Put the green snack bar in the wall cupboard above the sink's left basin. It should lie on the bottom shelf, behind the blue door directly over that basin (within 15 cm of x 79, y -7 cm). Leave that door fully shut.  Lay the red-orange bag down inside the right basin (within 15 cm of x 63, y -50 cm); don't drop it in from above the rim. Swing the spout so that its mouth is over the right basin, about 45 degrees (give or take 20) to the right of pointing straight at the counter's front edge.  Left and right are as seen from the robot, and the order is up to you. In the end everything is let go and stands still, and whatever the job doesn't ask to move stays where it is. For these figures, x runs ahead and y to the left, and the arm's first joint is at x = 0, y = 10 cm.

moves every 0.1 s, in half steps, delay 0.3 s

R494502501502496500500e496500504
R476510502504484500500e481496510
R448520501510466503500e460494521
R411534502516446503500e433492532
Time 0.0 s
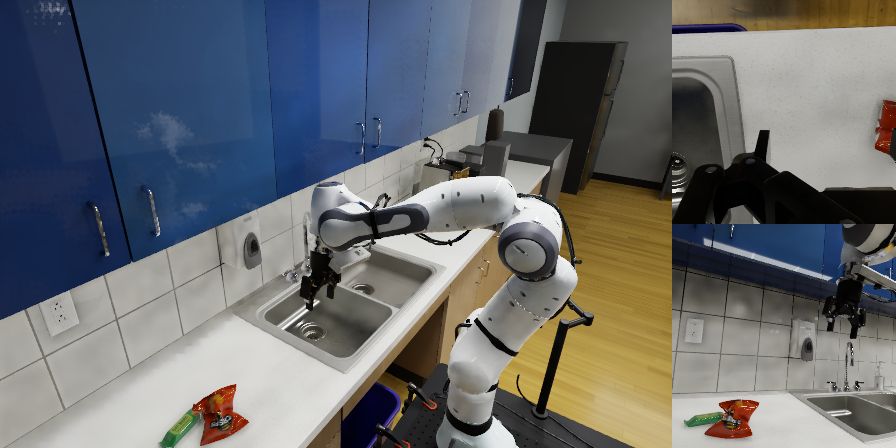C526 R485678488491599490440487421087e594595438

R380546497522428504500e406492544
R352560489526412504500e383496554
R331572477528400504500e365502556
R319584462528390504500e351512555
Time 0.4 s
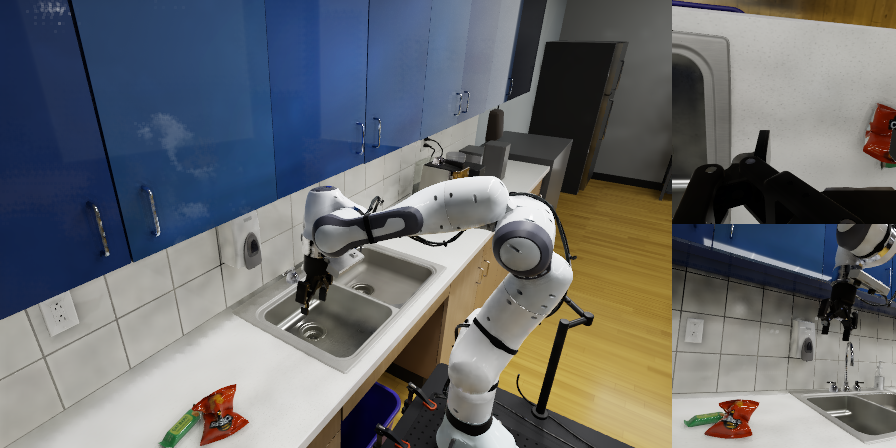C526 R477682487490599494458490410087e588594440

R316592446526386506500e345522549
R319598432524386506500e346532543
R330598421521390508500e354540535
R347592416519400508500e367544527
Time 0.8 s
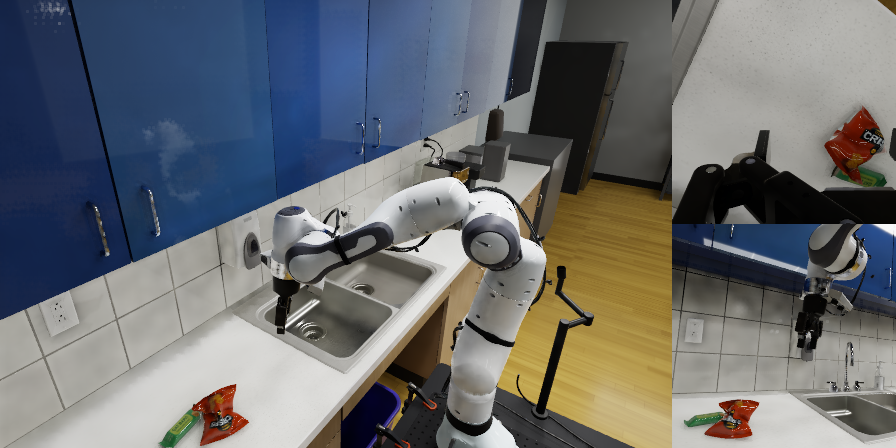C526 R453694480488599501510503401087e572595446

R368580420515412507500e386544518
R393562434513428507500e409540512
R423540457509450507500e435530508
R451518482508470505500e461520507
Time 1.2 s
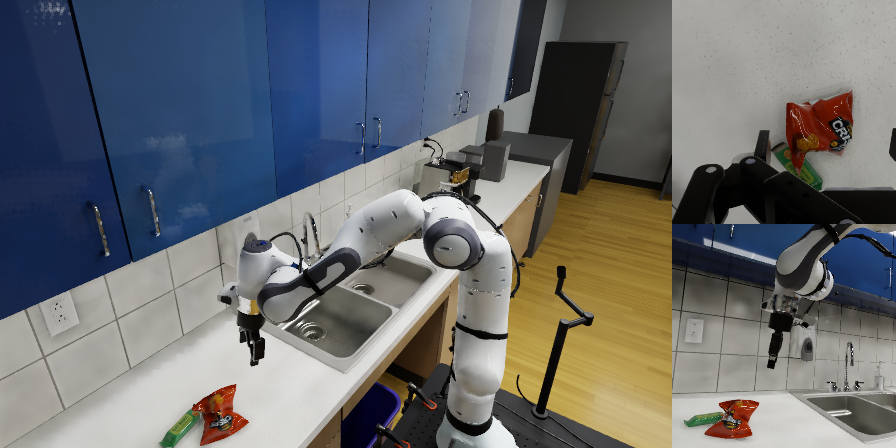C526 R432709466483598503558512419087e554599450

R470502499506484503500
R479492506504490502500
R485490507504494502500
R487492507504496502500
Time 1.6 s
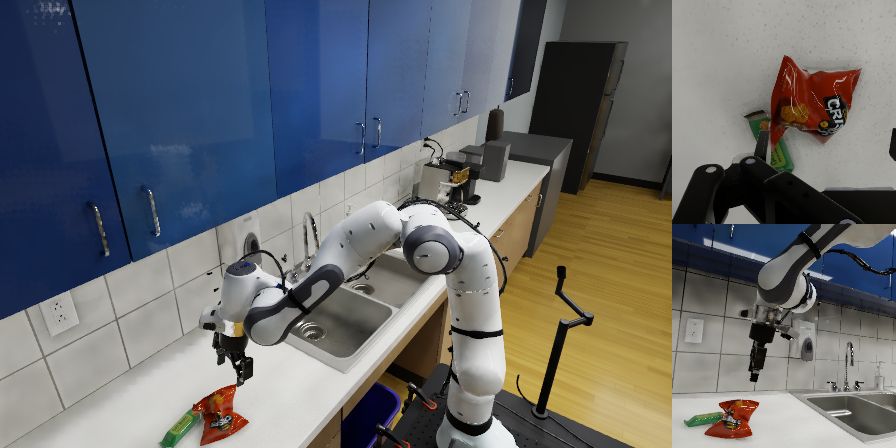C526 R424715460481598502572515432087e545603451

R490494505
R492496505
R494500503
R496502502
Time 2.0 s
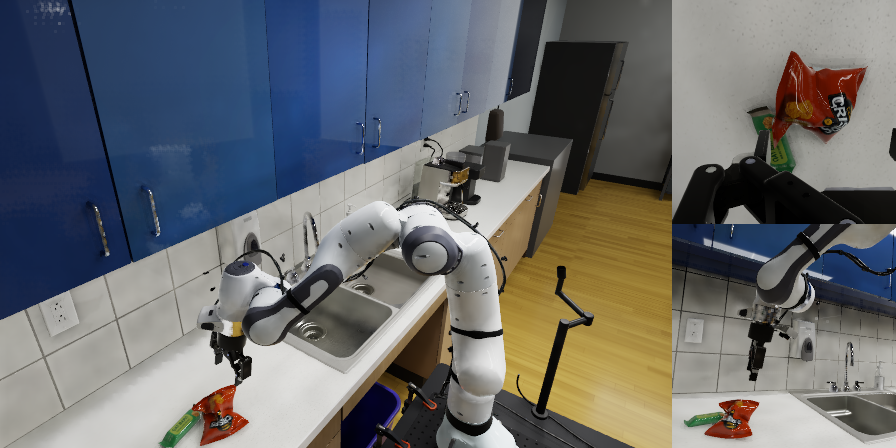C526 R423714461480598502573517434087e545603452

hold
hold
hold
hold
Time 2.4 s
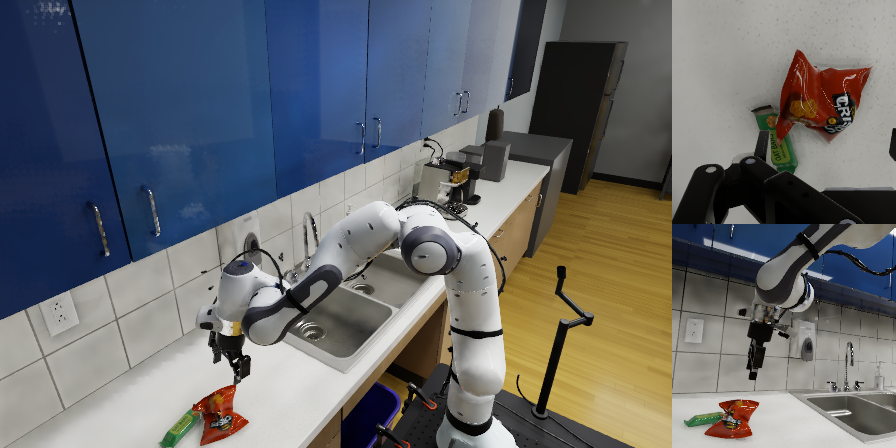C526 R422714461480598503573517434087e544604452

hold
R495524514497504490493
R488550527496508478493
R483564533494508471495
R479580534494510471490
R477586530496510476489
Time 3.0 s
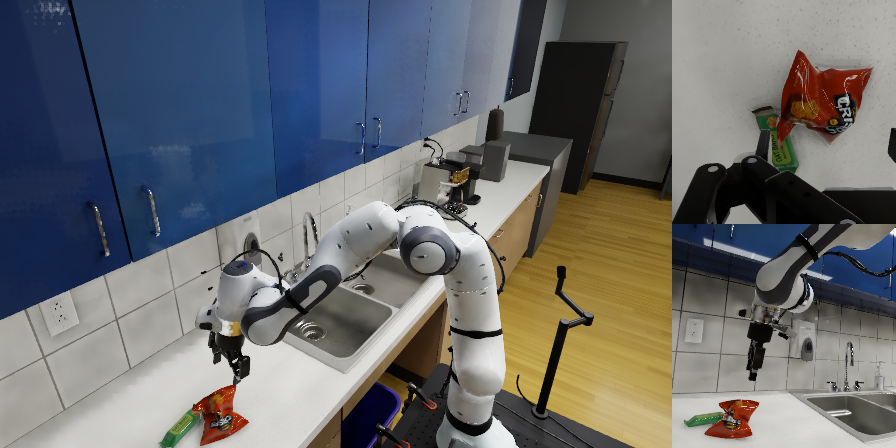C526 R422716462483598503573515434079e542605453

R480584524498508478492
R484570519498508482500
R489558511499506486500
R495546506501506490500
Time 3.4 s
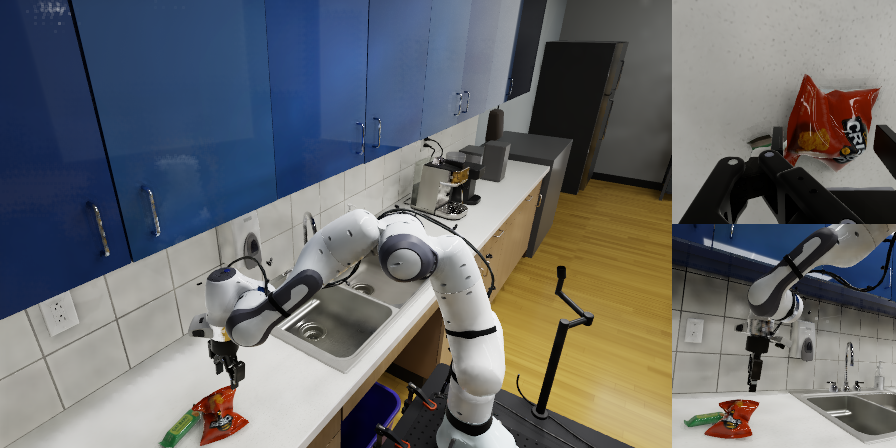C526 R420726466493600500572505431069e533611456

R500536502503506494500
R502528500503504494500
R502522500502504496500
R500518500
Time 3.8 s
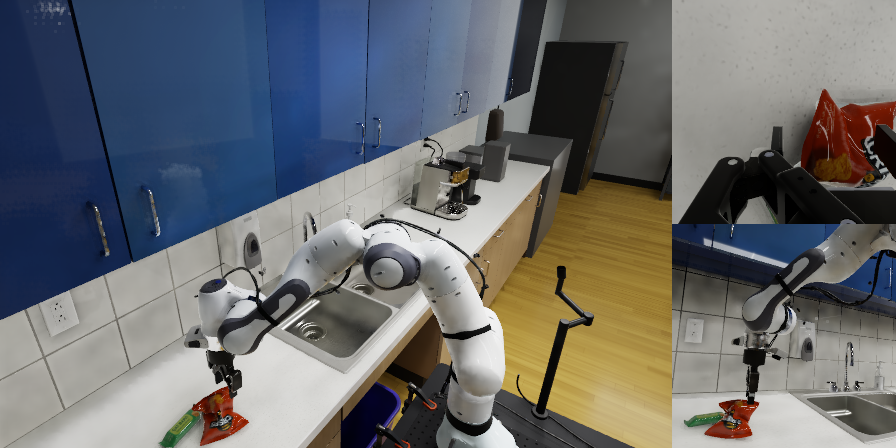C526 R419737468499600499572500430069e526618459

R500518500
R500520500
R498520502
R498516502
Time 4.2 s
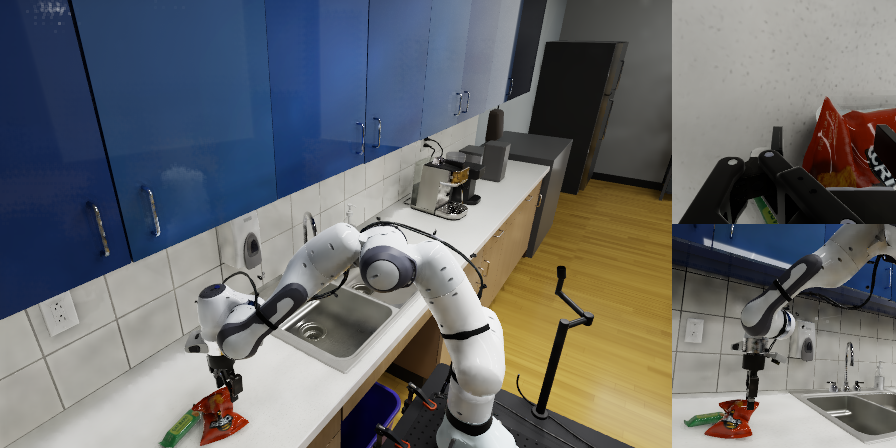C526 R419740468500600498572499430069e525620459

R500510502
hold
R500500502504504500460
R500498502504504500460
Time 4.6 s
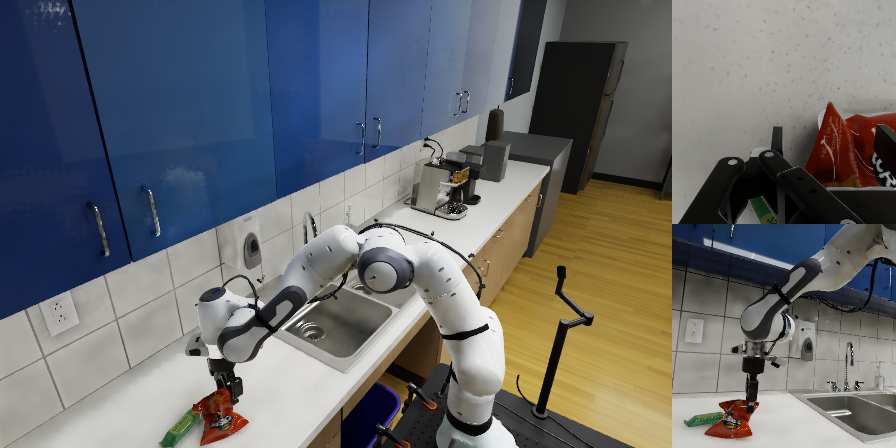C526 R419742468500600498572498430069e524621459

R500500502504504500460
R500500500504504500460
R500500498502502500460
R502498496502502498461
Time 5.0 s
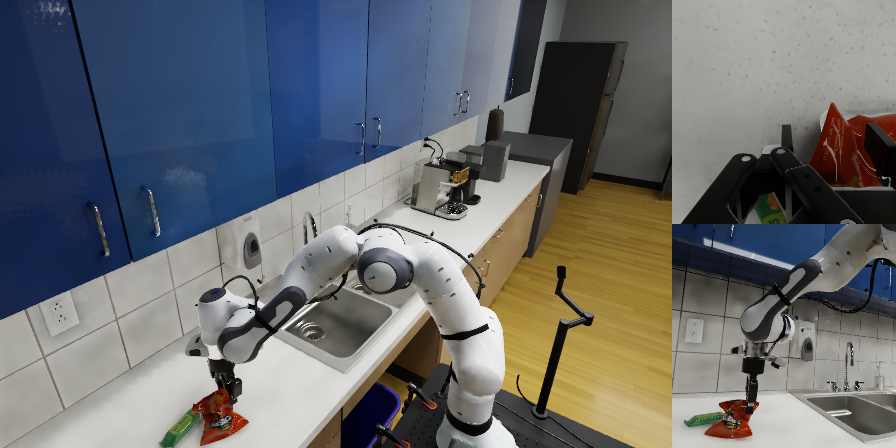C526 R419743468500600499571499430048e524621459

R504500498502500498466
R506500499500500498468
R506502501500500498469
R506502501500500498469
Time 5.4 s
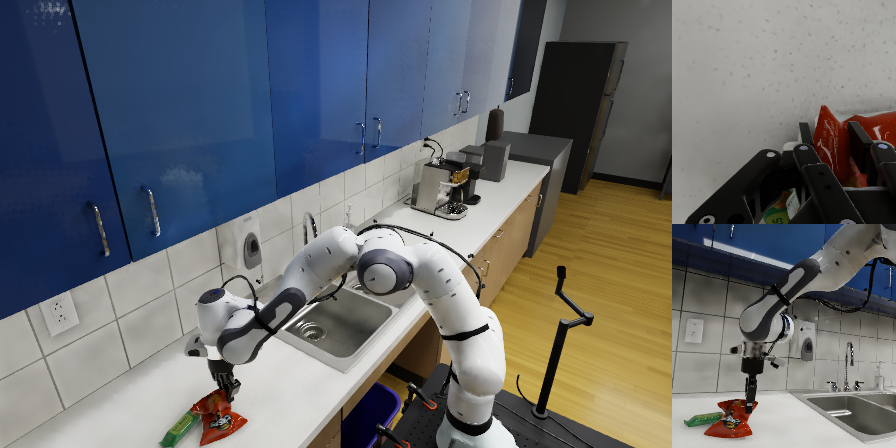C526 R418742468500600500570500429031e523621458

R506502501
R506502501
R506502501
R506500501
R506500501
R506500501
R506500501
R504502500
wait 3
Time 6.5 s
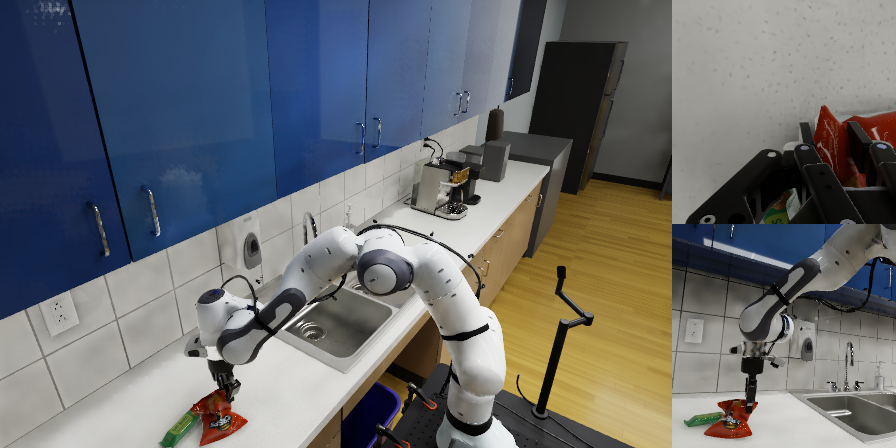C526 R418742468500600500570500429031e524621458

R504468500
R506434499
R510396499
R510370497500500504472
R517368493498500504477
R527376488497500506479
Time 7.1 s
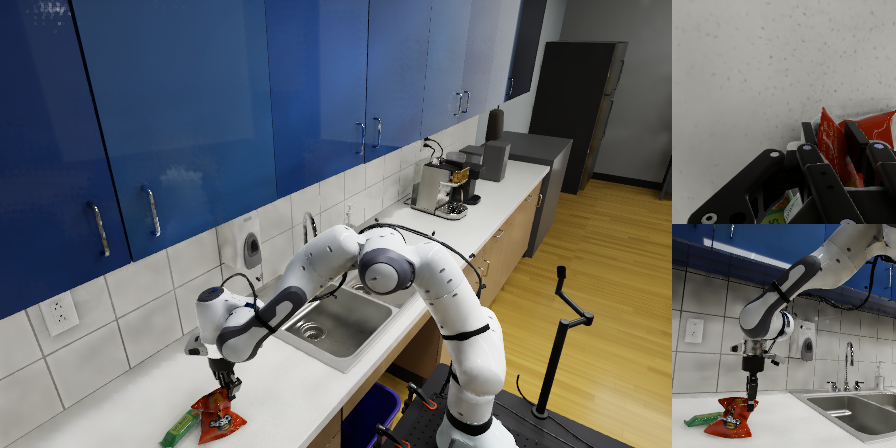C526 R420739468502600501570499429026e525619458

R523414486495500506480
R515448485493500505480
R507474485492500503490
R499488484492500503490
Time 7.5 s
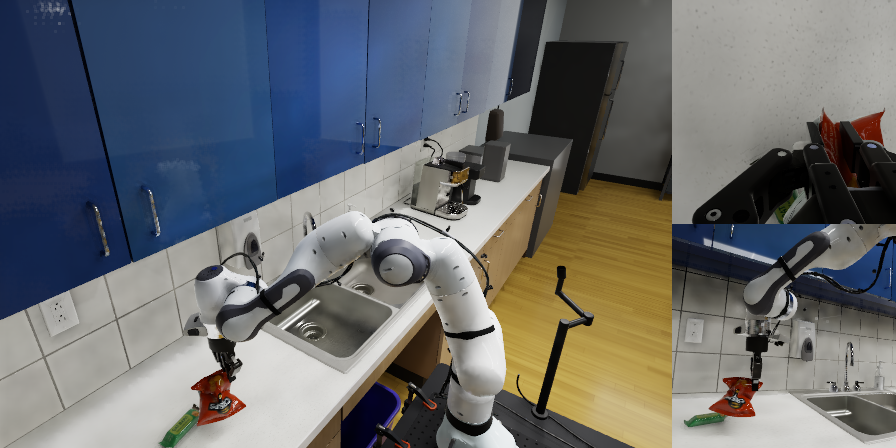C526 R423721469502600503570501429020e532613456

R495490486492500503490
R491486485492500505490
R491486487492500505490
R491486493493498505490
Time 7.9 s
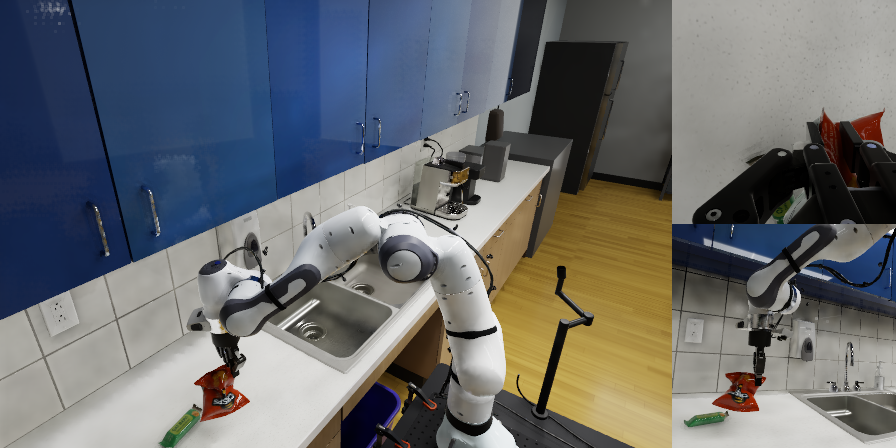C526 R425720469502600503570501429020e535610455

R492490497
R494496499
R496500500
R498504500
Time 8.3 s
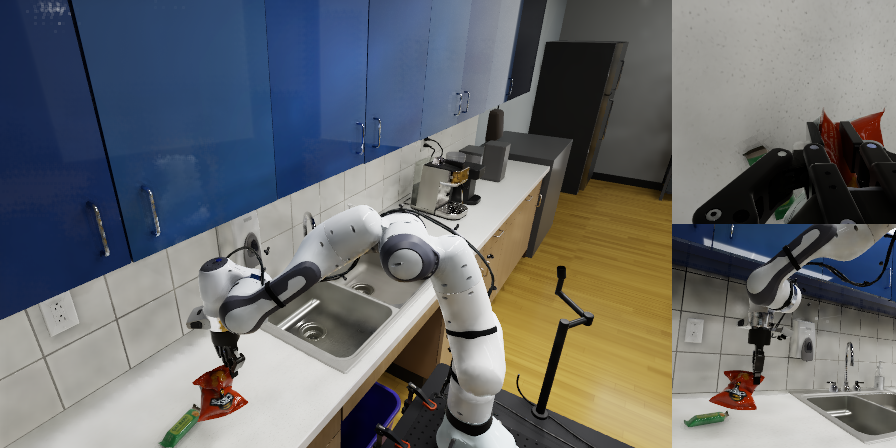C526 R424718467501600500570499429020e535610455

R498504500
R500504500
hold
hold
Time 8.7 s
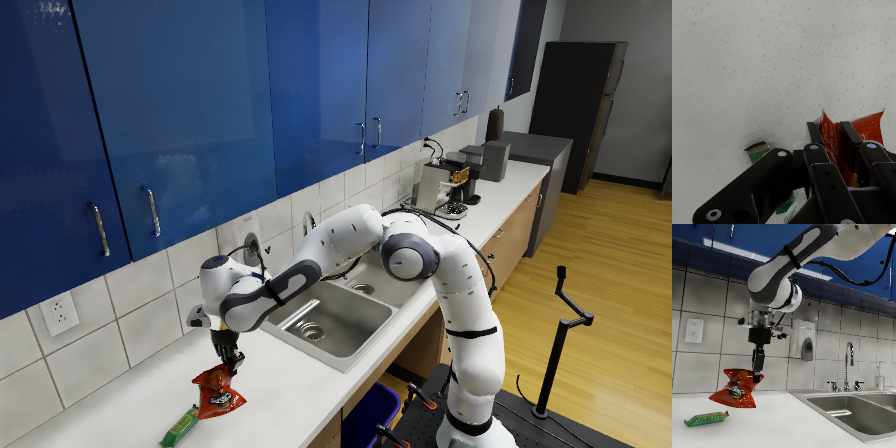C526 R424718467500600499570500429020e535610456

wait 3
R503502516500504498490e498502504
R511508561500514496490e495506514
R527516629497528494490e494510528
R550526705495546492490e490516545
R582534774493560489490e490524563
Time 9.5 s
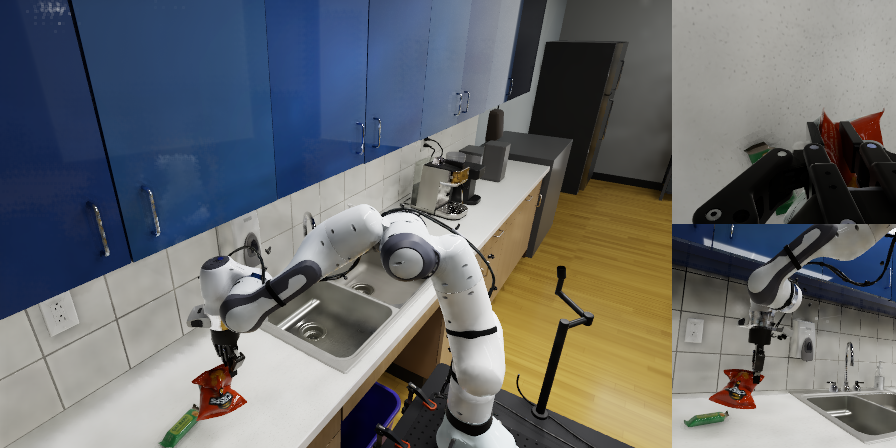C526 R424718468500600499570500429020e536610456

R566528709493546489490e487522551
R592524733493552489490e489528559
R624520760493562491490e490532565
R597512699495548492490e490528549
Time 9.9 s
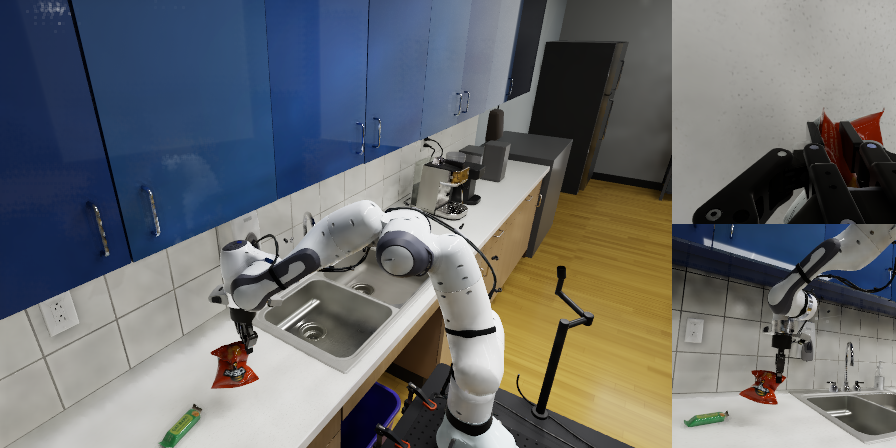C526 R435722504502600497549496413020e536611463

R642508739495558493490e494532564
R686500761495570493490e502534572
R645498697496554496490e497530556
R692486720498558496490e506532567
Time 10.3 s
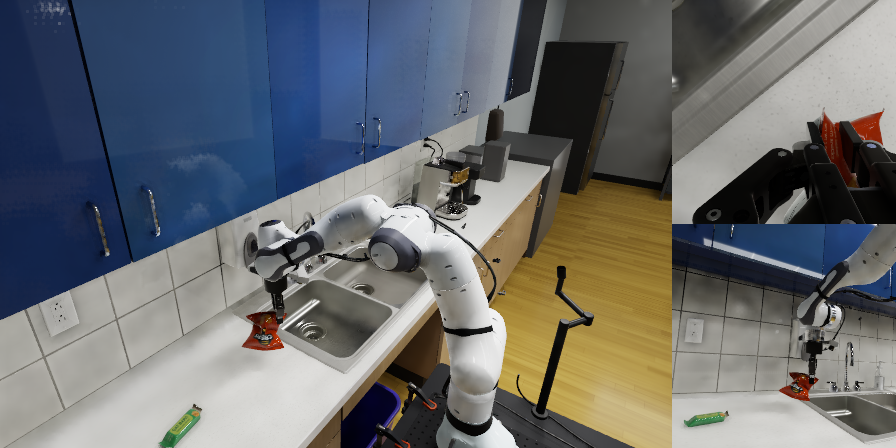C526 R454724539502600493522493403020e538613472

R727474723500564498490e512534569
R670476663500550496490e505530553
R708464671502552498490e513532559
R727452662506556499490e517532558
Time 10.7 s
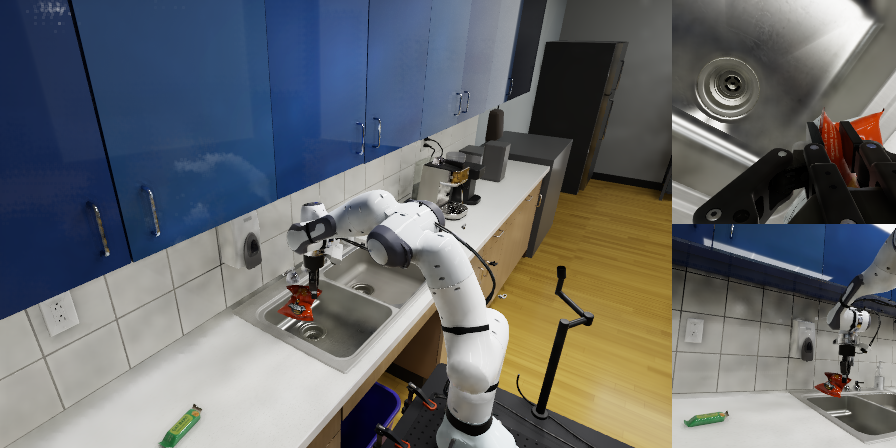C526 R485722574499600492487492401020e541615481

R666462617504540496490e506528543
R685450613506540497490e514528545
R684444600508540497490e514526543
R689436593508540495490e514526541
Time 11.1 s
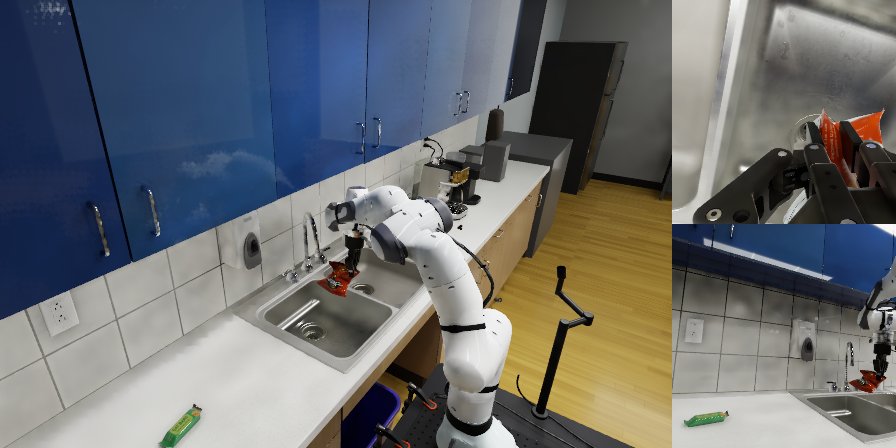C526 R522716600495600496459494409020e546617488

R666440575508532495490e513526537
R610454552504522496490e505522531
R546474530501510494490e494522520
R503490516499502494490
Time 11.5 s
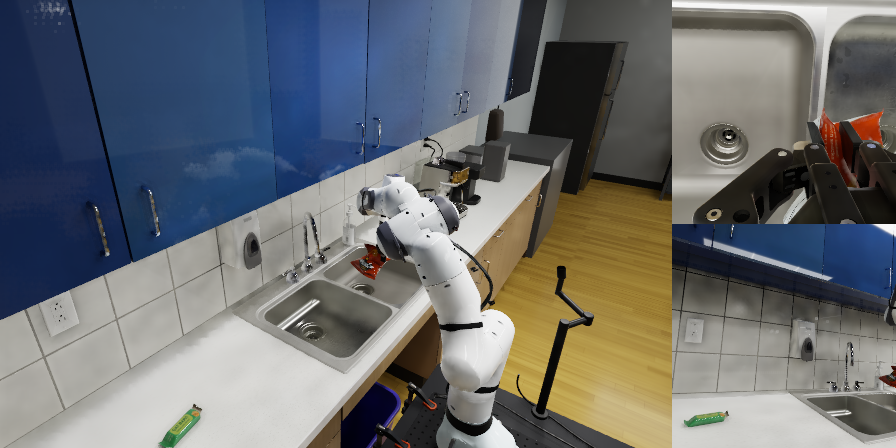C526 R553708613494600502440498420020e550618493

R483498511499498494490
R481498508499498494490
R483496507499498494490
R483492507499498494490
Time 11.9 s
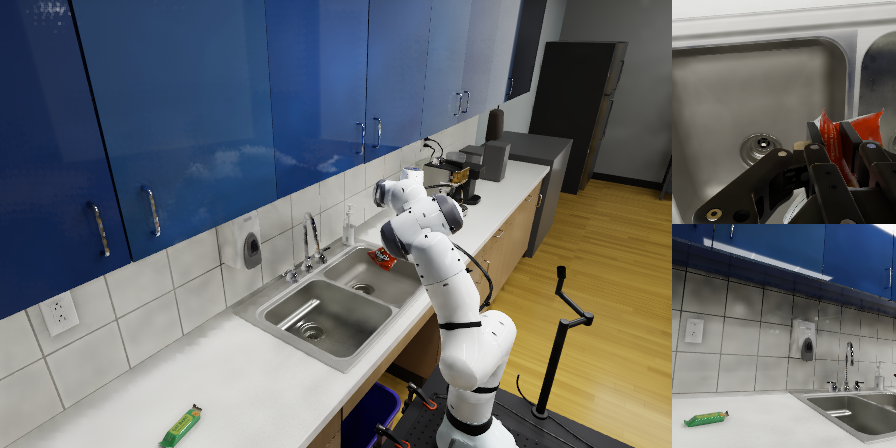C526 R561705616494600504436499423020e552619495

R488492505
R494494503
hold
hold
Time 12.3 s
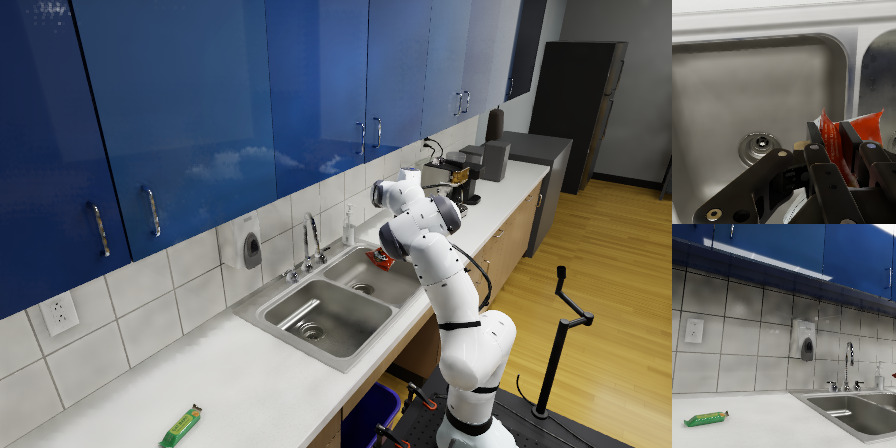C526 R558705616495600504438500422020e551620496

R504500498
hold
hold
hold
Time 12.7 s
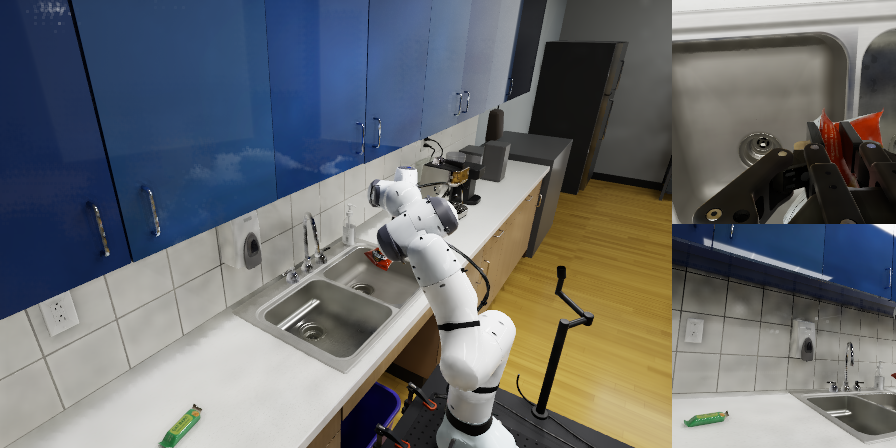C526 R558705617497600503437501422020e550621496

hold
R499526514500504500490
R500552528500508500490
R500574544500510500490
R501590556502512500490
R504596567502512500490
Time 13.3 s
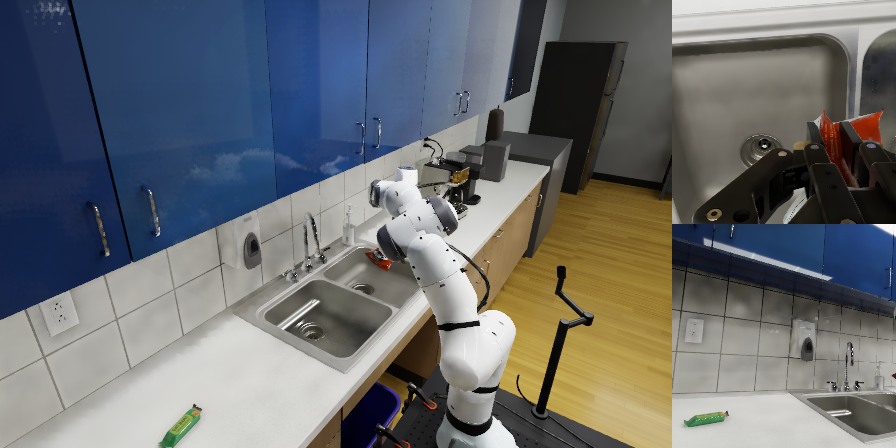C526 R558706617497600503436500423020e549623498

R504598569504512500490
R503574558504508500490
R501574556504508500490
R499574556506508501490
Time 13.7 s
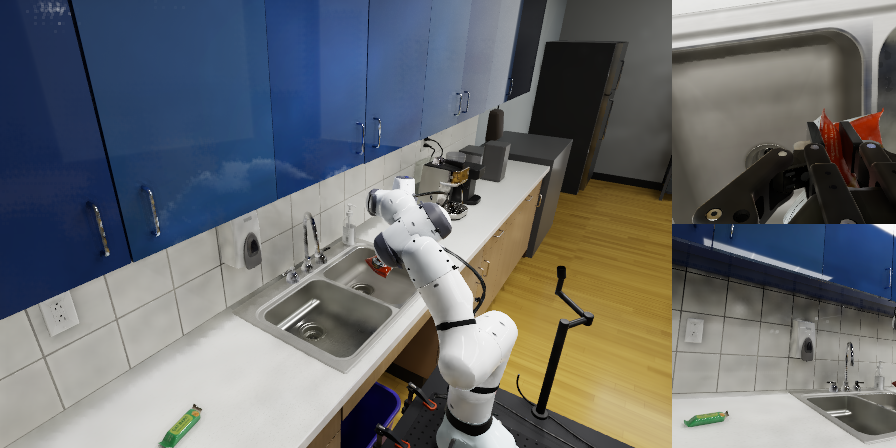C526 R559719622498600501431500427020e548630503

R499584558506508503490
R500570550506506503490
R502576548504506502490
R502580548506506503490
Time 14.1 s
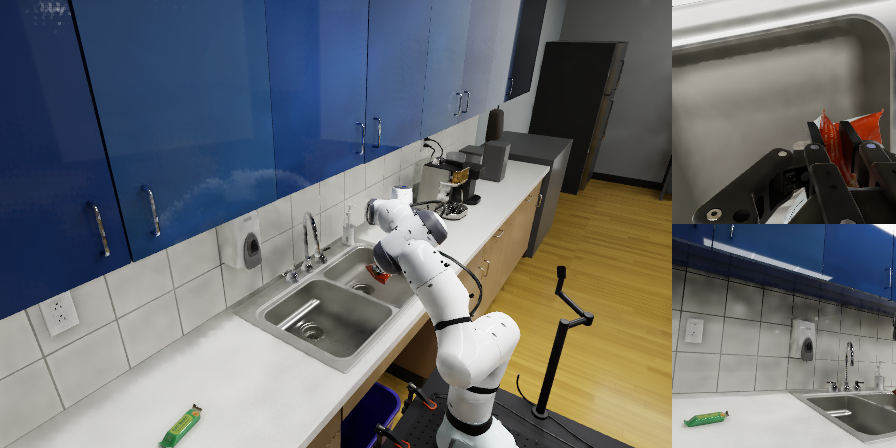C526 R559730627499600501429500430020e548639509

R500590550506508503490
R500576544506506503490
R500580540506504503490
R501582538506504503490
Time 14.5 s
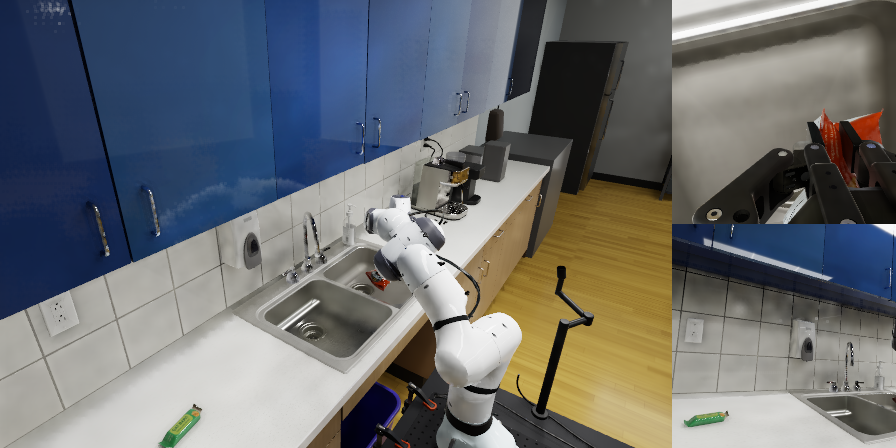C526 R559740630500600501427501432019e549646513

R499582536506504505490
R501576534506504505490
R501566532506504505490
R502554528506502505490
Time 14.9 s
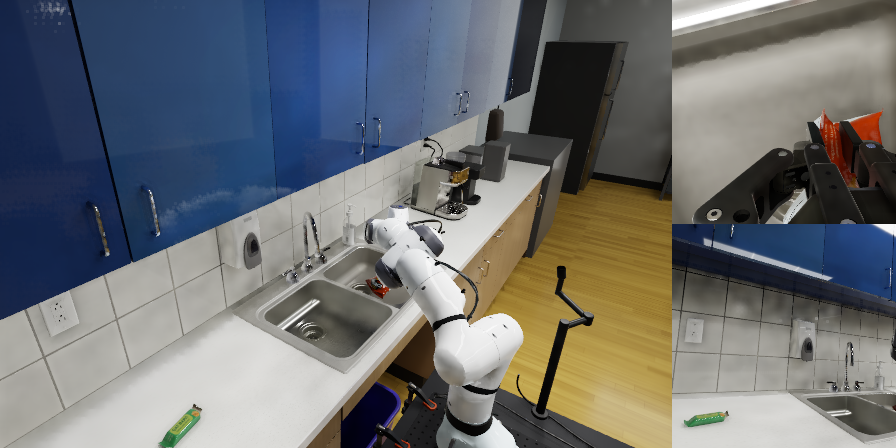C526 R559753633501600501425501434019e551655517

R500542526506502505490
R498534524506502505490
R498528524506502505490
R498526522506502505490
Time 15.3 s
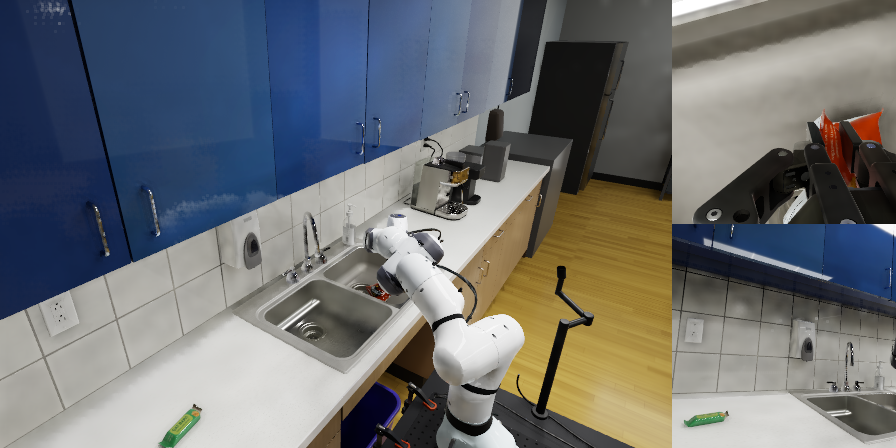C526 R559762635501600501425501434019e552662519

R500524522506502505490
R500524520506502505490
R502524520505502507490
R500520520505502507490
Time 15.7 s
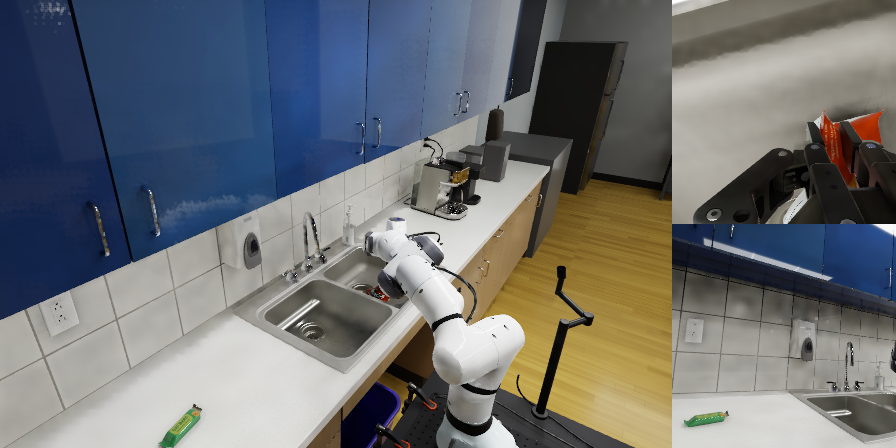C526 R559765635501600501425501434019e553664520

R502514520505502507490
R500508520506502505490
R500506518506502505540
R500504518506502505540
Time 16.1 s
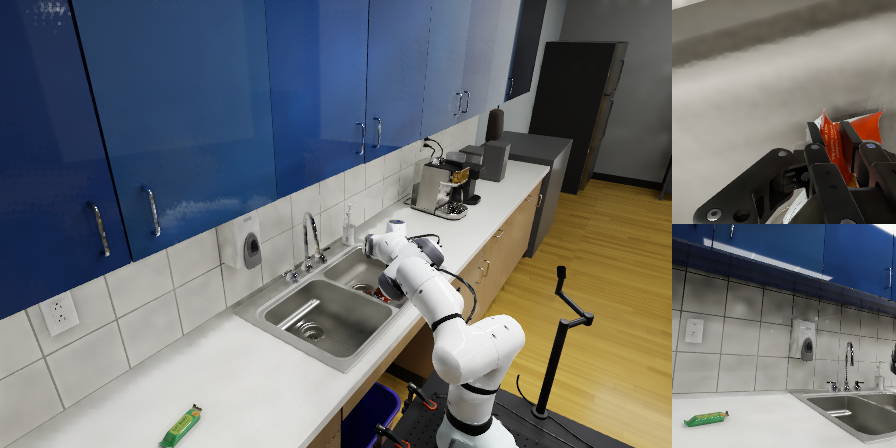C526 R559768635501600501424501435020e553666520

R501504516506500505540
R503504514506500505534
R501504508504500504525
R500504504502500502516
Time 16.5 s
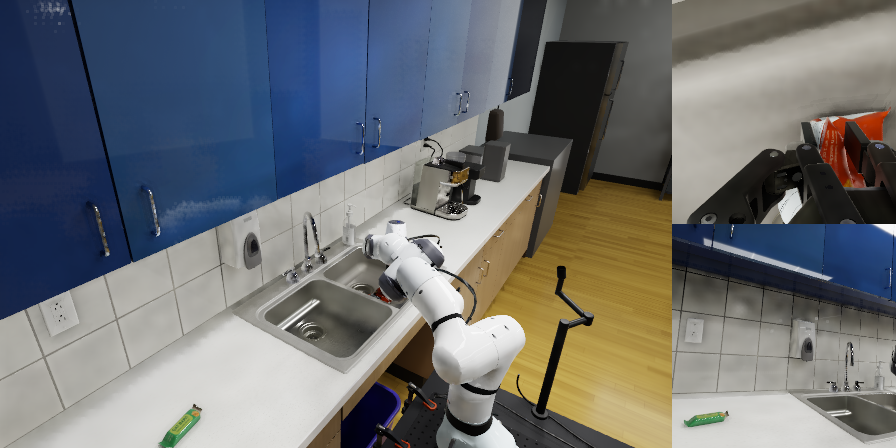C526 R559768636500600502424502435037e554667521

R498502500500498502507
hold
hold
hold
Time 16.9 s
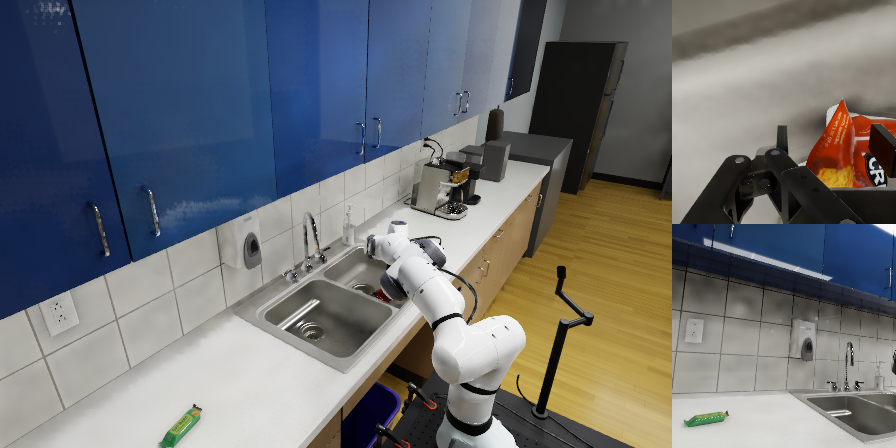C526 R559769638499600504423501436063e555667521

hold
hold
hold
hold
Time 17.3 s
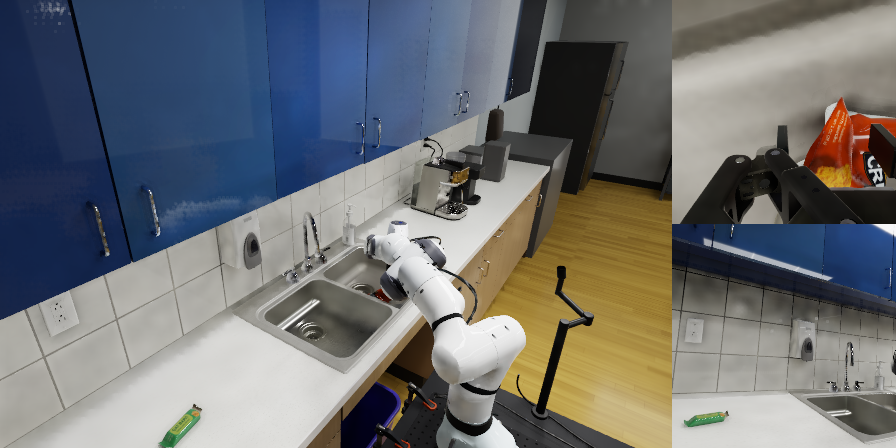C526 R559769638498600504424501435063e555667521

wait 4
R496456498
R492414495502502500500
R479372488504502500500
R466344475506504503500
R442342453508506505500
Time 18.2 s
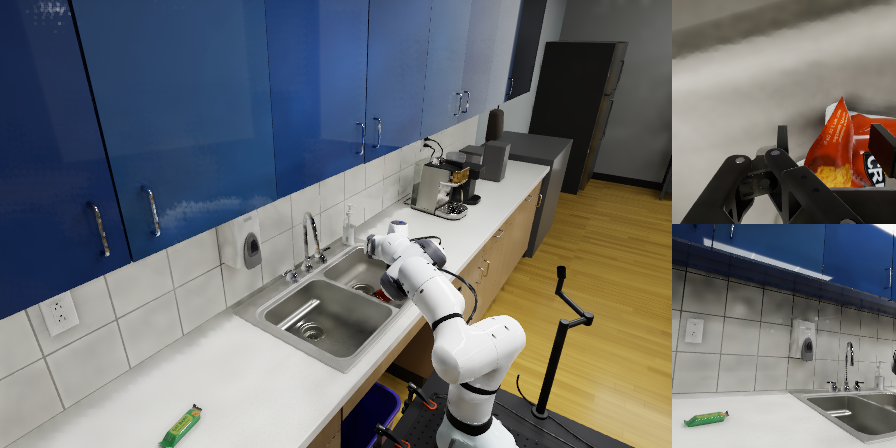C526 R559767639498600505424502435063e554665520

R426352433512506505500
R407378418515510507500
R395398411519512512500
R400428409519512514500
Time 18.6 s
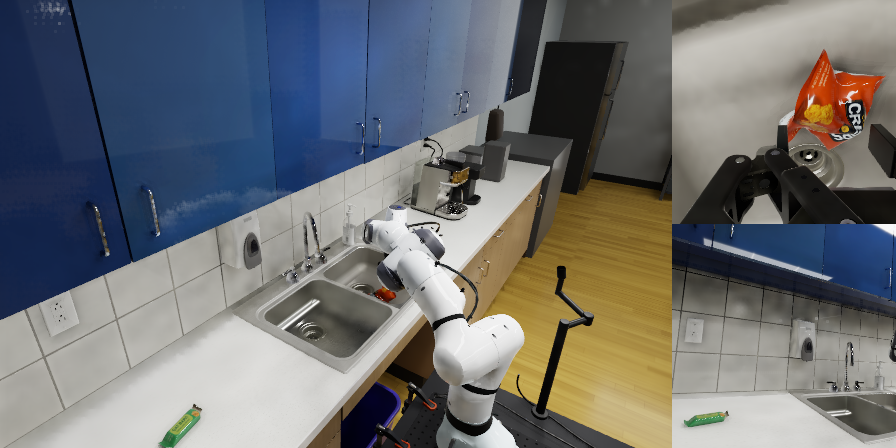C526 R552745640496599511424505435063e549653515

R412450410517512514500
R423462417515514513500
R454474432511512511500
R453474436511512511500
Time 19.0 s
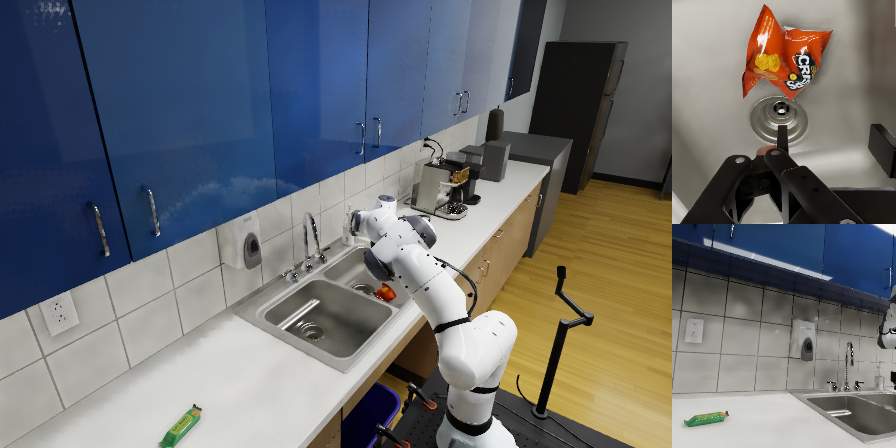C526 R534731633491597523422508438063e540638503

R449470437513510513500
R435466436515510513500
R447470441511508511500
R443468439511508513500
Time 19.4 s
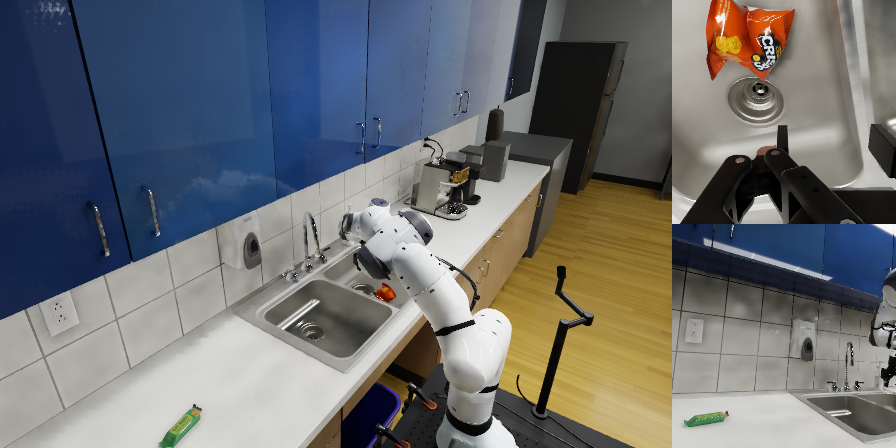C526 R525728627487594531420509441063e535631494

R443462439513510515500
R437456434515510517500
R451464441511508515500
R436452428514508519494
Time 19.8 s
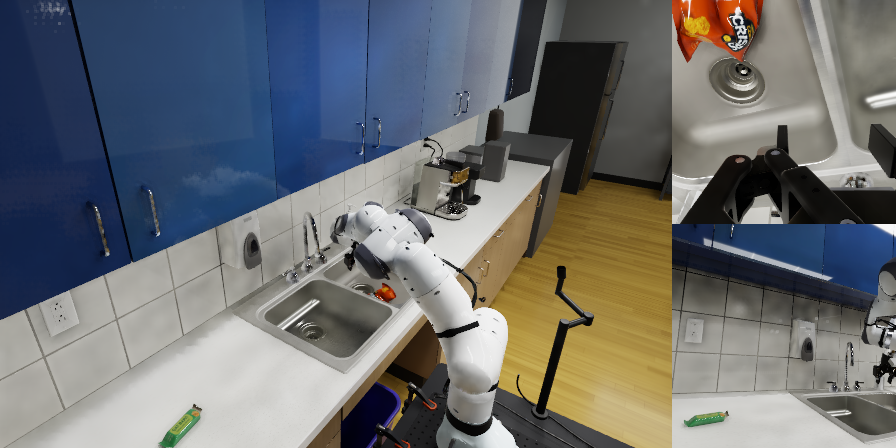C526 R514725622483591538418509443063e533626488

R423440421520508524494
R410420408524508528493
R405408395526506528500
R419402395524504528500
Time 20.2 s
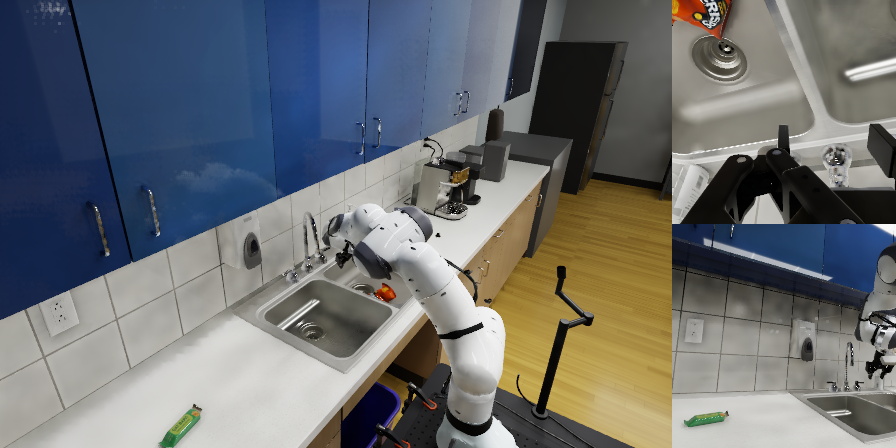C526 R504718617478585548415507448056e533621480

R434404400520502526500
R467432423513500517500
R493460445505498510500
R509484463
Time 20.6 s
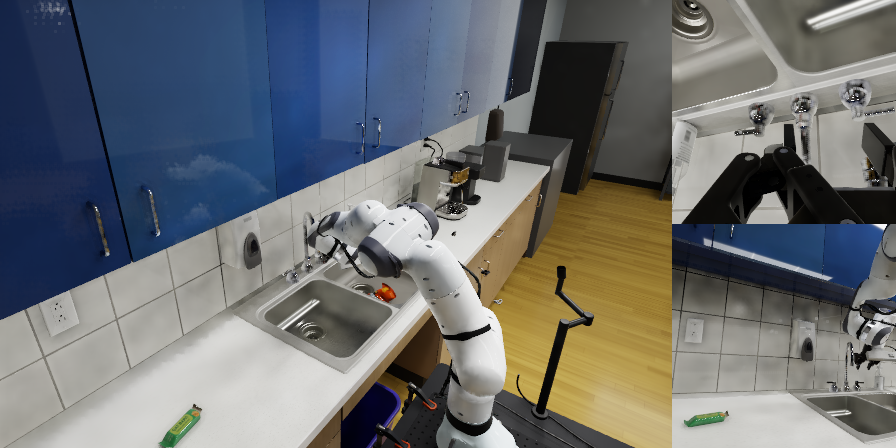C526 R488705607469573561412503452054e536614472

R512496473
R510498477
R506498478
R504496480
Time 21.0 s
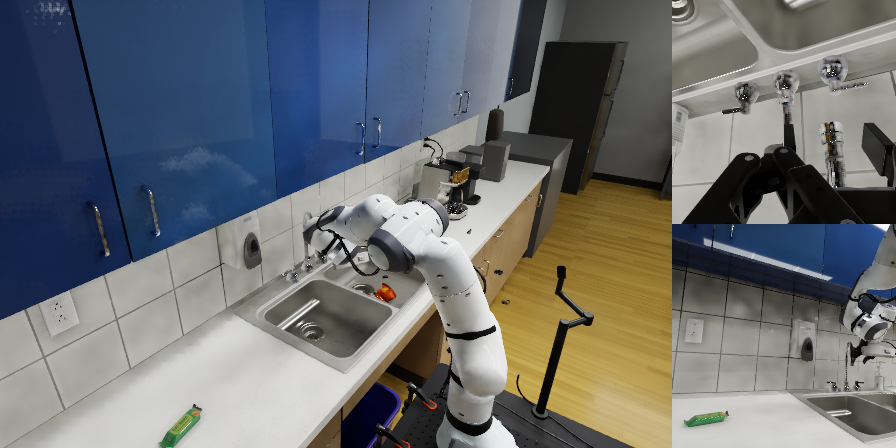C526 R487700603466570563412500452054e540610468

R503496486
R503496492
hold
hold
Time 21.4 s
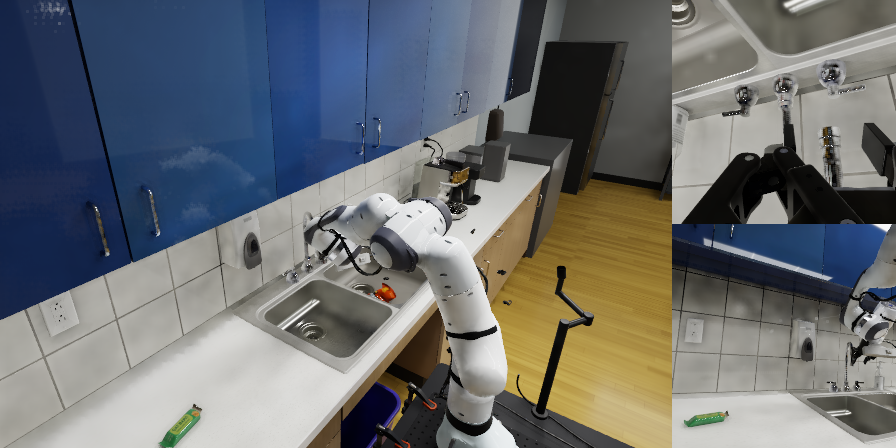C526 R487700601466570563413500452054e541609468

hold
R500502504
R500502504
R500502504
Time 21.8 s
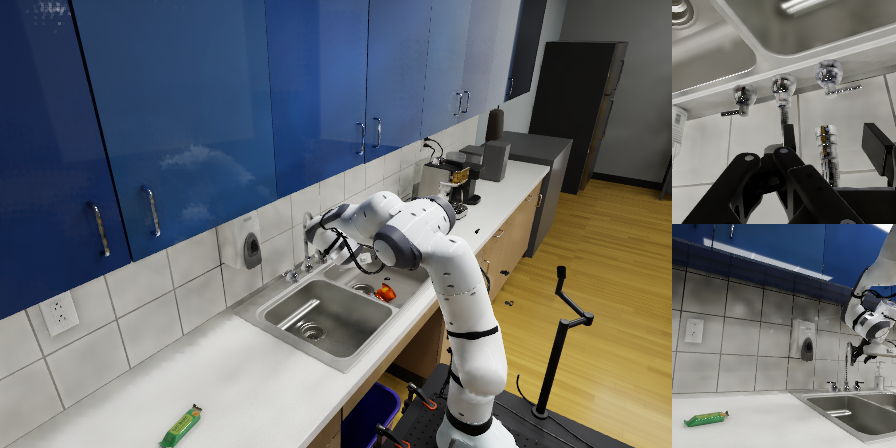C526 R488699600465570562413500451054e542608468

R500502504
R500502504
R500502504
R500502504
R480502526
R460502549
R442502569
R456506590500498498500
R479508607502496498500
R497510602
R526506589506494503500
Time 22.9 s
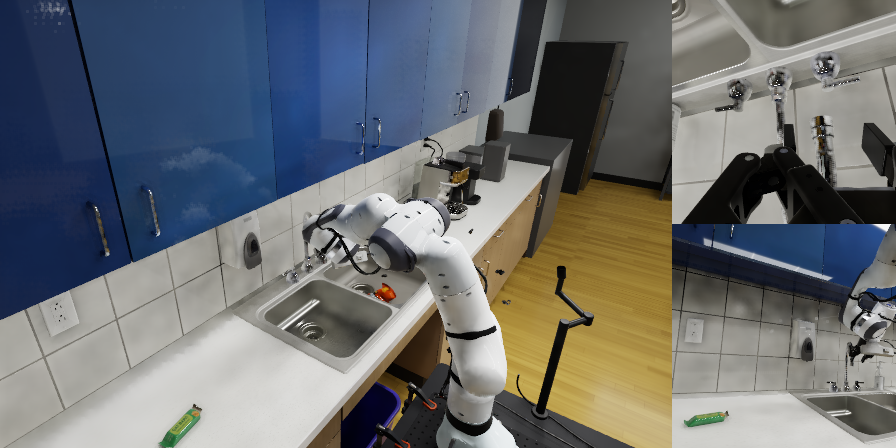C526 R482699605464569562413499451054e539611470

R546504572508490503500
R561500562510488505500
R552498547508488505500
R550498547505488507500
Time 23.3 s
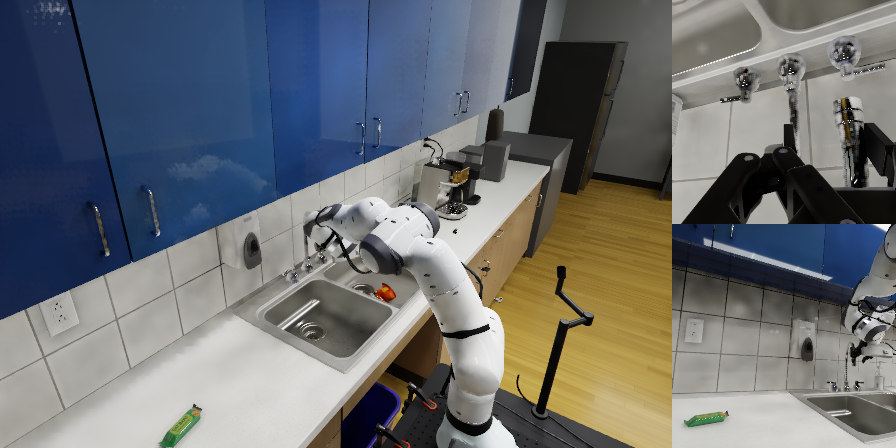C526 R486700618463568563414500450054e537616477

R546498548505486507500
R552498553507484507500
R540498546505486507500
R539498556507488507500
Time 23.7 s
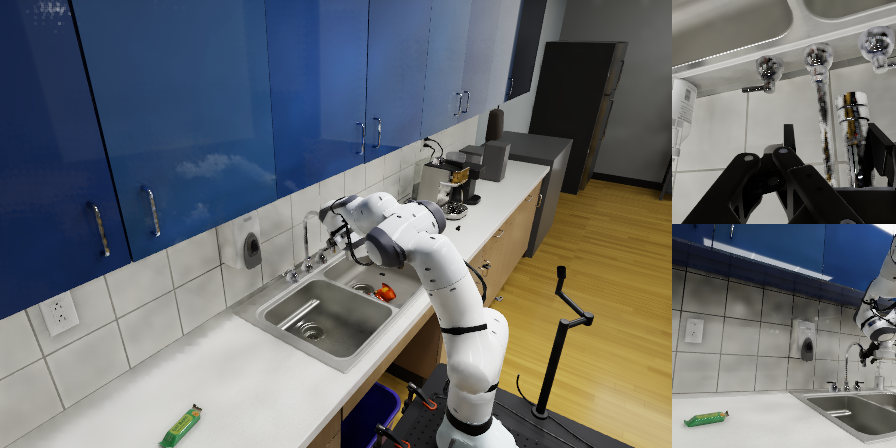C526 R496700625460565565415501447054e541617483

R536498565507488507500
R537500578509486507500
R528502569508488505500
R525502579508490505500
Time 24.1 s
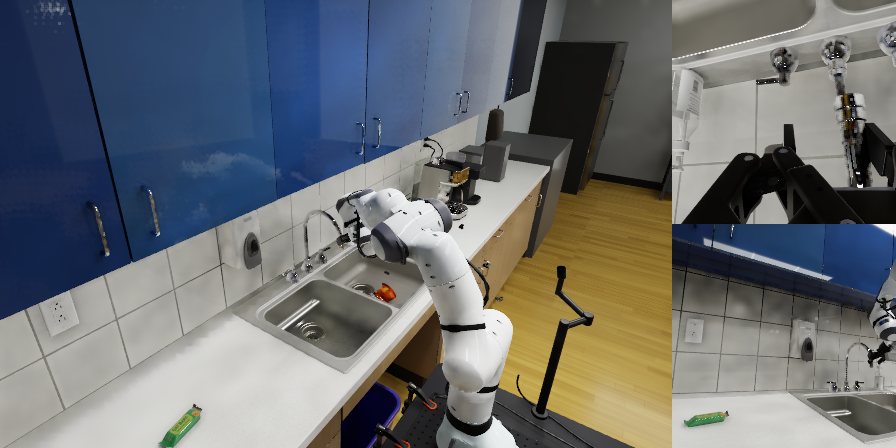C526 R505699633454561564419500442054e545618489

R519504586510490505500
R518504596509488507500
R511506583508490505500
R506506589508488505500
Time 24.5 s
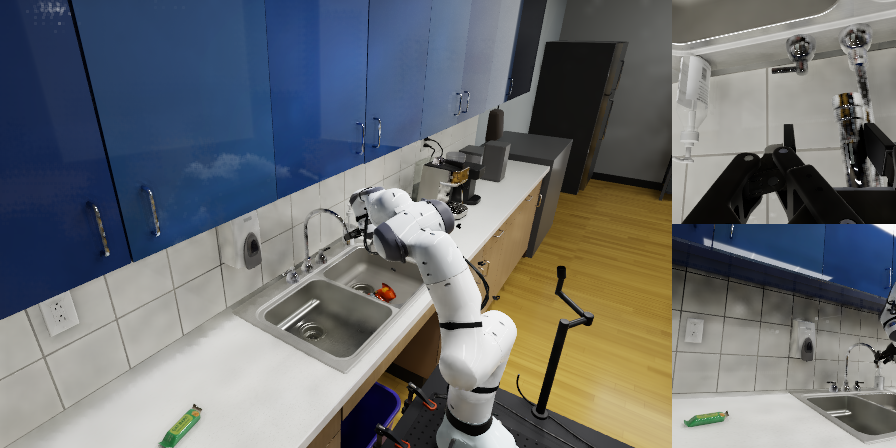C526 R512699642449557564421499438054e548622495

R500506594508488505500
R496506596507488507500
R494508590507490507500
R489510579505492507500
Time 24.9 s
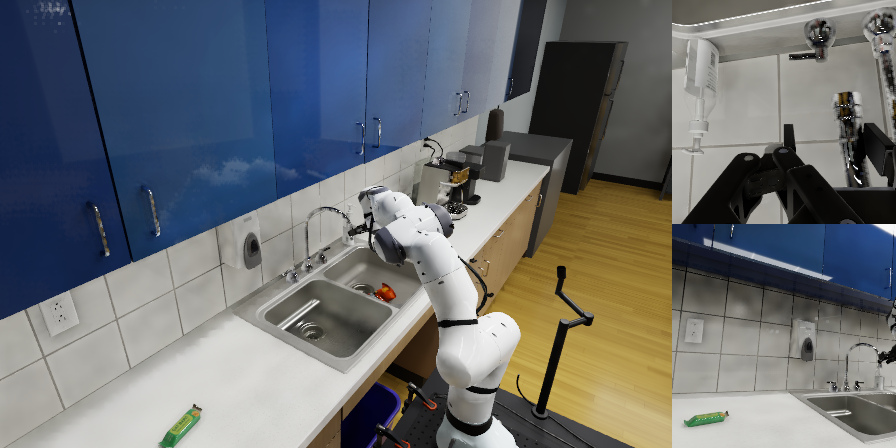C526 R515698653445554564424500434054e550629503

R486510569504492504500
R483510559502494504500
R482510549502494504500
R482510541500494504500
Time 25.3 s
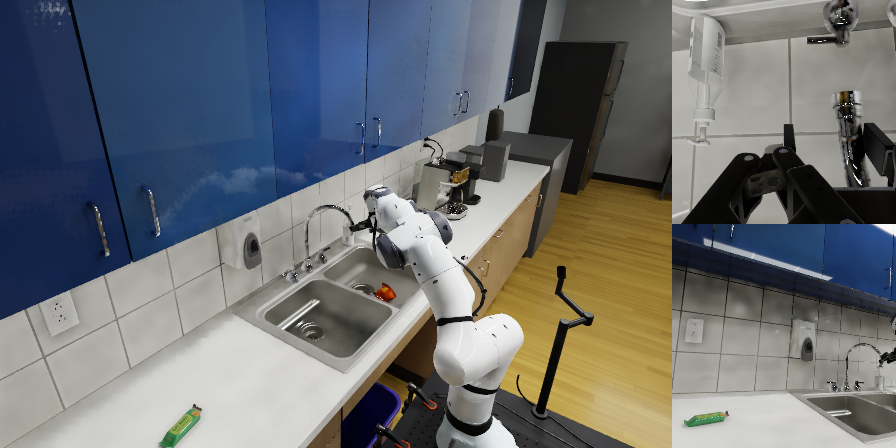C526 R517698664441550563427501431054e552638510

R483510535500494504500
R483510531498496504500
R483510529
R484510527498496502500
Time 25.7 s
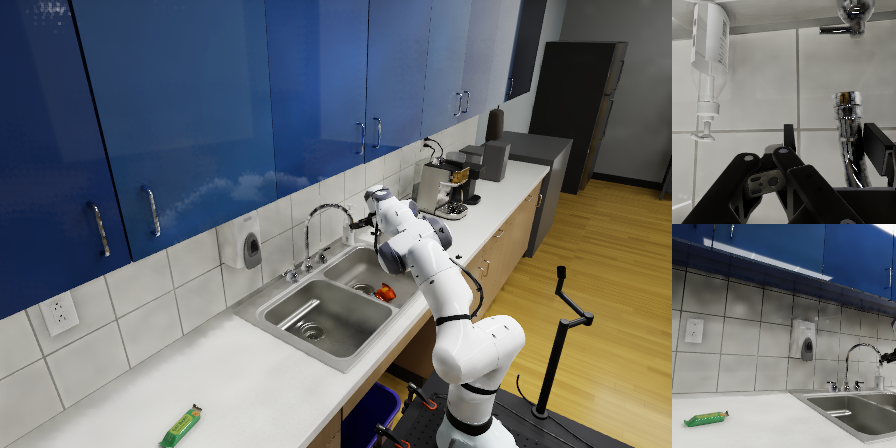C526 R516698670439548563428501430054e554645515

R486508521
R487510513
R487510509
R488510505
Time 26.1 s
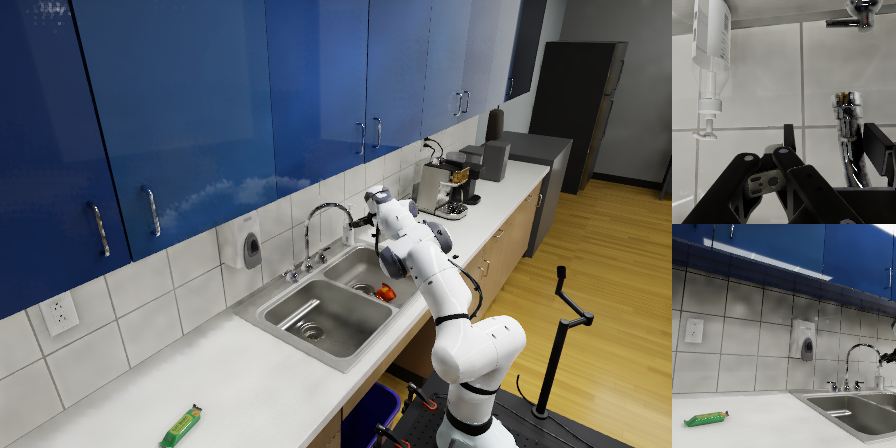C526 R516698673438546564429501430054e555649517

R488510503
R490510501
R490510499
R492510499
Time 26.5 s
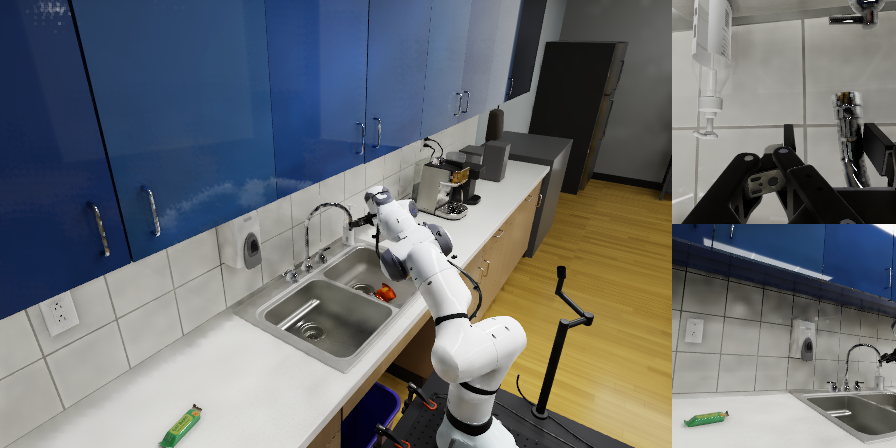C526 R515698674438546564429501430054e556651518

R494506497
R498504498
hold
hold
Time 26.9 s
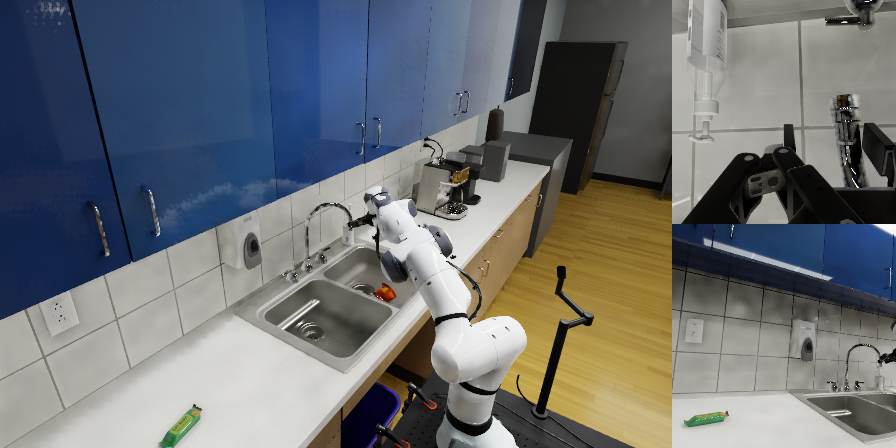C526 R514699674437547562430499429054e556653519

hold
hold
hold
R516492475
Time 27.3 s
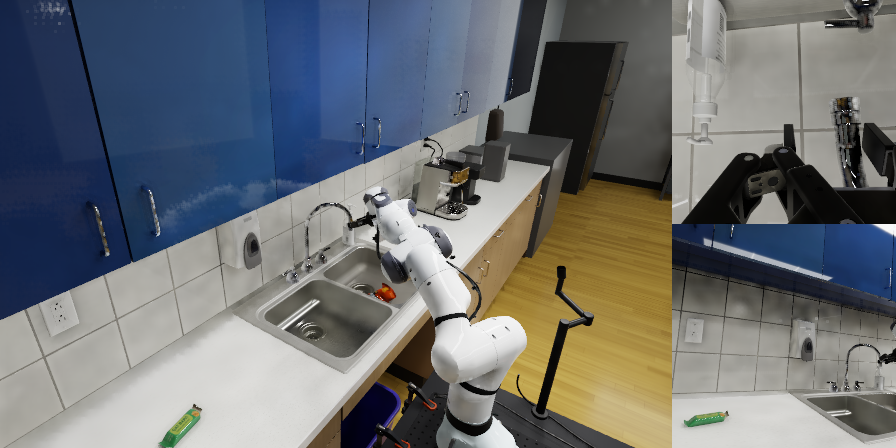C526 R515700674437547562430500429054e556651518

R532486451498500498500
R544478432
R559454405492500495500
R567432381489502493500
R568412367483502486500
R544432385485502491500
R540428383481502492500
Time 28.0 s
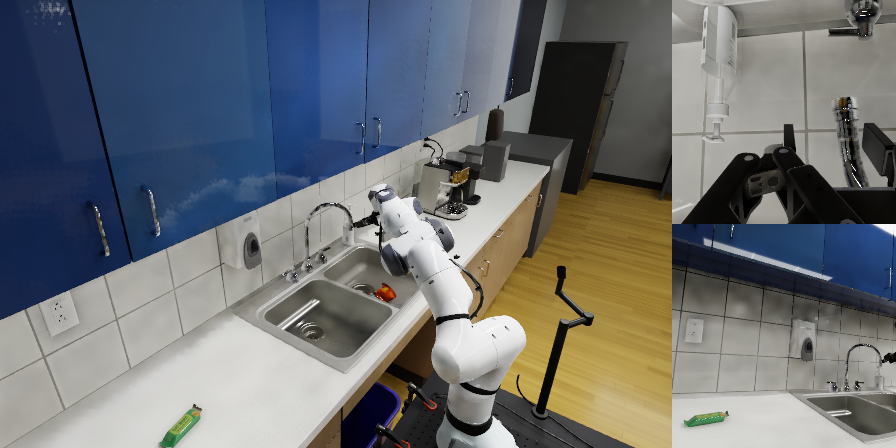C526 R523696669440551562429501430054e556641513

R538424387475504488500
R546408390469506483500
R543386395468508481495
R539374401468508481495
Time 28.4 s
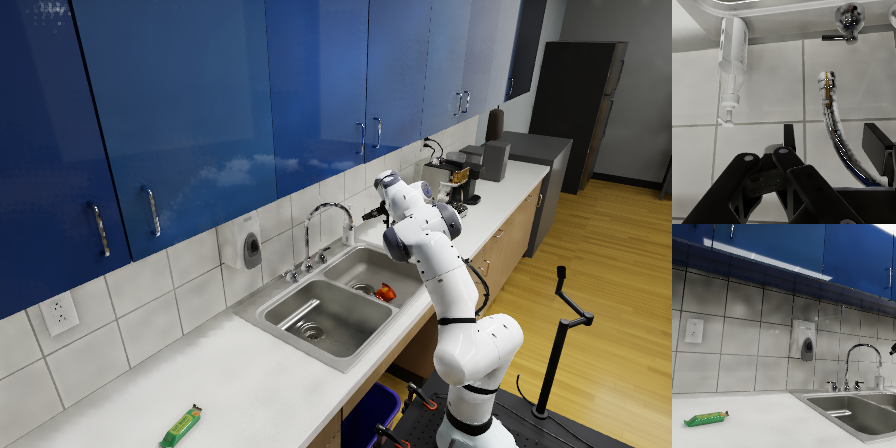C526 R532683657446561559427502431054e556626503

R530370406471508485495
R524372412475506488500
R513370415483504492500
R505370416488502497500
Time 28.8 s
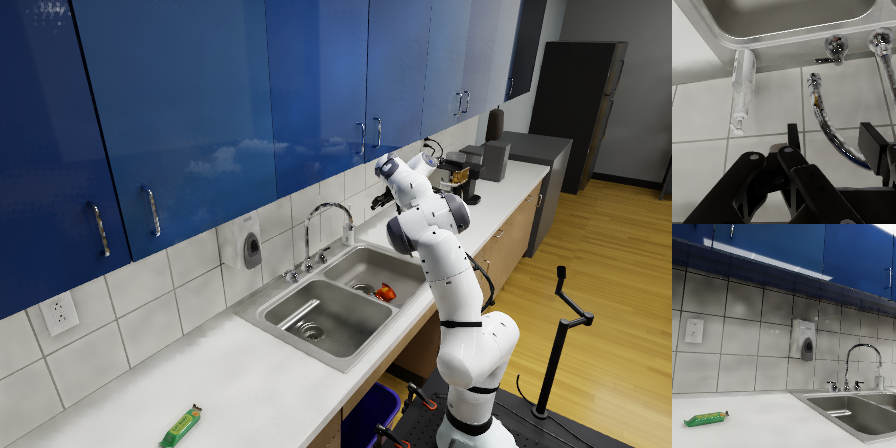C526 R539666647457574551425501434049e557616495

R492370413496498504500
R484370408501496508500
R475372401509494515500
R469378395512490519500
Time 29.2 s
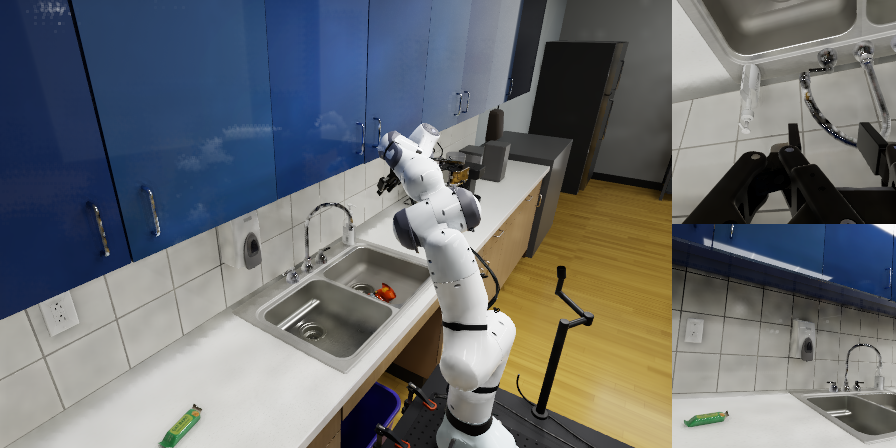C526 R543644635464581546422501438048e561608485

R462384388518488526500
R456390386521486532500
R448396381527482536500
R439398374529478541500
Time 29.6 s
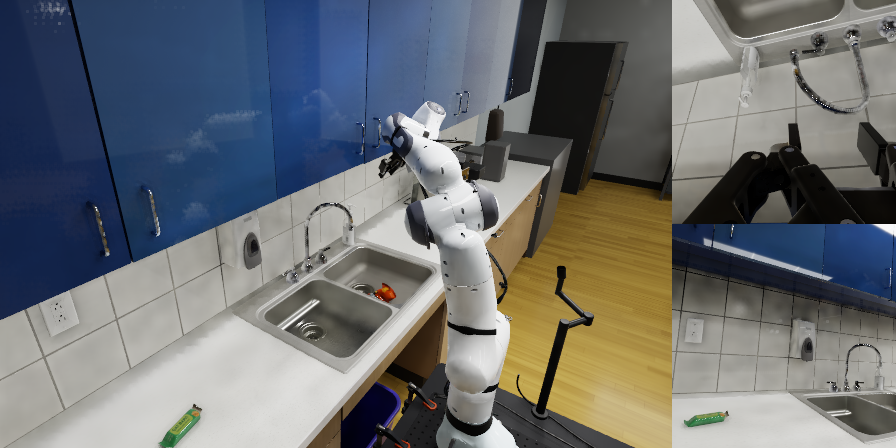C526 R543622624463577552421504438048e570601473

R429396367534474543500
R437428392525476534500
R439426390527478533500
R445430399529482531500
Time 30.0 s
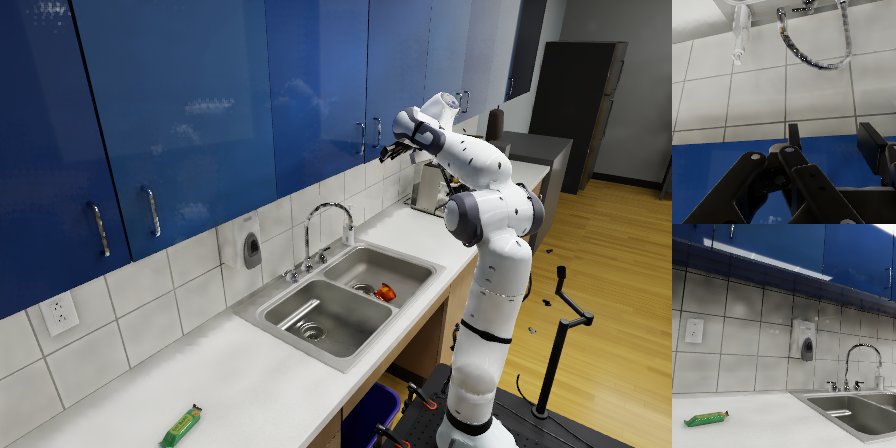C526 R539604612452563561423502437048e589596460

R443424397533484533500
R455450416524486524500
R471476437515490513500
R484496458509492507500
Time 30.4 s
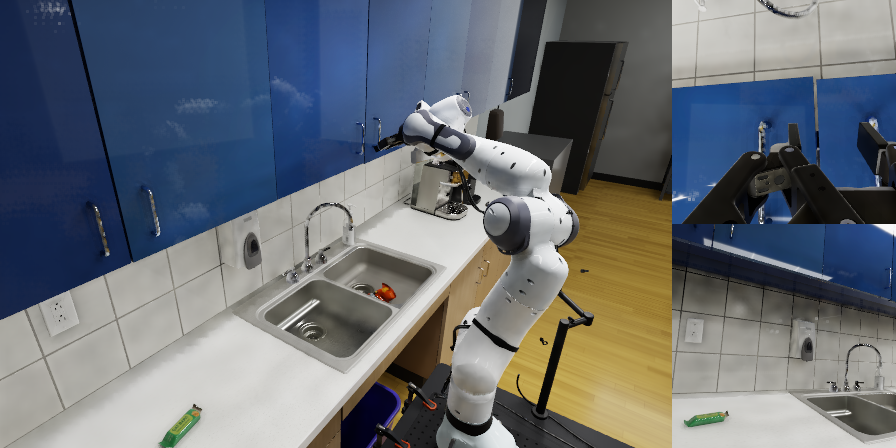C526 R532592601439546565427500432048e604597452

R488502473508494503500
R488504477506494501500
R486502479506494499500
R487502483506496499500
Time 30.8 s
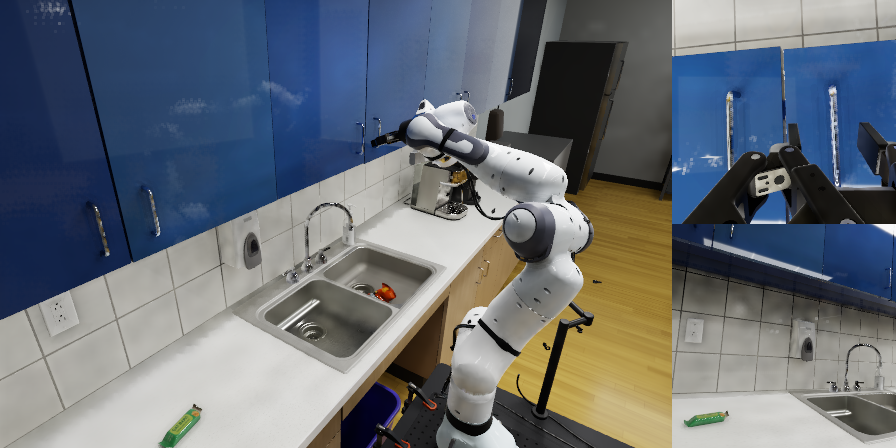C526 R531588596435539565428498430048e610598448

R495500488
R501502494
hold
hold
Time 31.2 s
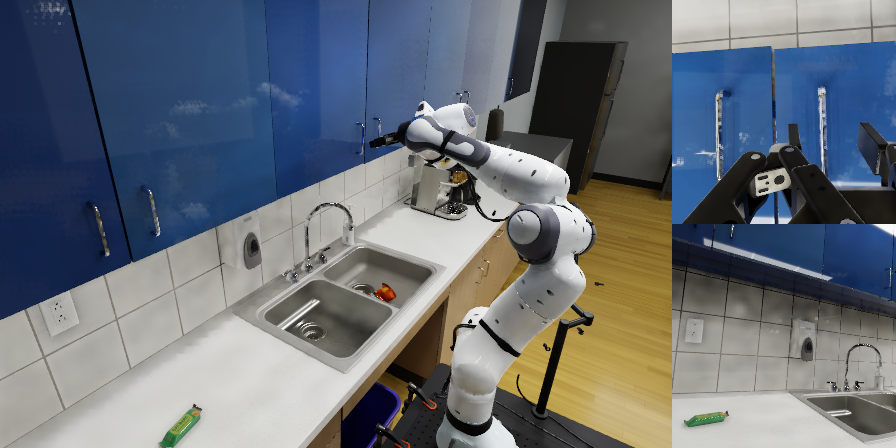C526 R529588593434537565430500429048e611599447

hold
hold
hold
hold
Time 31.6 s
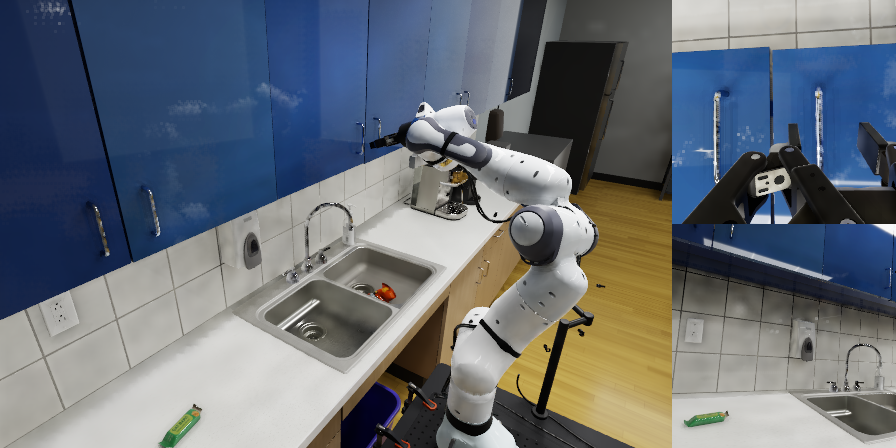C526 R529589593434537565430500428048e611599447

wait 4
R482502517
R467504529
R454504542
R445502553
R443498557
R443494559
R458490544
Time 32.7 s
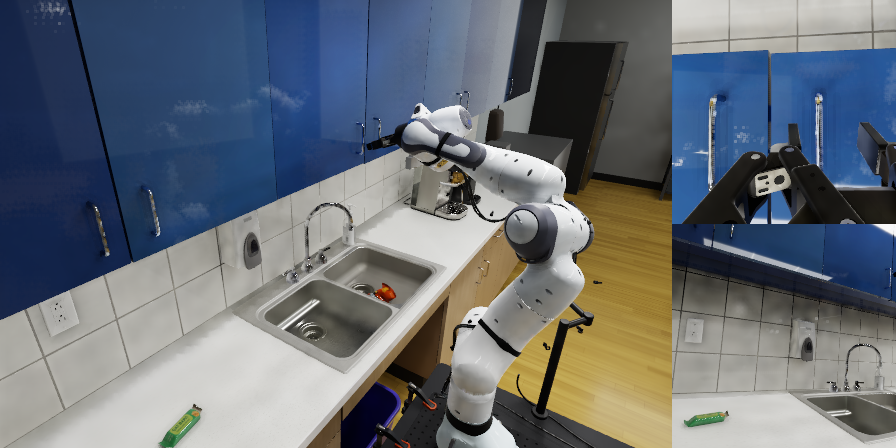C526 R525591596435538565430501429048e608598449

R473486532
R486482519502498504460
R493482511501498506460
R495484508501498506460
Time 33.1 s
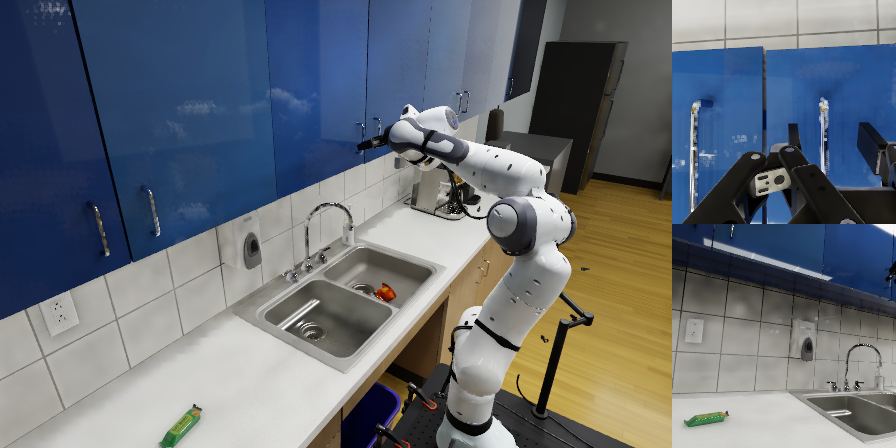C526 R519593602435539565429501429048e602597454

R495486506499496506465
R493490505500498504474
R494494503500498502484
R498498504500500500493
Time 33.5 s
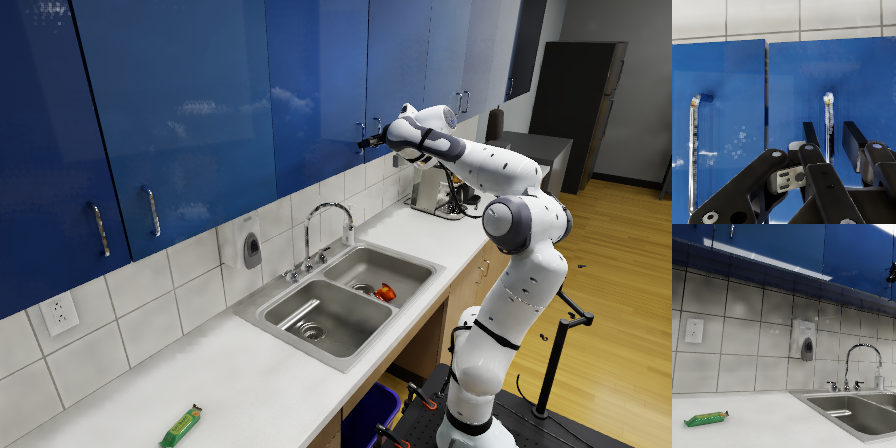C526 R519591603434538565430501429016e601596455

R498498504500500500492
R498498504500500500492
R498498504
R498498504
R498498504
R498498504
R520498482500504500492
R542498461498510500492
R559498445498514500492
R573498424498516500492
R582498413500518500492
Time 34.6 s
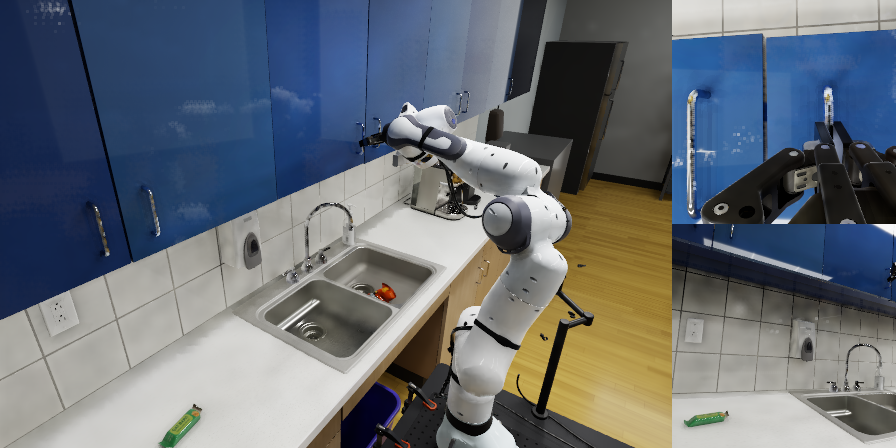C526 R519591602434537565429500429008e602596454

R585498403500518500492
R567498418500514500492
R564498413502516500492
R562498411502516500492
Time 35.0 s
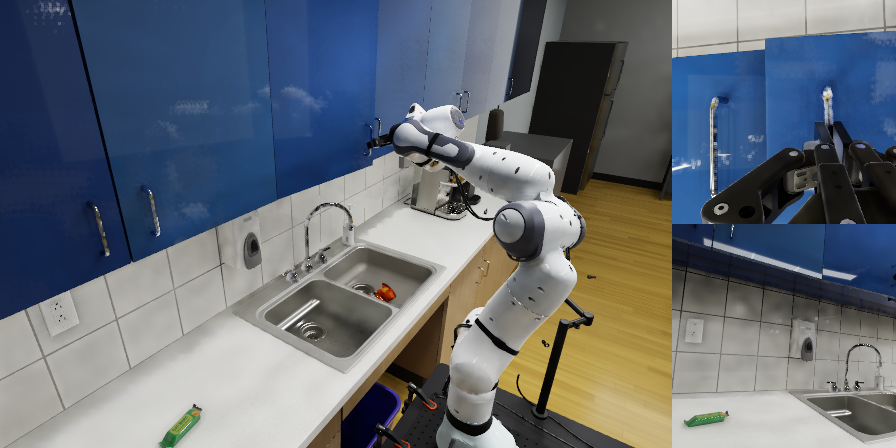C526 R527591594440539570424500435008e606597445

R565498401500518498492
R552498416502516498492
R550498410500516498492
R549498402500518498492
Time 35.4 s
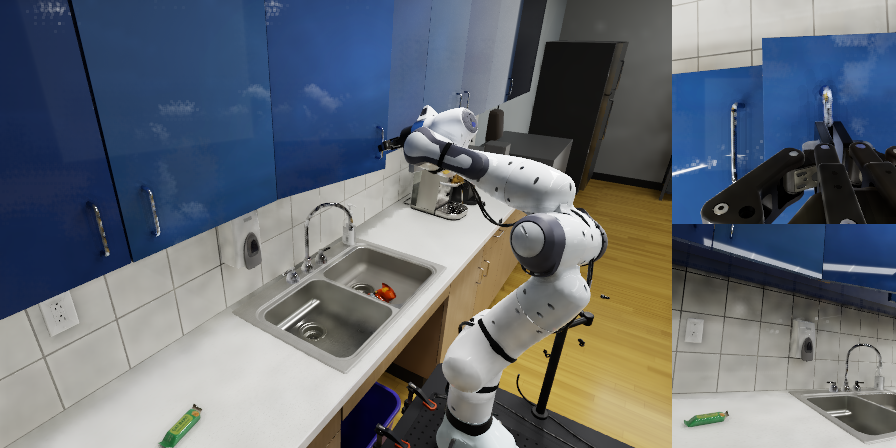C526 R535591585444539573420499439008e610599434

R552498392500518498492
R542498407500516498492
R539498401500516496492
R537498397500518496492
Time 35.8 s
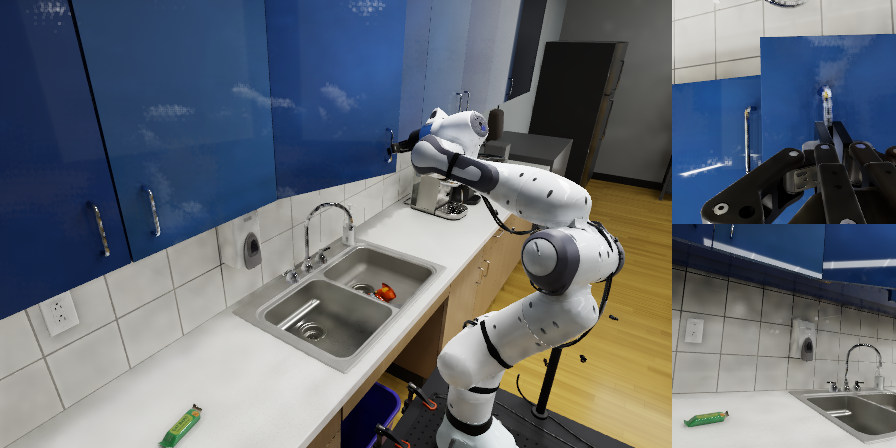C526 R541591575449540576416499445008e612602422

R538498387500520496492
R528498404500516496492
R525498398502516496492
R523498396502518496492
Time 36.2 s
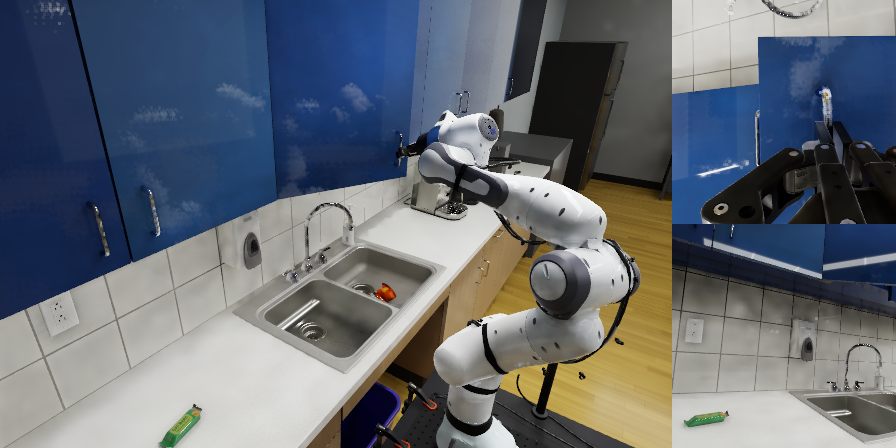C526 R547591565454541579413498451008e611607410

R522498387502520496492
R517498403502518496492
R513498399502518496492
R509498394502520496492
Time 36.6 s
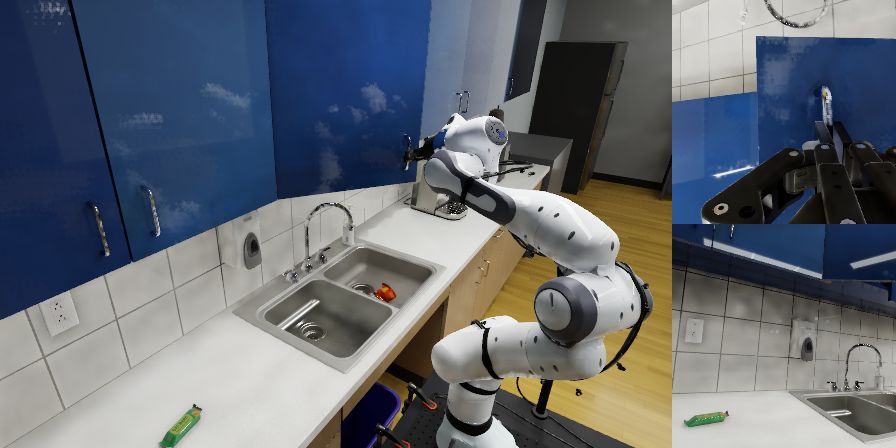C526 R551591553459542581410498456008e610614399

R508498388502522496492
R504498408502518496492
R498498403502518496492
R495498399502520496492
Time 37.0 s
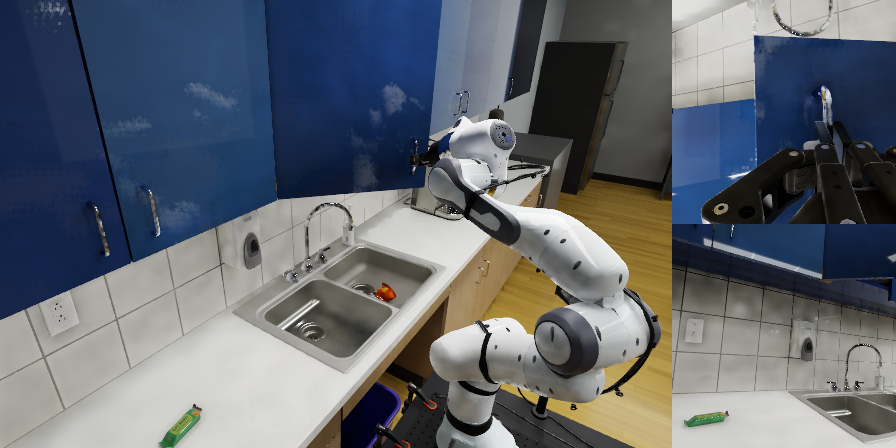C526 R554591541465543583408498462008e607621389

R493498393502522496492
R492498411504520496492
R488498409504520496492
R484498406504520498492
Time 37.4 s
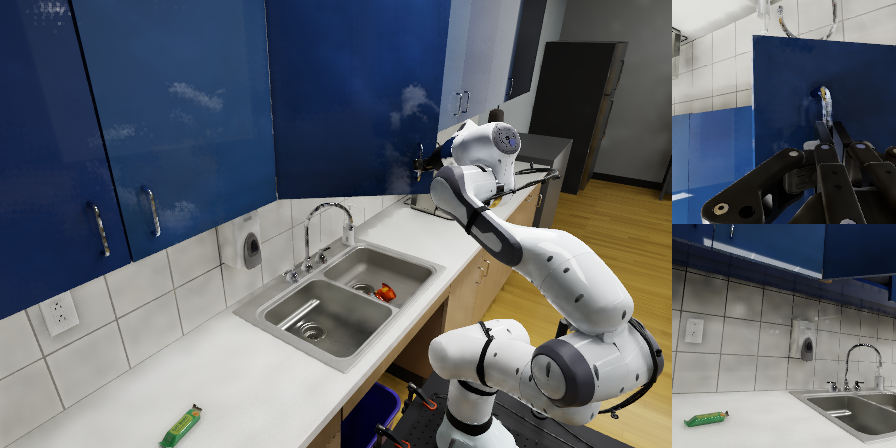C526 R555591528471545584405498468008e604630381

R481498398504522498492
R483498418504520498492
R477498416504520496492
R475498416504520496492
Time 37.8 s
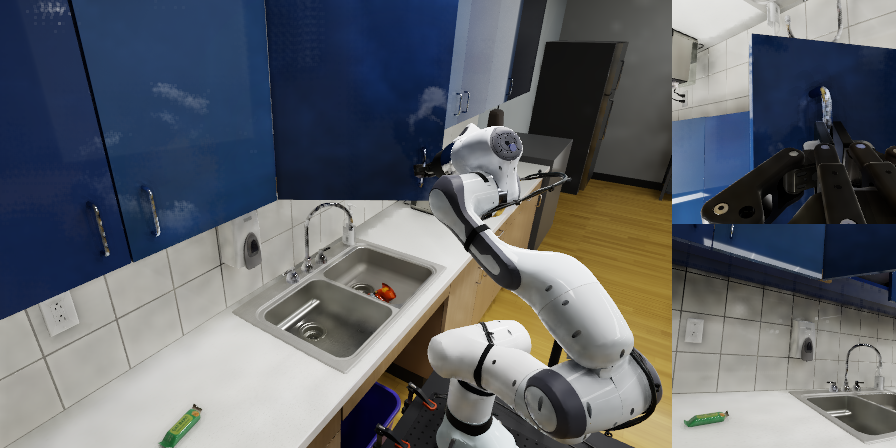C526 R554591516476545586403498474008e601639374

R473498417502522498492
R474498425502520498492
R476498436502520498492e473532484
R476498448502518498492e479524488
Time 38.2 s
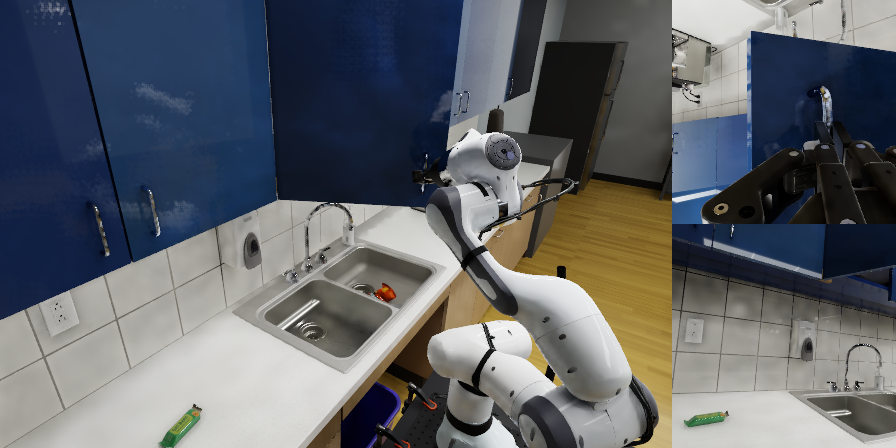C526 R552591504482545587402499480008e599647370

R479498460502516498492
R483498470502514498492
R484498477502514498492
R486498481502514498492
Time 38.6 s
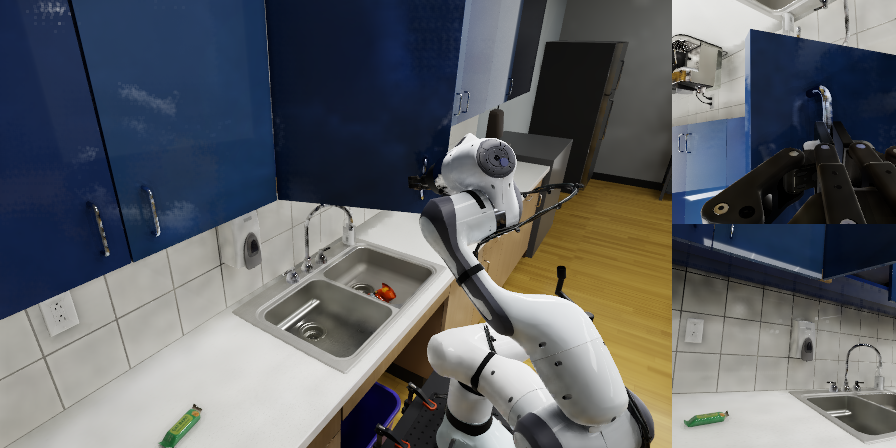C526 R550591495486545588401499485008e597652368

R486498481502514498492e496500500
R486498481502514498492e500500500
R488498481502514498492
R489498487502512498492
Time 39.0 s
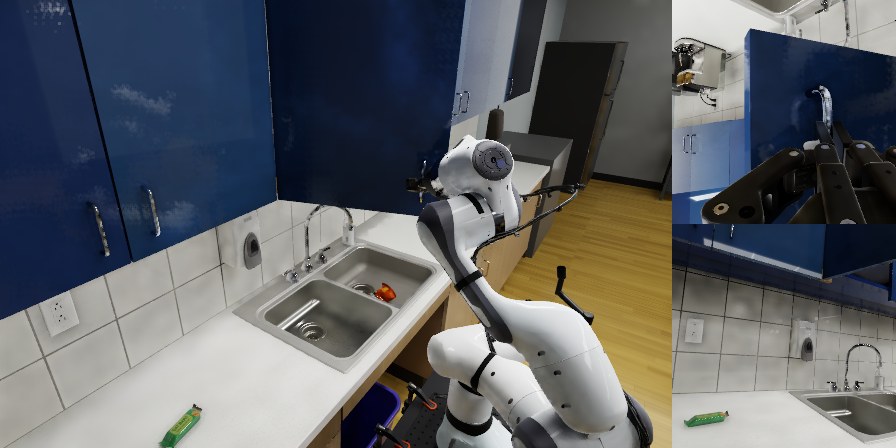C526 R549591491488546588401499487008e597653368

R491498493504510498492
R492498497504510498492
R494498499504510498492
R494498499504510498492
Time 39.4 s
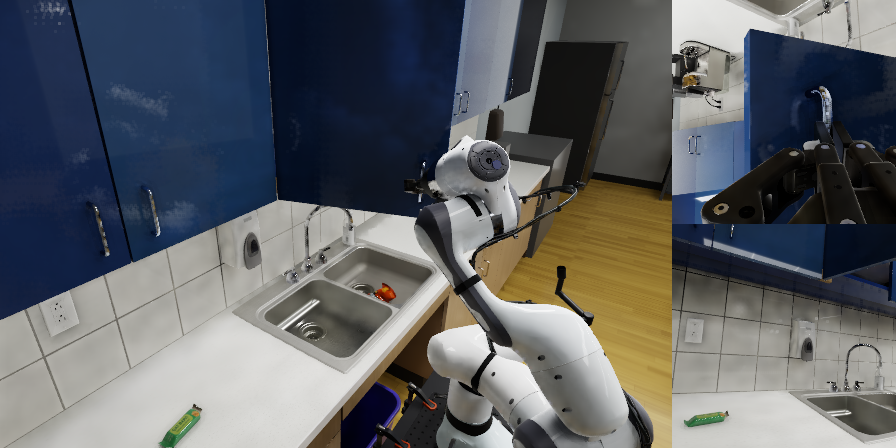C526 R548591489489546588401499488008e597653368

R494498499504510498492
R494498499504508498492
R494498501502506498492
R494498503
R496498504
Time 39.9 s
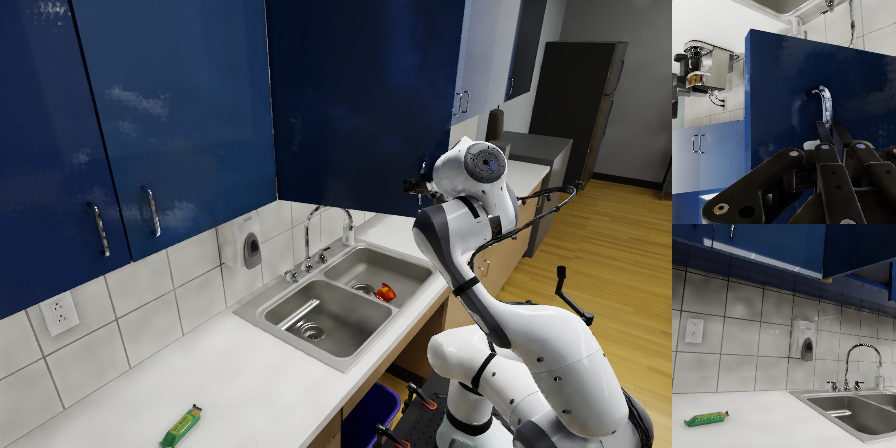C526 R548591489492545589400500491008e597654367

R495498506
R495498506
R495498506
R495498506500500500536
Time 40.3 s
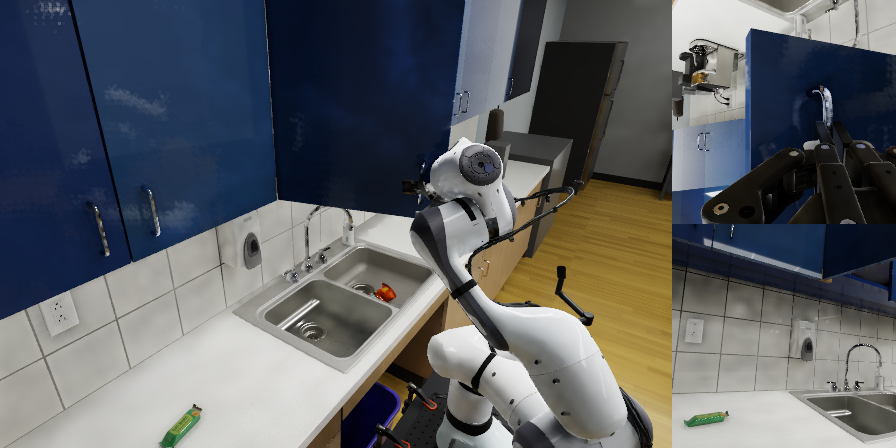C526 R548591488493545589400500492008e597654367

R495498506500500500536
R495500506500500500534
R503506506498502500525
R507508507498502500516
R510506505498500500507
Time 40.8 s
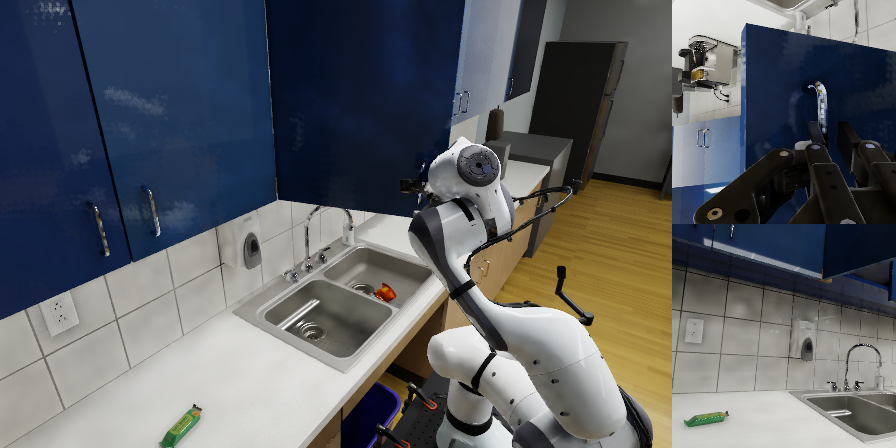C526 R546590488493544590400500492023e597653367

R510504503
R510504501
R510504501
R508504501
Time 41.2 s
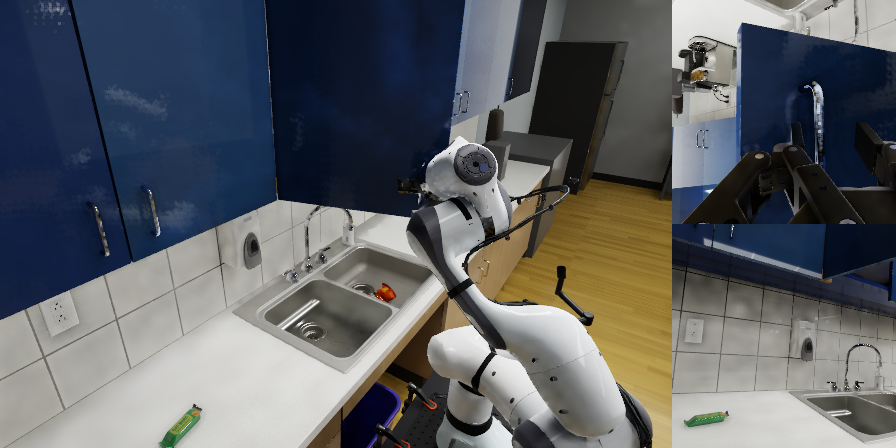C526 R546590489493544589400500492044e597653368

R506504501
R504504498
R504504498
R518508475494490499500
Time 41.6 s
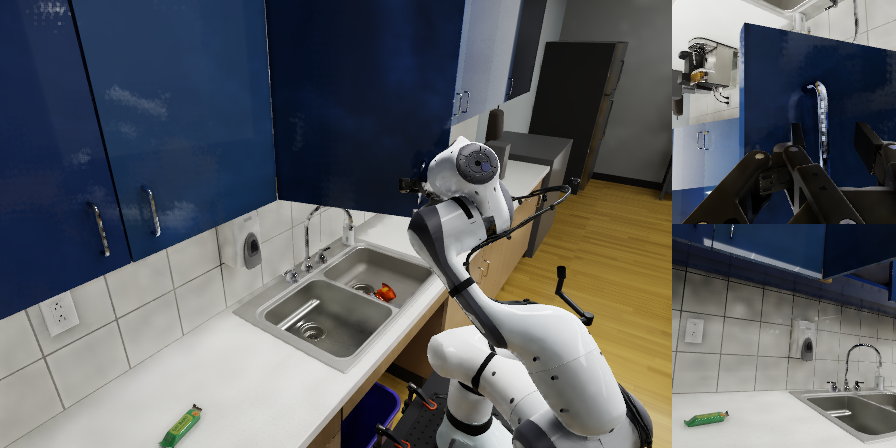C526 R547590489493545589400499492043e597653368

R532512453486482499500
R544512452478468500500
R546506460472458500500
R544502480468452499500e614454552
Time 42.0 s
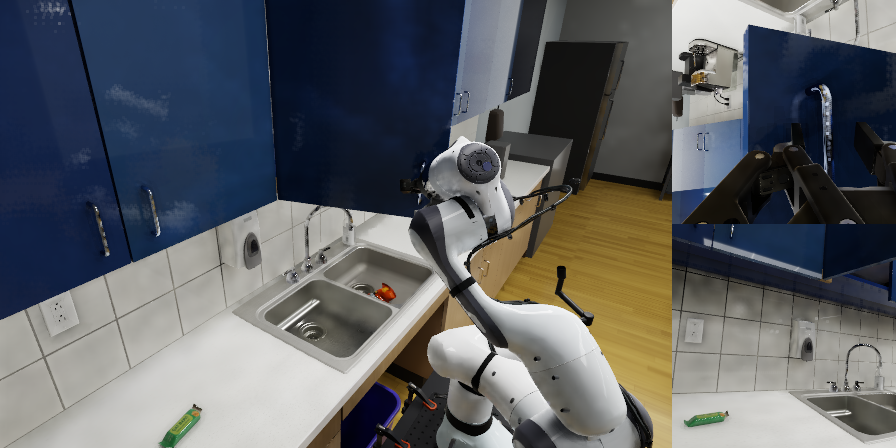C526 R549591488493547588400500491043e600653368

R538500497466448499500e609436564
R535494513464448495500
R534490523465450491500
R536486527465452487505
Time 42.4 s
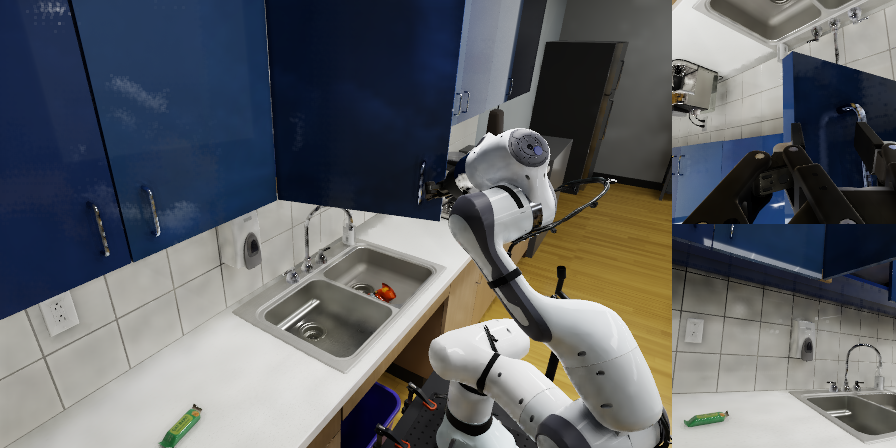C526 R558593484479556580403499476043e609652371

R540482530467454485505
R541480532469456483508
R543478534472456481505
R545478538472456477509
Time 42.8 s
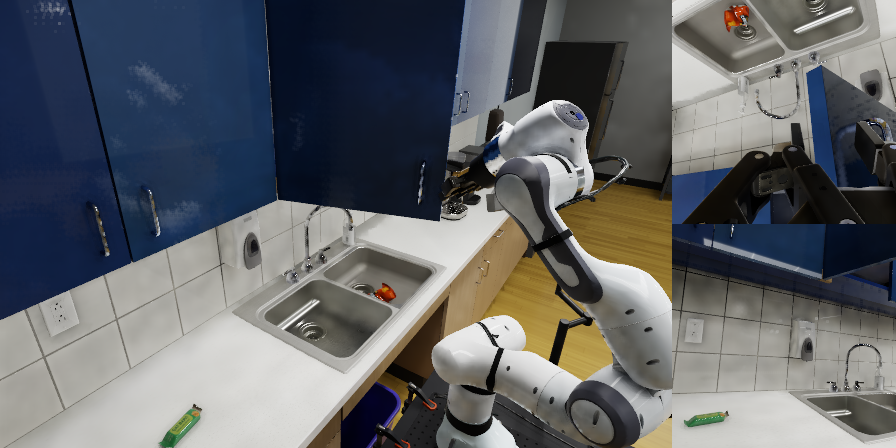C526 R567594488462571560413496450048e623642382

R547478540474456476505
R542480546476454476509
R538484549478454476505
R529492555482452476509
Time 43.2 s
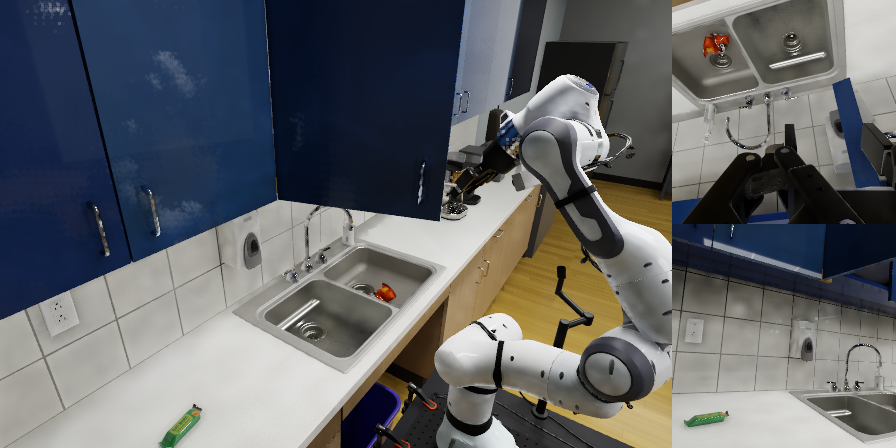C526 R575594492458581540426495433057e629631395

R523500558484452477505
R511512563488450479509
R502520566490448479505
R488532569493450483511e496458588
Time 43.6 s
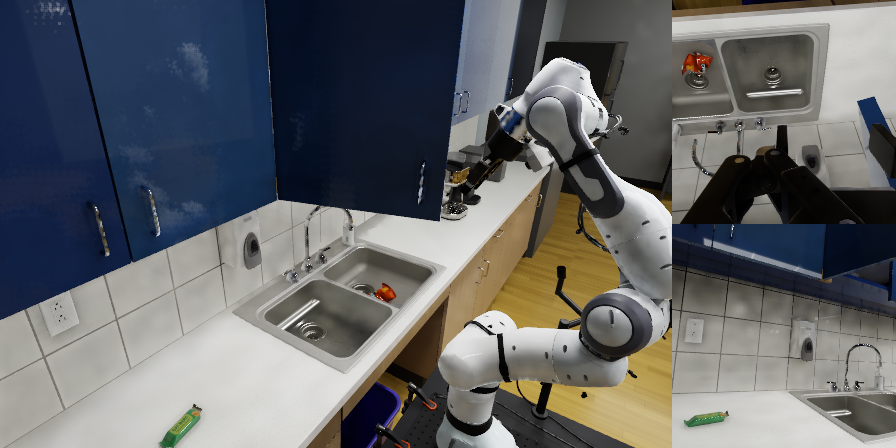C526 R581596500459589522443494418068e632621409

R478540568495450488506e497466580
R479530552497462490505
R473534552499466494505
R465538551500466496506
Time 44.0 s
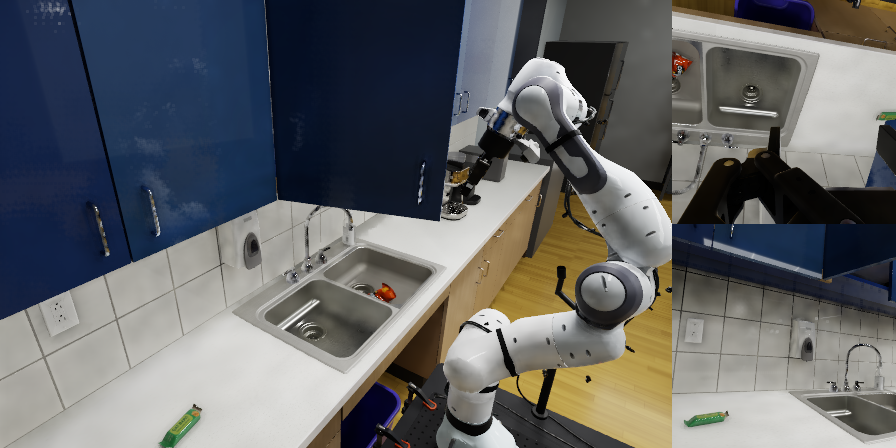C526 R580602510462592507466493406079e633616421

R461544555502466498500
R451552560502466502500
R444558561502468504500
R440560561501468506500
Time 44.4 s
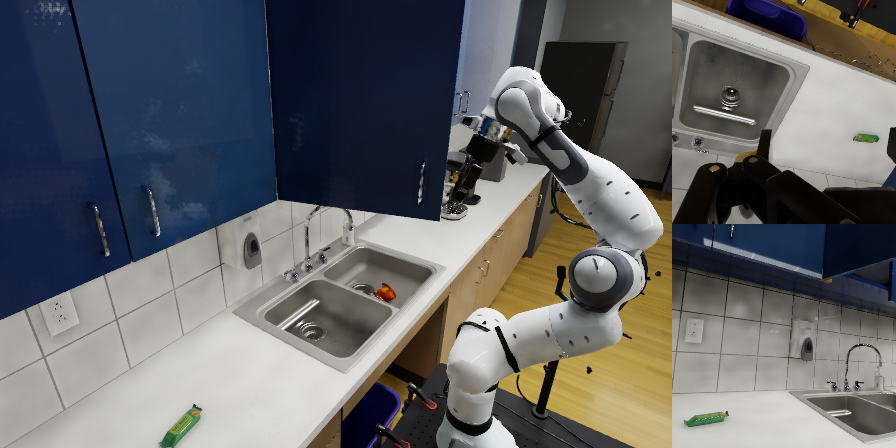C526 R577609517464593499483492402084e633613429

R454544546502476504500
R452544544502478504500
R448544546501478506500
R441552551501476508500
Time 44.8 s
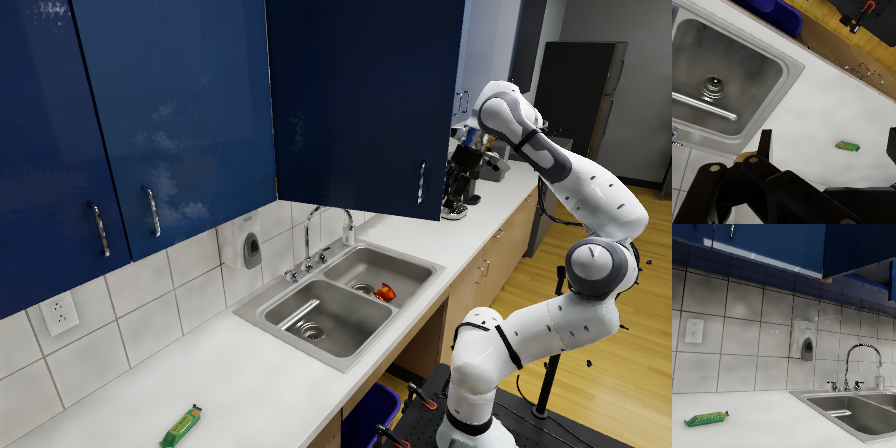C526 R570618524463592492499491400084e634613436

R450540542501480506500e491490535
R444542539499480506500e489488539
R440544541499480508500
R430550544497478510500
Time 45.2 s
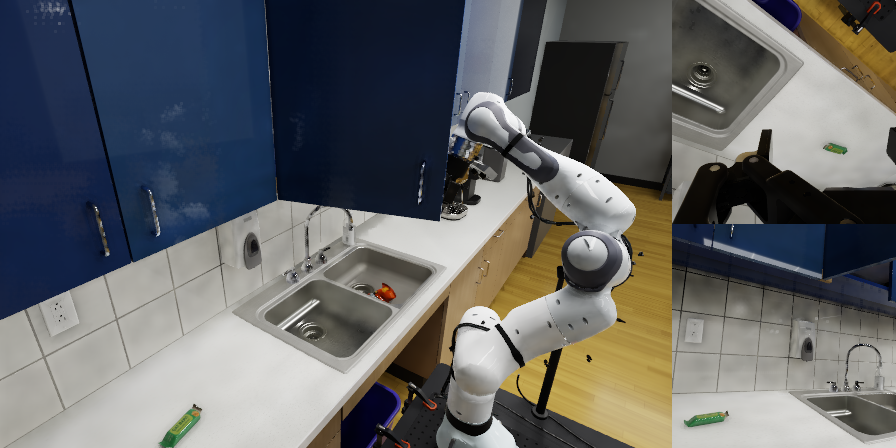C526 R564626530461591487510490401084e634612441

R439538535497482510500
R435538534495482512500
R431538534495482514500
R424544540495480516500
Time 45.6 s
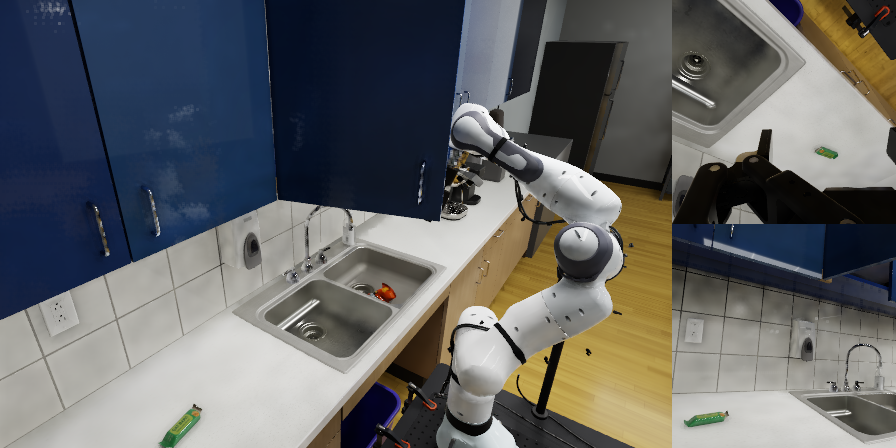C526 R558634536461591482520489403084e633611447

R437534531495484512500
R433536532493484511500e468484547
R429538534493484513500e461484551
R422544541493482513500
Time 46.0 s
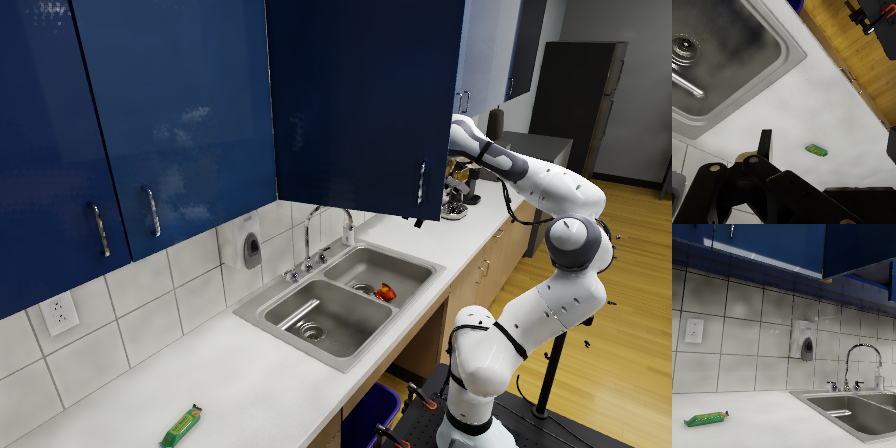C526 R551642541460588477529488405084e631610455

R437532535495488510500
R433532536493488509500
R433528536493486511500
R430528540493486511500
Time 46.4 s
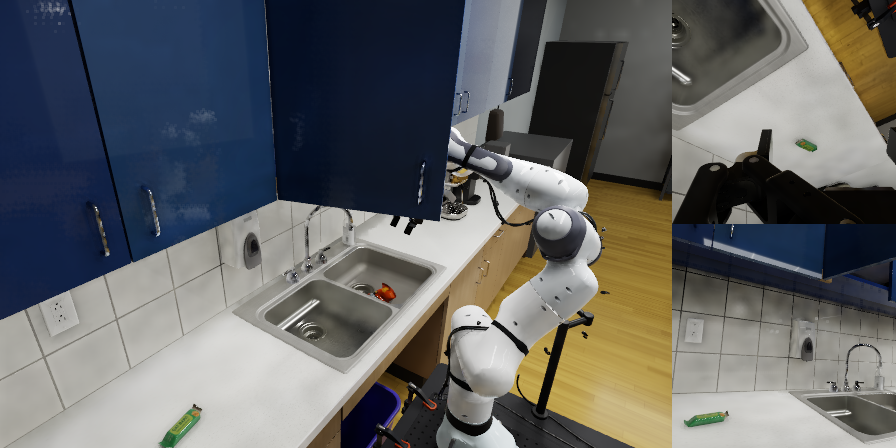C526 R544649545458586470537486408084e628609461

R435526536495488512500
R441518533495490510500
R449510528497492508500
R456504524497494508500
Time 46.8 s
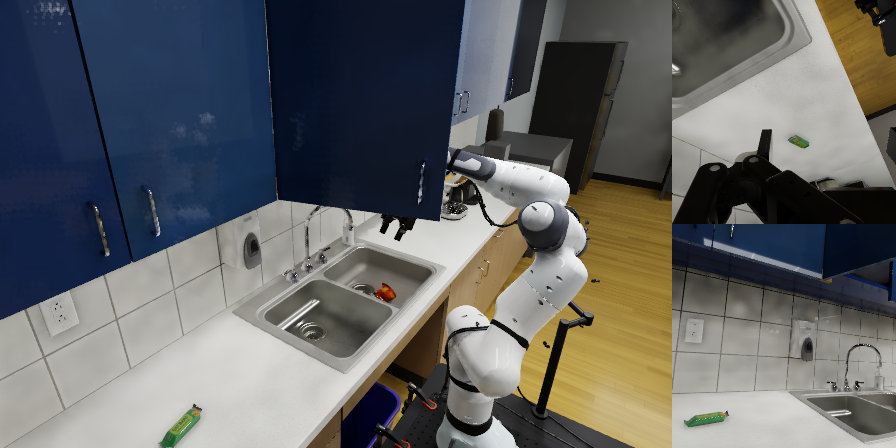C526 R536658549457583463545484412084e623609470

R460500523497496508500
R464496519497496508500
R464496517497496506500
R466494517497498506500e474496522
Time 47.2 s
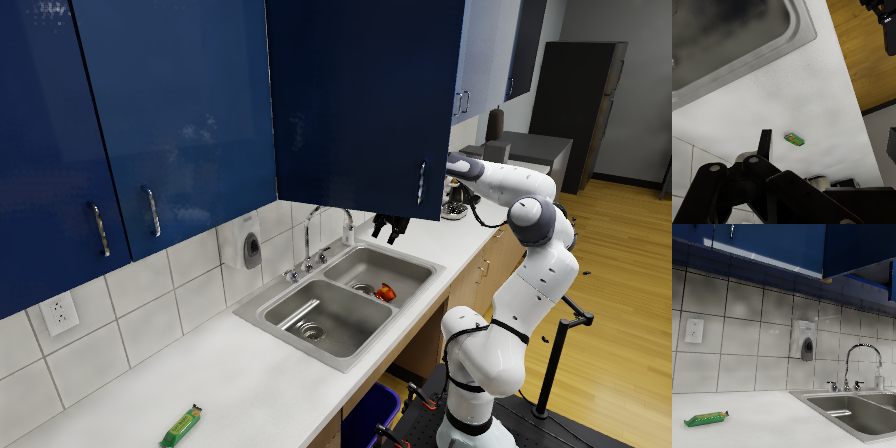C526 R532662552457581460549483414084e620610476

R465494515497498506500
R467494515499498506500
R471492512
R475488510
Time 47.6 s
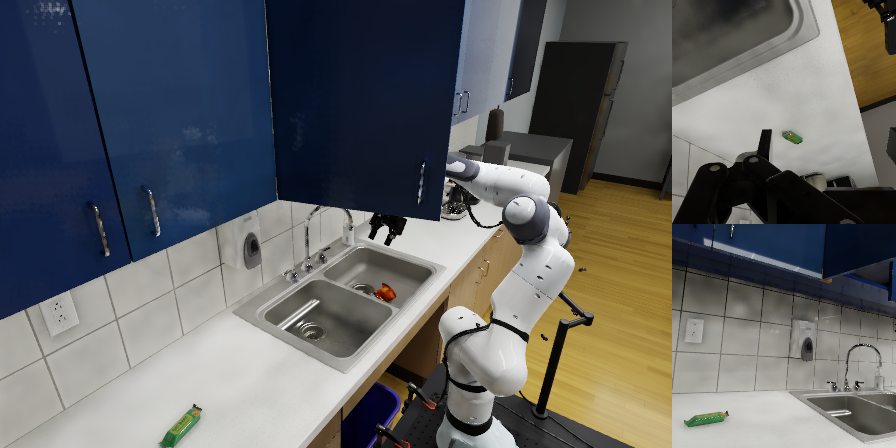C526 R530664554457580458551483416084e619611479

R477484508
R479484508
R479484508
R479486508
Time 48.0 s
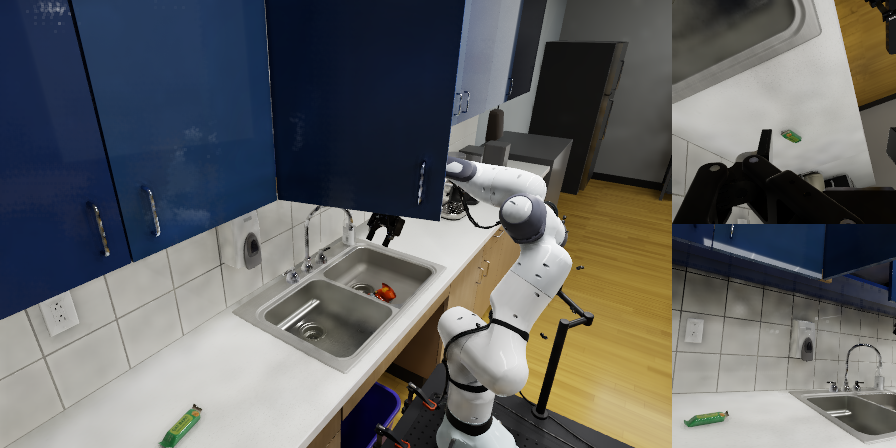C526 R529664554457579457552483416084e618611480

R481488506
R488492505
R496496504
R500500502
hold
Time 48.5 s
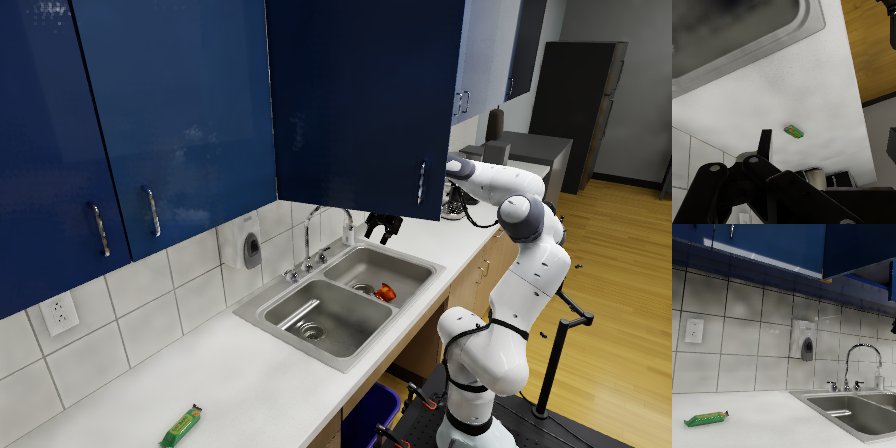C526 R526663555455579457552484416084e617610481

hold
hold
R496500498e501504506
R482504500500498502500e501508514
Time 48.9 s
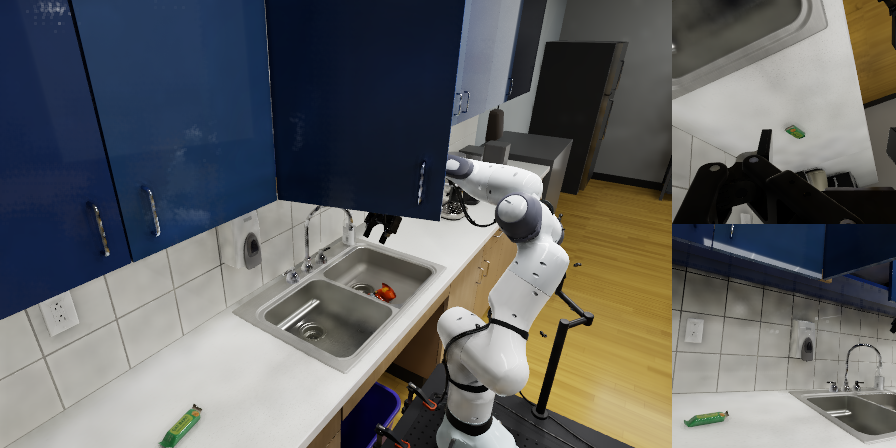C526 R526663556455579458551484416084e616610481

R459508506502494504500e500516528
R431514510505492507500e496528548
R402520514507490509500e494540568
R376528513507486511500e491554585
R352538511507486513500e481570603
R325550503505484514500e468584618
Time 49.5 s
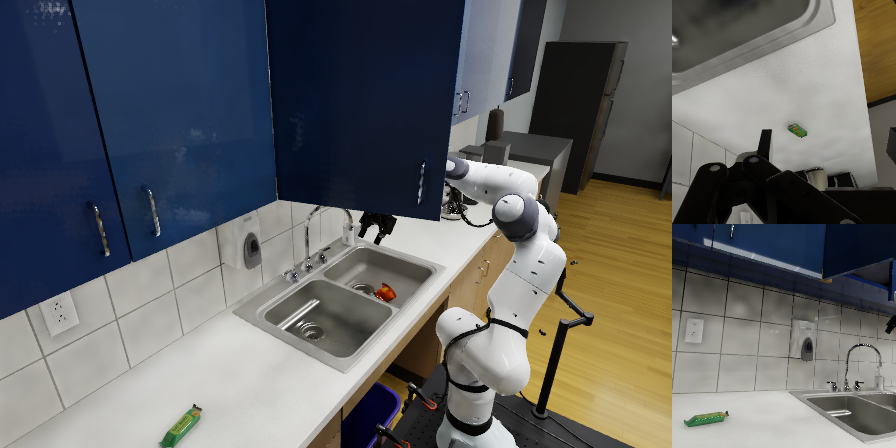C526 R520663556455579458553487417084e614611484

R302562489503484516500e451596626
R280574469498482518500e430608630
R262588445496482518500e406618628
R248600418493480515500e383626620
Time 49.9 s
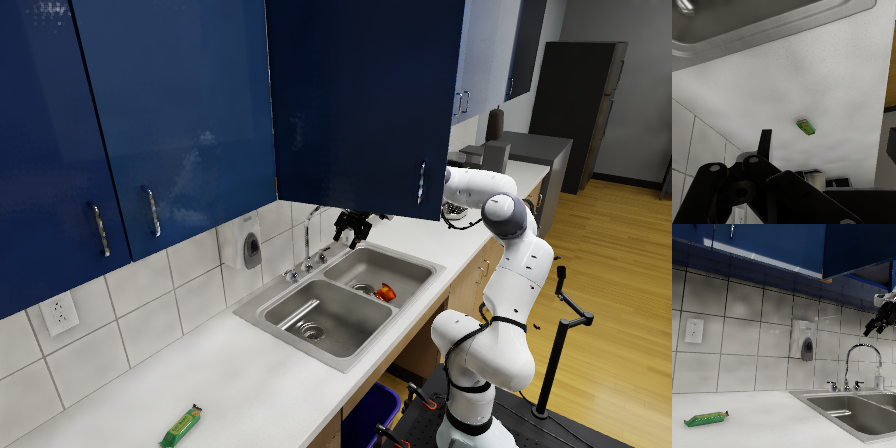C526 R497669557454579460561495421084e608617495

R321574436493488511500e412602587
R317582416491488511500e399606575
R311592393493486511500e384610560
R288614351493484511500e357620550
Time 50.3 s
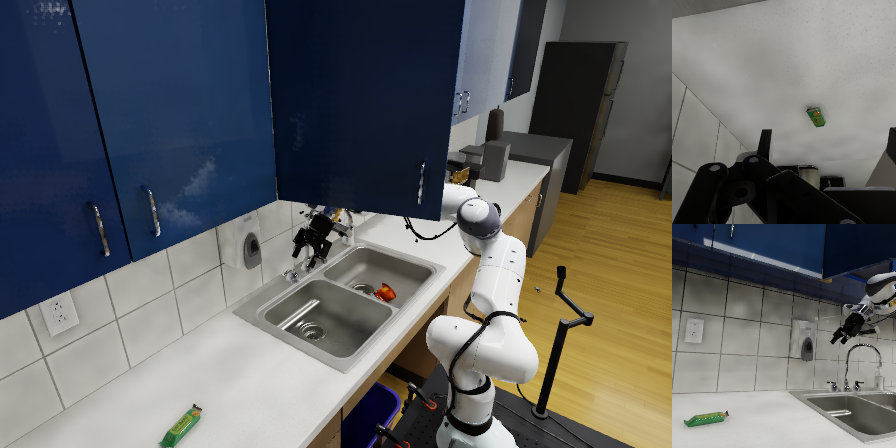C526 R458684545454576454570500429084e592630511

R336590379493488507500e386598536
R334598351492486505500e374602521
R344604334492486505500e369604507
R343616302493484505500e360608492
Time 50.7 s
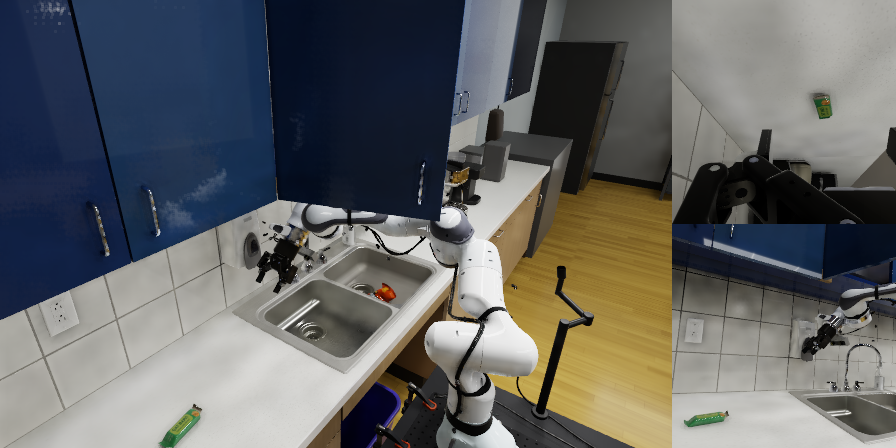C526 R431699525455573449576502436084e574642518

R383590349494490503500e396588491
R394590338494490503500e395588481
R410588340494490503500e406584472
R420590330496490504500e409582466
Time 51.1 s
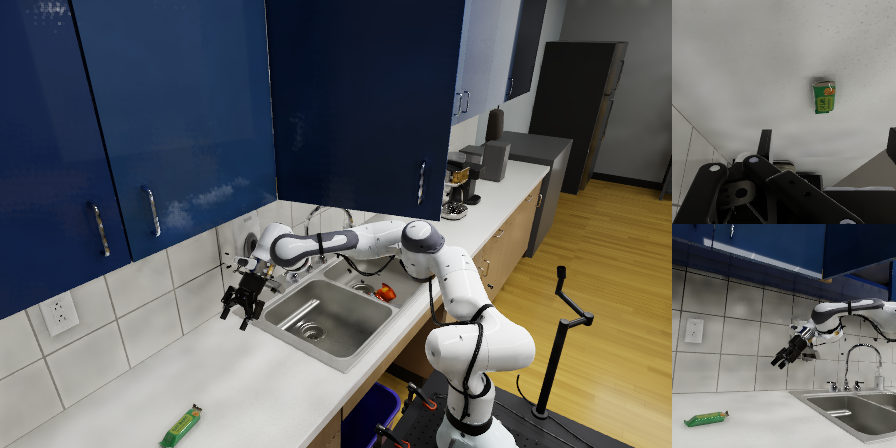C526 R410715497460571443582501443084e555653518

R430586333496490502500e413578462
R444570359496492502500e429566464
R460544408e452550474
R473520460e479534488
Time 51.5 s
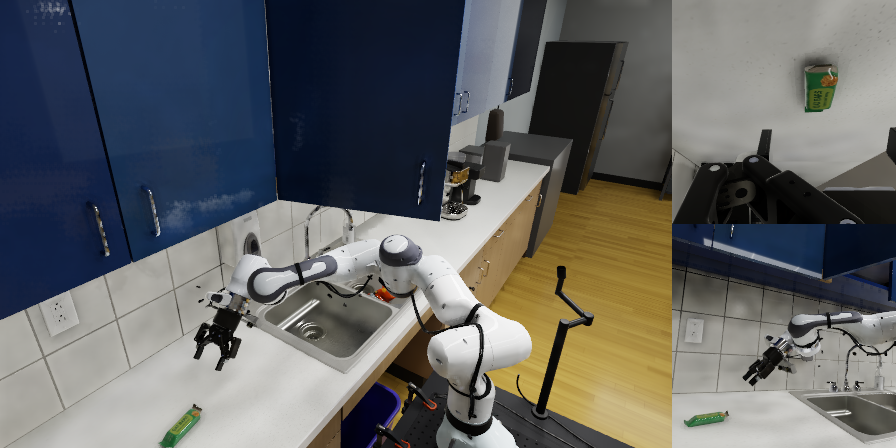C526 R399728471465570438587500450084e541663514

R484504495
R491496509
R493494507
R494496501
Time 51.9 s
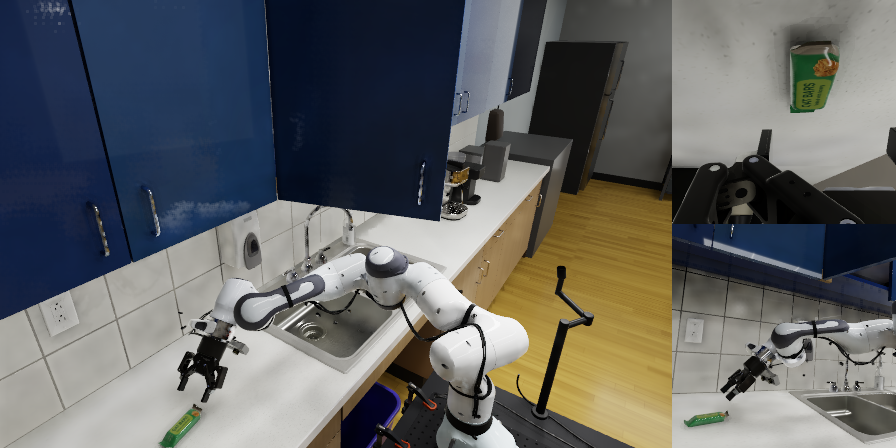C526 R395735459467569436588499453084e534668510

R496494498
R496494496
R498494496
R500496496
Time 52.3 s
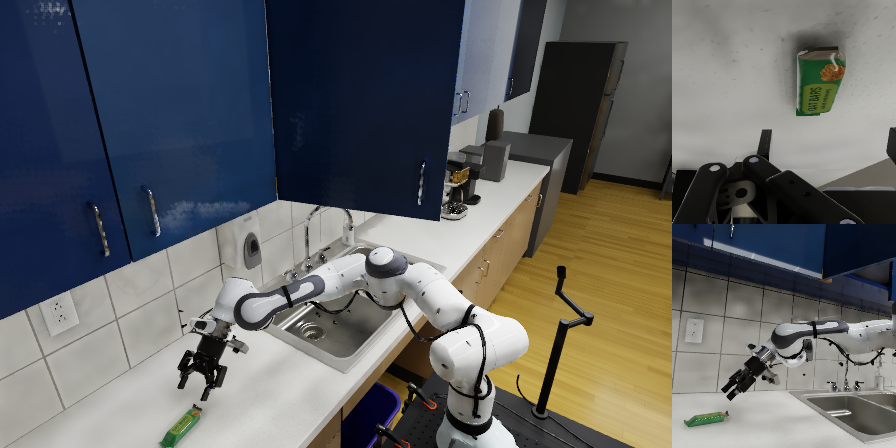C526 R394735460466570438588500452084e534668510

R502498498
R502498498
hold
hold
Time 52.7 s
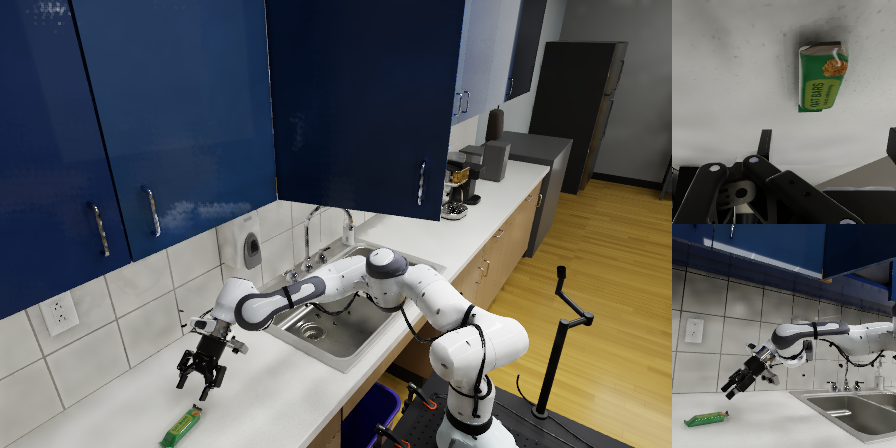C526 R394734460465569437587500451084e534670510

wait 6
R495524486502504500500
R490548473502508500500
R487564463502510500500
R485564465500508498500
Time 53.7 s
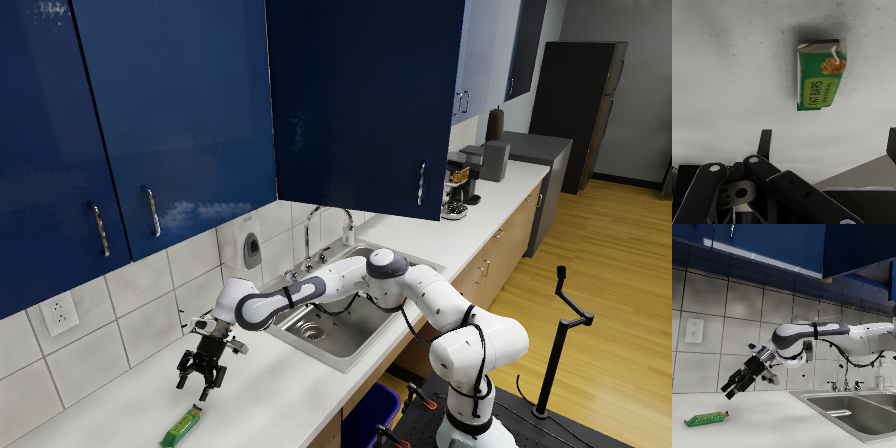C526 R394734460464569437587500451084e534671510

R483560468500506498500
R480552478
R481546486
R481540492e476508480
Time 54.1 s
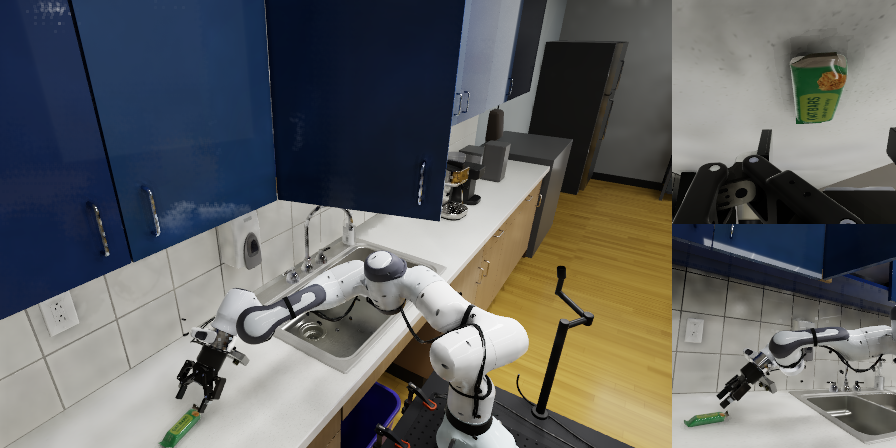C526 R393742454462569438585500448084e533672509

R478536496e476504480
R478532496
R478528494502504500500
R478526494
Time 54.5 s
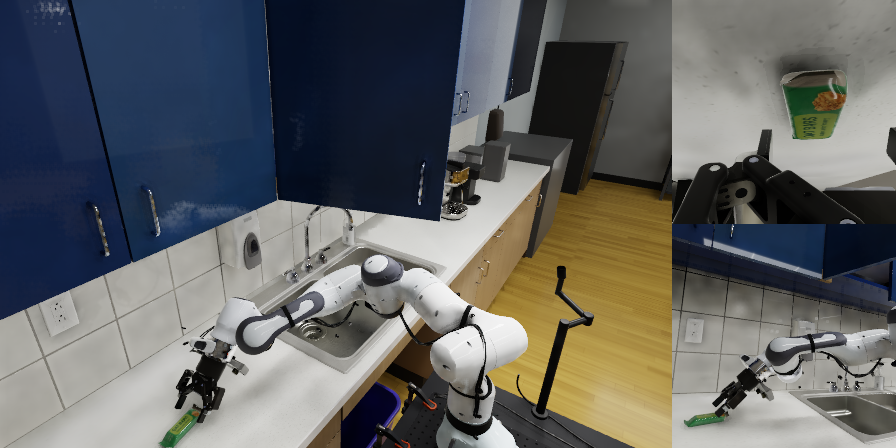C526 R393747452462569438585500447084e531674508

R480528494
R482524496
R484518499
R484514501
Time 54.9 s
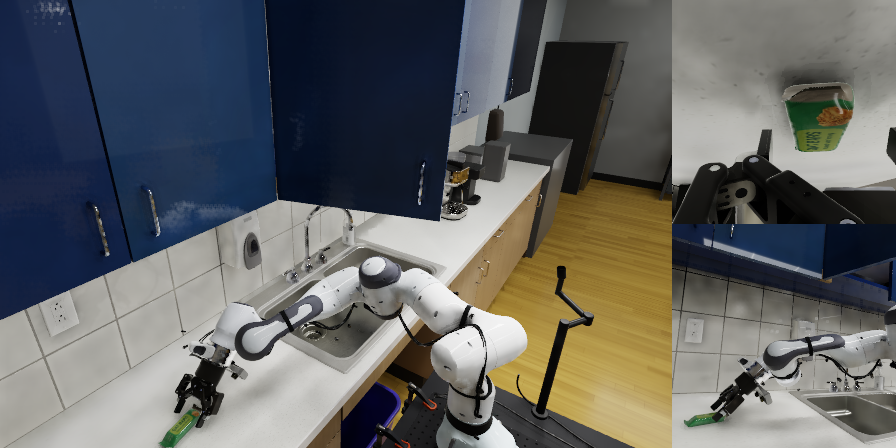C526 R392750451461569439584501447084e530675507

R484512503498502500460
R484512503498502500460
R484512501498502500460
R486510499498500500460
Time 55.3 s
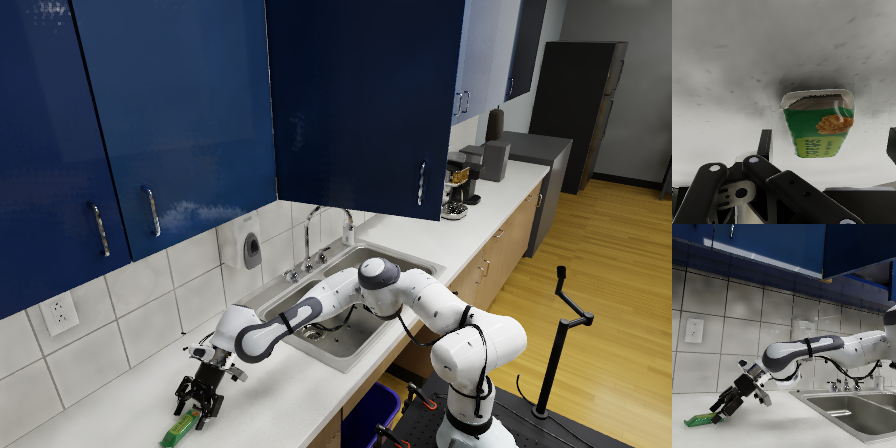C526 R392750451461569439584501446081e530675507

R490506497500500500460
R494502499500498500460
R498500502500498500460
R502500502500498500460
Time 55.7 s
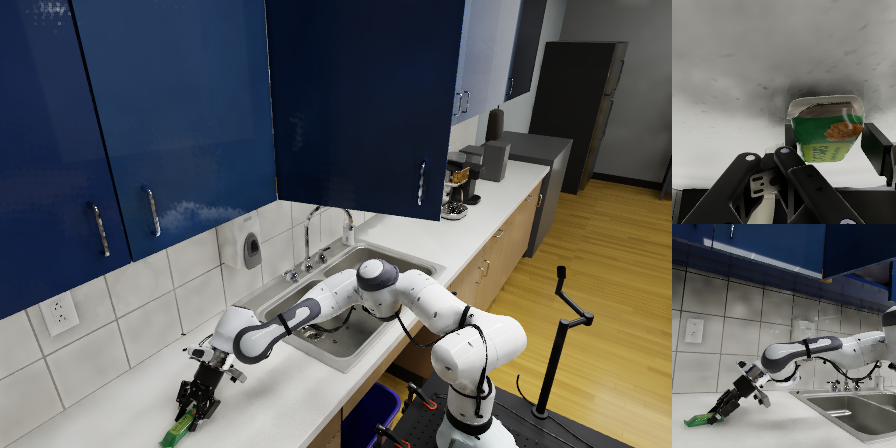C526 R390752451460569439584500445044e529676506

R504500502500498500460
R506500501
R506500501
R506500501
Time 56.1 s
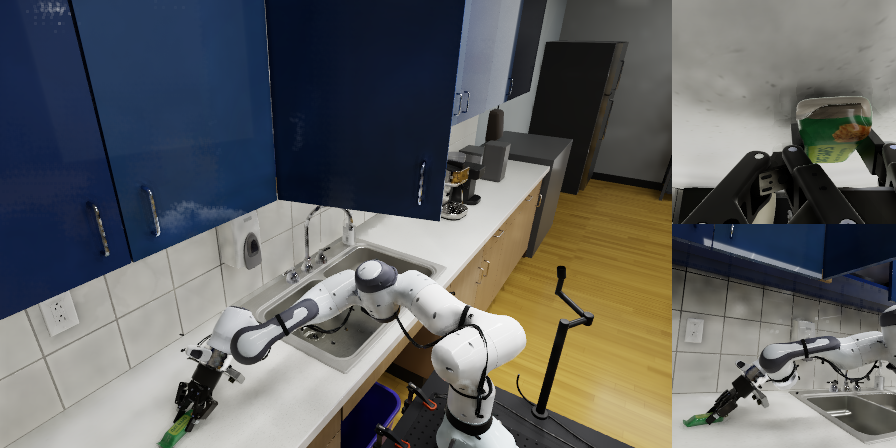C526 R389752451460569439584501446044e528676505

R506500501
R506500501
R506500501
R506500501
R506500501
R506500501
R504500500
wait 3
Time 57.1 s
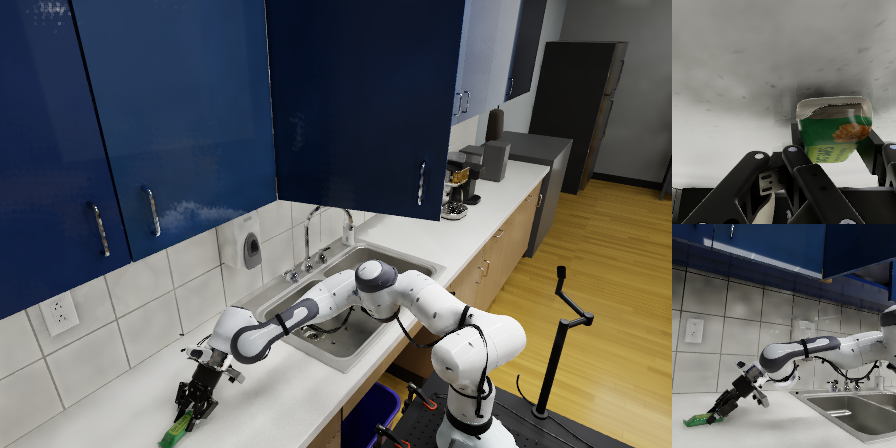C526 R390752451461569439584500446044e528676505

hold
R511460513
R520420526
R538386551498502500490
R552368571
R571372588498504498490
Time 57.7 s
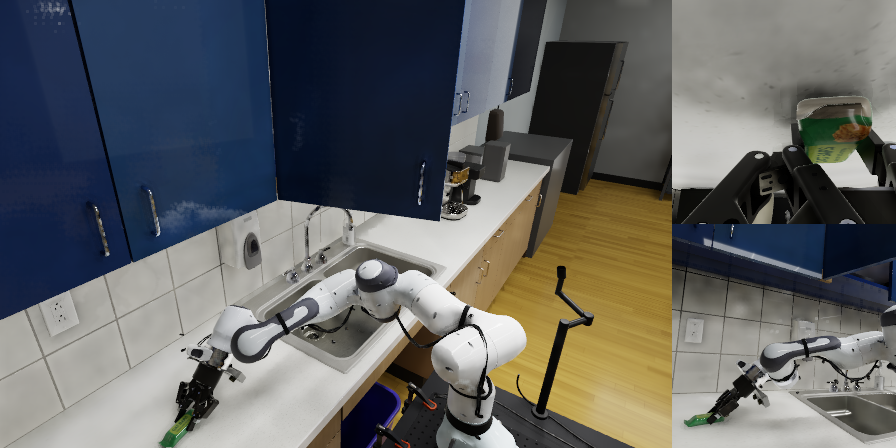C526 R390750452461568438584500446044e530675507

R582386596498506498490
R581412585498506498490
R574432573
R565446560498502498490
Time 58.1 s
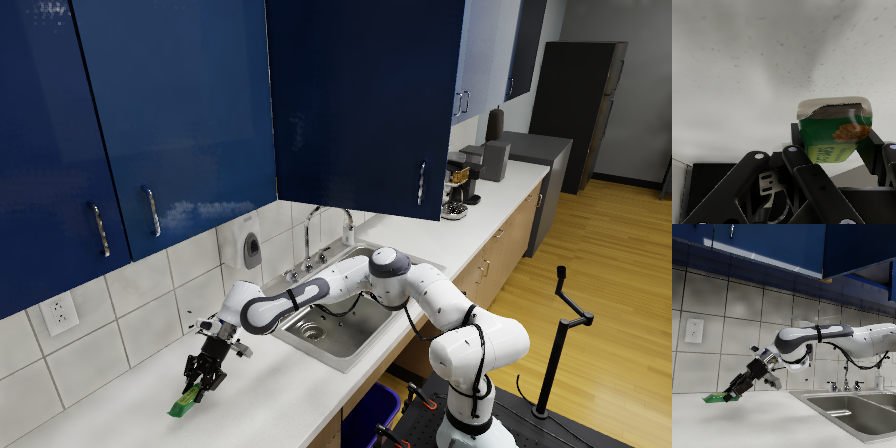C526 R397731465459566437584499445044e540668514

R543460536
R539462538498502500490
R540462544
R547458556498504500490
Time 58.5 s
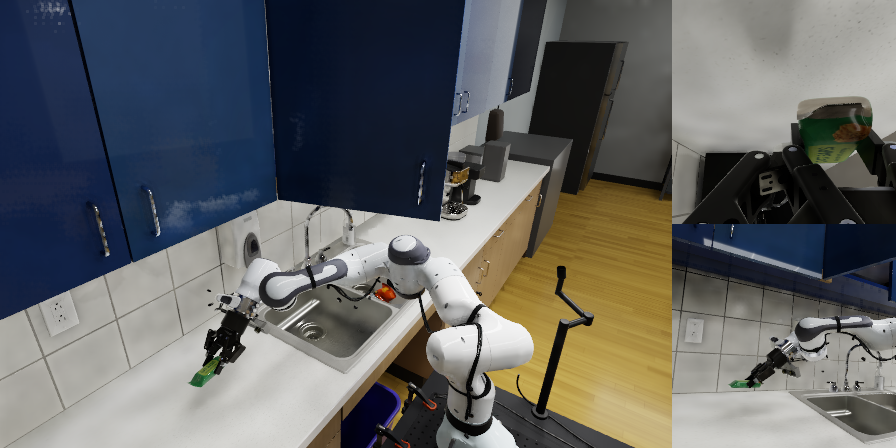C526 R408723478459565437583498444044e552664520

R540464548
R546462550498504498490
R548460550
R551454555498504498490
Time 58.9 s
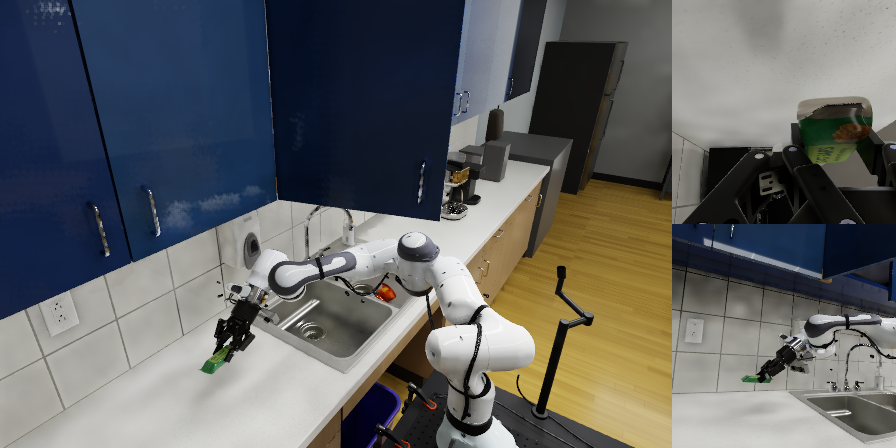C526 R414719486458564436582497443044e559663522

R540460544
R555448555500506496490
R569436564500508496490
R584420576501512494490
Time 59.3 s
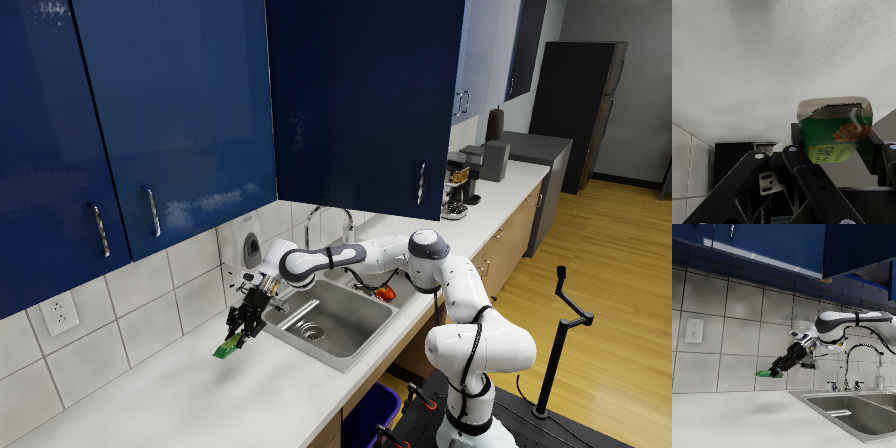C526 R421714495457563435581496442044e568661524

R595410583503514492490
R602404577503516488490
R600402569505518486490
R597400559505520484490
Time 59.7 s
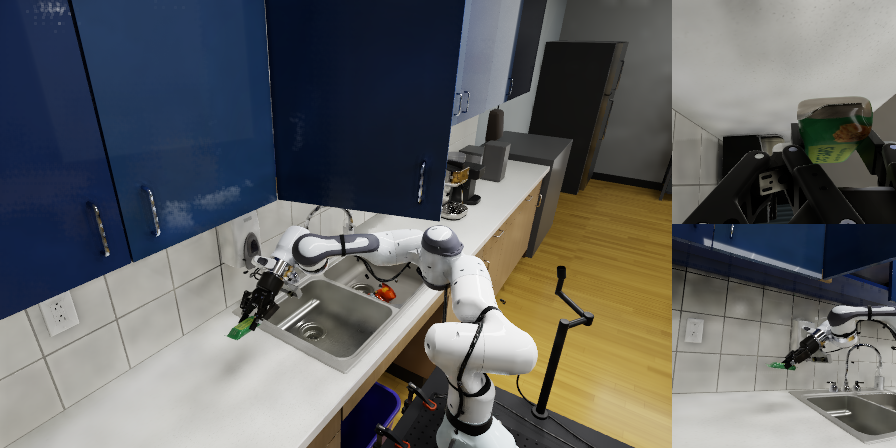C526 R431704506455562435579494439044e579658524

R594398552506522482490
R592396548506524480490
R592396546506526480490
R591394542506526480490
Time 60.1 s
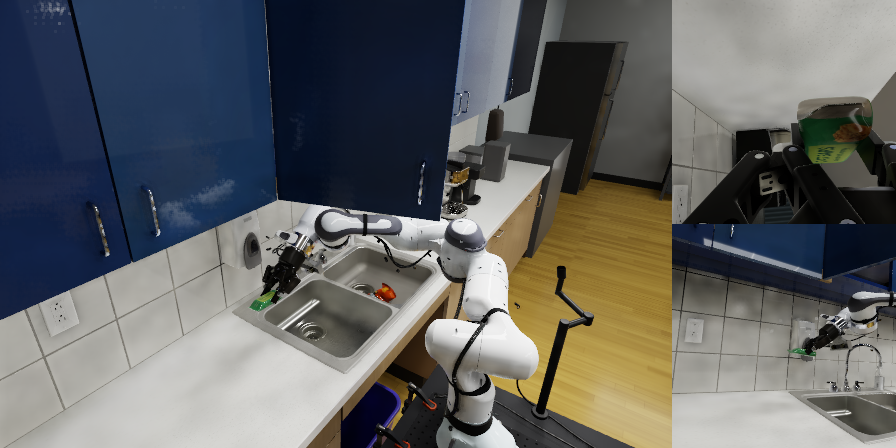C526 R447688518452563439574493434044e593650521

R591394540506528478490
R589392536506528478490
R587390534506530478490
R583388535506530478490
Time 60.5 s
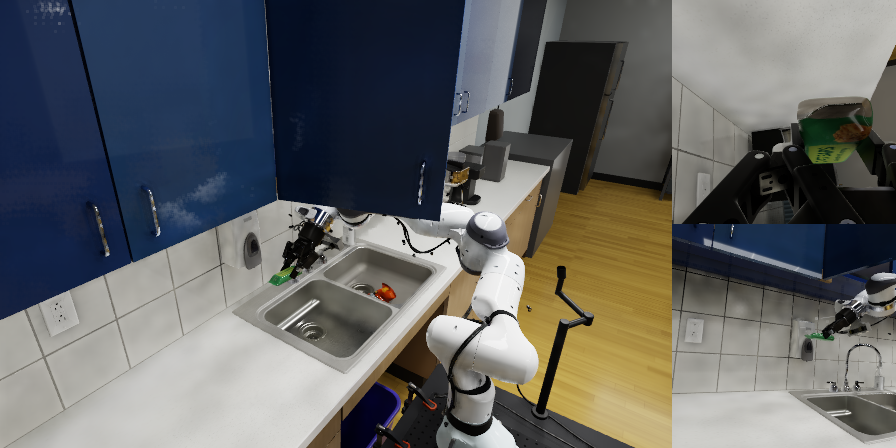C526 R462670526450567445567490426044e605642516

R581384537506532478490
R577380541506532480490
R572376544504534482490
R566374548503534486490
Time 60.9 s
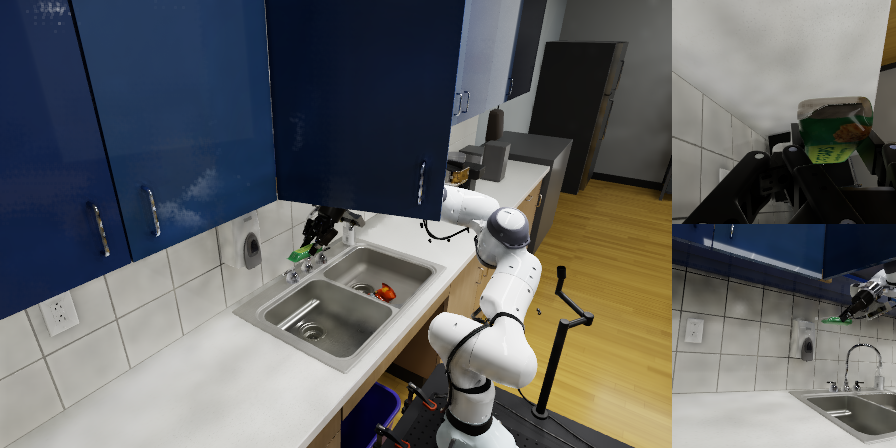C526 R477653531449572453557487419044e614634508

R562370552503536488490
R556366553503538490490
R549364555503538492490
R543360558502540496490
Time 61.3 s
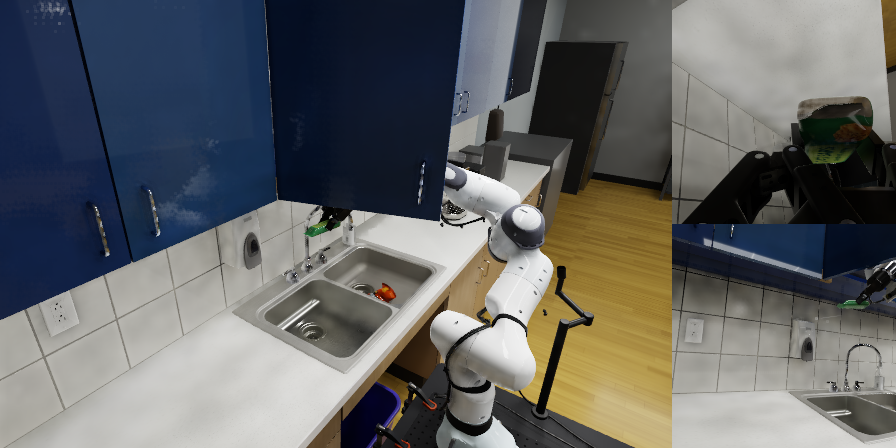C526 R490634538447575462545487412044e618627501

R537356561502540500490
R526354567504542504490
R520350568505542508490
R510348571507544513490
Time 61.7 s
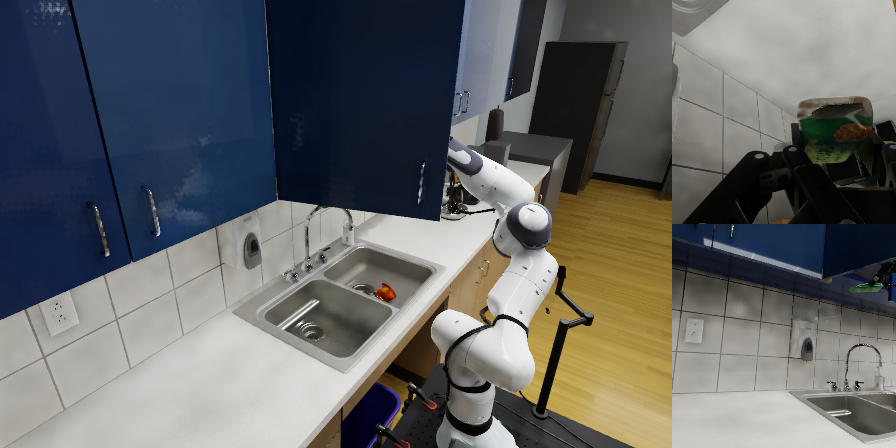C526 R499617545442576471532488406044e618622496

R502346572511546515490
R488354571515544517490
R474362572516544520490
R469402552513534513490
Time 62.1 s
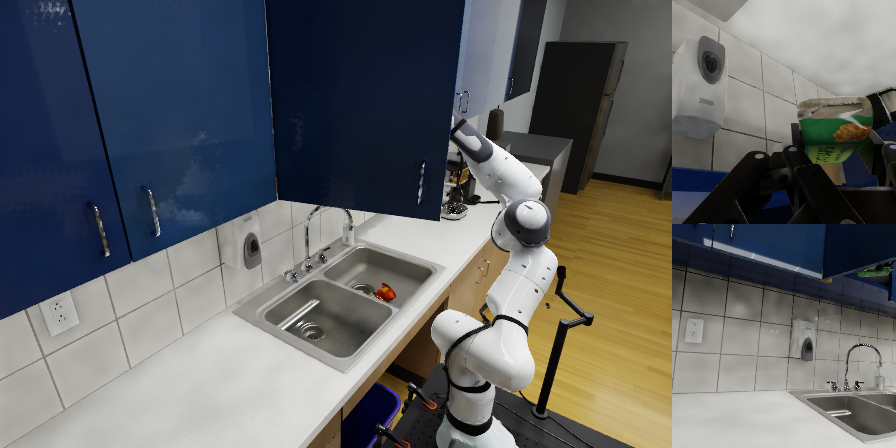C526 R505594556431571486513494401044e614617493

R471440536507524507490
R474468526504516502490
R476482524502514502490
R478486524502512502490
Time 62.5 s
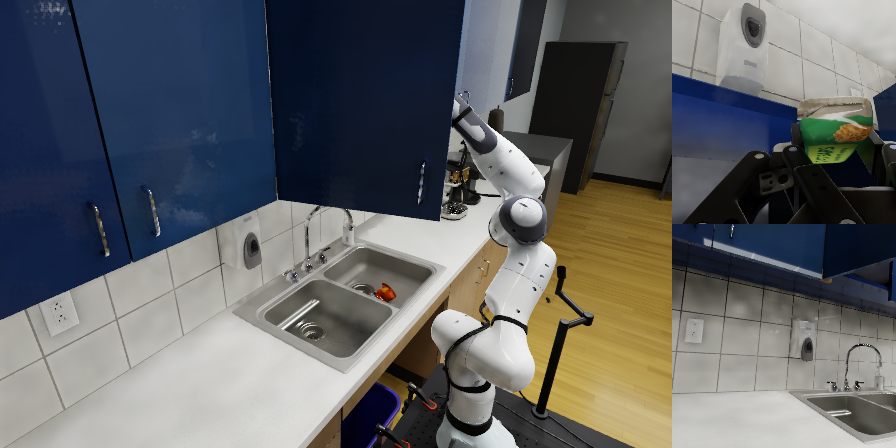C526 R505579562425566500500500400044e610613490

R478486522502512502490
R481488514502510500490
R485492509502506500490
R494494503
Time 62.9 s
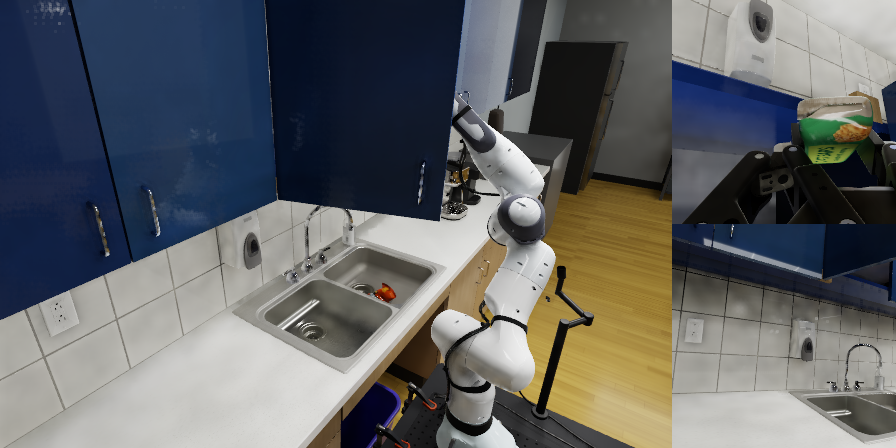C526 R504578564424565503497501400044e609612490

hold
R504500502
R504502500
R504504500
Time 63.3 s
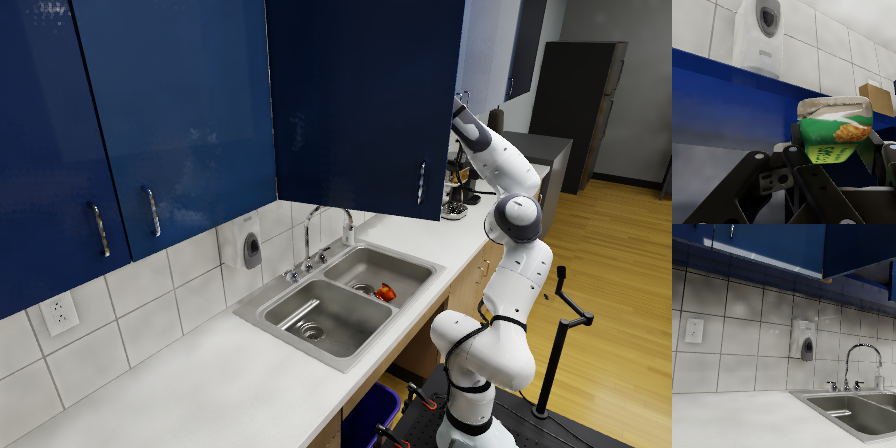C526 R501577565424565505494502400044e607612490

R502504498
R502502498
R502502498
R502502498
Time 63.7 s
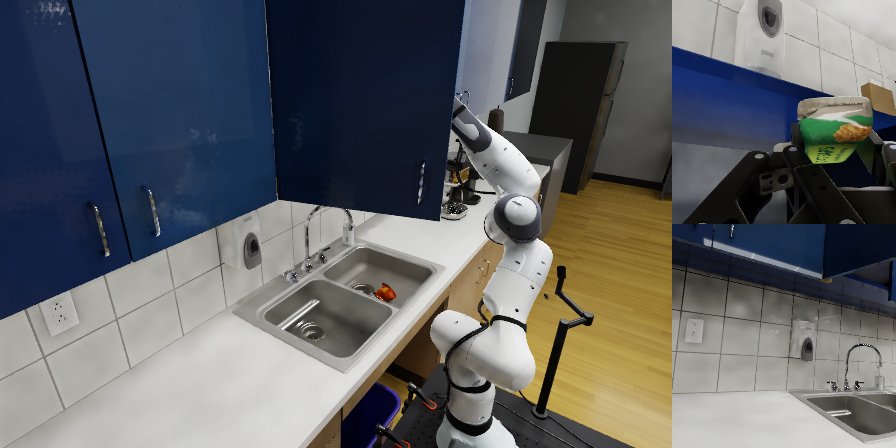C526 R502577566424565506494501400044e607612490

R502502498
R502502498
R475502512500504504490
R448500526501510510490
R433500534501514512490
R416502539501516514490
R410502540501518514490
R408502542501520514490
R408506544501522512490
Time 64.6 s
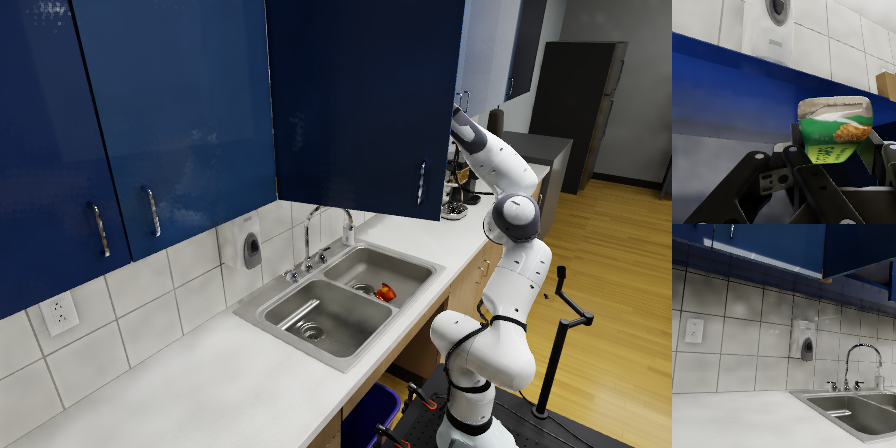C526 R495577570421561510489502401044e606612491

R408510546501522512490
R410512546501522512490
R416520543501520510490
R424526540501518508490
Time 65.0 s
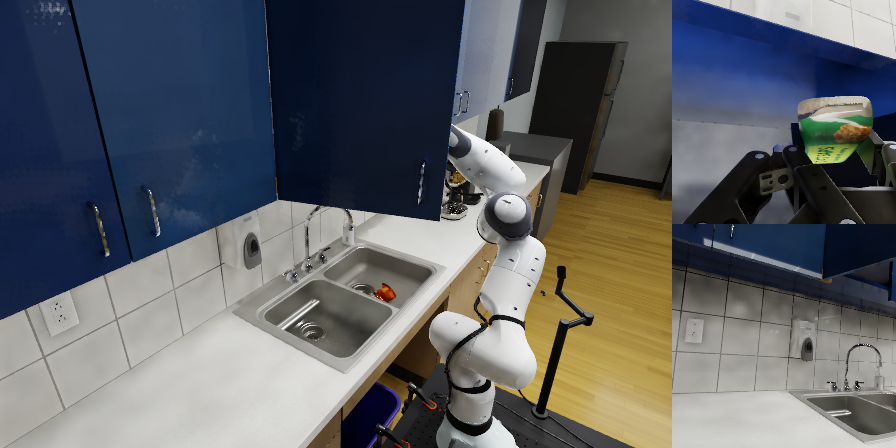C526 R482577577418555518480502402044e602612493

R437528535499516508490
R452522526499514506490
R464522521500512504490
R473522516500510500490
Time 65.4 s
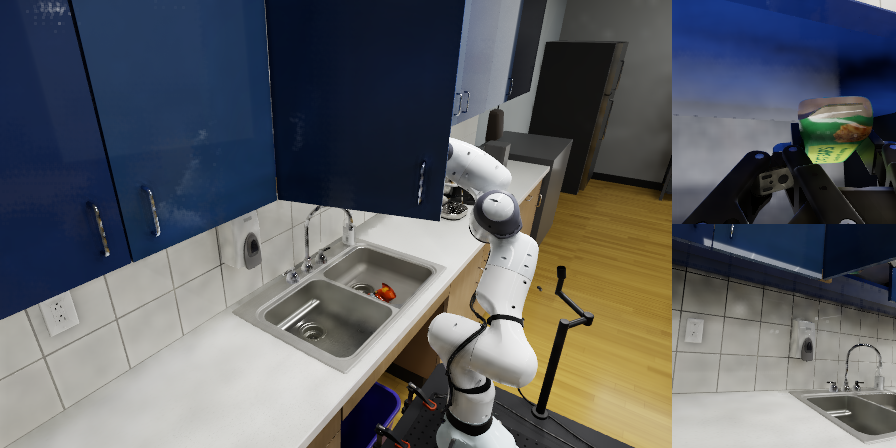C526 R471580582417551524473501404044e597612495

R479524512500510500490
R483518509498508500490
R485518507498506500490
R490518505498506498490
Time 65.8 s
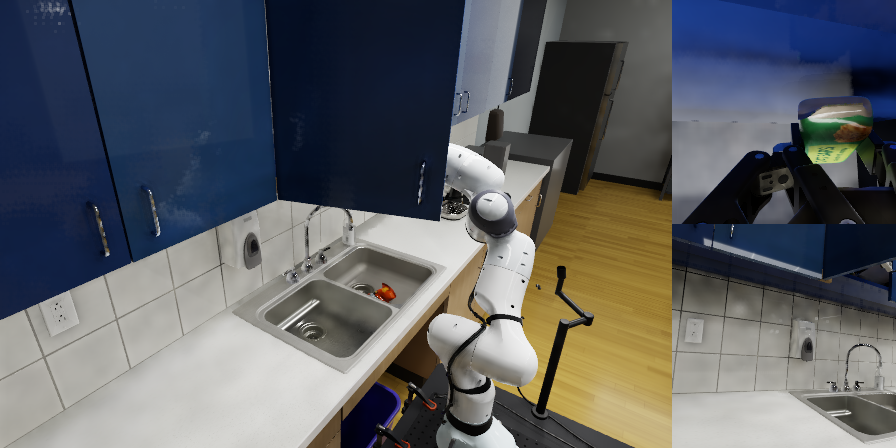C526 R466584585417549527469501405044e595613496

R490518505
R490520505
R490520505
R492514503
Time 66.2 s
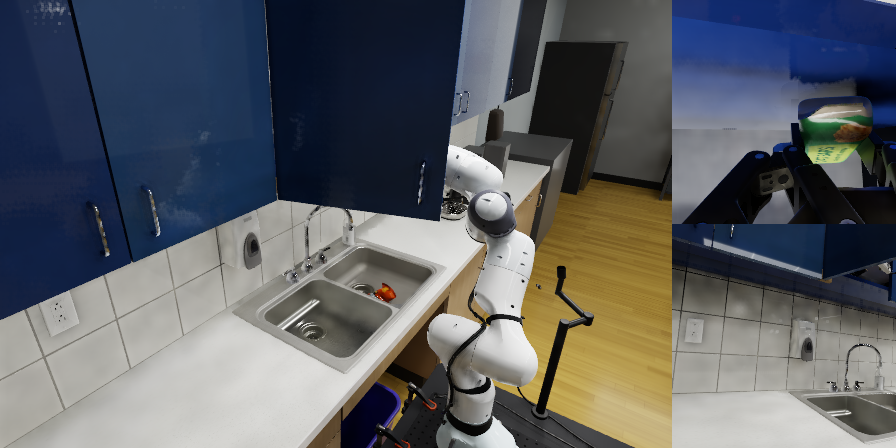C526 R465587585418550528468500405044e595613496

R494510503
R496510502498504498529
R496510502498504498529
R496510502498504498529
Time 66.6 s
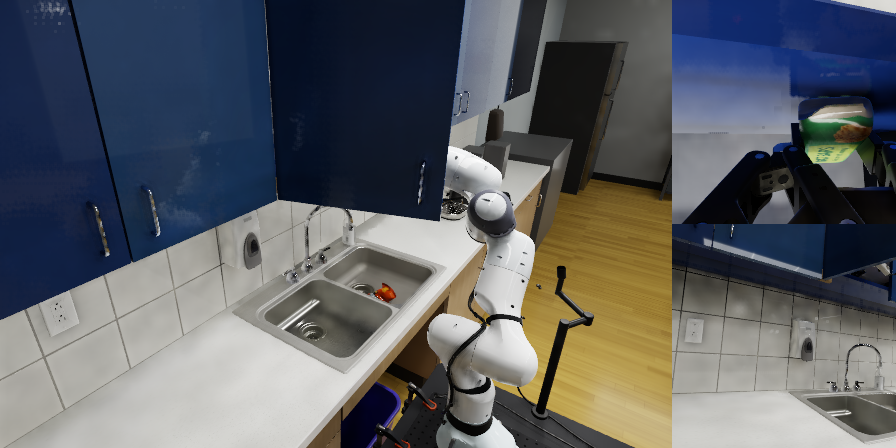C526 R464588586418550528467500405043e595613496

R496510502498504498521
R498506502500504498513
R498502502
hold
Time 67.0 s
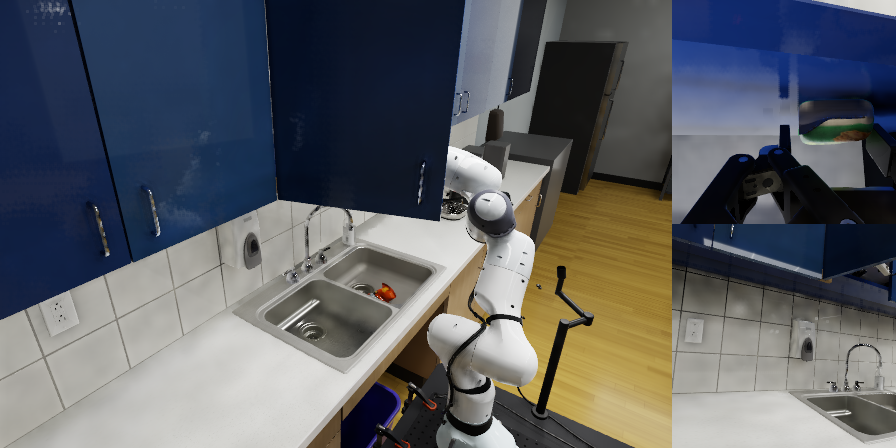C526 R464589586418550529467500406068e595613496

hold
hold
hold
hold
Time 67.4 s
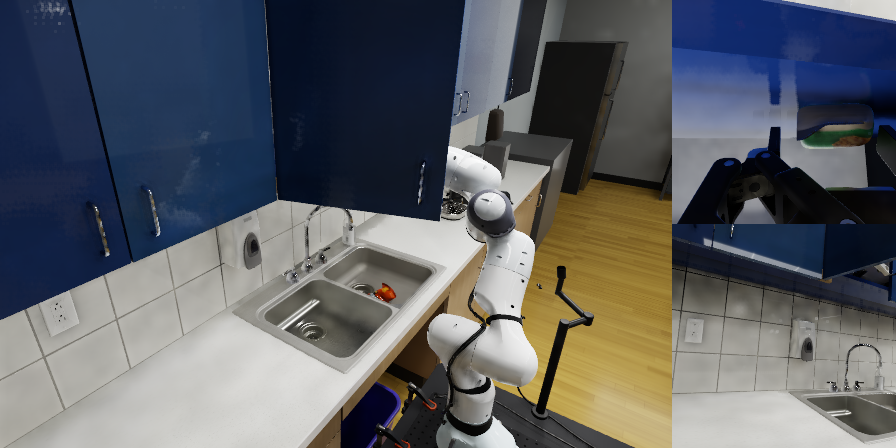C526 R464590586419551530466500406073e595612495

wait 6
R533472491
R564444482
R588434476498498502500
R601438471
R599450469496496500500
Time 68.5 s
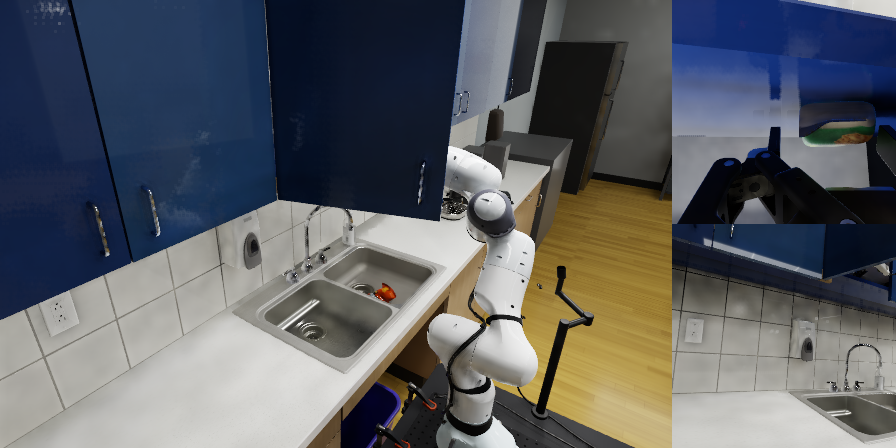C526 R465588586419550531465501406073e596612495

R571466470494494499500
R569478468494490501490
R571486466492488501490
R585486465492488503492
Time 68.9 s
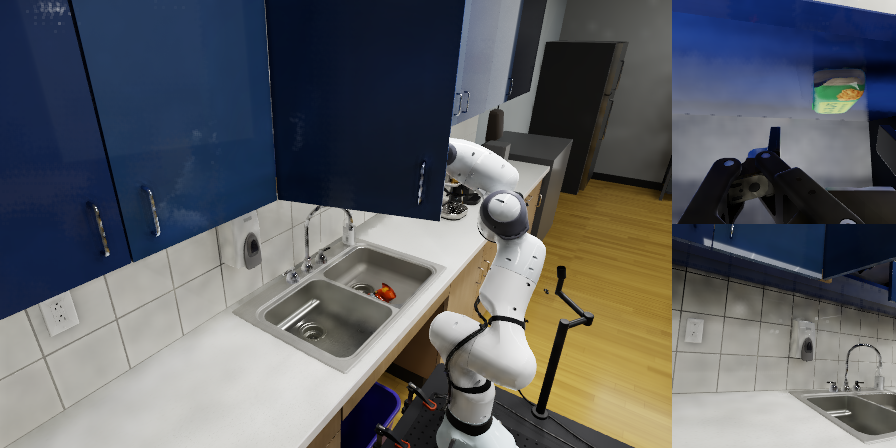C526 R481578585420550534461502408073e603611490

R571490468494488503500
R576492460496488504483
R576494452496488504483
R585494445496488504485
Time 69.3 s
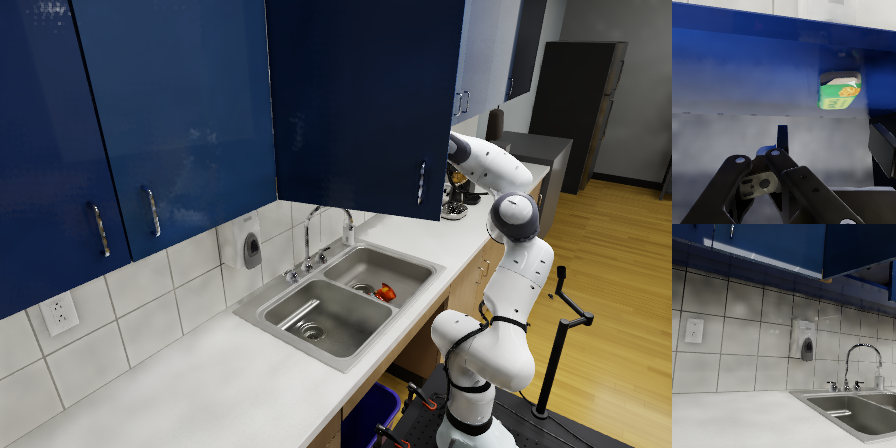C526 R490575584421551534461500408063e608611488

R571496450496488504495
R571494444496490504486
R572494438496492504487
R578492431496494504489
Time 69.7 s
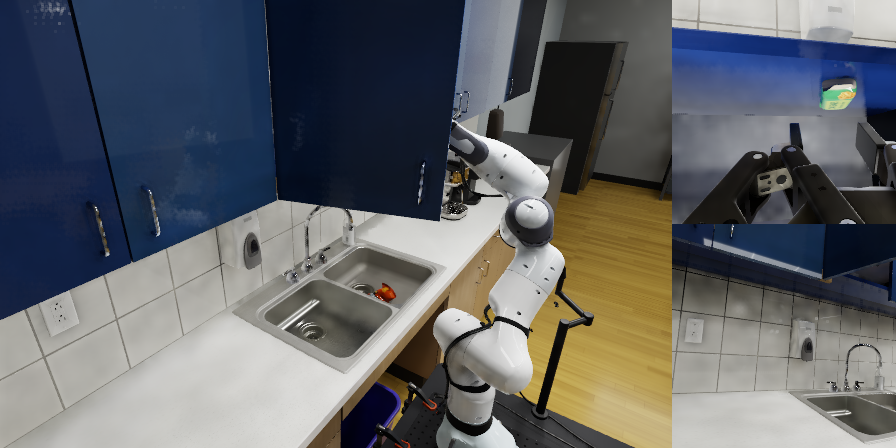C526 R503574581421550534460499408045e617613485

R566494437494494503500
R568496434494496503489
R570496430494496503489
R577494422494498503491
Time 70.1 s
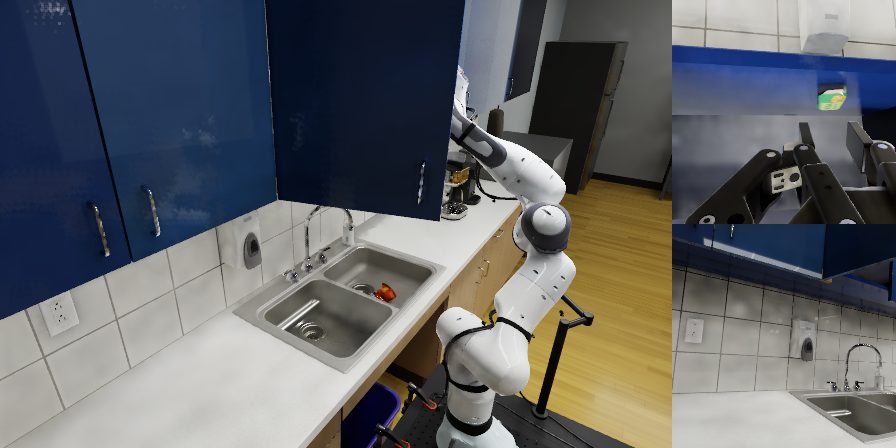C526 R514572576421550535459499409032e624615480

R564496431496498504500
R567494428496498504490
R569496426496500502490
R575494418494500501493
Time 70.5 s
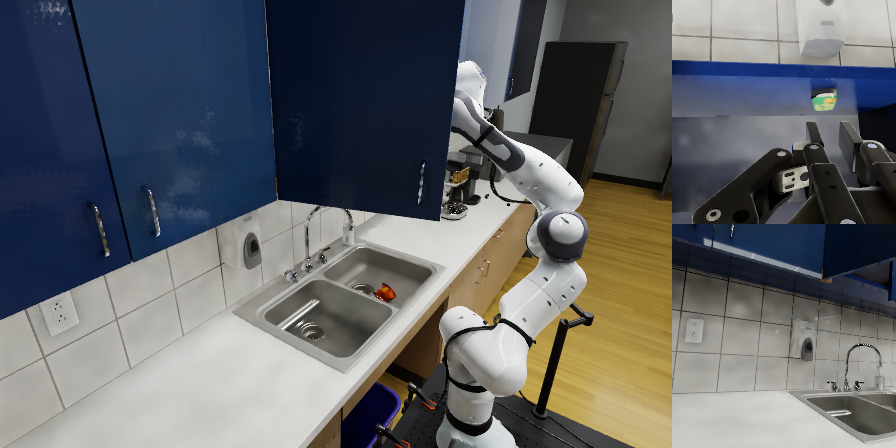C526 R522571571421550536457497410020e630616475

R564496429
R566496430496502502492
R569496426496502502491
R575496418498504502493
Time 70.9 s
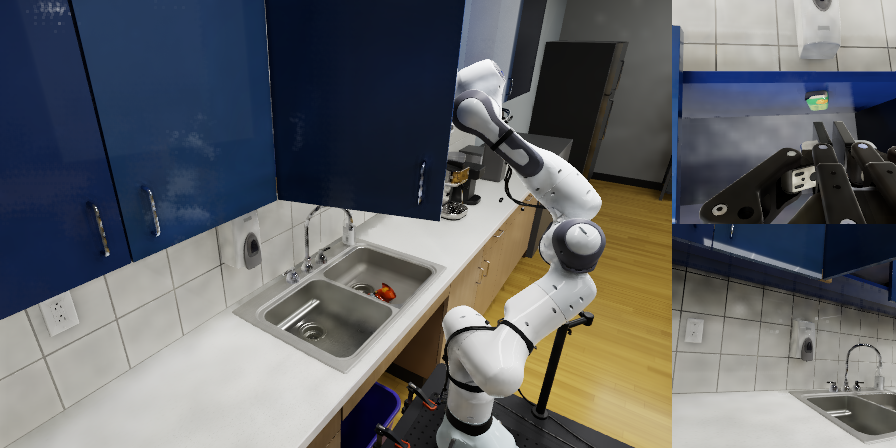C526 R533569562422549537455495411011e637619468

R562498429
R565498427498504502500
R567500426498504502500
R573498418498506502498
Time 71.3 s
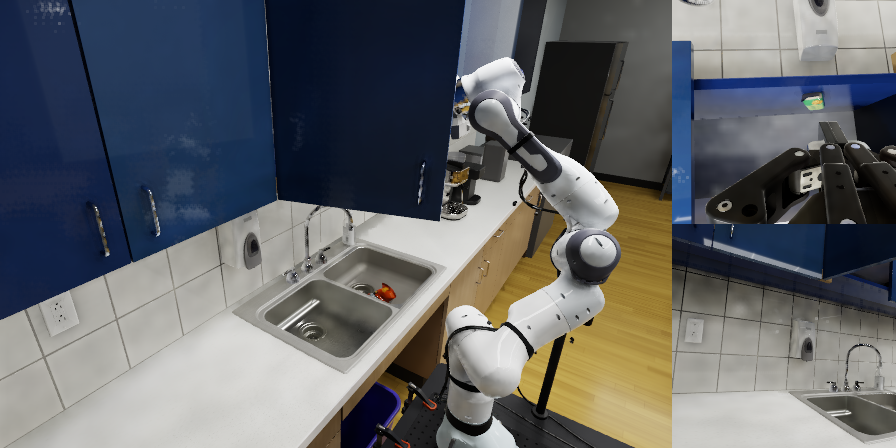C526 R542567555422549540451494413002e642622462

R562498429
R565498425498506500498
R565500421498508500498
R570498416498508500498
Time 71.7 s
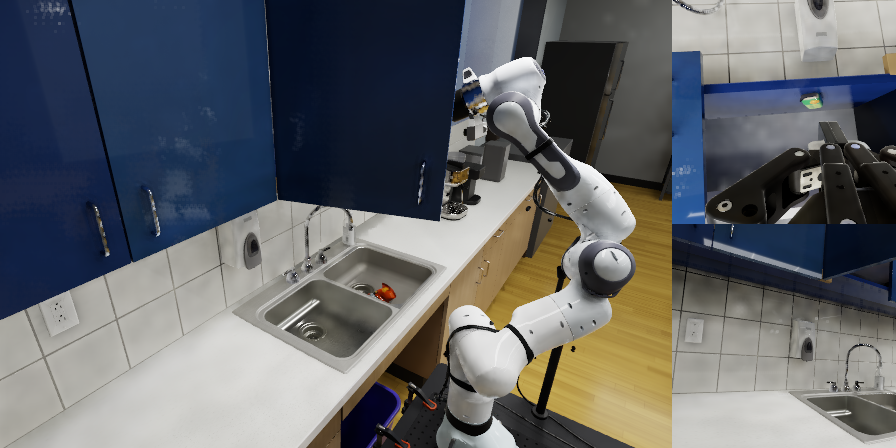C526 R551565547423548543448492415002e646625455

R559500427498508500498
R559502423500510500498
R559502419500512500498
R562502409500514498498
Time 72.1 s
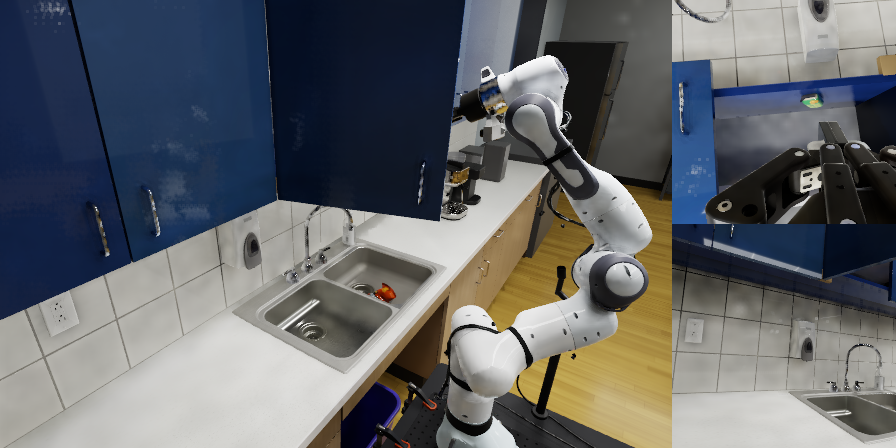C526 R558564539425548546444491418002e649628449

R553504422500512498498
R551506418500514498498
R550506416500518498498
R550506406500522498498
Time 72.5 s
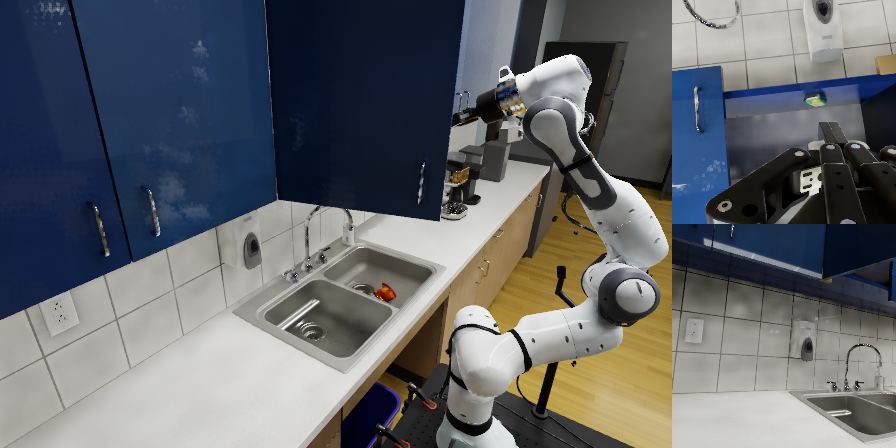C526 R567562528428547552438491422002e652632441

R543508419500518498498
R536510413502524496498
R528514408502528496498
R525514400503532494498
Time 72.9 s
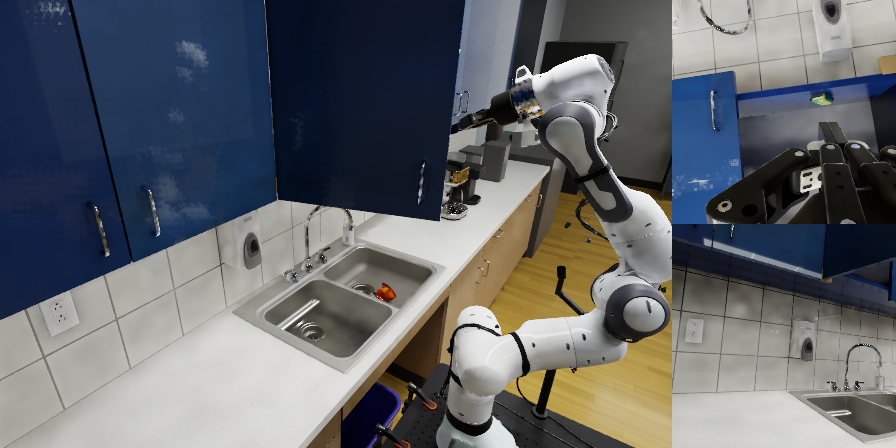C526 R573561518433547558431490429002e652634432

R513518395503538494498
R503520394503542494498
R498520411503538494498
R487522417503542492498
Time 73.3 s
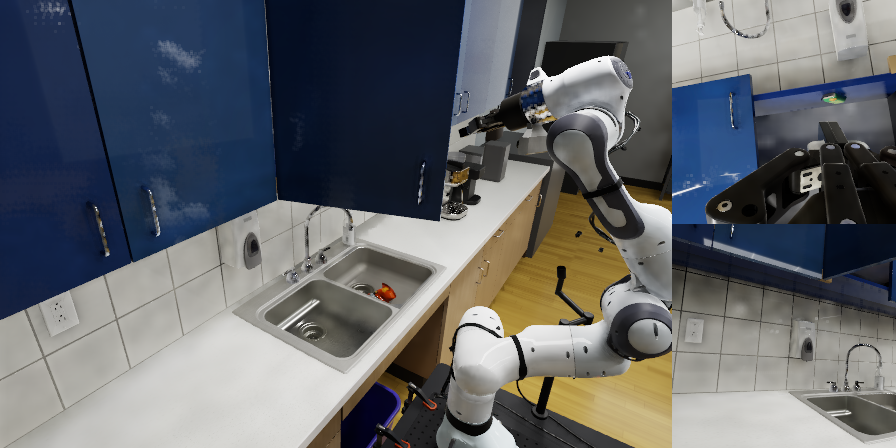C526 R575561506443546568421491439002e650636421

R477522420503546492498
R483520436503536494498
R469518443503540494498
R458516448503544494498
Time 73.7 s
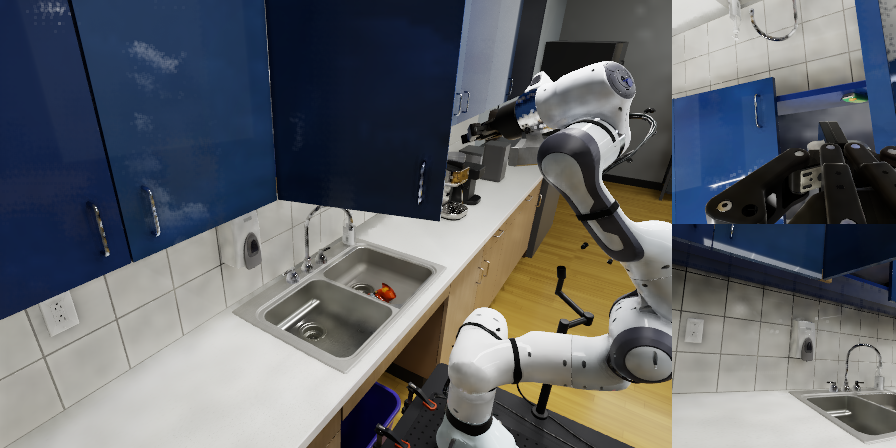C526 R572562494459546579410493456002e645637409

R442512457503548492498
R437510464503546492498
R442506477503542492498
R465504485501530494498
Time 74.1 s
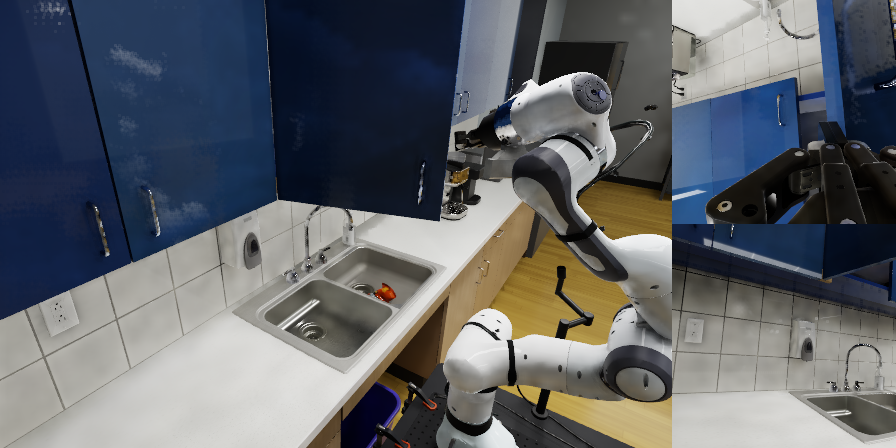C526 R565564486475544586403495475002e637635399

R475502490501524494498
R481498488500518496498
R479496486500516496498
R479496484500516496498
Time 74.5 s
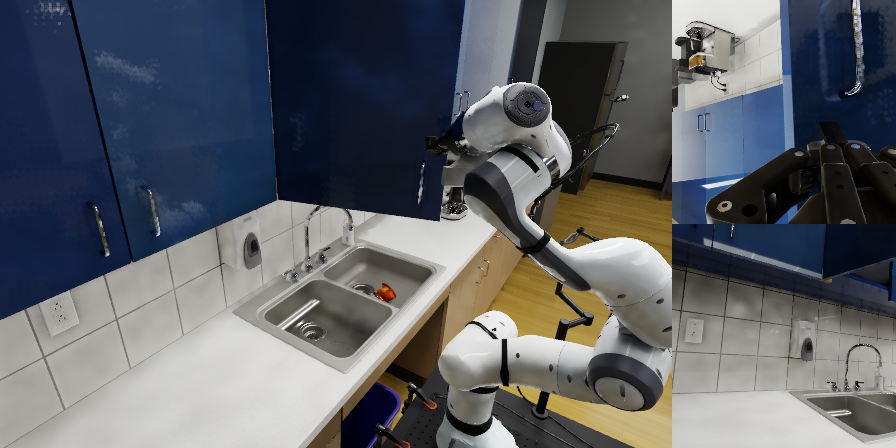C526 R556565485492543590400498492002e628631393

R481496486500514496498
R485494487500514496498
R487494487498512496498
R487494485498512496498
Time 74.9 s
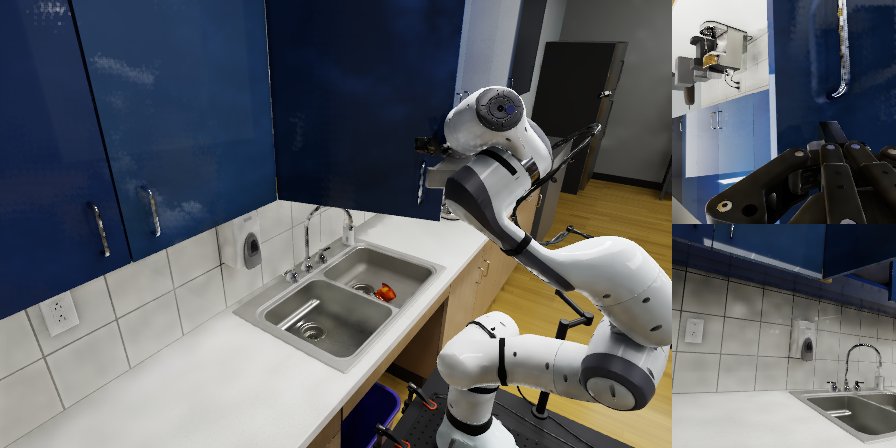C526 R552566485497542591400498498002e624629391

R487494485498512496498
R493494483498510498498
R497494484498508498498
R504494482498506498498
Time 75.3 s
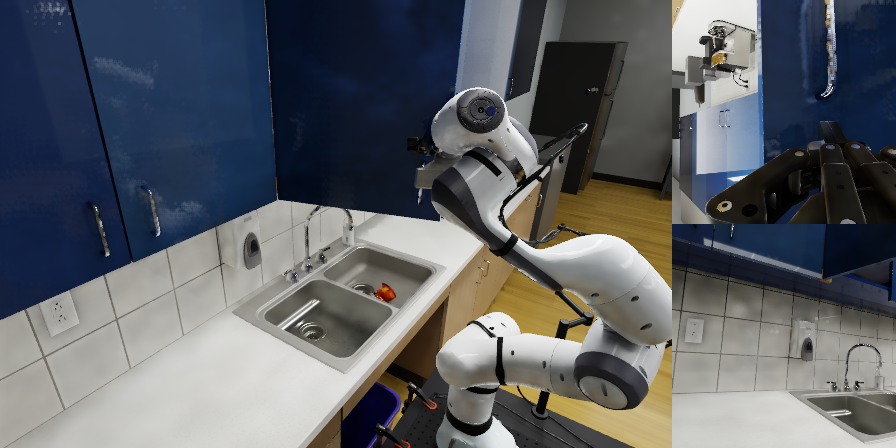C526 R549566486501542591400499502002e620627391

R504496482
R504496482
R504496482
R503496486
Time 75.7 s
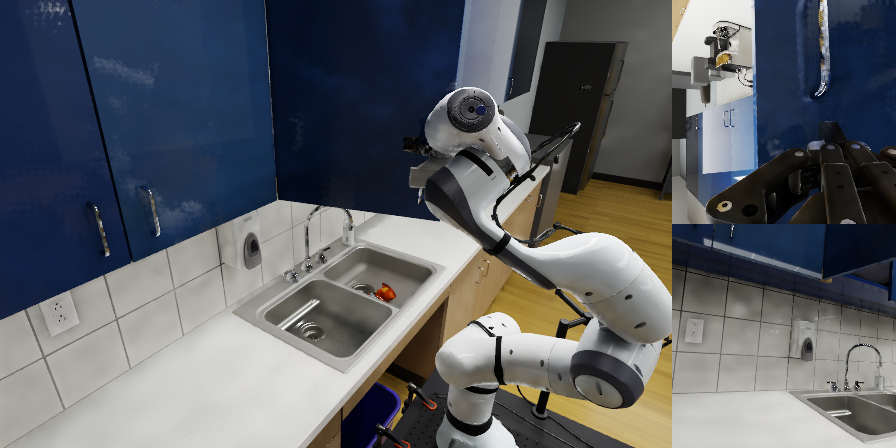C526 R548565486503542591400498504002e619626390

R501496490
R500498496
hold
hold
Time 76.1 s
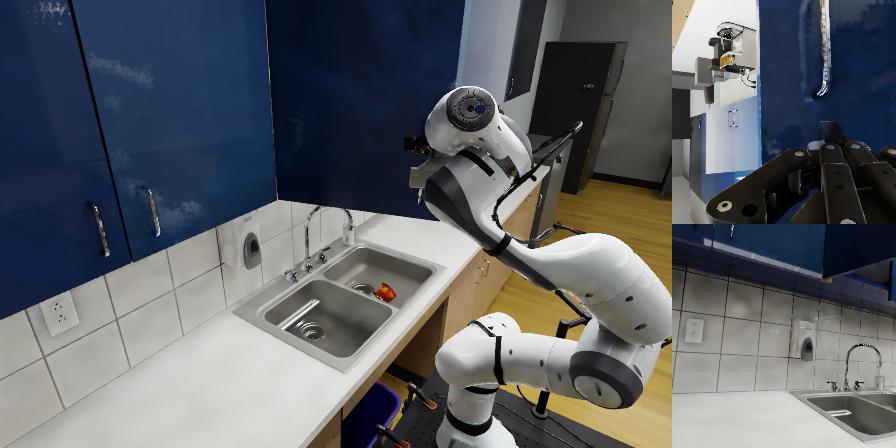C526 R549565484505542591400499505002e618626390

hold
hold
hold
R510502527500496498498
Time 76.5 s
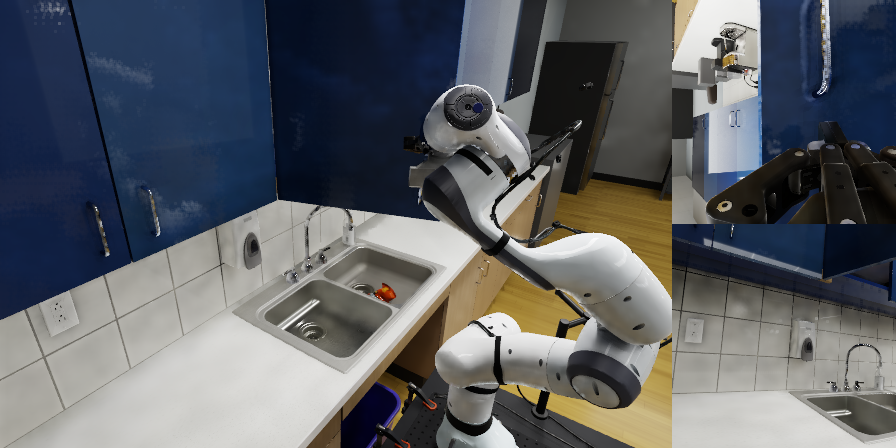C526 R549565484505542591400500506002e618626390

R517502556
R523500582502490500498
R521502600504484500498
R514504592506482501498
R510508591506478499498
R506508595506474499498
R505508599508472501498
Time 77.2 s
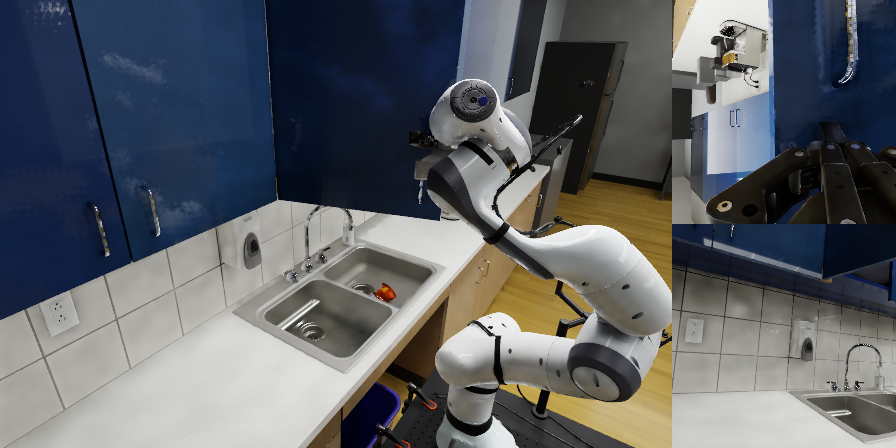C526 R554564495503542591400500504002e620625393

R499510576506476501498
R495510578506476501498
R489508579508474501498
R488508591508472501498
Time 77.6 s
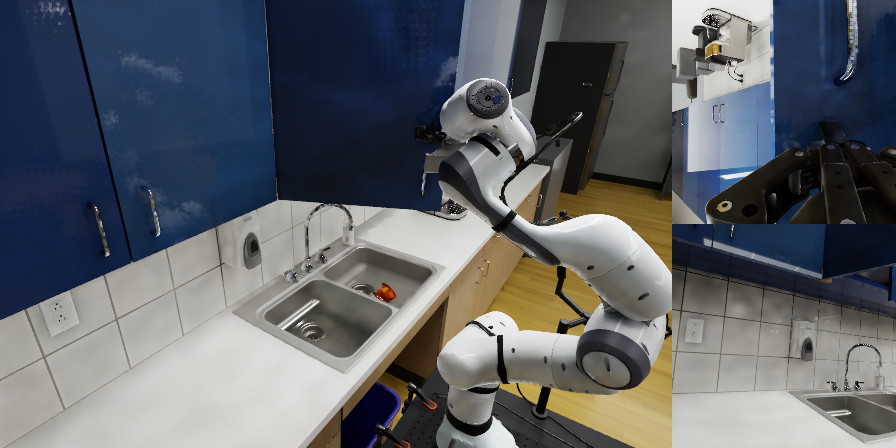C526 R557564509496540591400500495002e625624398

R486510573506476501498
R483510577506474501498
R477508580506474501498
R476506590508472503498
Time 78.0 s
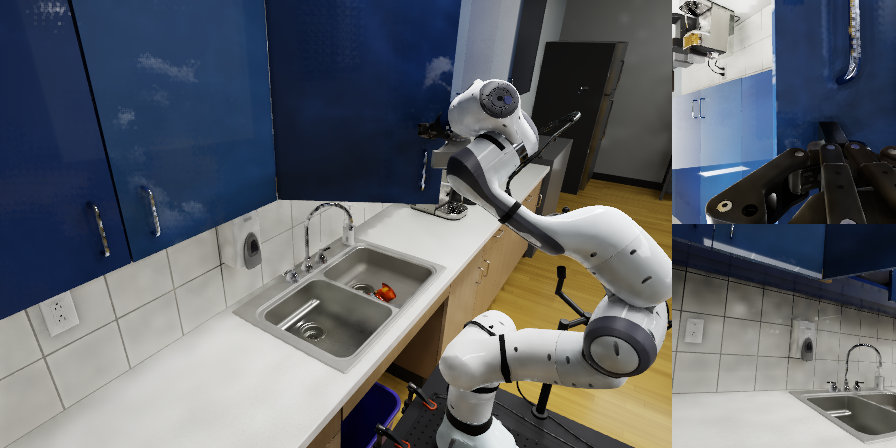C526 R559564520488538592401500487002e630623403

R476508572506476503498
R471508576506474503498
R465506579508474503498
R462504589508472503498
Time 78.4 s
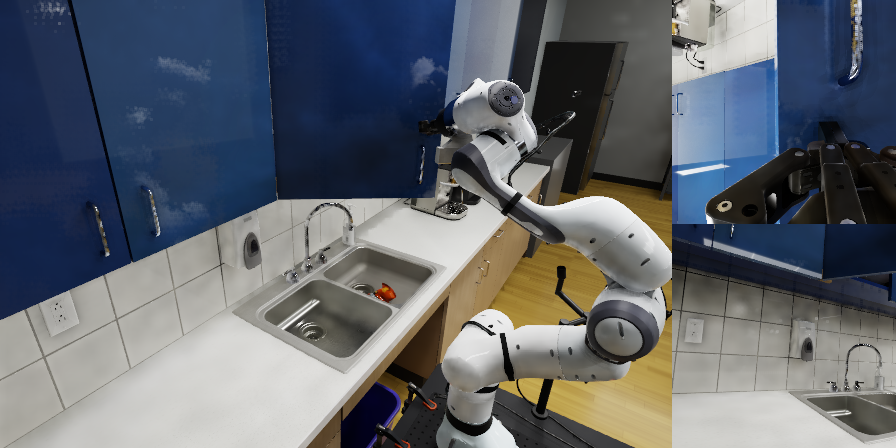C526 R559564532480537591402500478002e634622410

R466504571506476503498
R459504575506476503498
R455498576506474503498
R452496586508472503498
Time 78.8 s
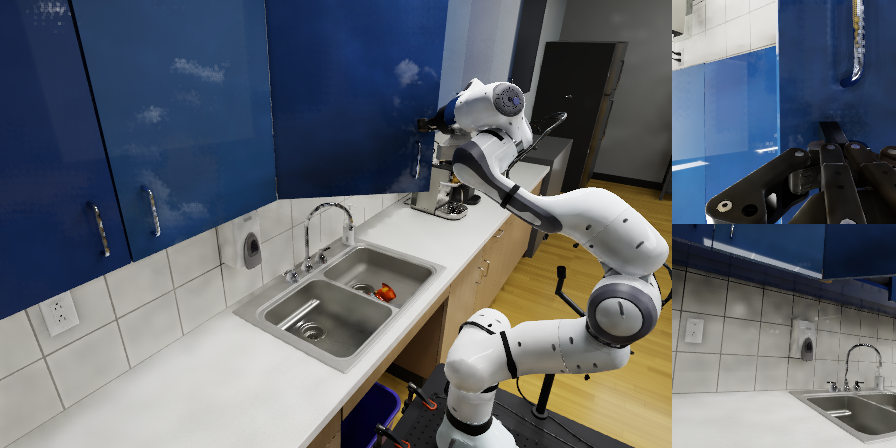C526 R558565544471535589405500469002e636620417

R456496570506476505498
R451496574506476505498
R447494576506474505498
R442494585508472505498
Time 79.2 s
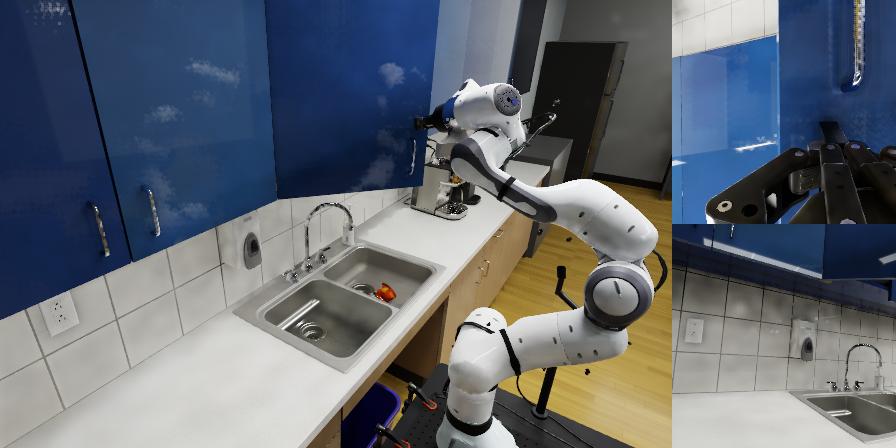C526 R555565555463533587408500461002e638618426

R448494568506476505498
R442496571506476505498
R438494571505476507498
R431494580505474507498
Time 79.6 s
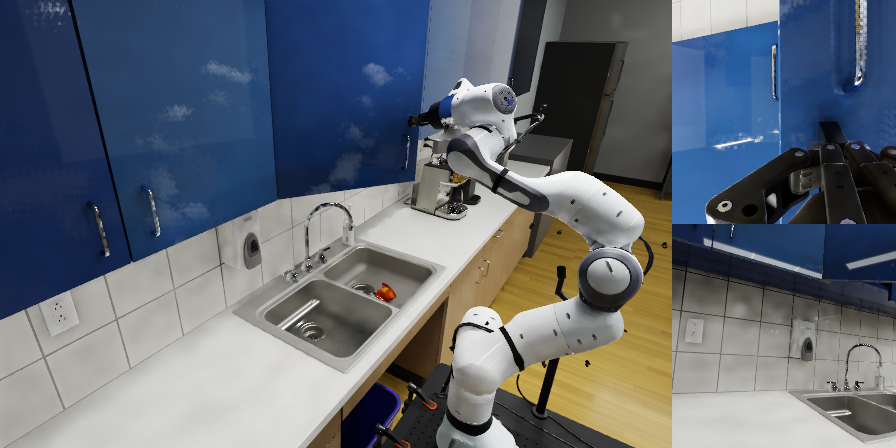C526 R551565566455531584412501452002e638616436

R438494563505476507498
R432494566503476506498
R428494566503474508498
R421494573503472508498
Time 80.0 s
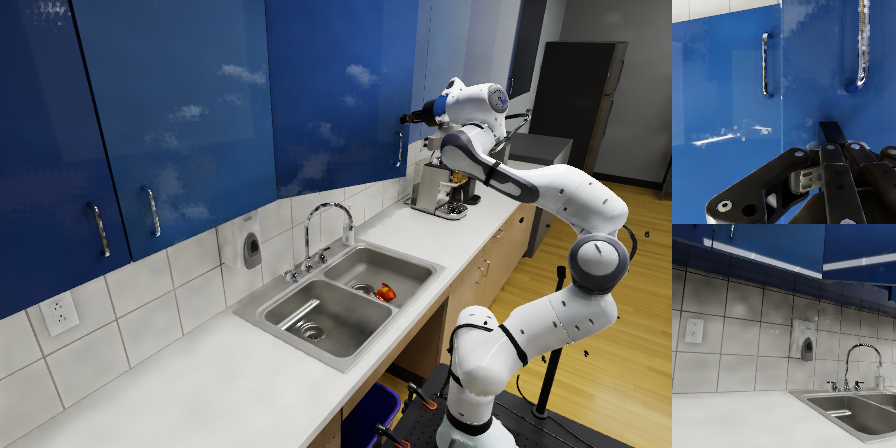C526 R546565577448529580416502445002e637615447

R429494558503476508498
R423494559503474508498
R418494561503474508498
R414494565503472510498
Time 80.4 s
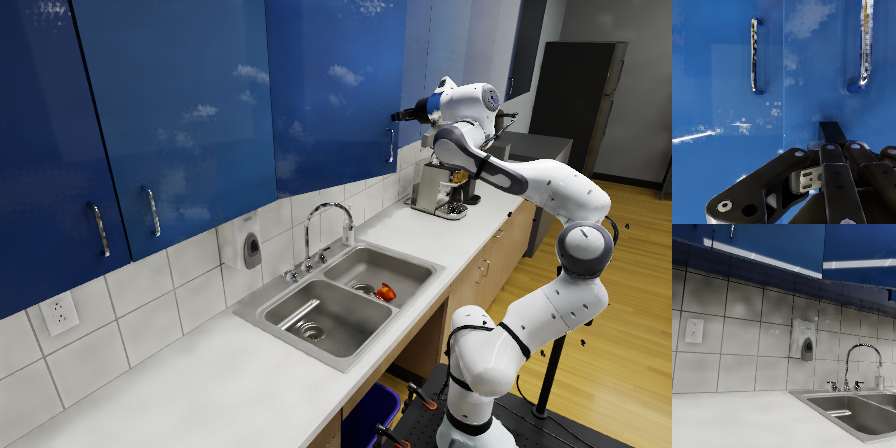C526 R540565586441528576421502438002e635615459

R410496566503474510498
R410496562503474510498
R419496549501478508498
R428496540501482508498
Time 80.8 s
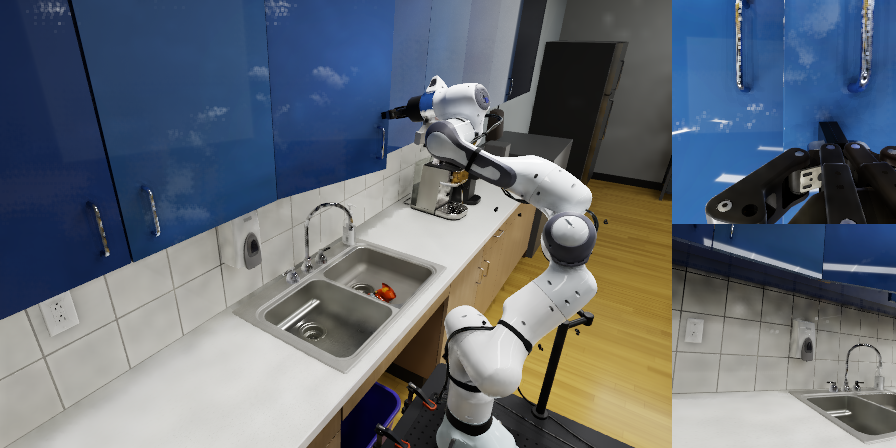C526 R532565595434525570428502431002e632615471

R435496532499484508498
R441498527499486508498
R444502523499486506498
R446504517499486506498
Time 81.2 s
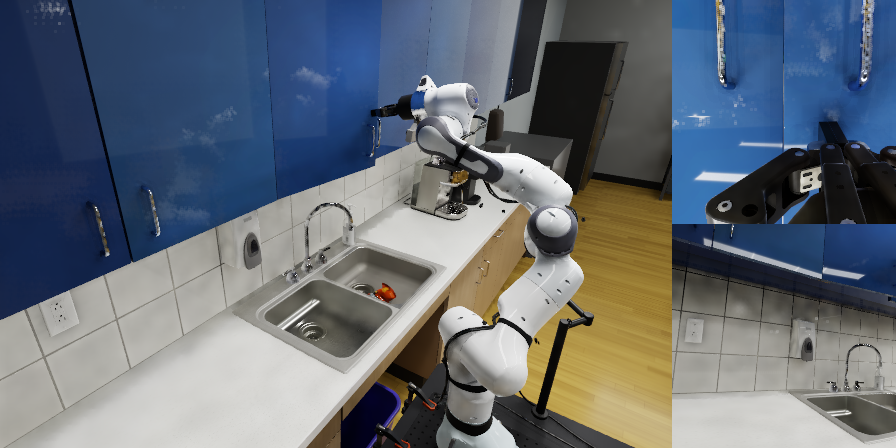C526 R525564602428523566433502426002e627617480

R448506516497488506498
R451508514497488506498
R451508512497488506498
R451510512497488506498
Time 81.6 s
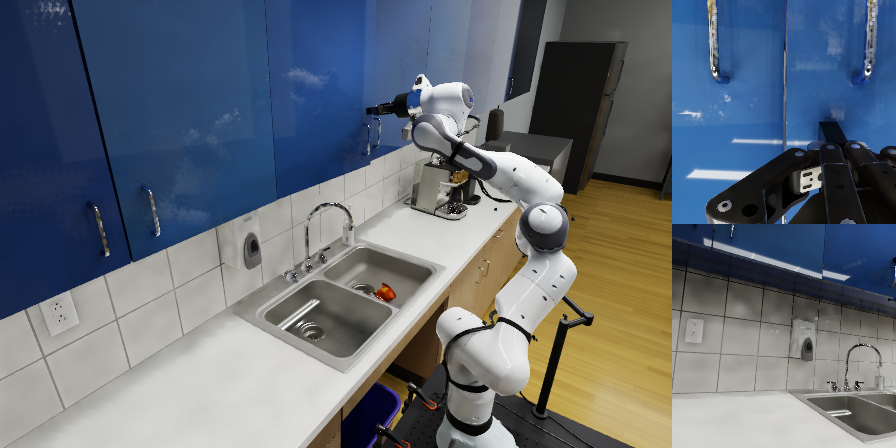C526 R523564605427522564435502424002e625617484

R453510510497488506498
R457512506496488504498
R462512503496490504498
R464512499496490504498
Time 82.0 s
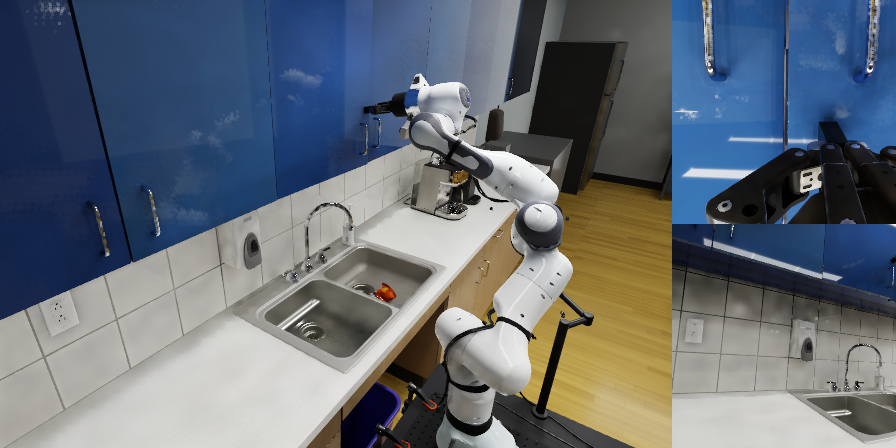C526 R521563607426521563436502423002e623618487

R464514499496490504498
R464514497496490504498
R466514497496492504498
R476510498498494504498
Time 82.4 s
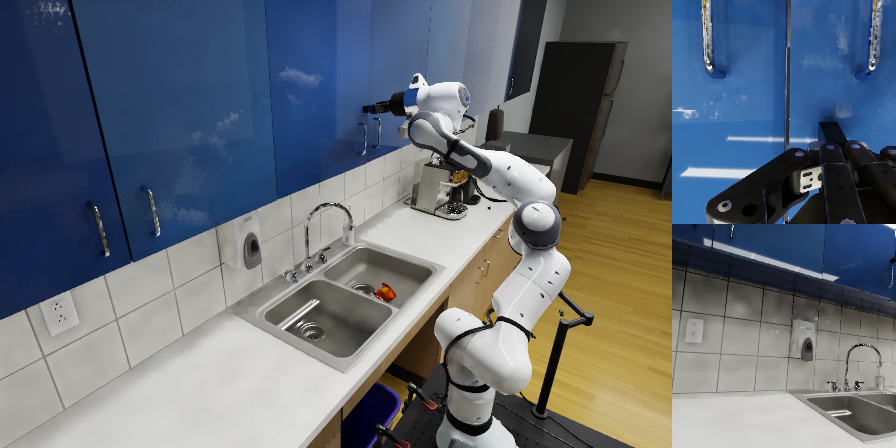C526 R520563608425521562437502423002e621618488

R488504499
R490502499
R490502499
R490502499
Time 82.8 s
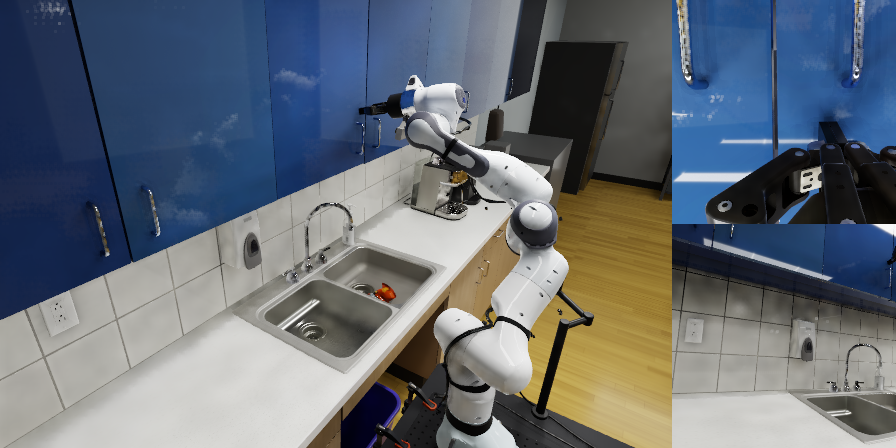C526 R517564608423521560439500421002e621618489

R490502499
R490502499
R490502499
R490502499
R490502499
R490502499
R514510481498498498528
R537518465495498493528
R542520459495498492525
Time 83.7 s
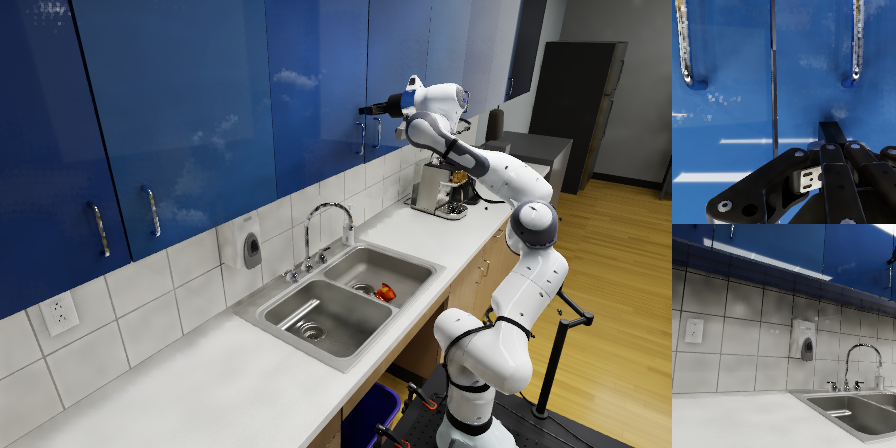C526 R517564608423521560439500421002e621618489

R561522447493500489540
R565524443493502489540
R565526441493502489532
R557524447495502492523
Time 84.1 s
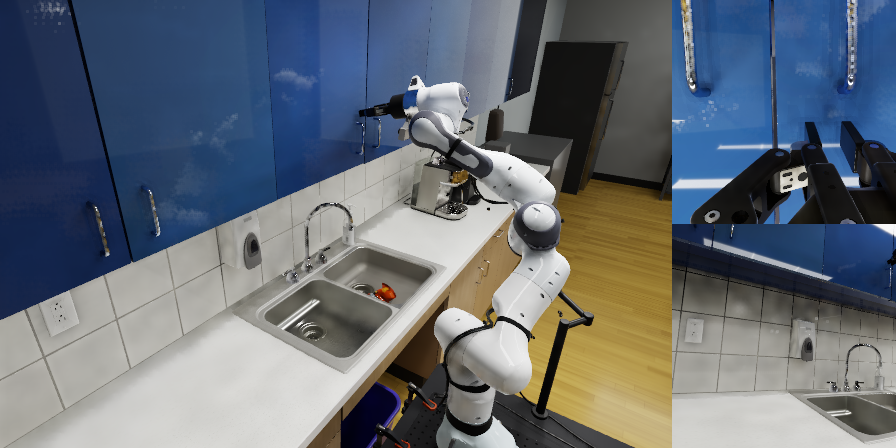C526 R520566605423525558440499420031e624619488

R548524452495500493537
R538522457497500494529
R532520461497500494520
R529516464496500496512
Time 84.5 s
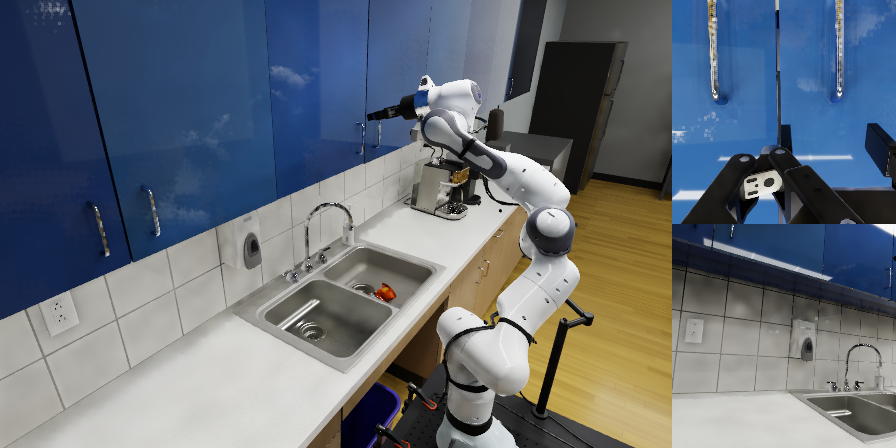C526 R528568600424530558439500420066e629620483

R529516466
R529514468498502496500
R529514468499502494500
R527514470499502494500
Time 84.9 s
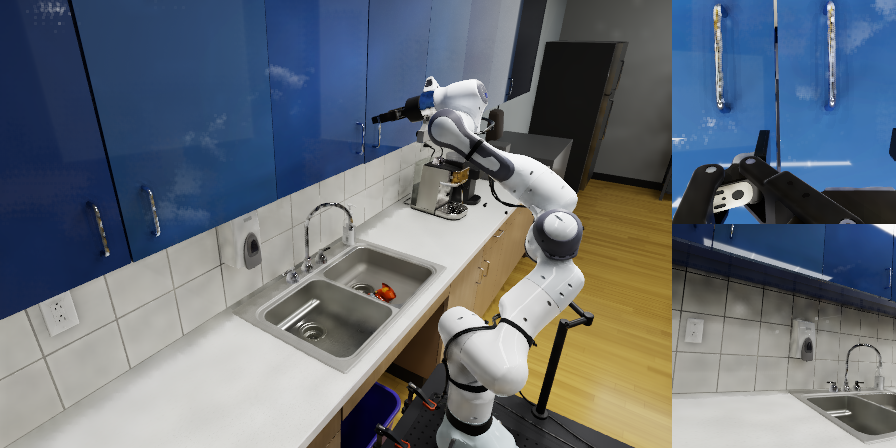C526 R531569597424532557440499420087e632621481

R520512474
R516510477
R514510479
R514508481
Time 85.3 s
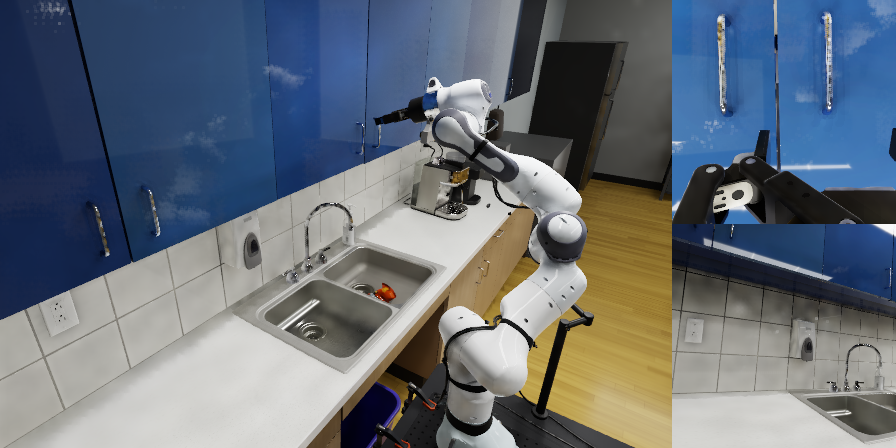C526 R533570596424533556440499420087e633621480

R514508481
R514508483
R509506489
R505504494
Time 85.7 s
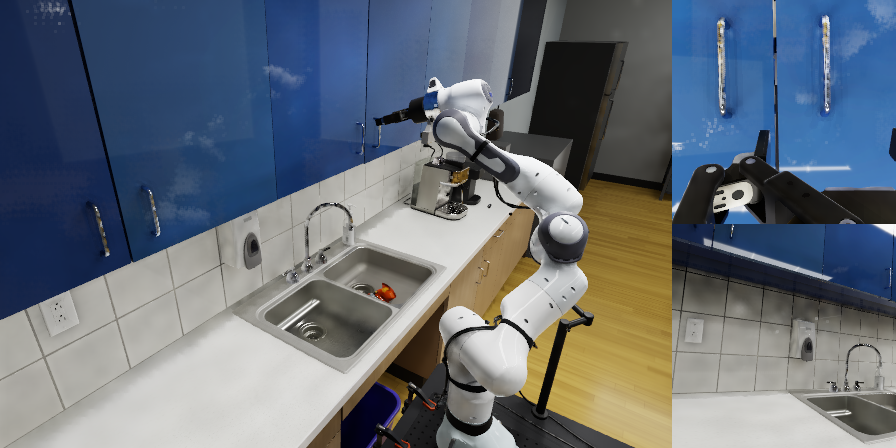C526 R533570595424534556440500420087e634621479

hold
hold
R496498502
R498498504
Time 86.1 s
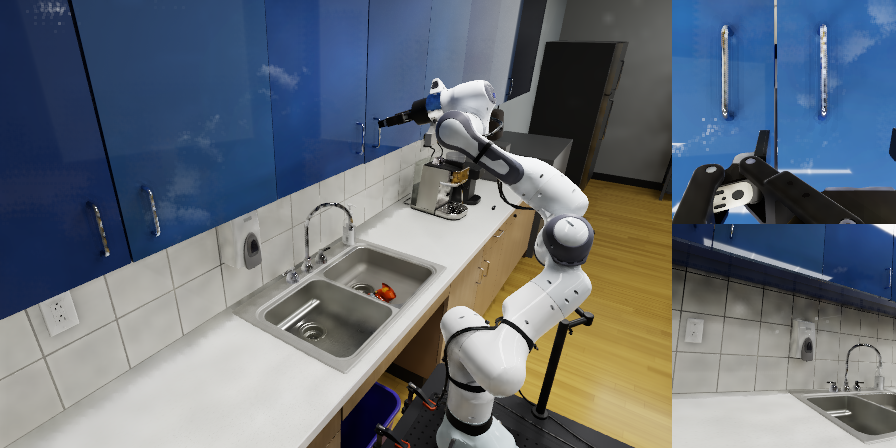C526 R535571593425535557440501420087e635621476

R498496504
R498496504
R498496504
R498496504
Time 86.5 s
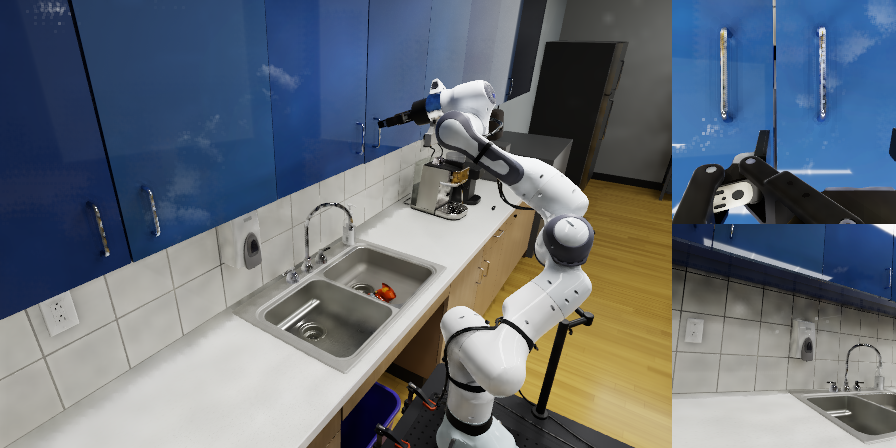C526 R535572593425535557440501420087e635621476

R498496504
R498496504
R498496504
R498496504
R500498504
R502498504
R502500504
hold
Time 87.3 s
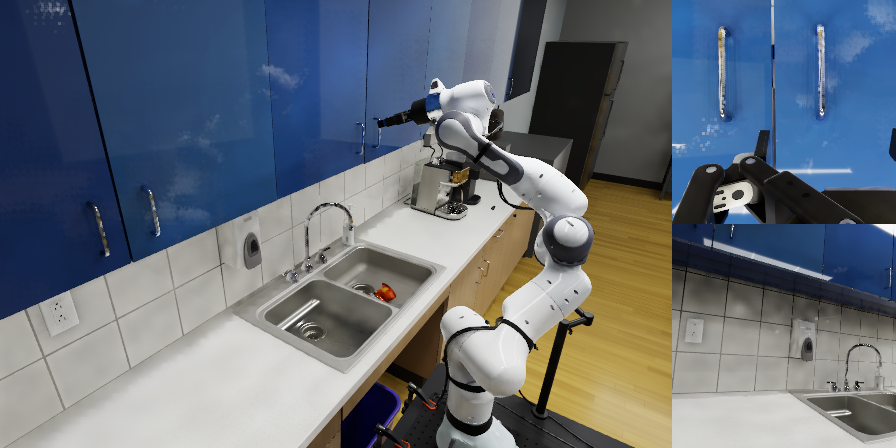C526 R534571593425534557440500420087e635621477

hold
hold
hold
hold
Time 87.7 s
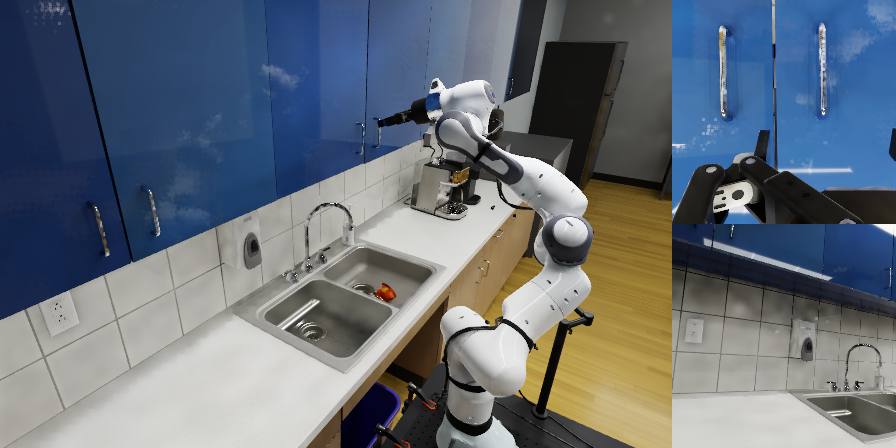C526 R535571593425534557440500420087e635621477

done
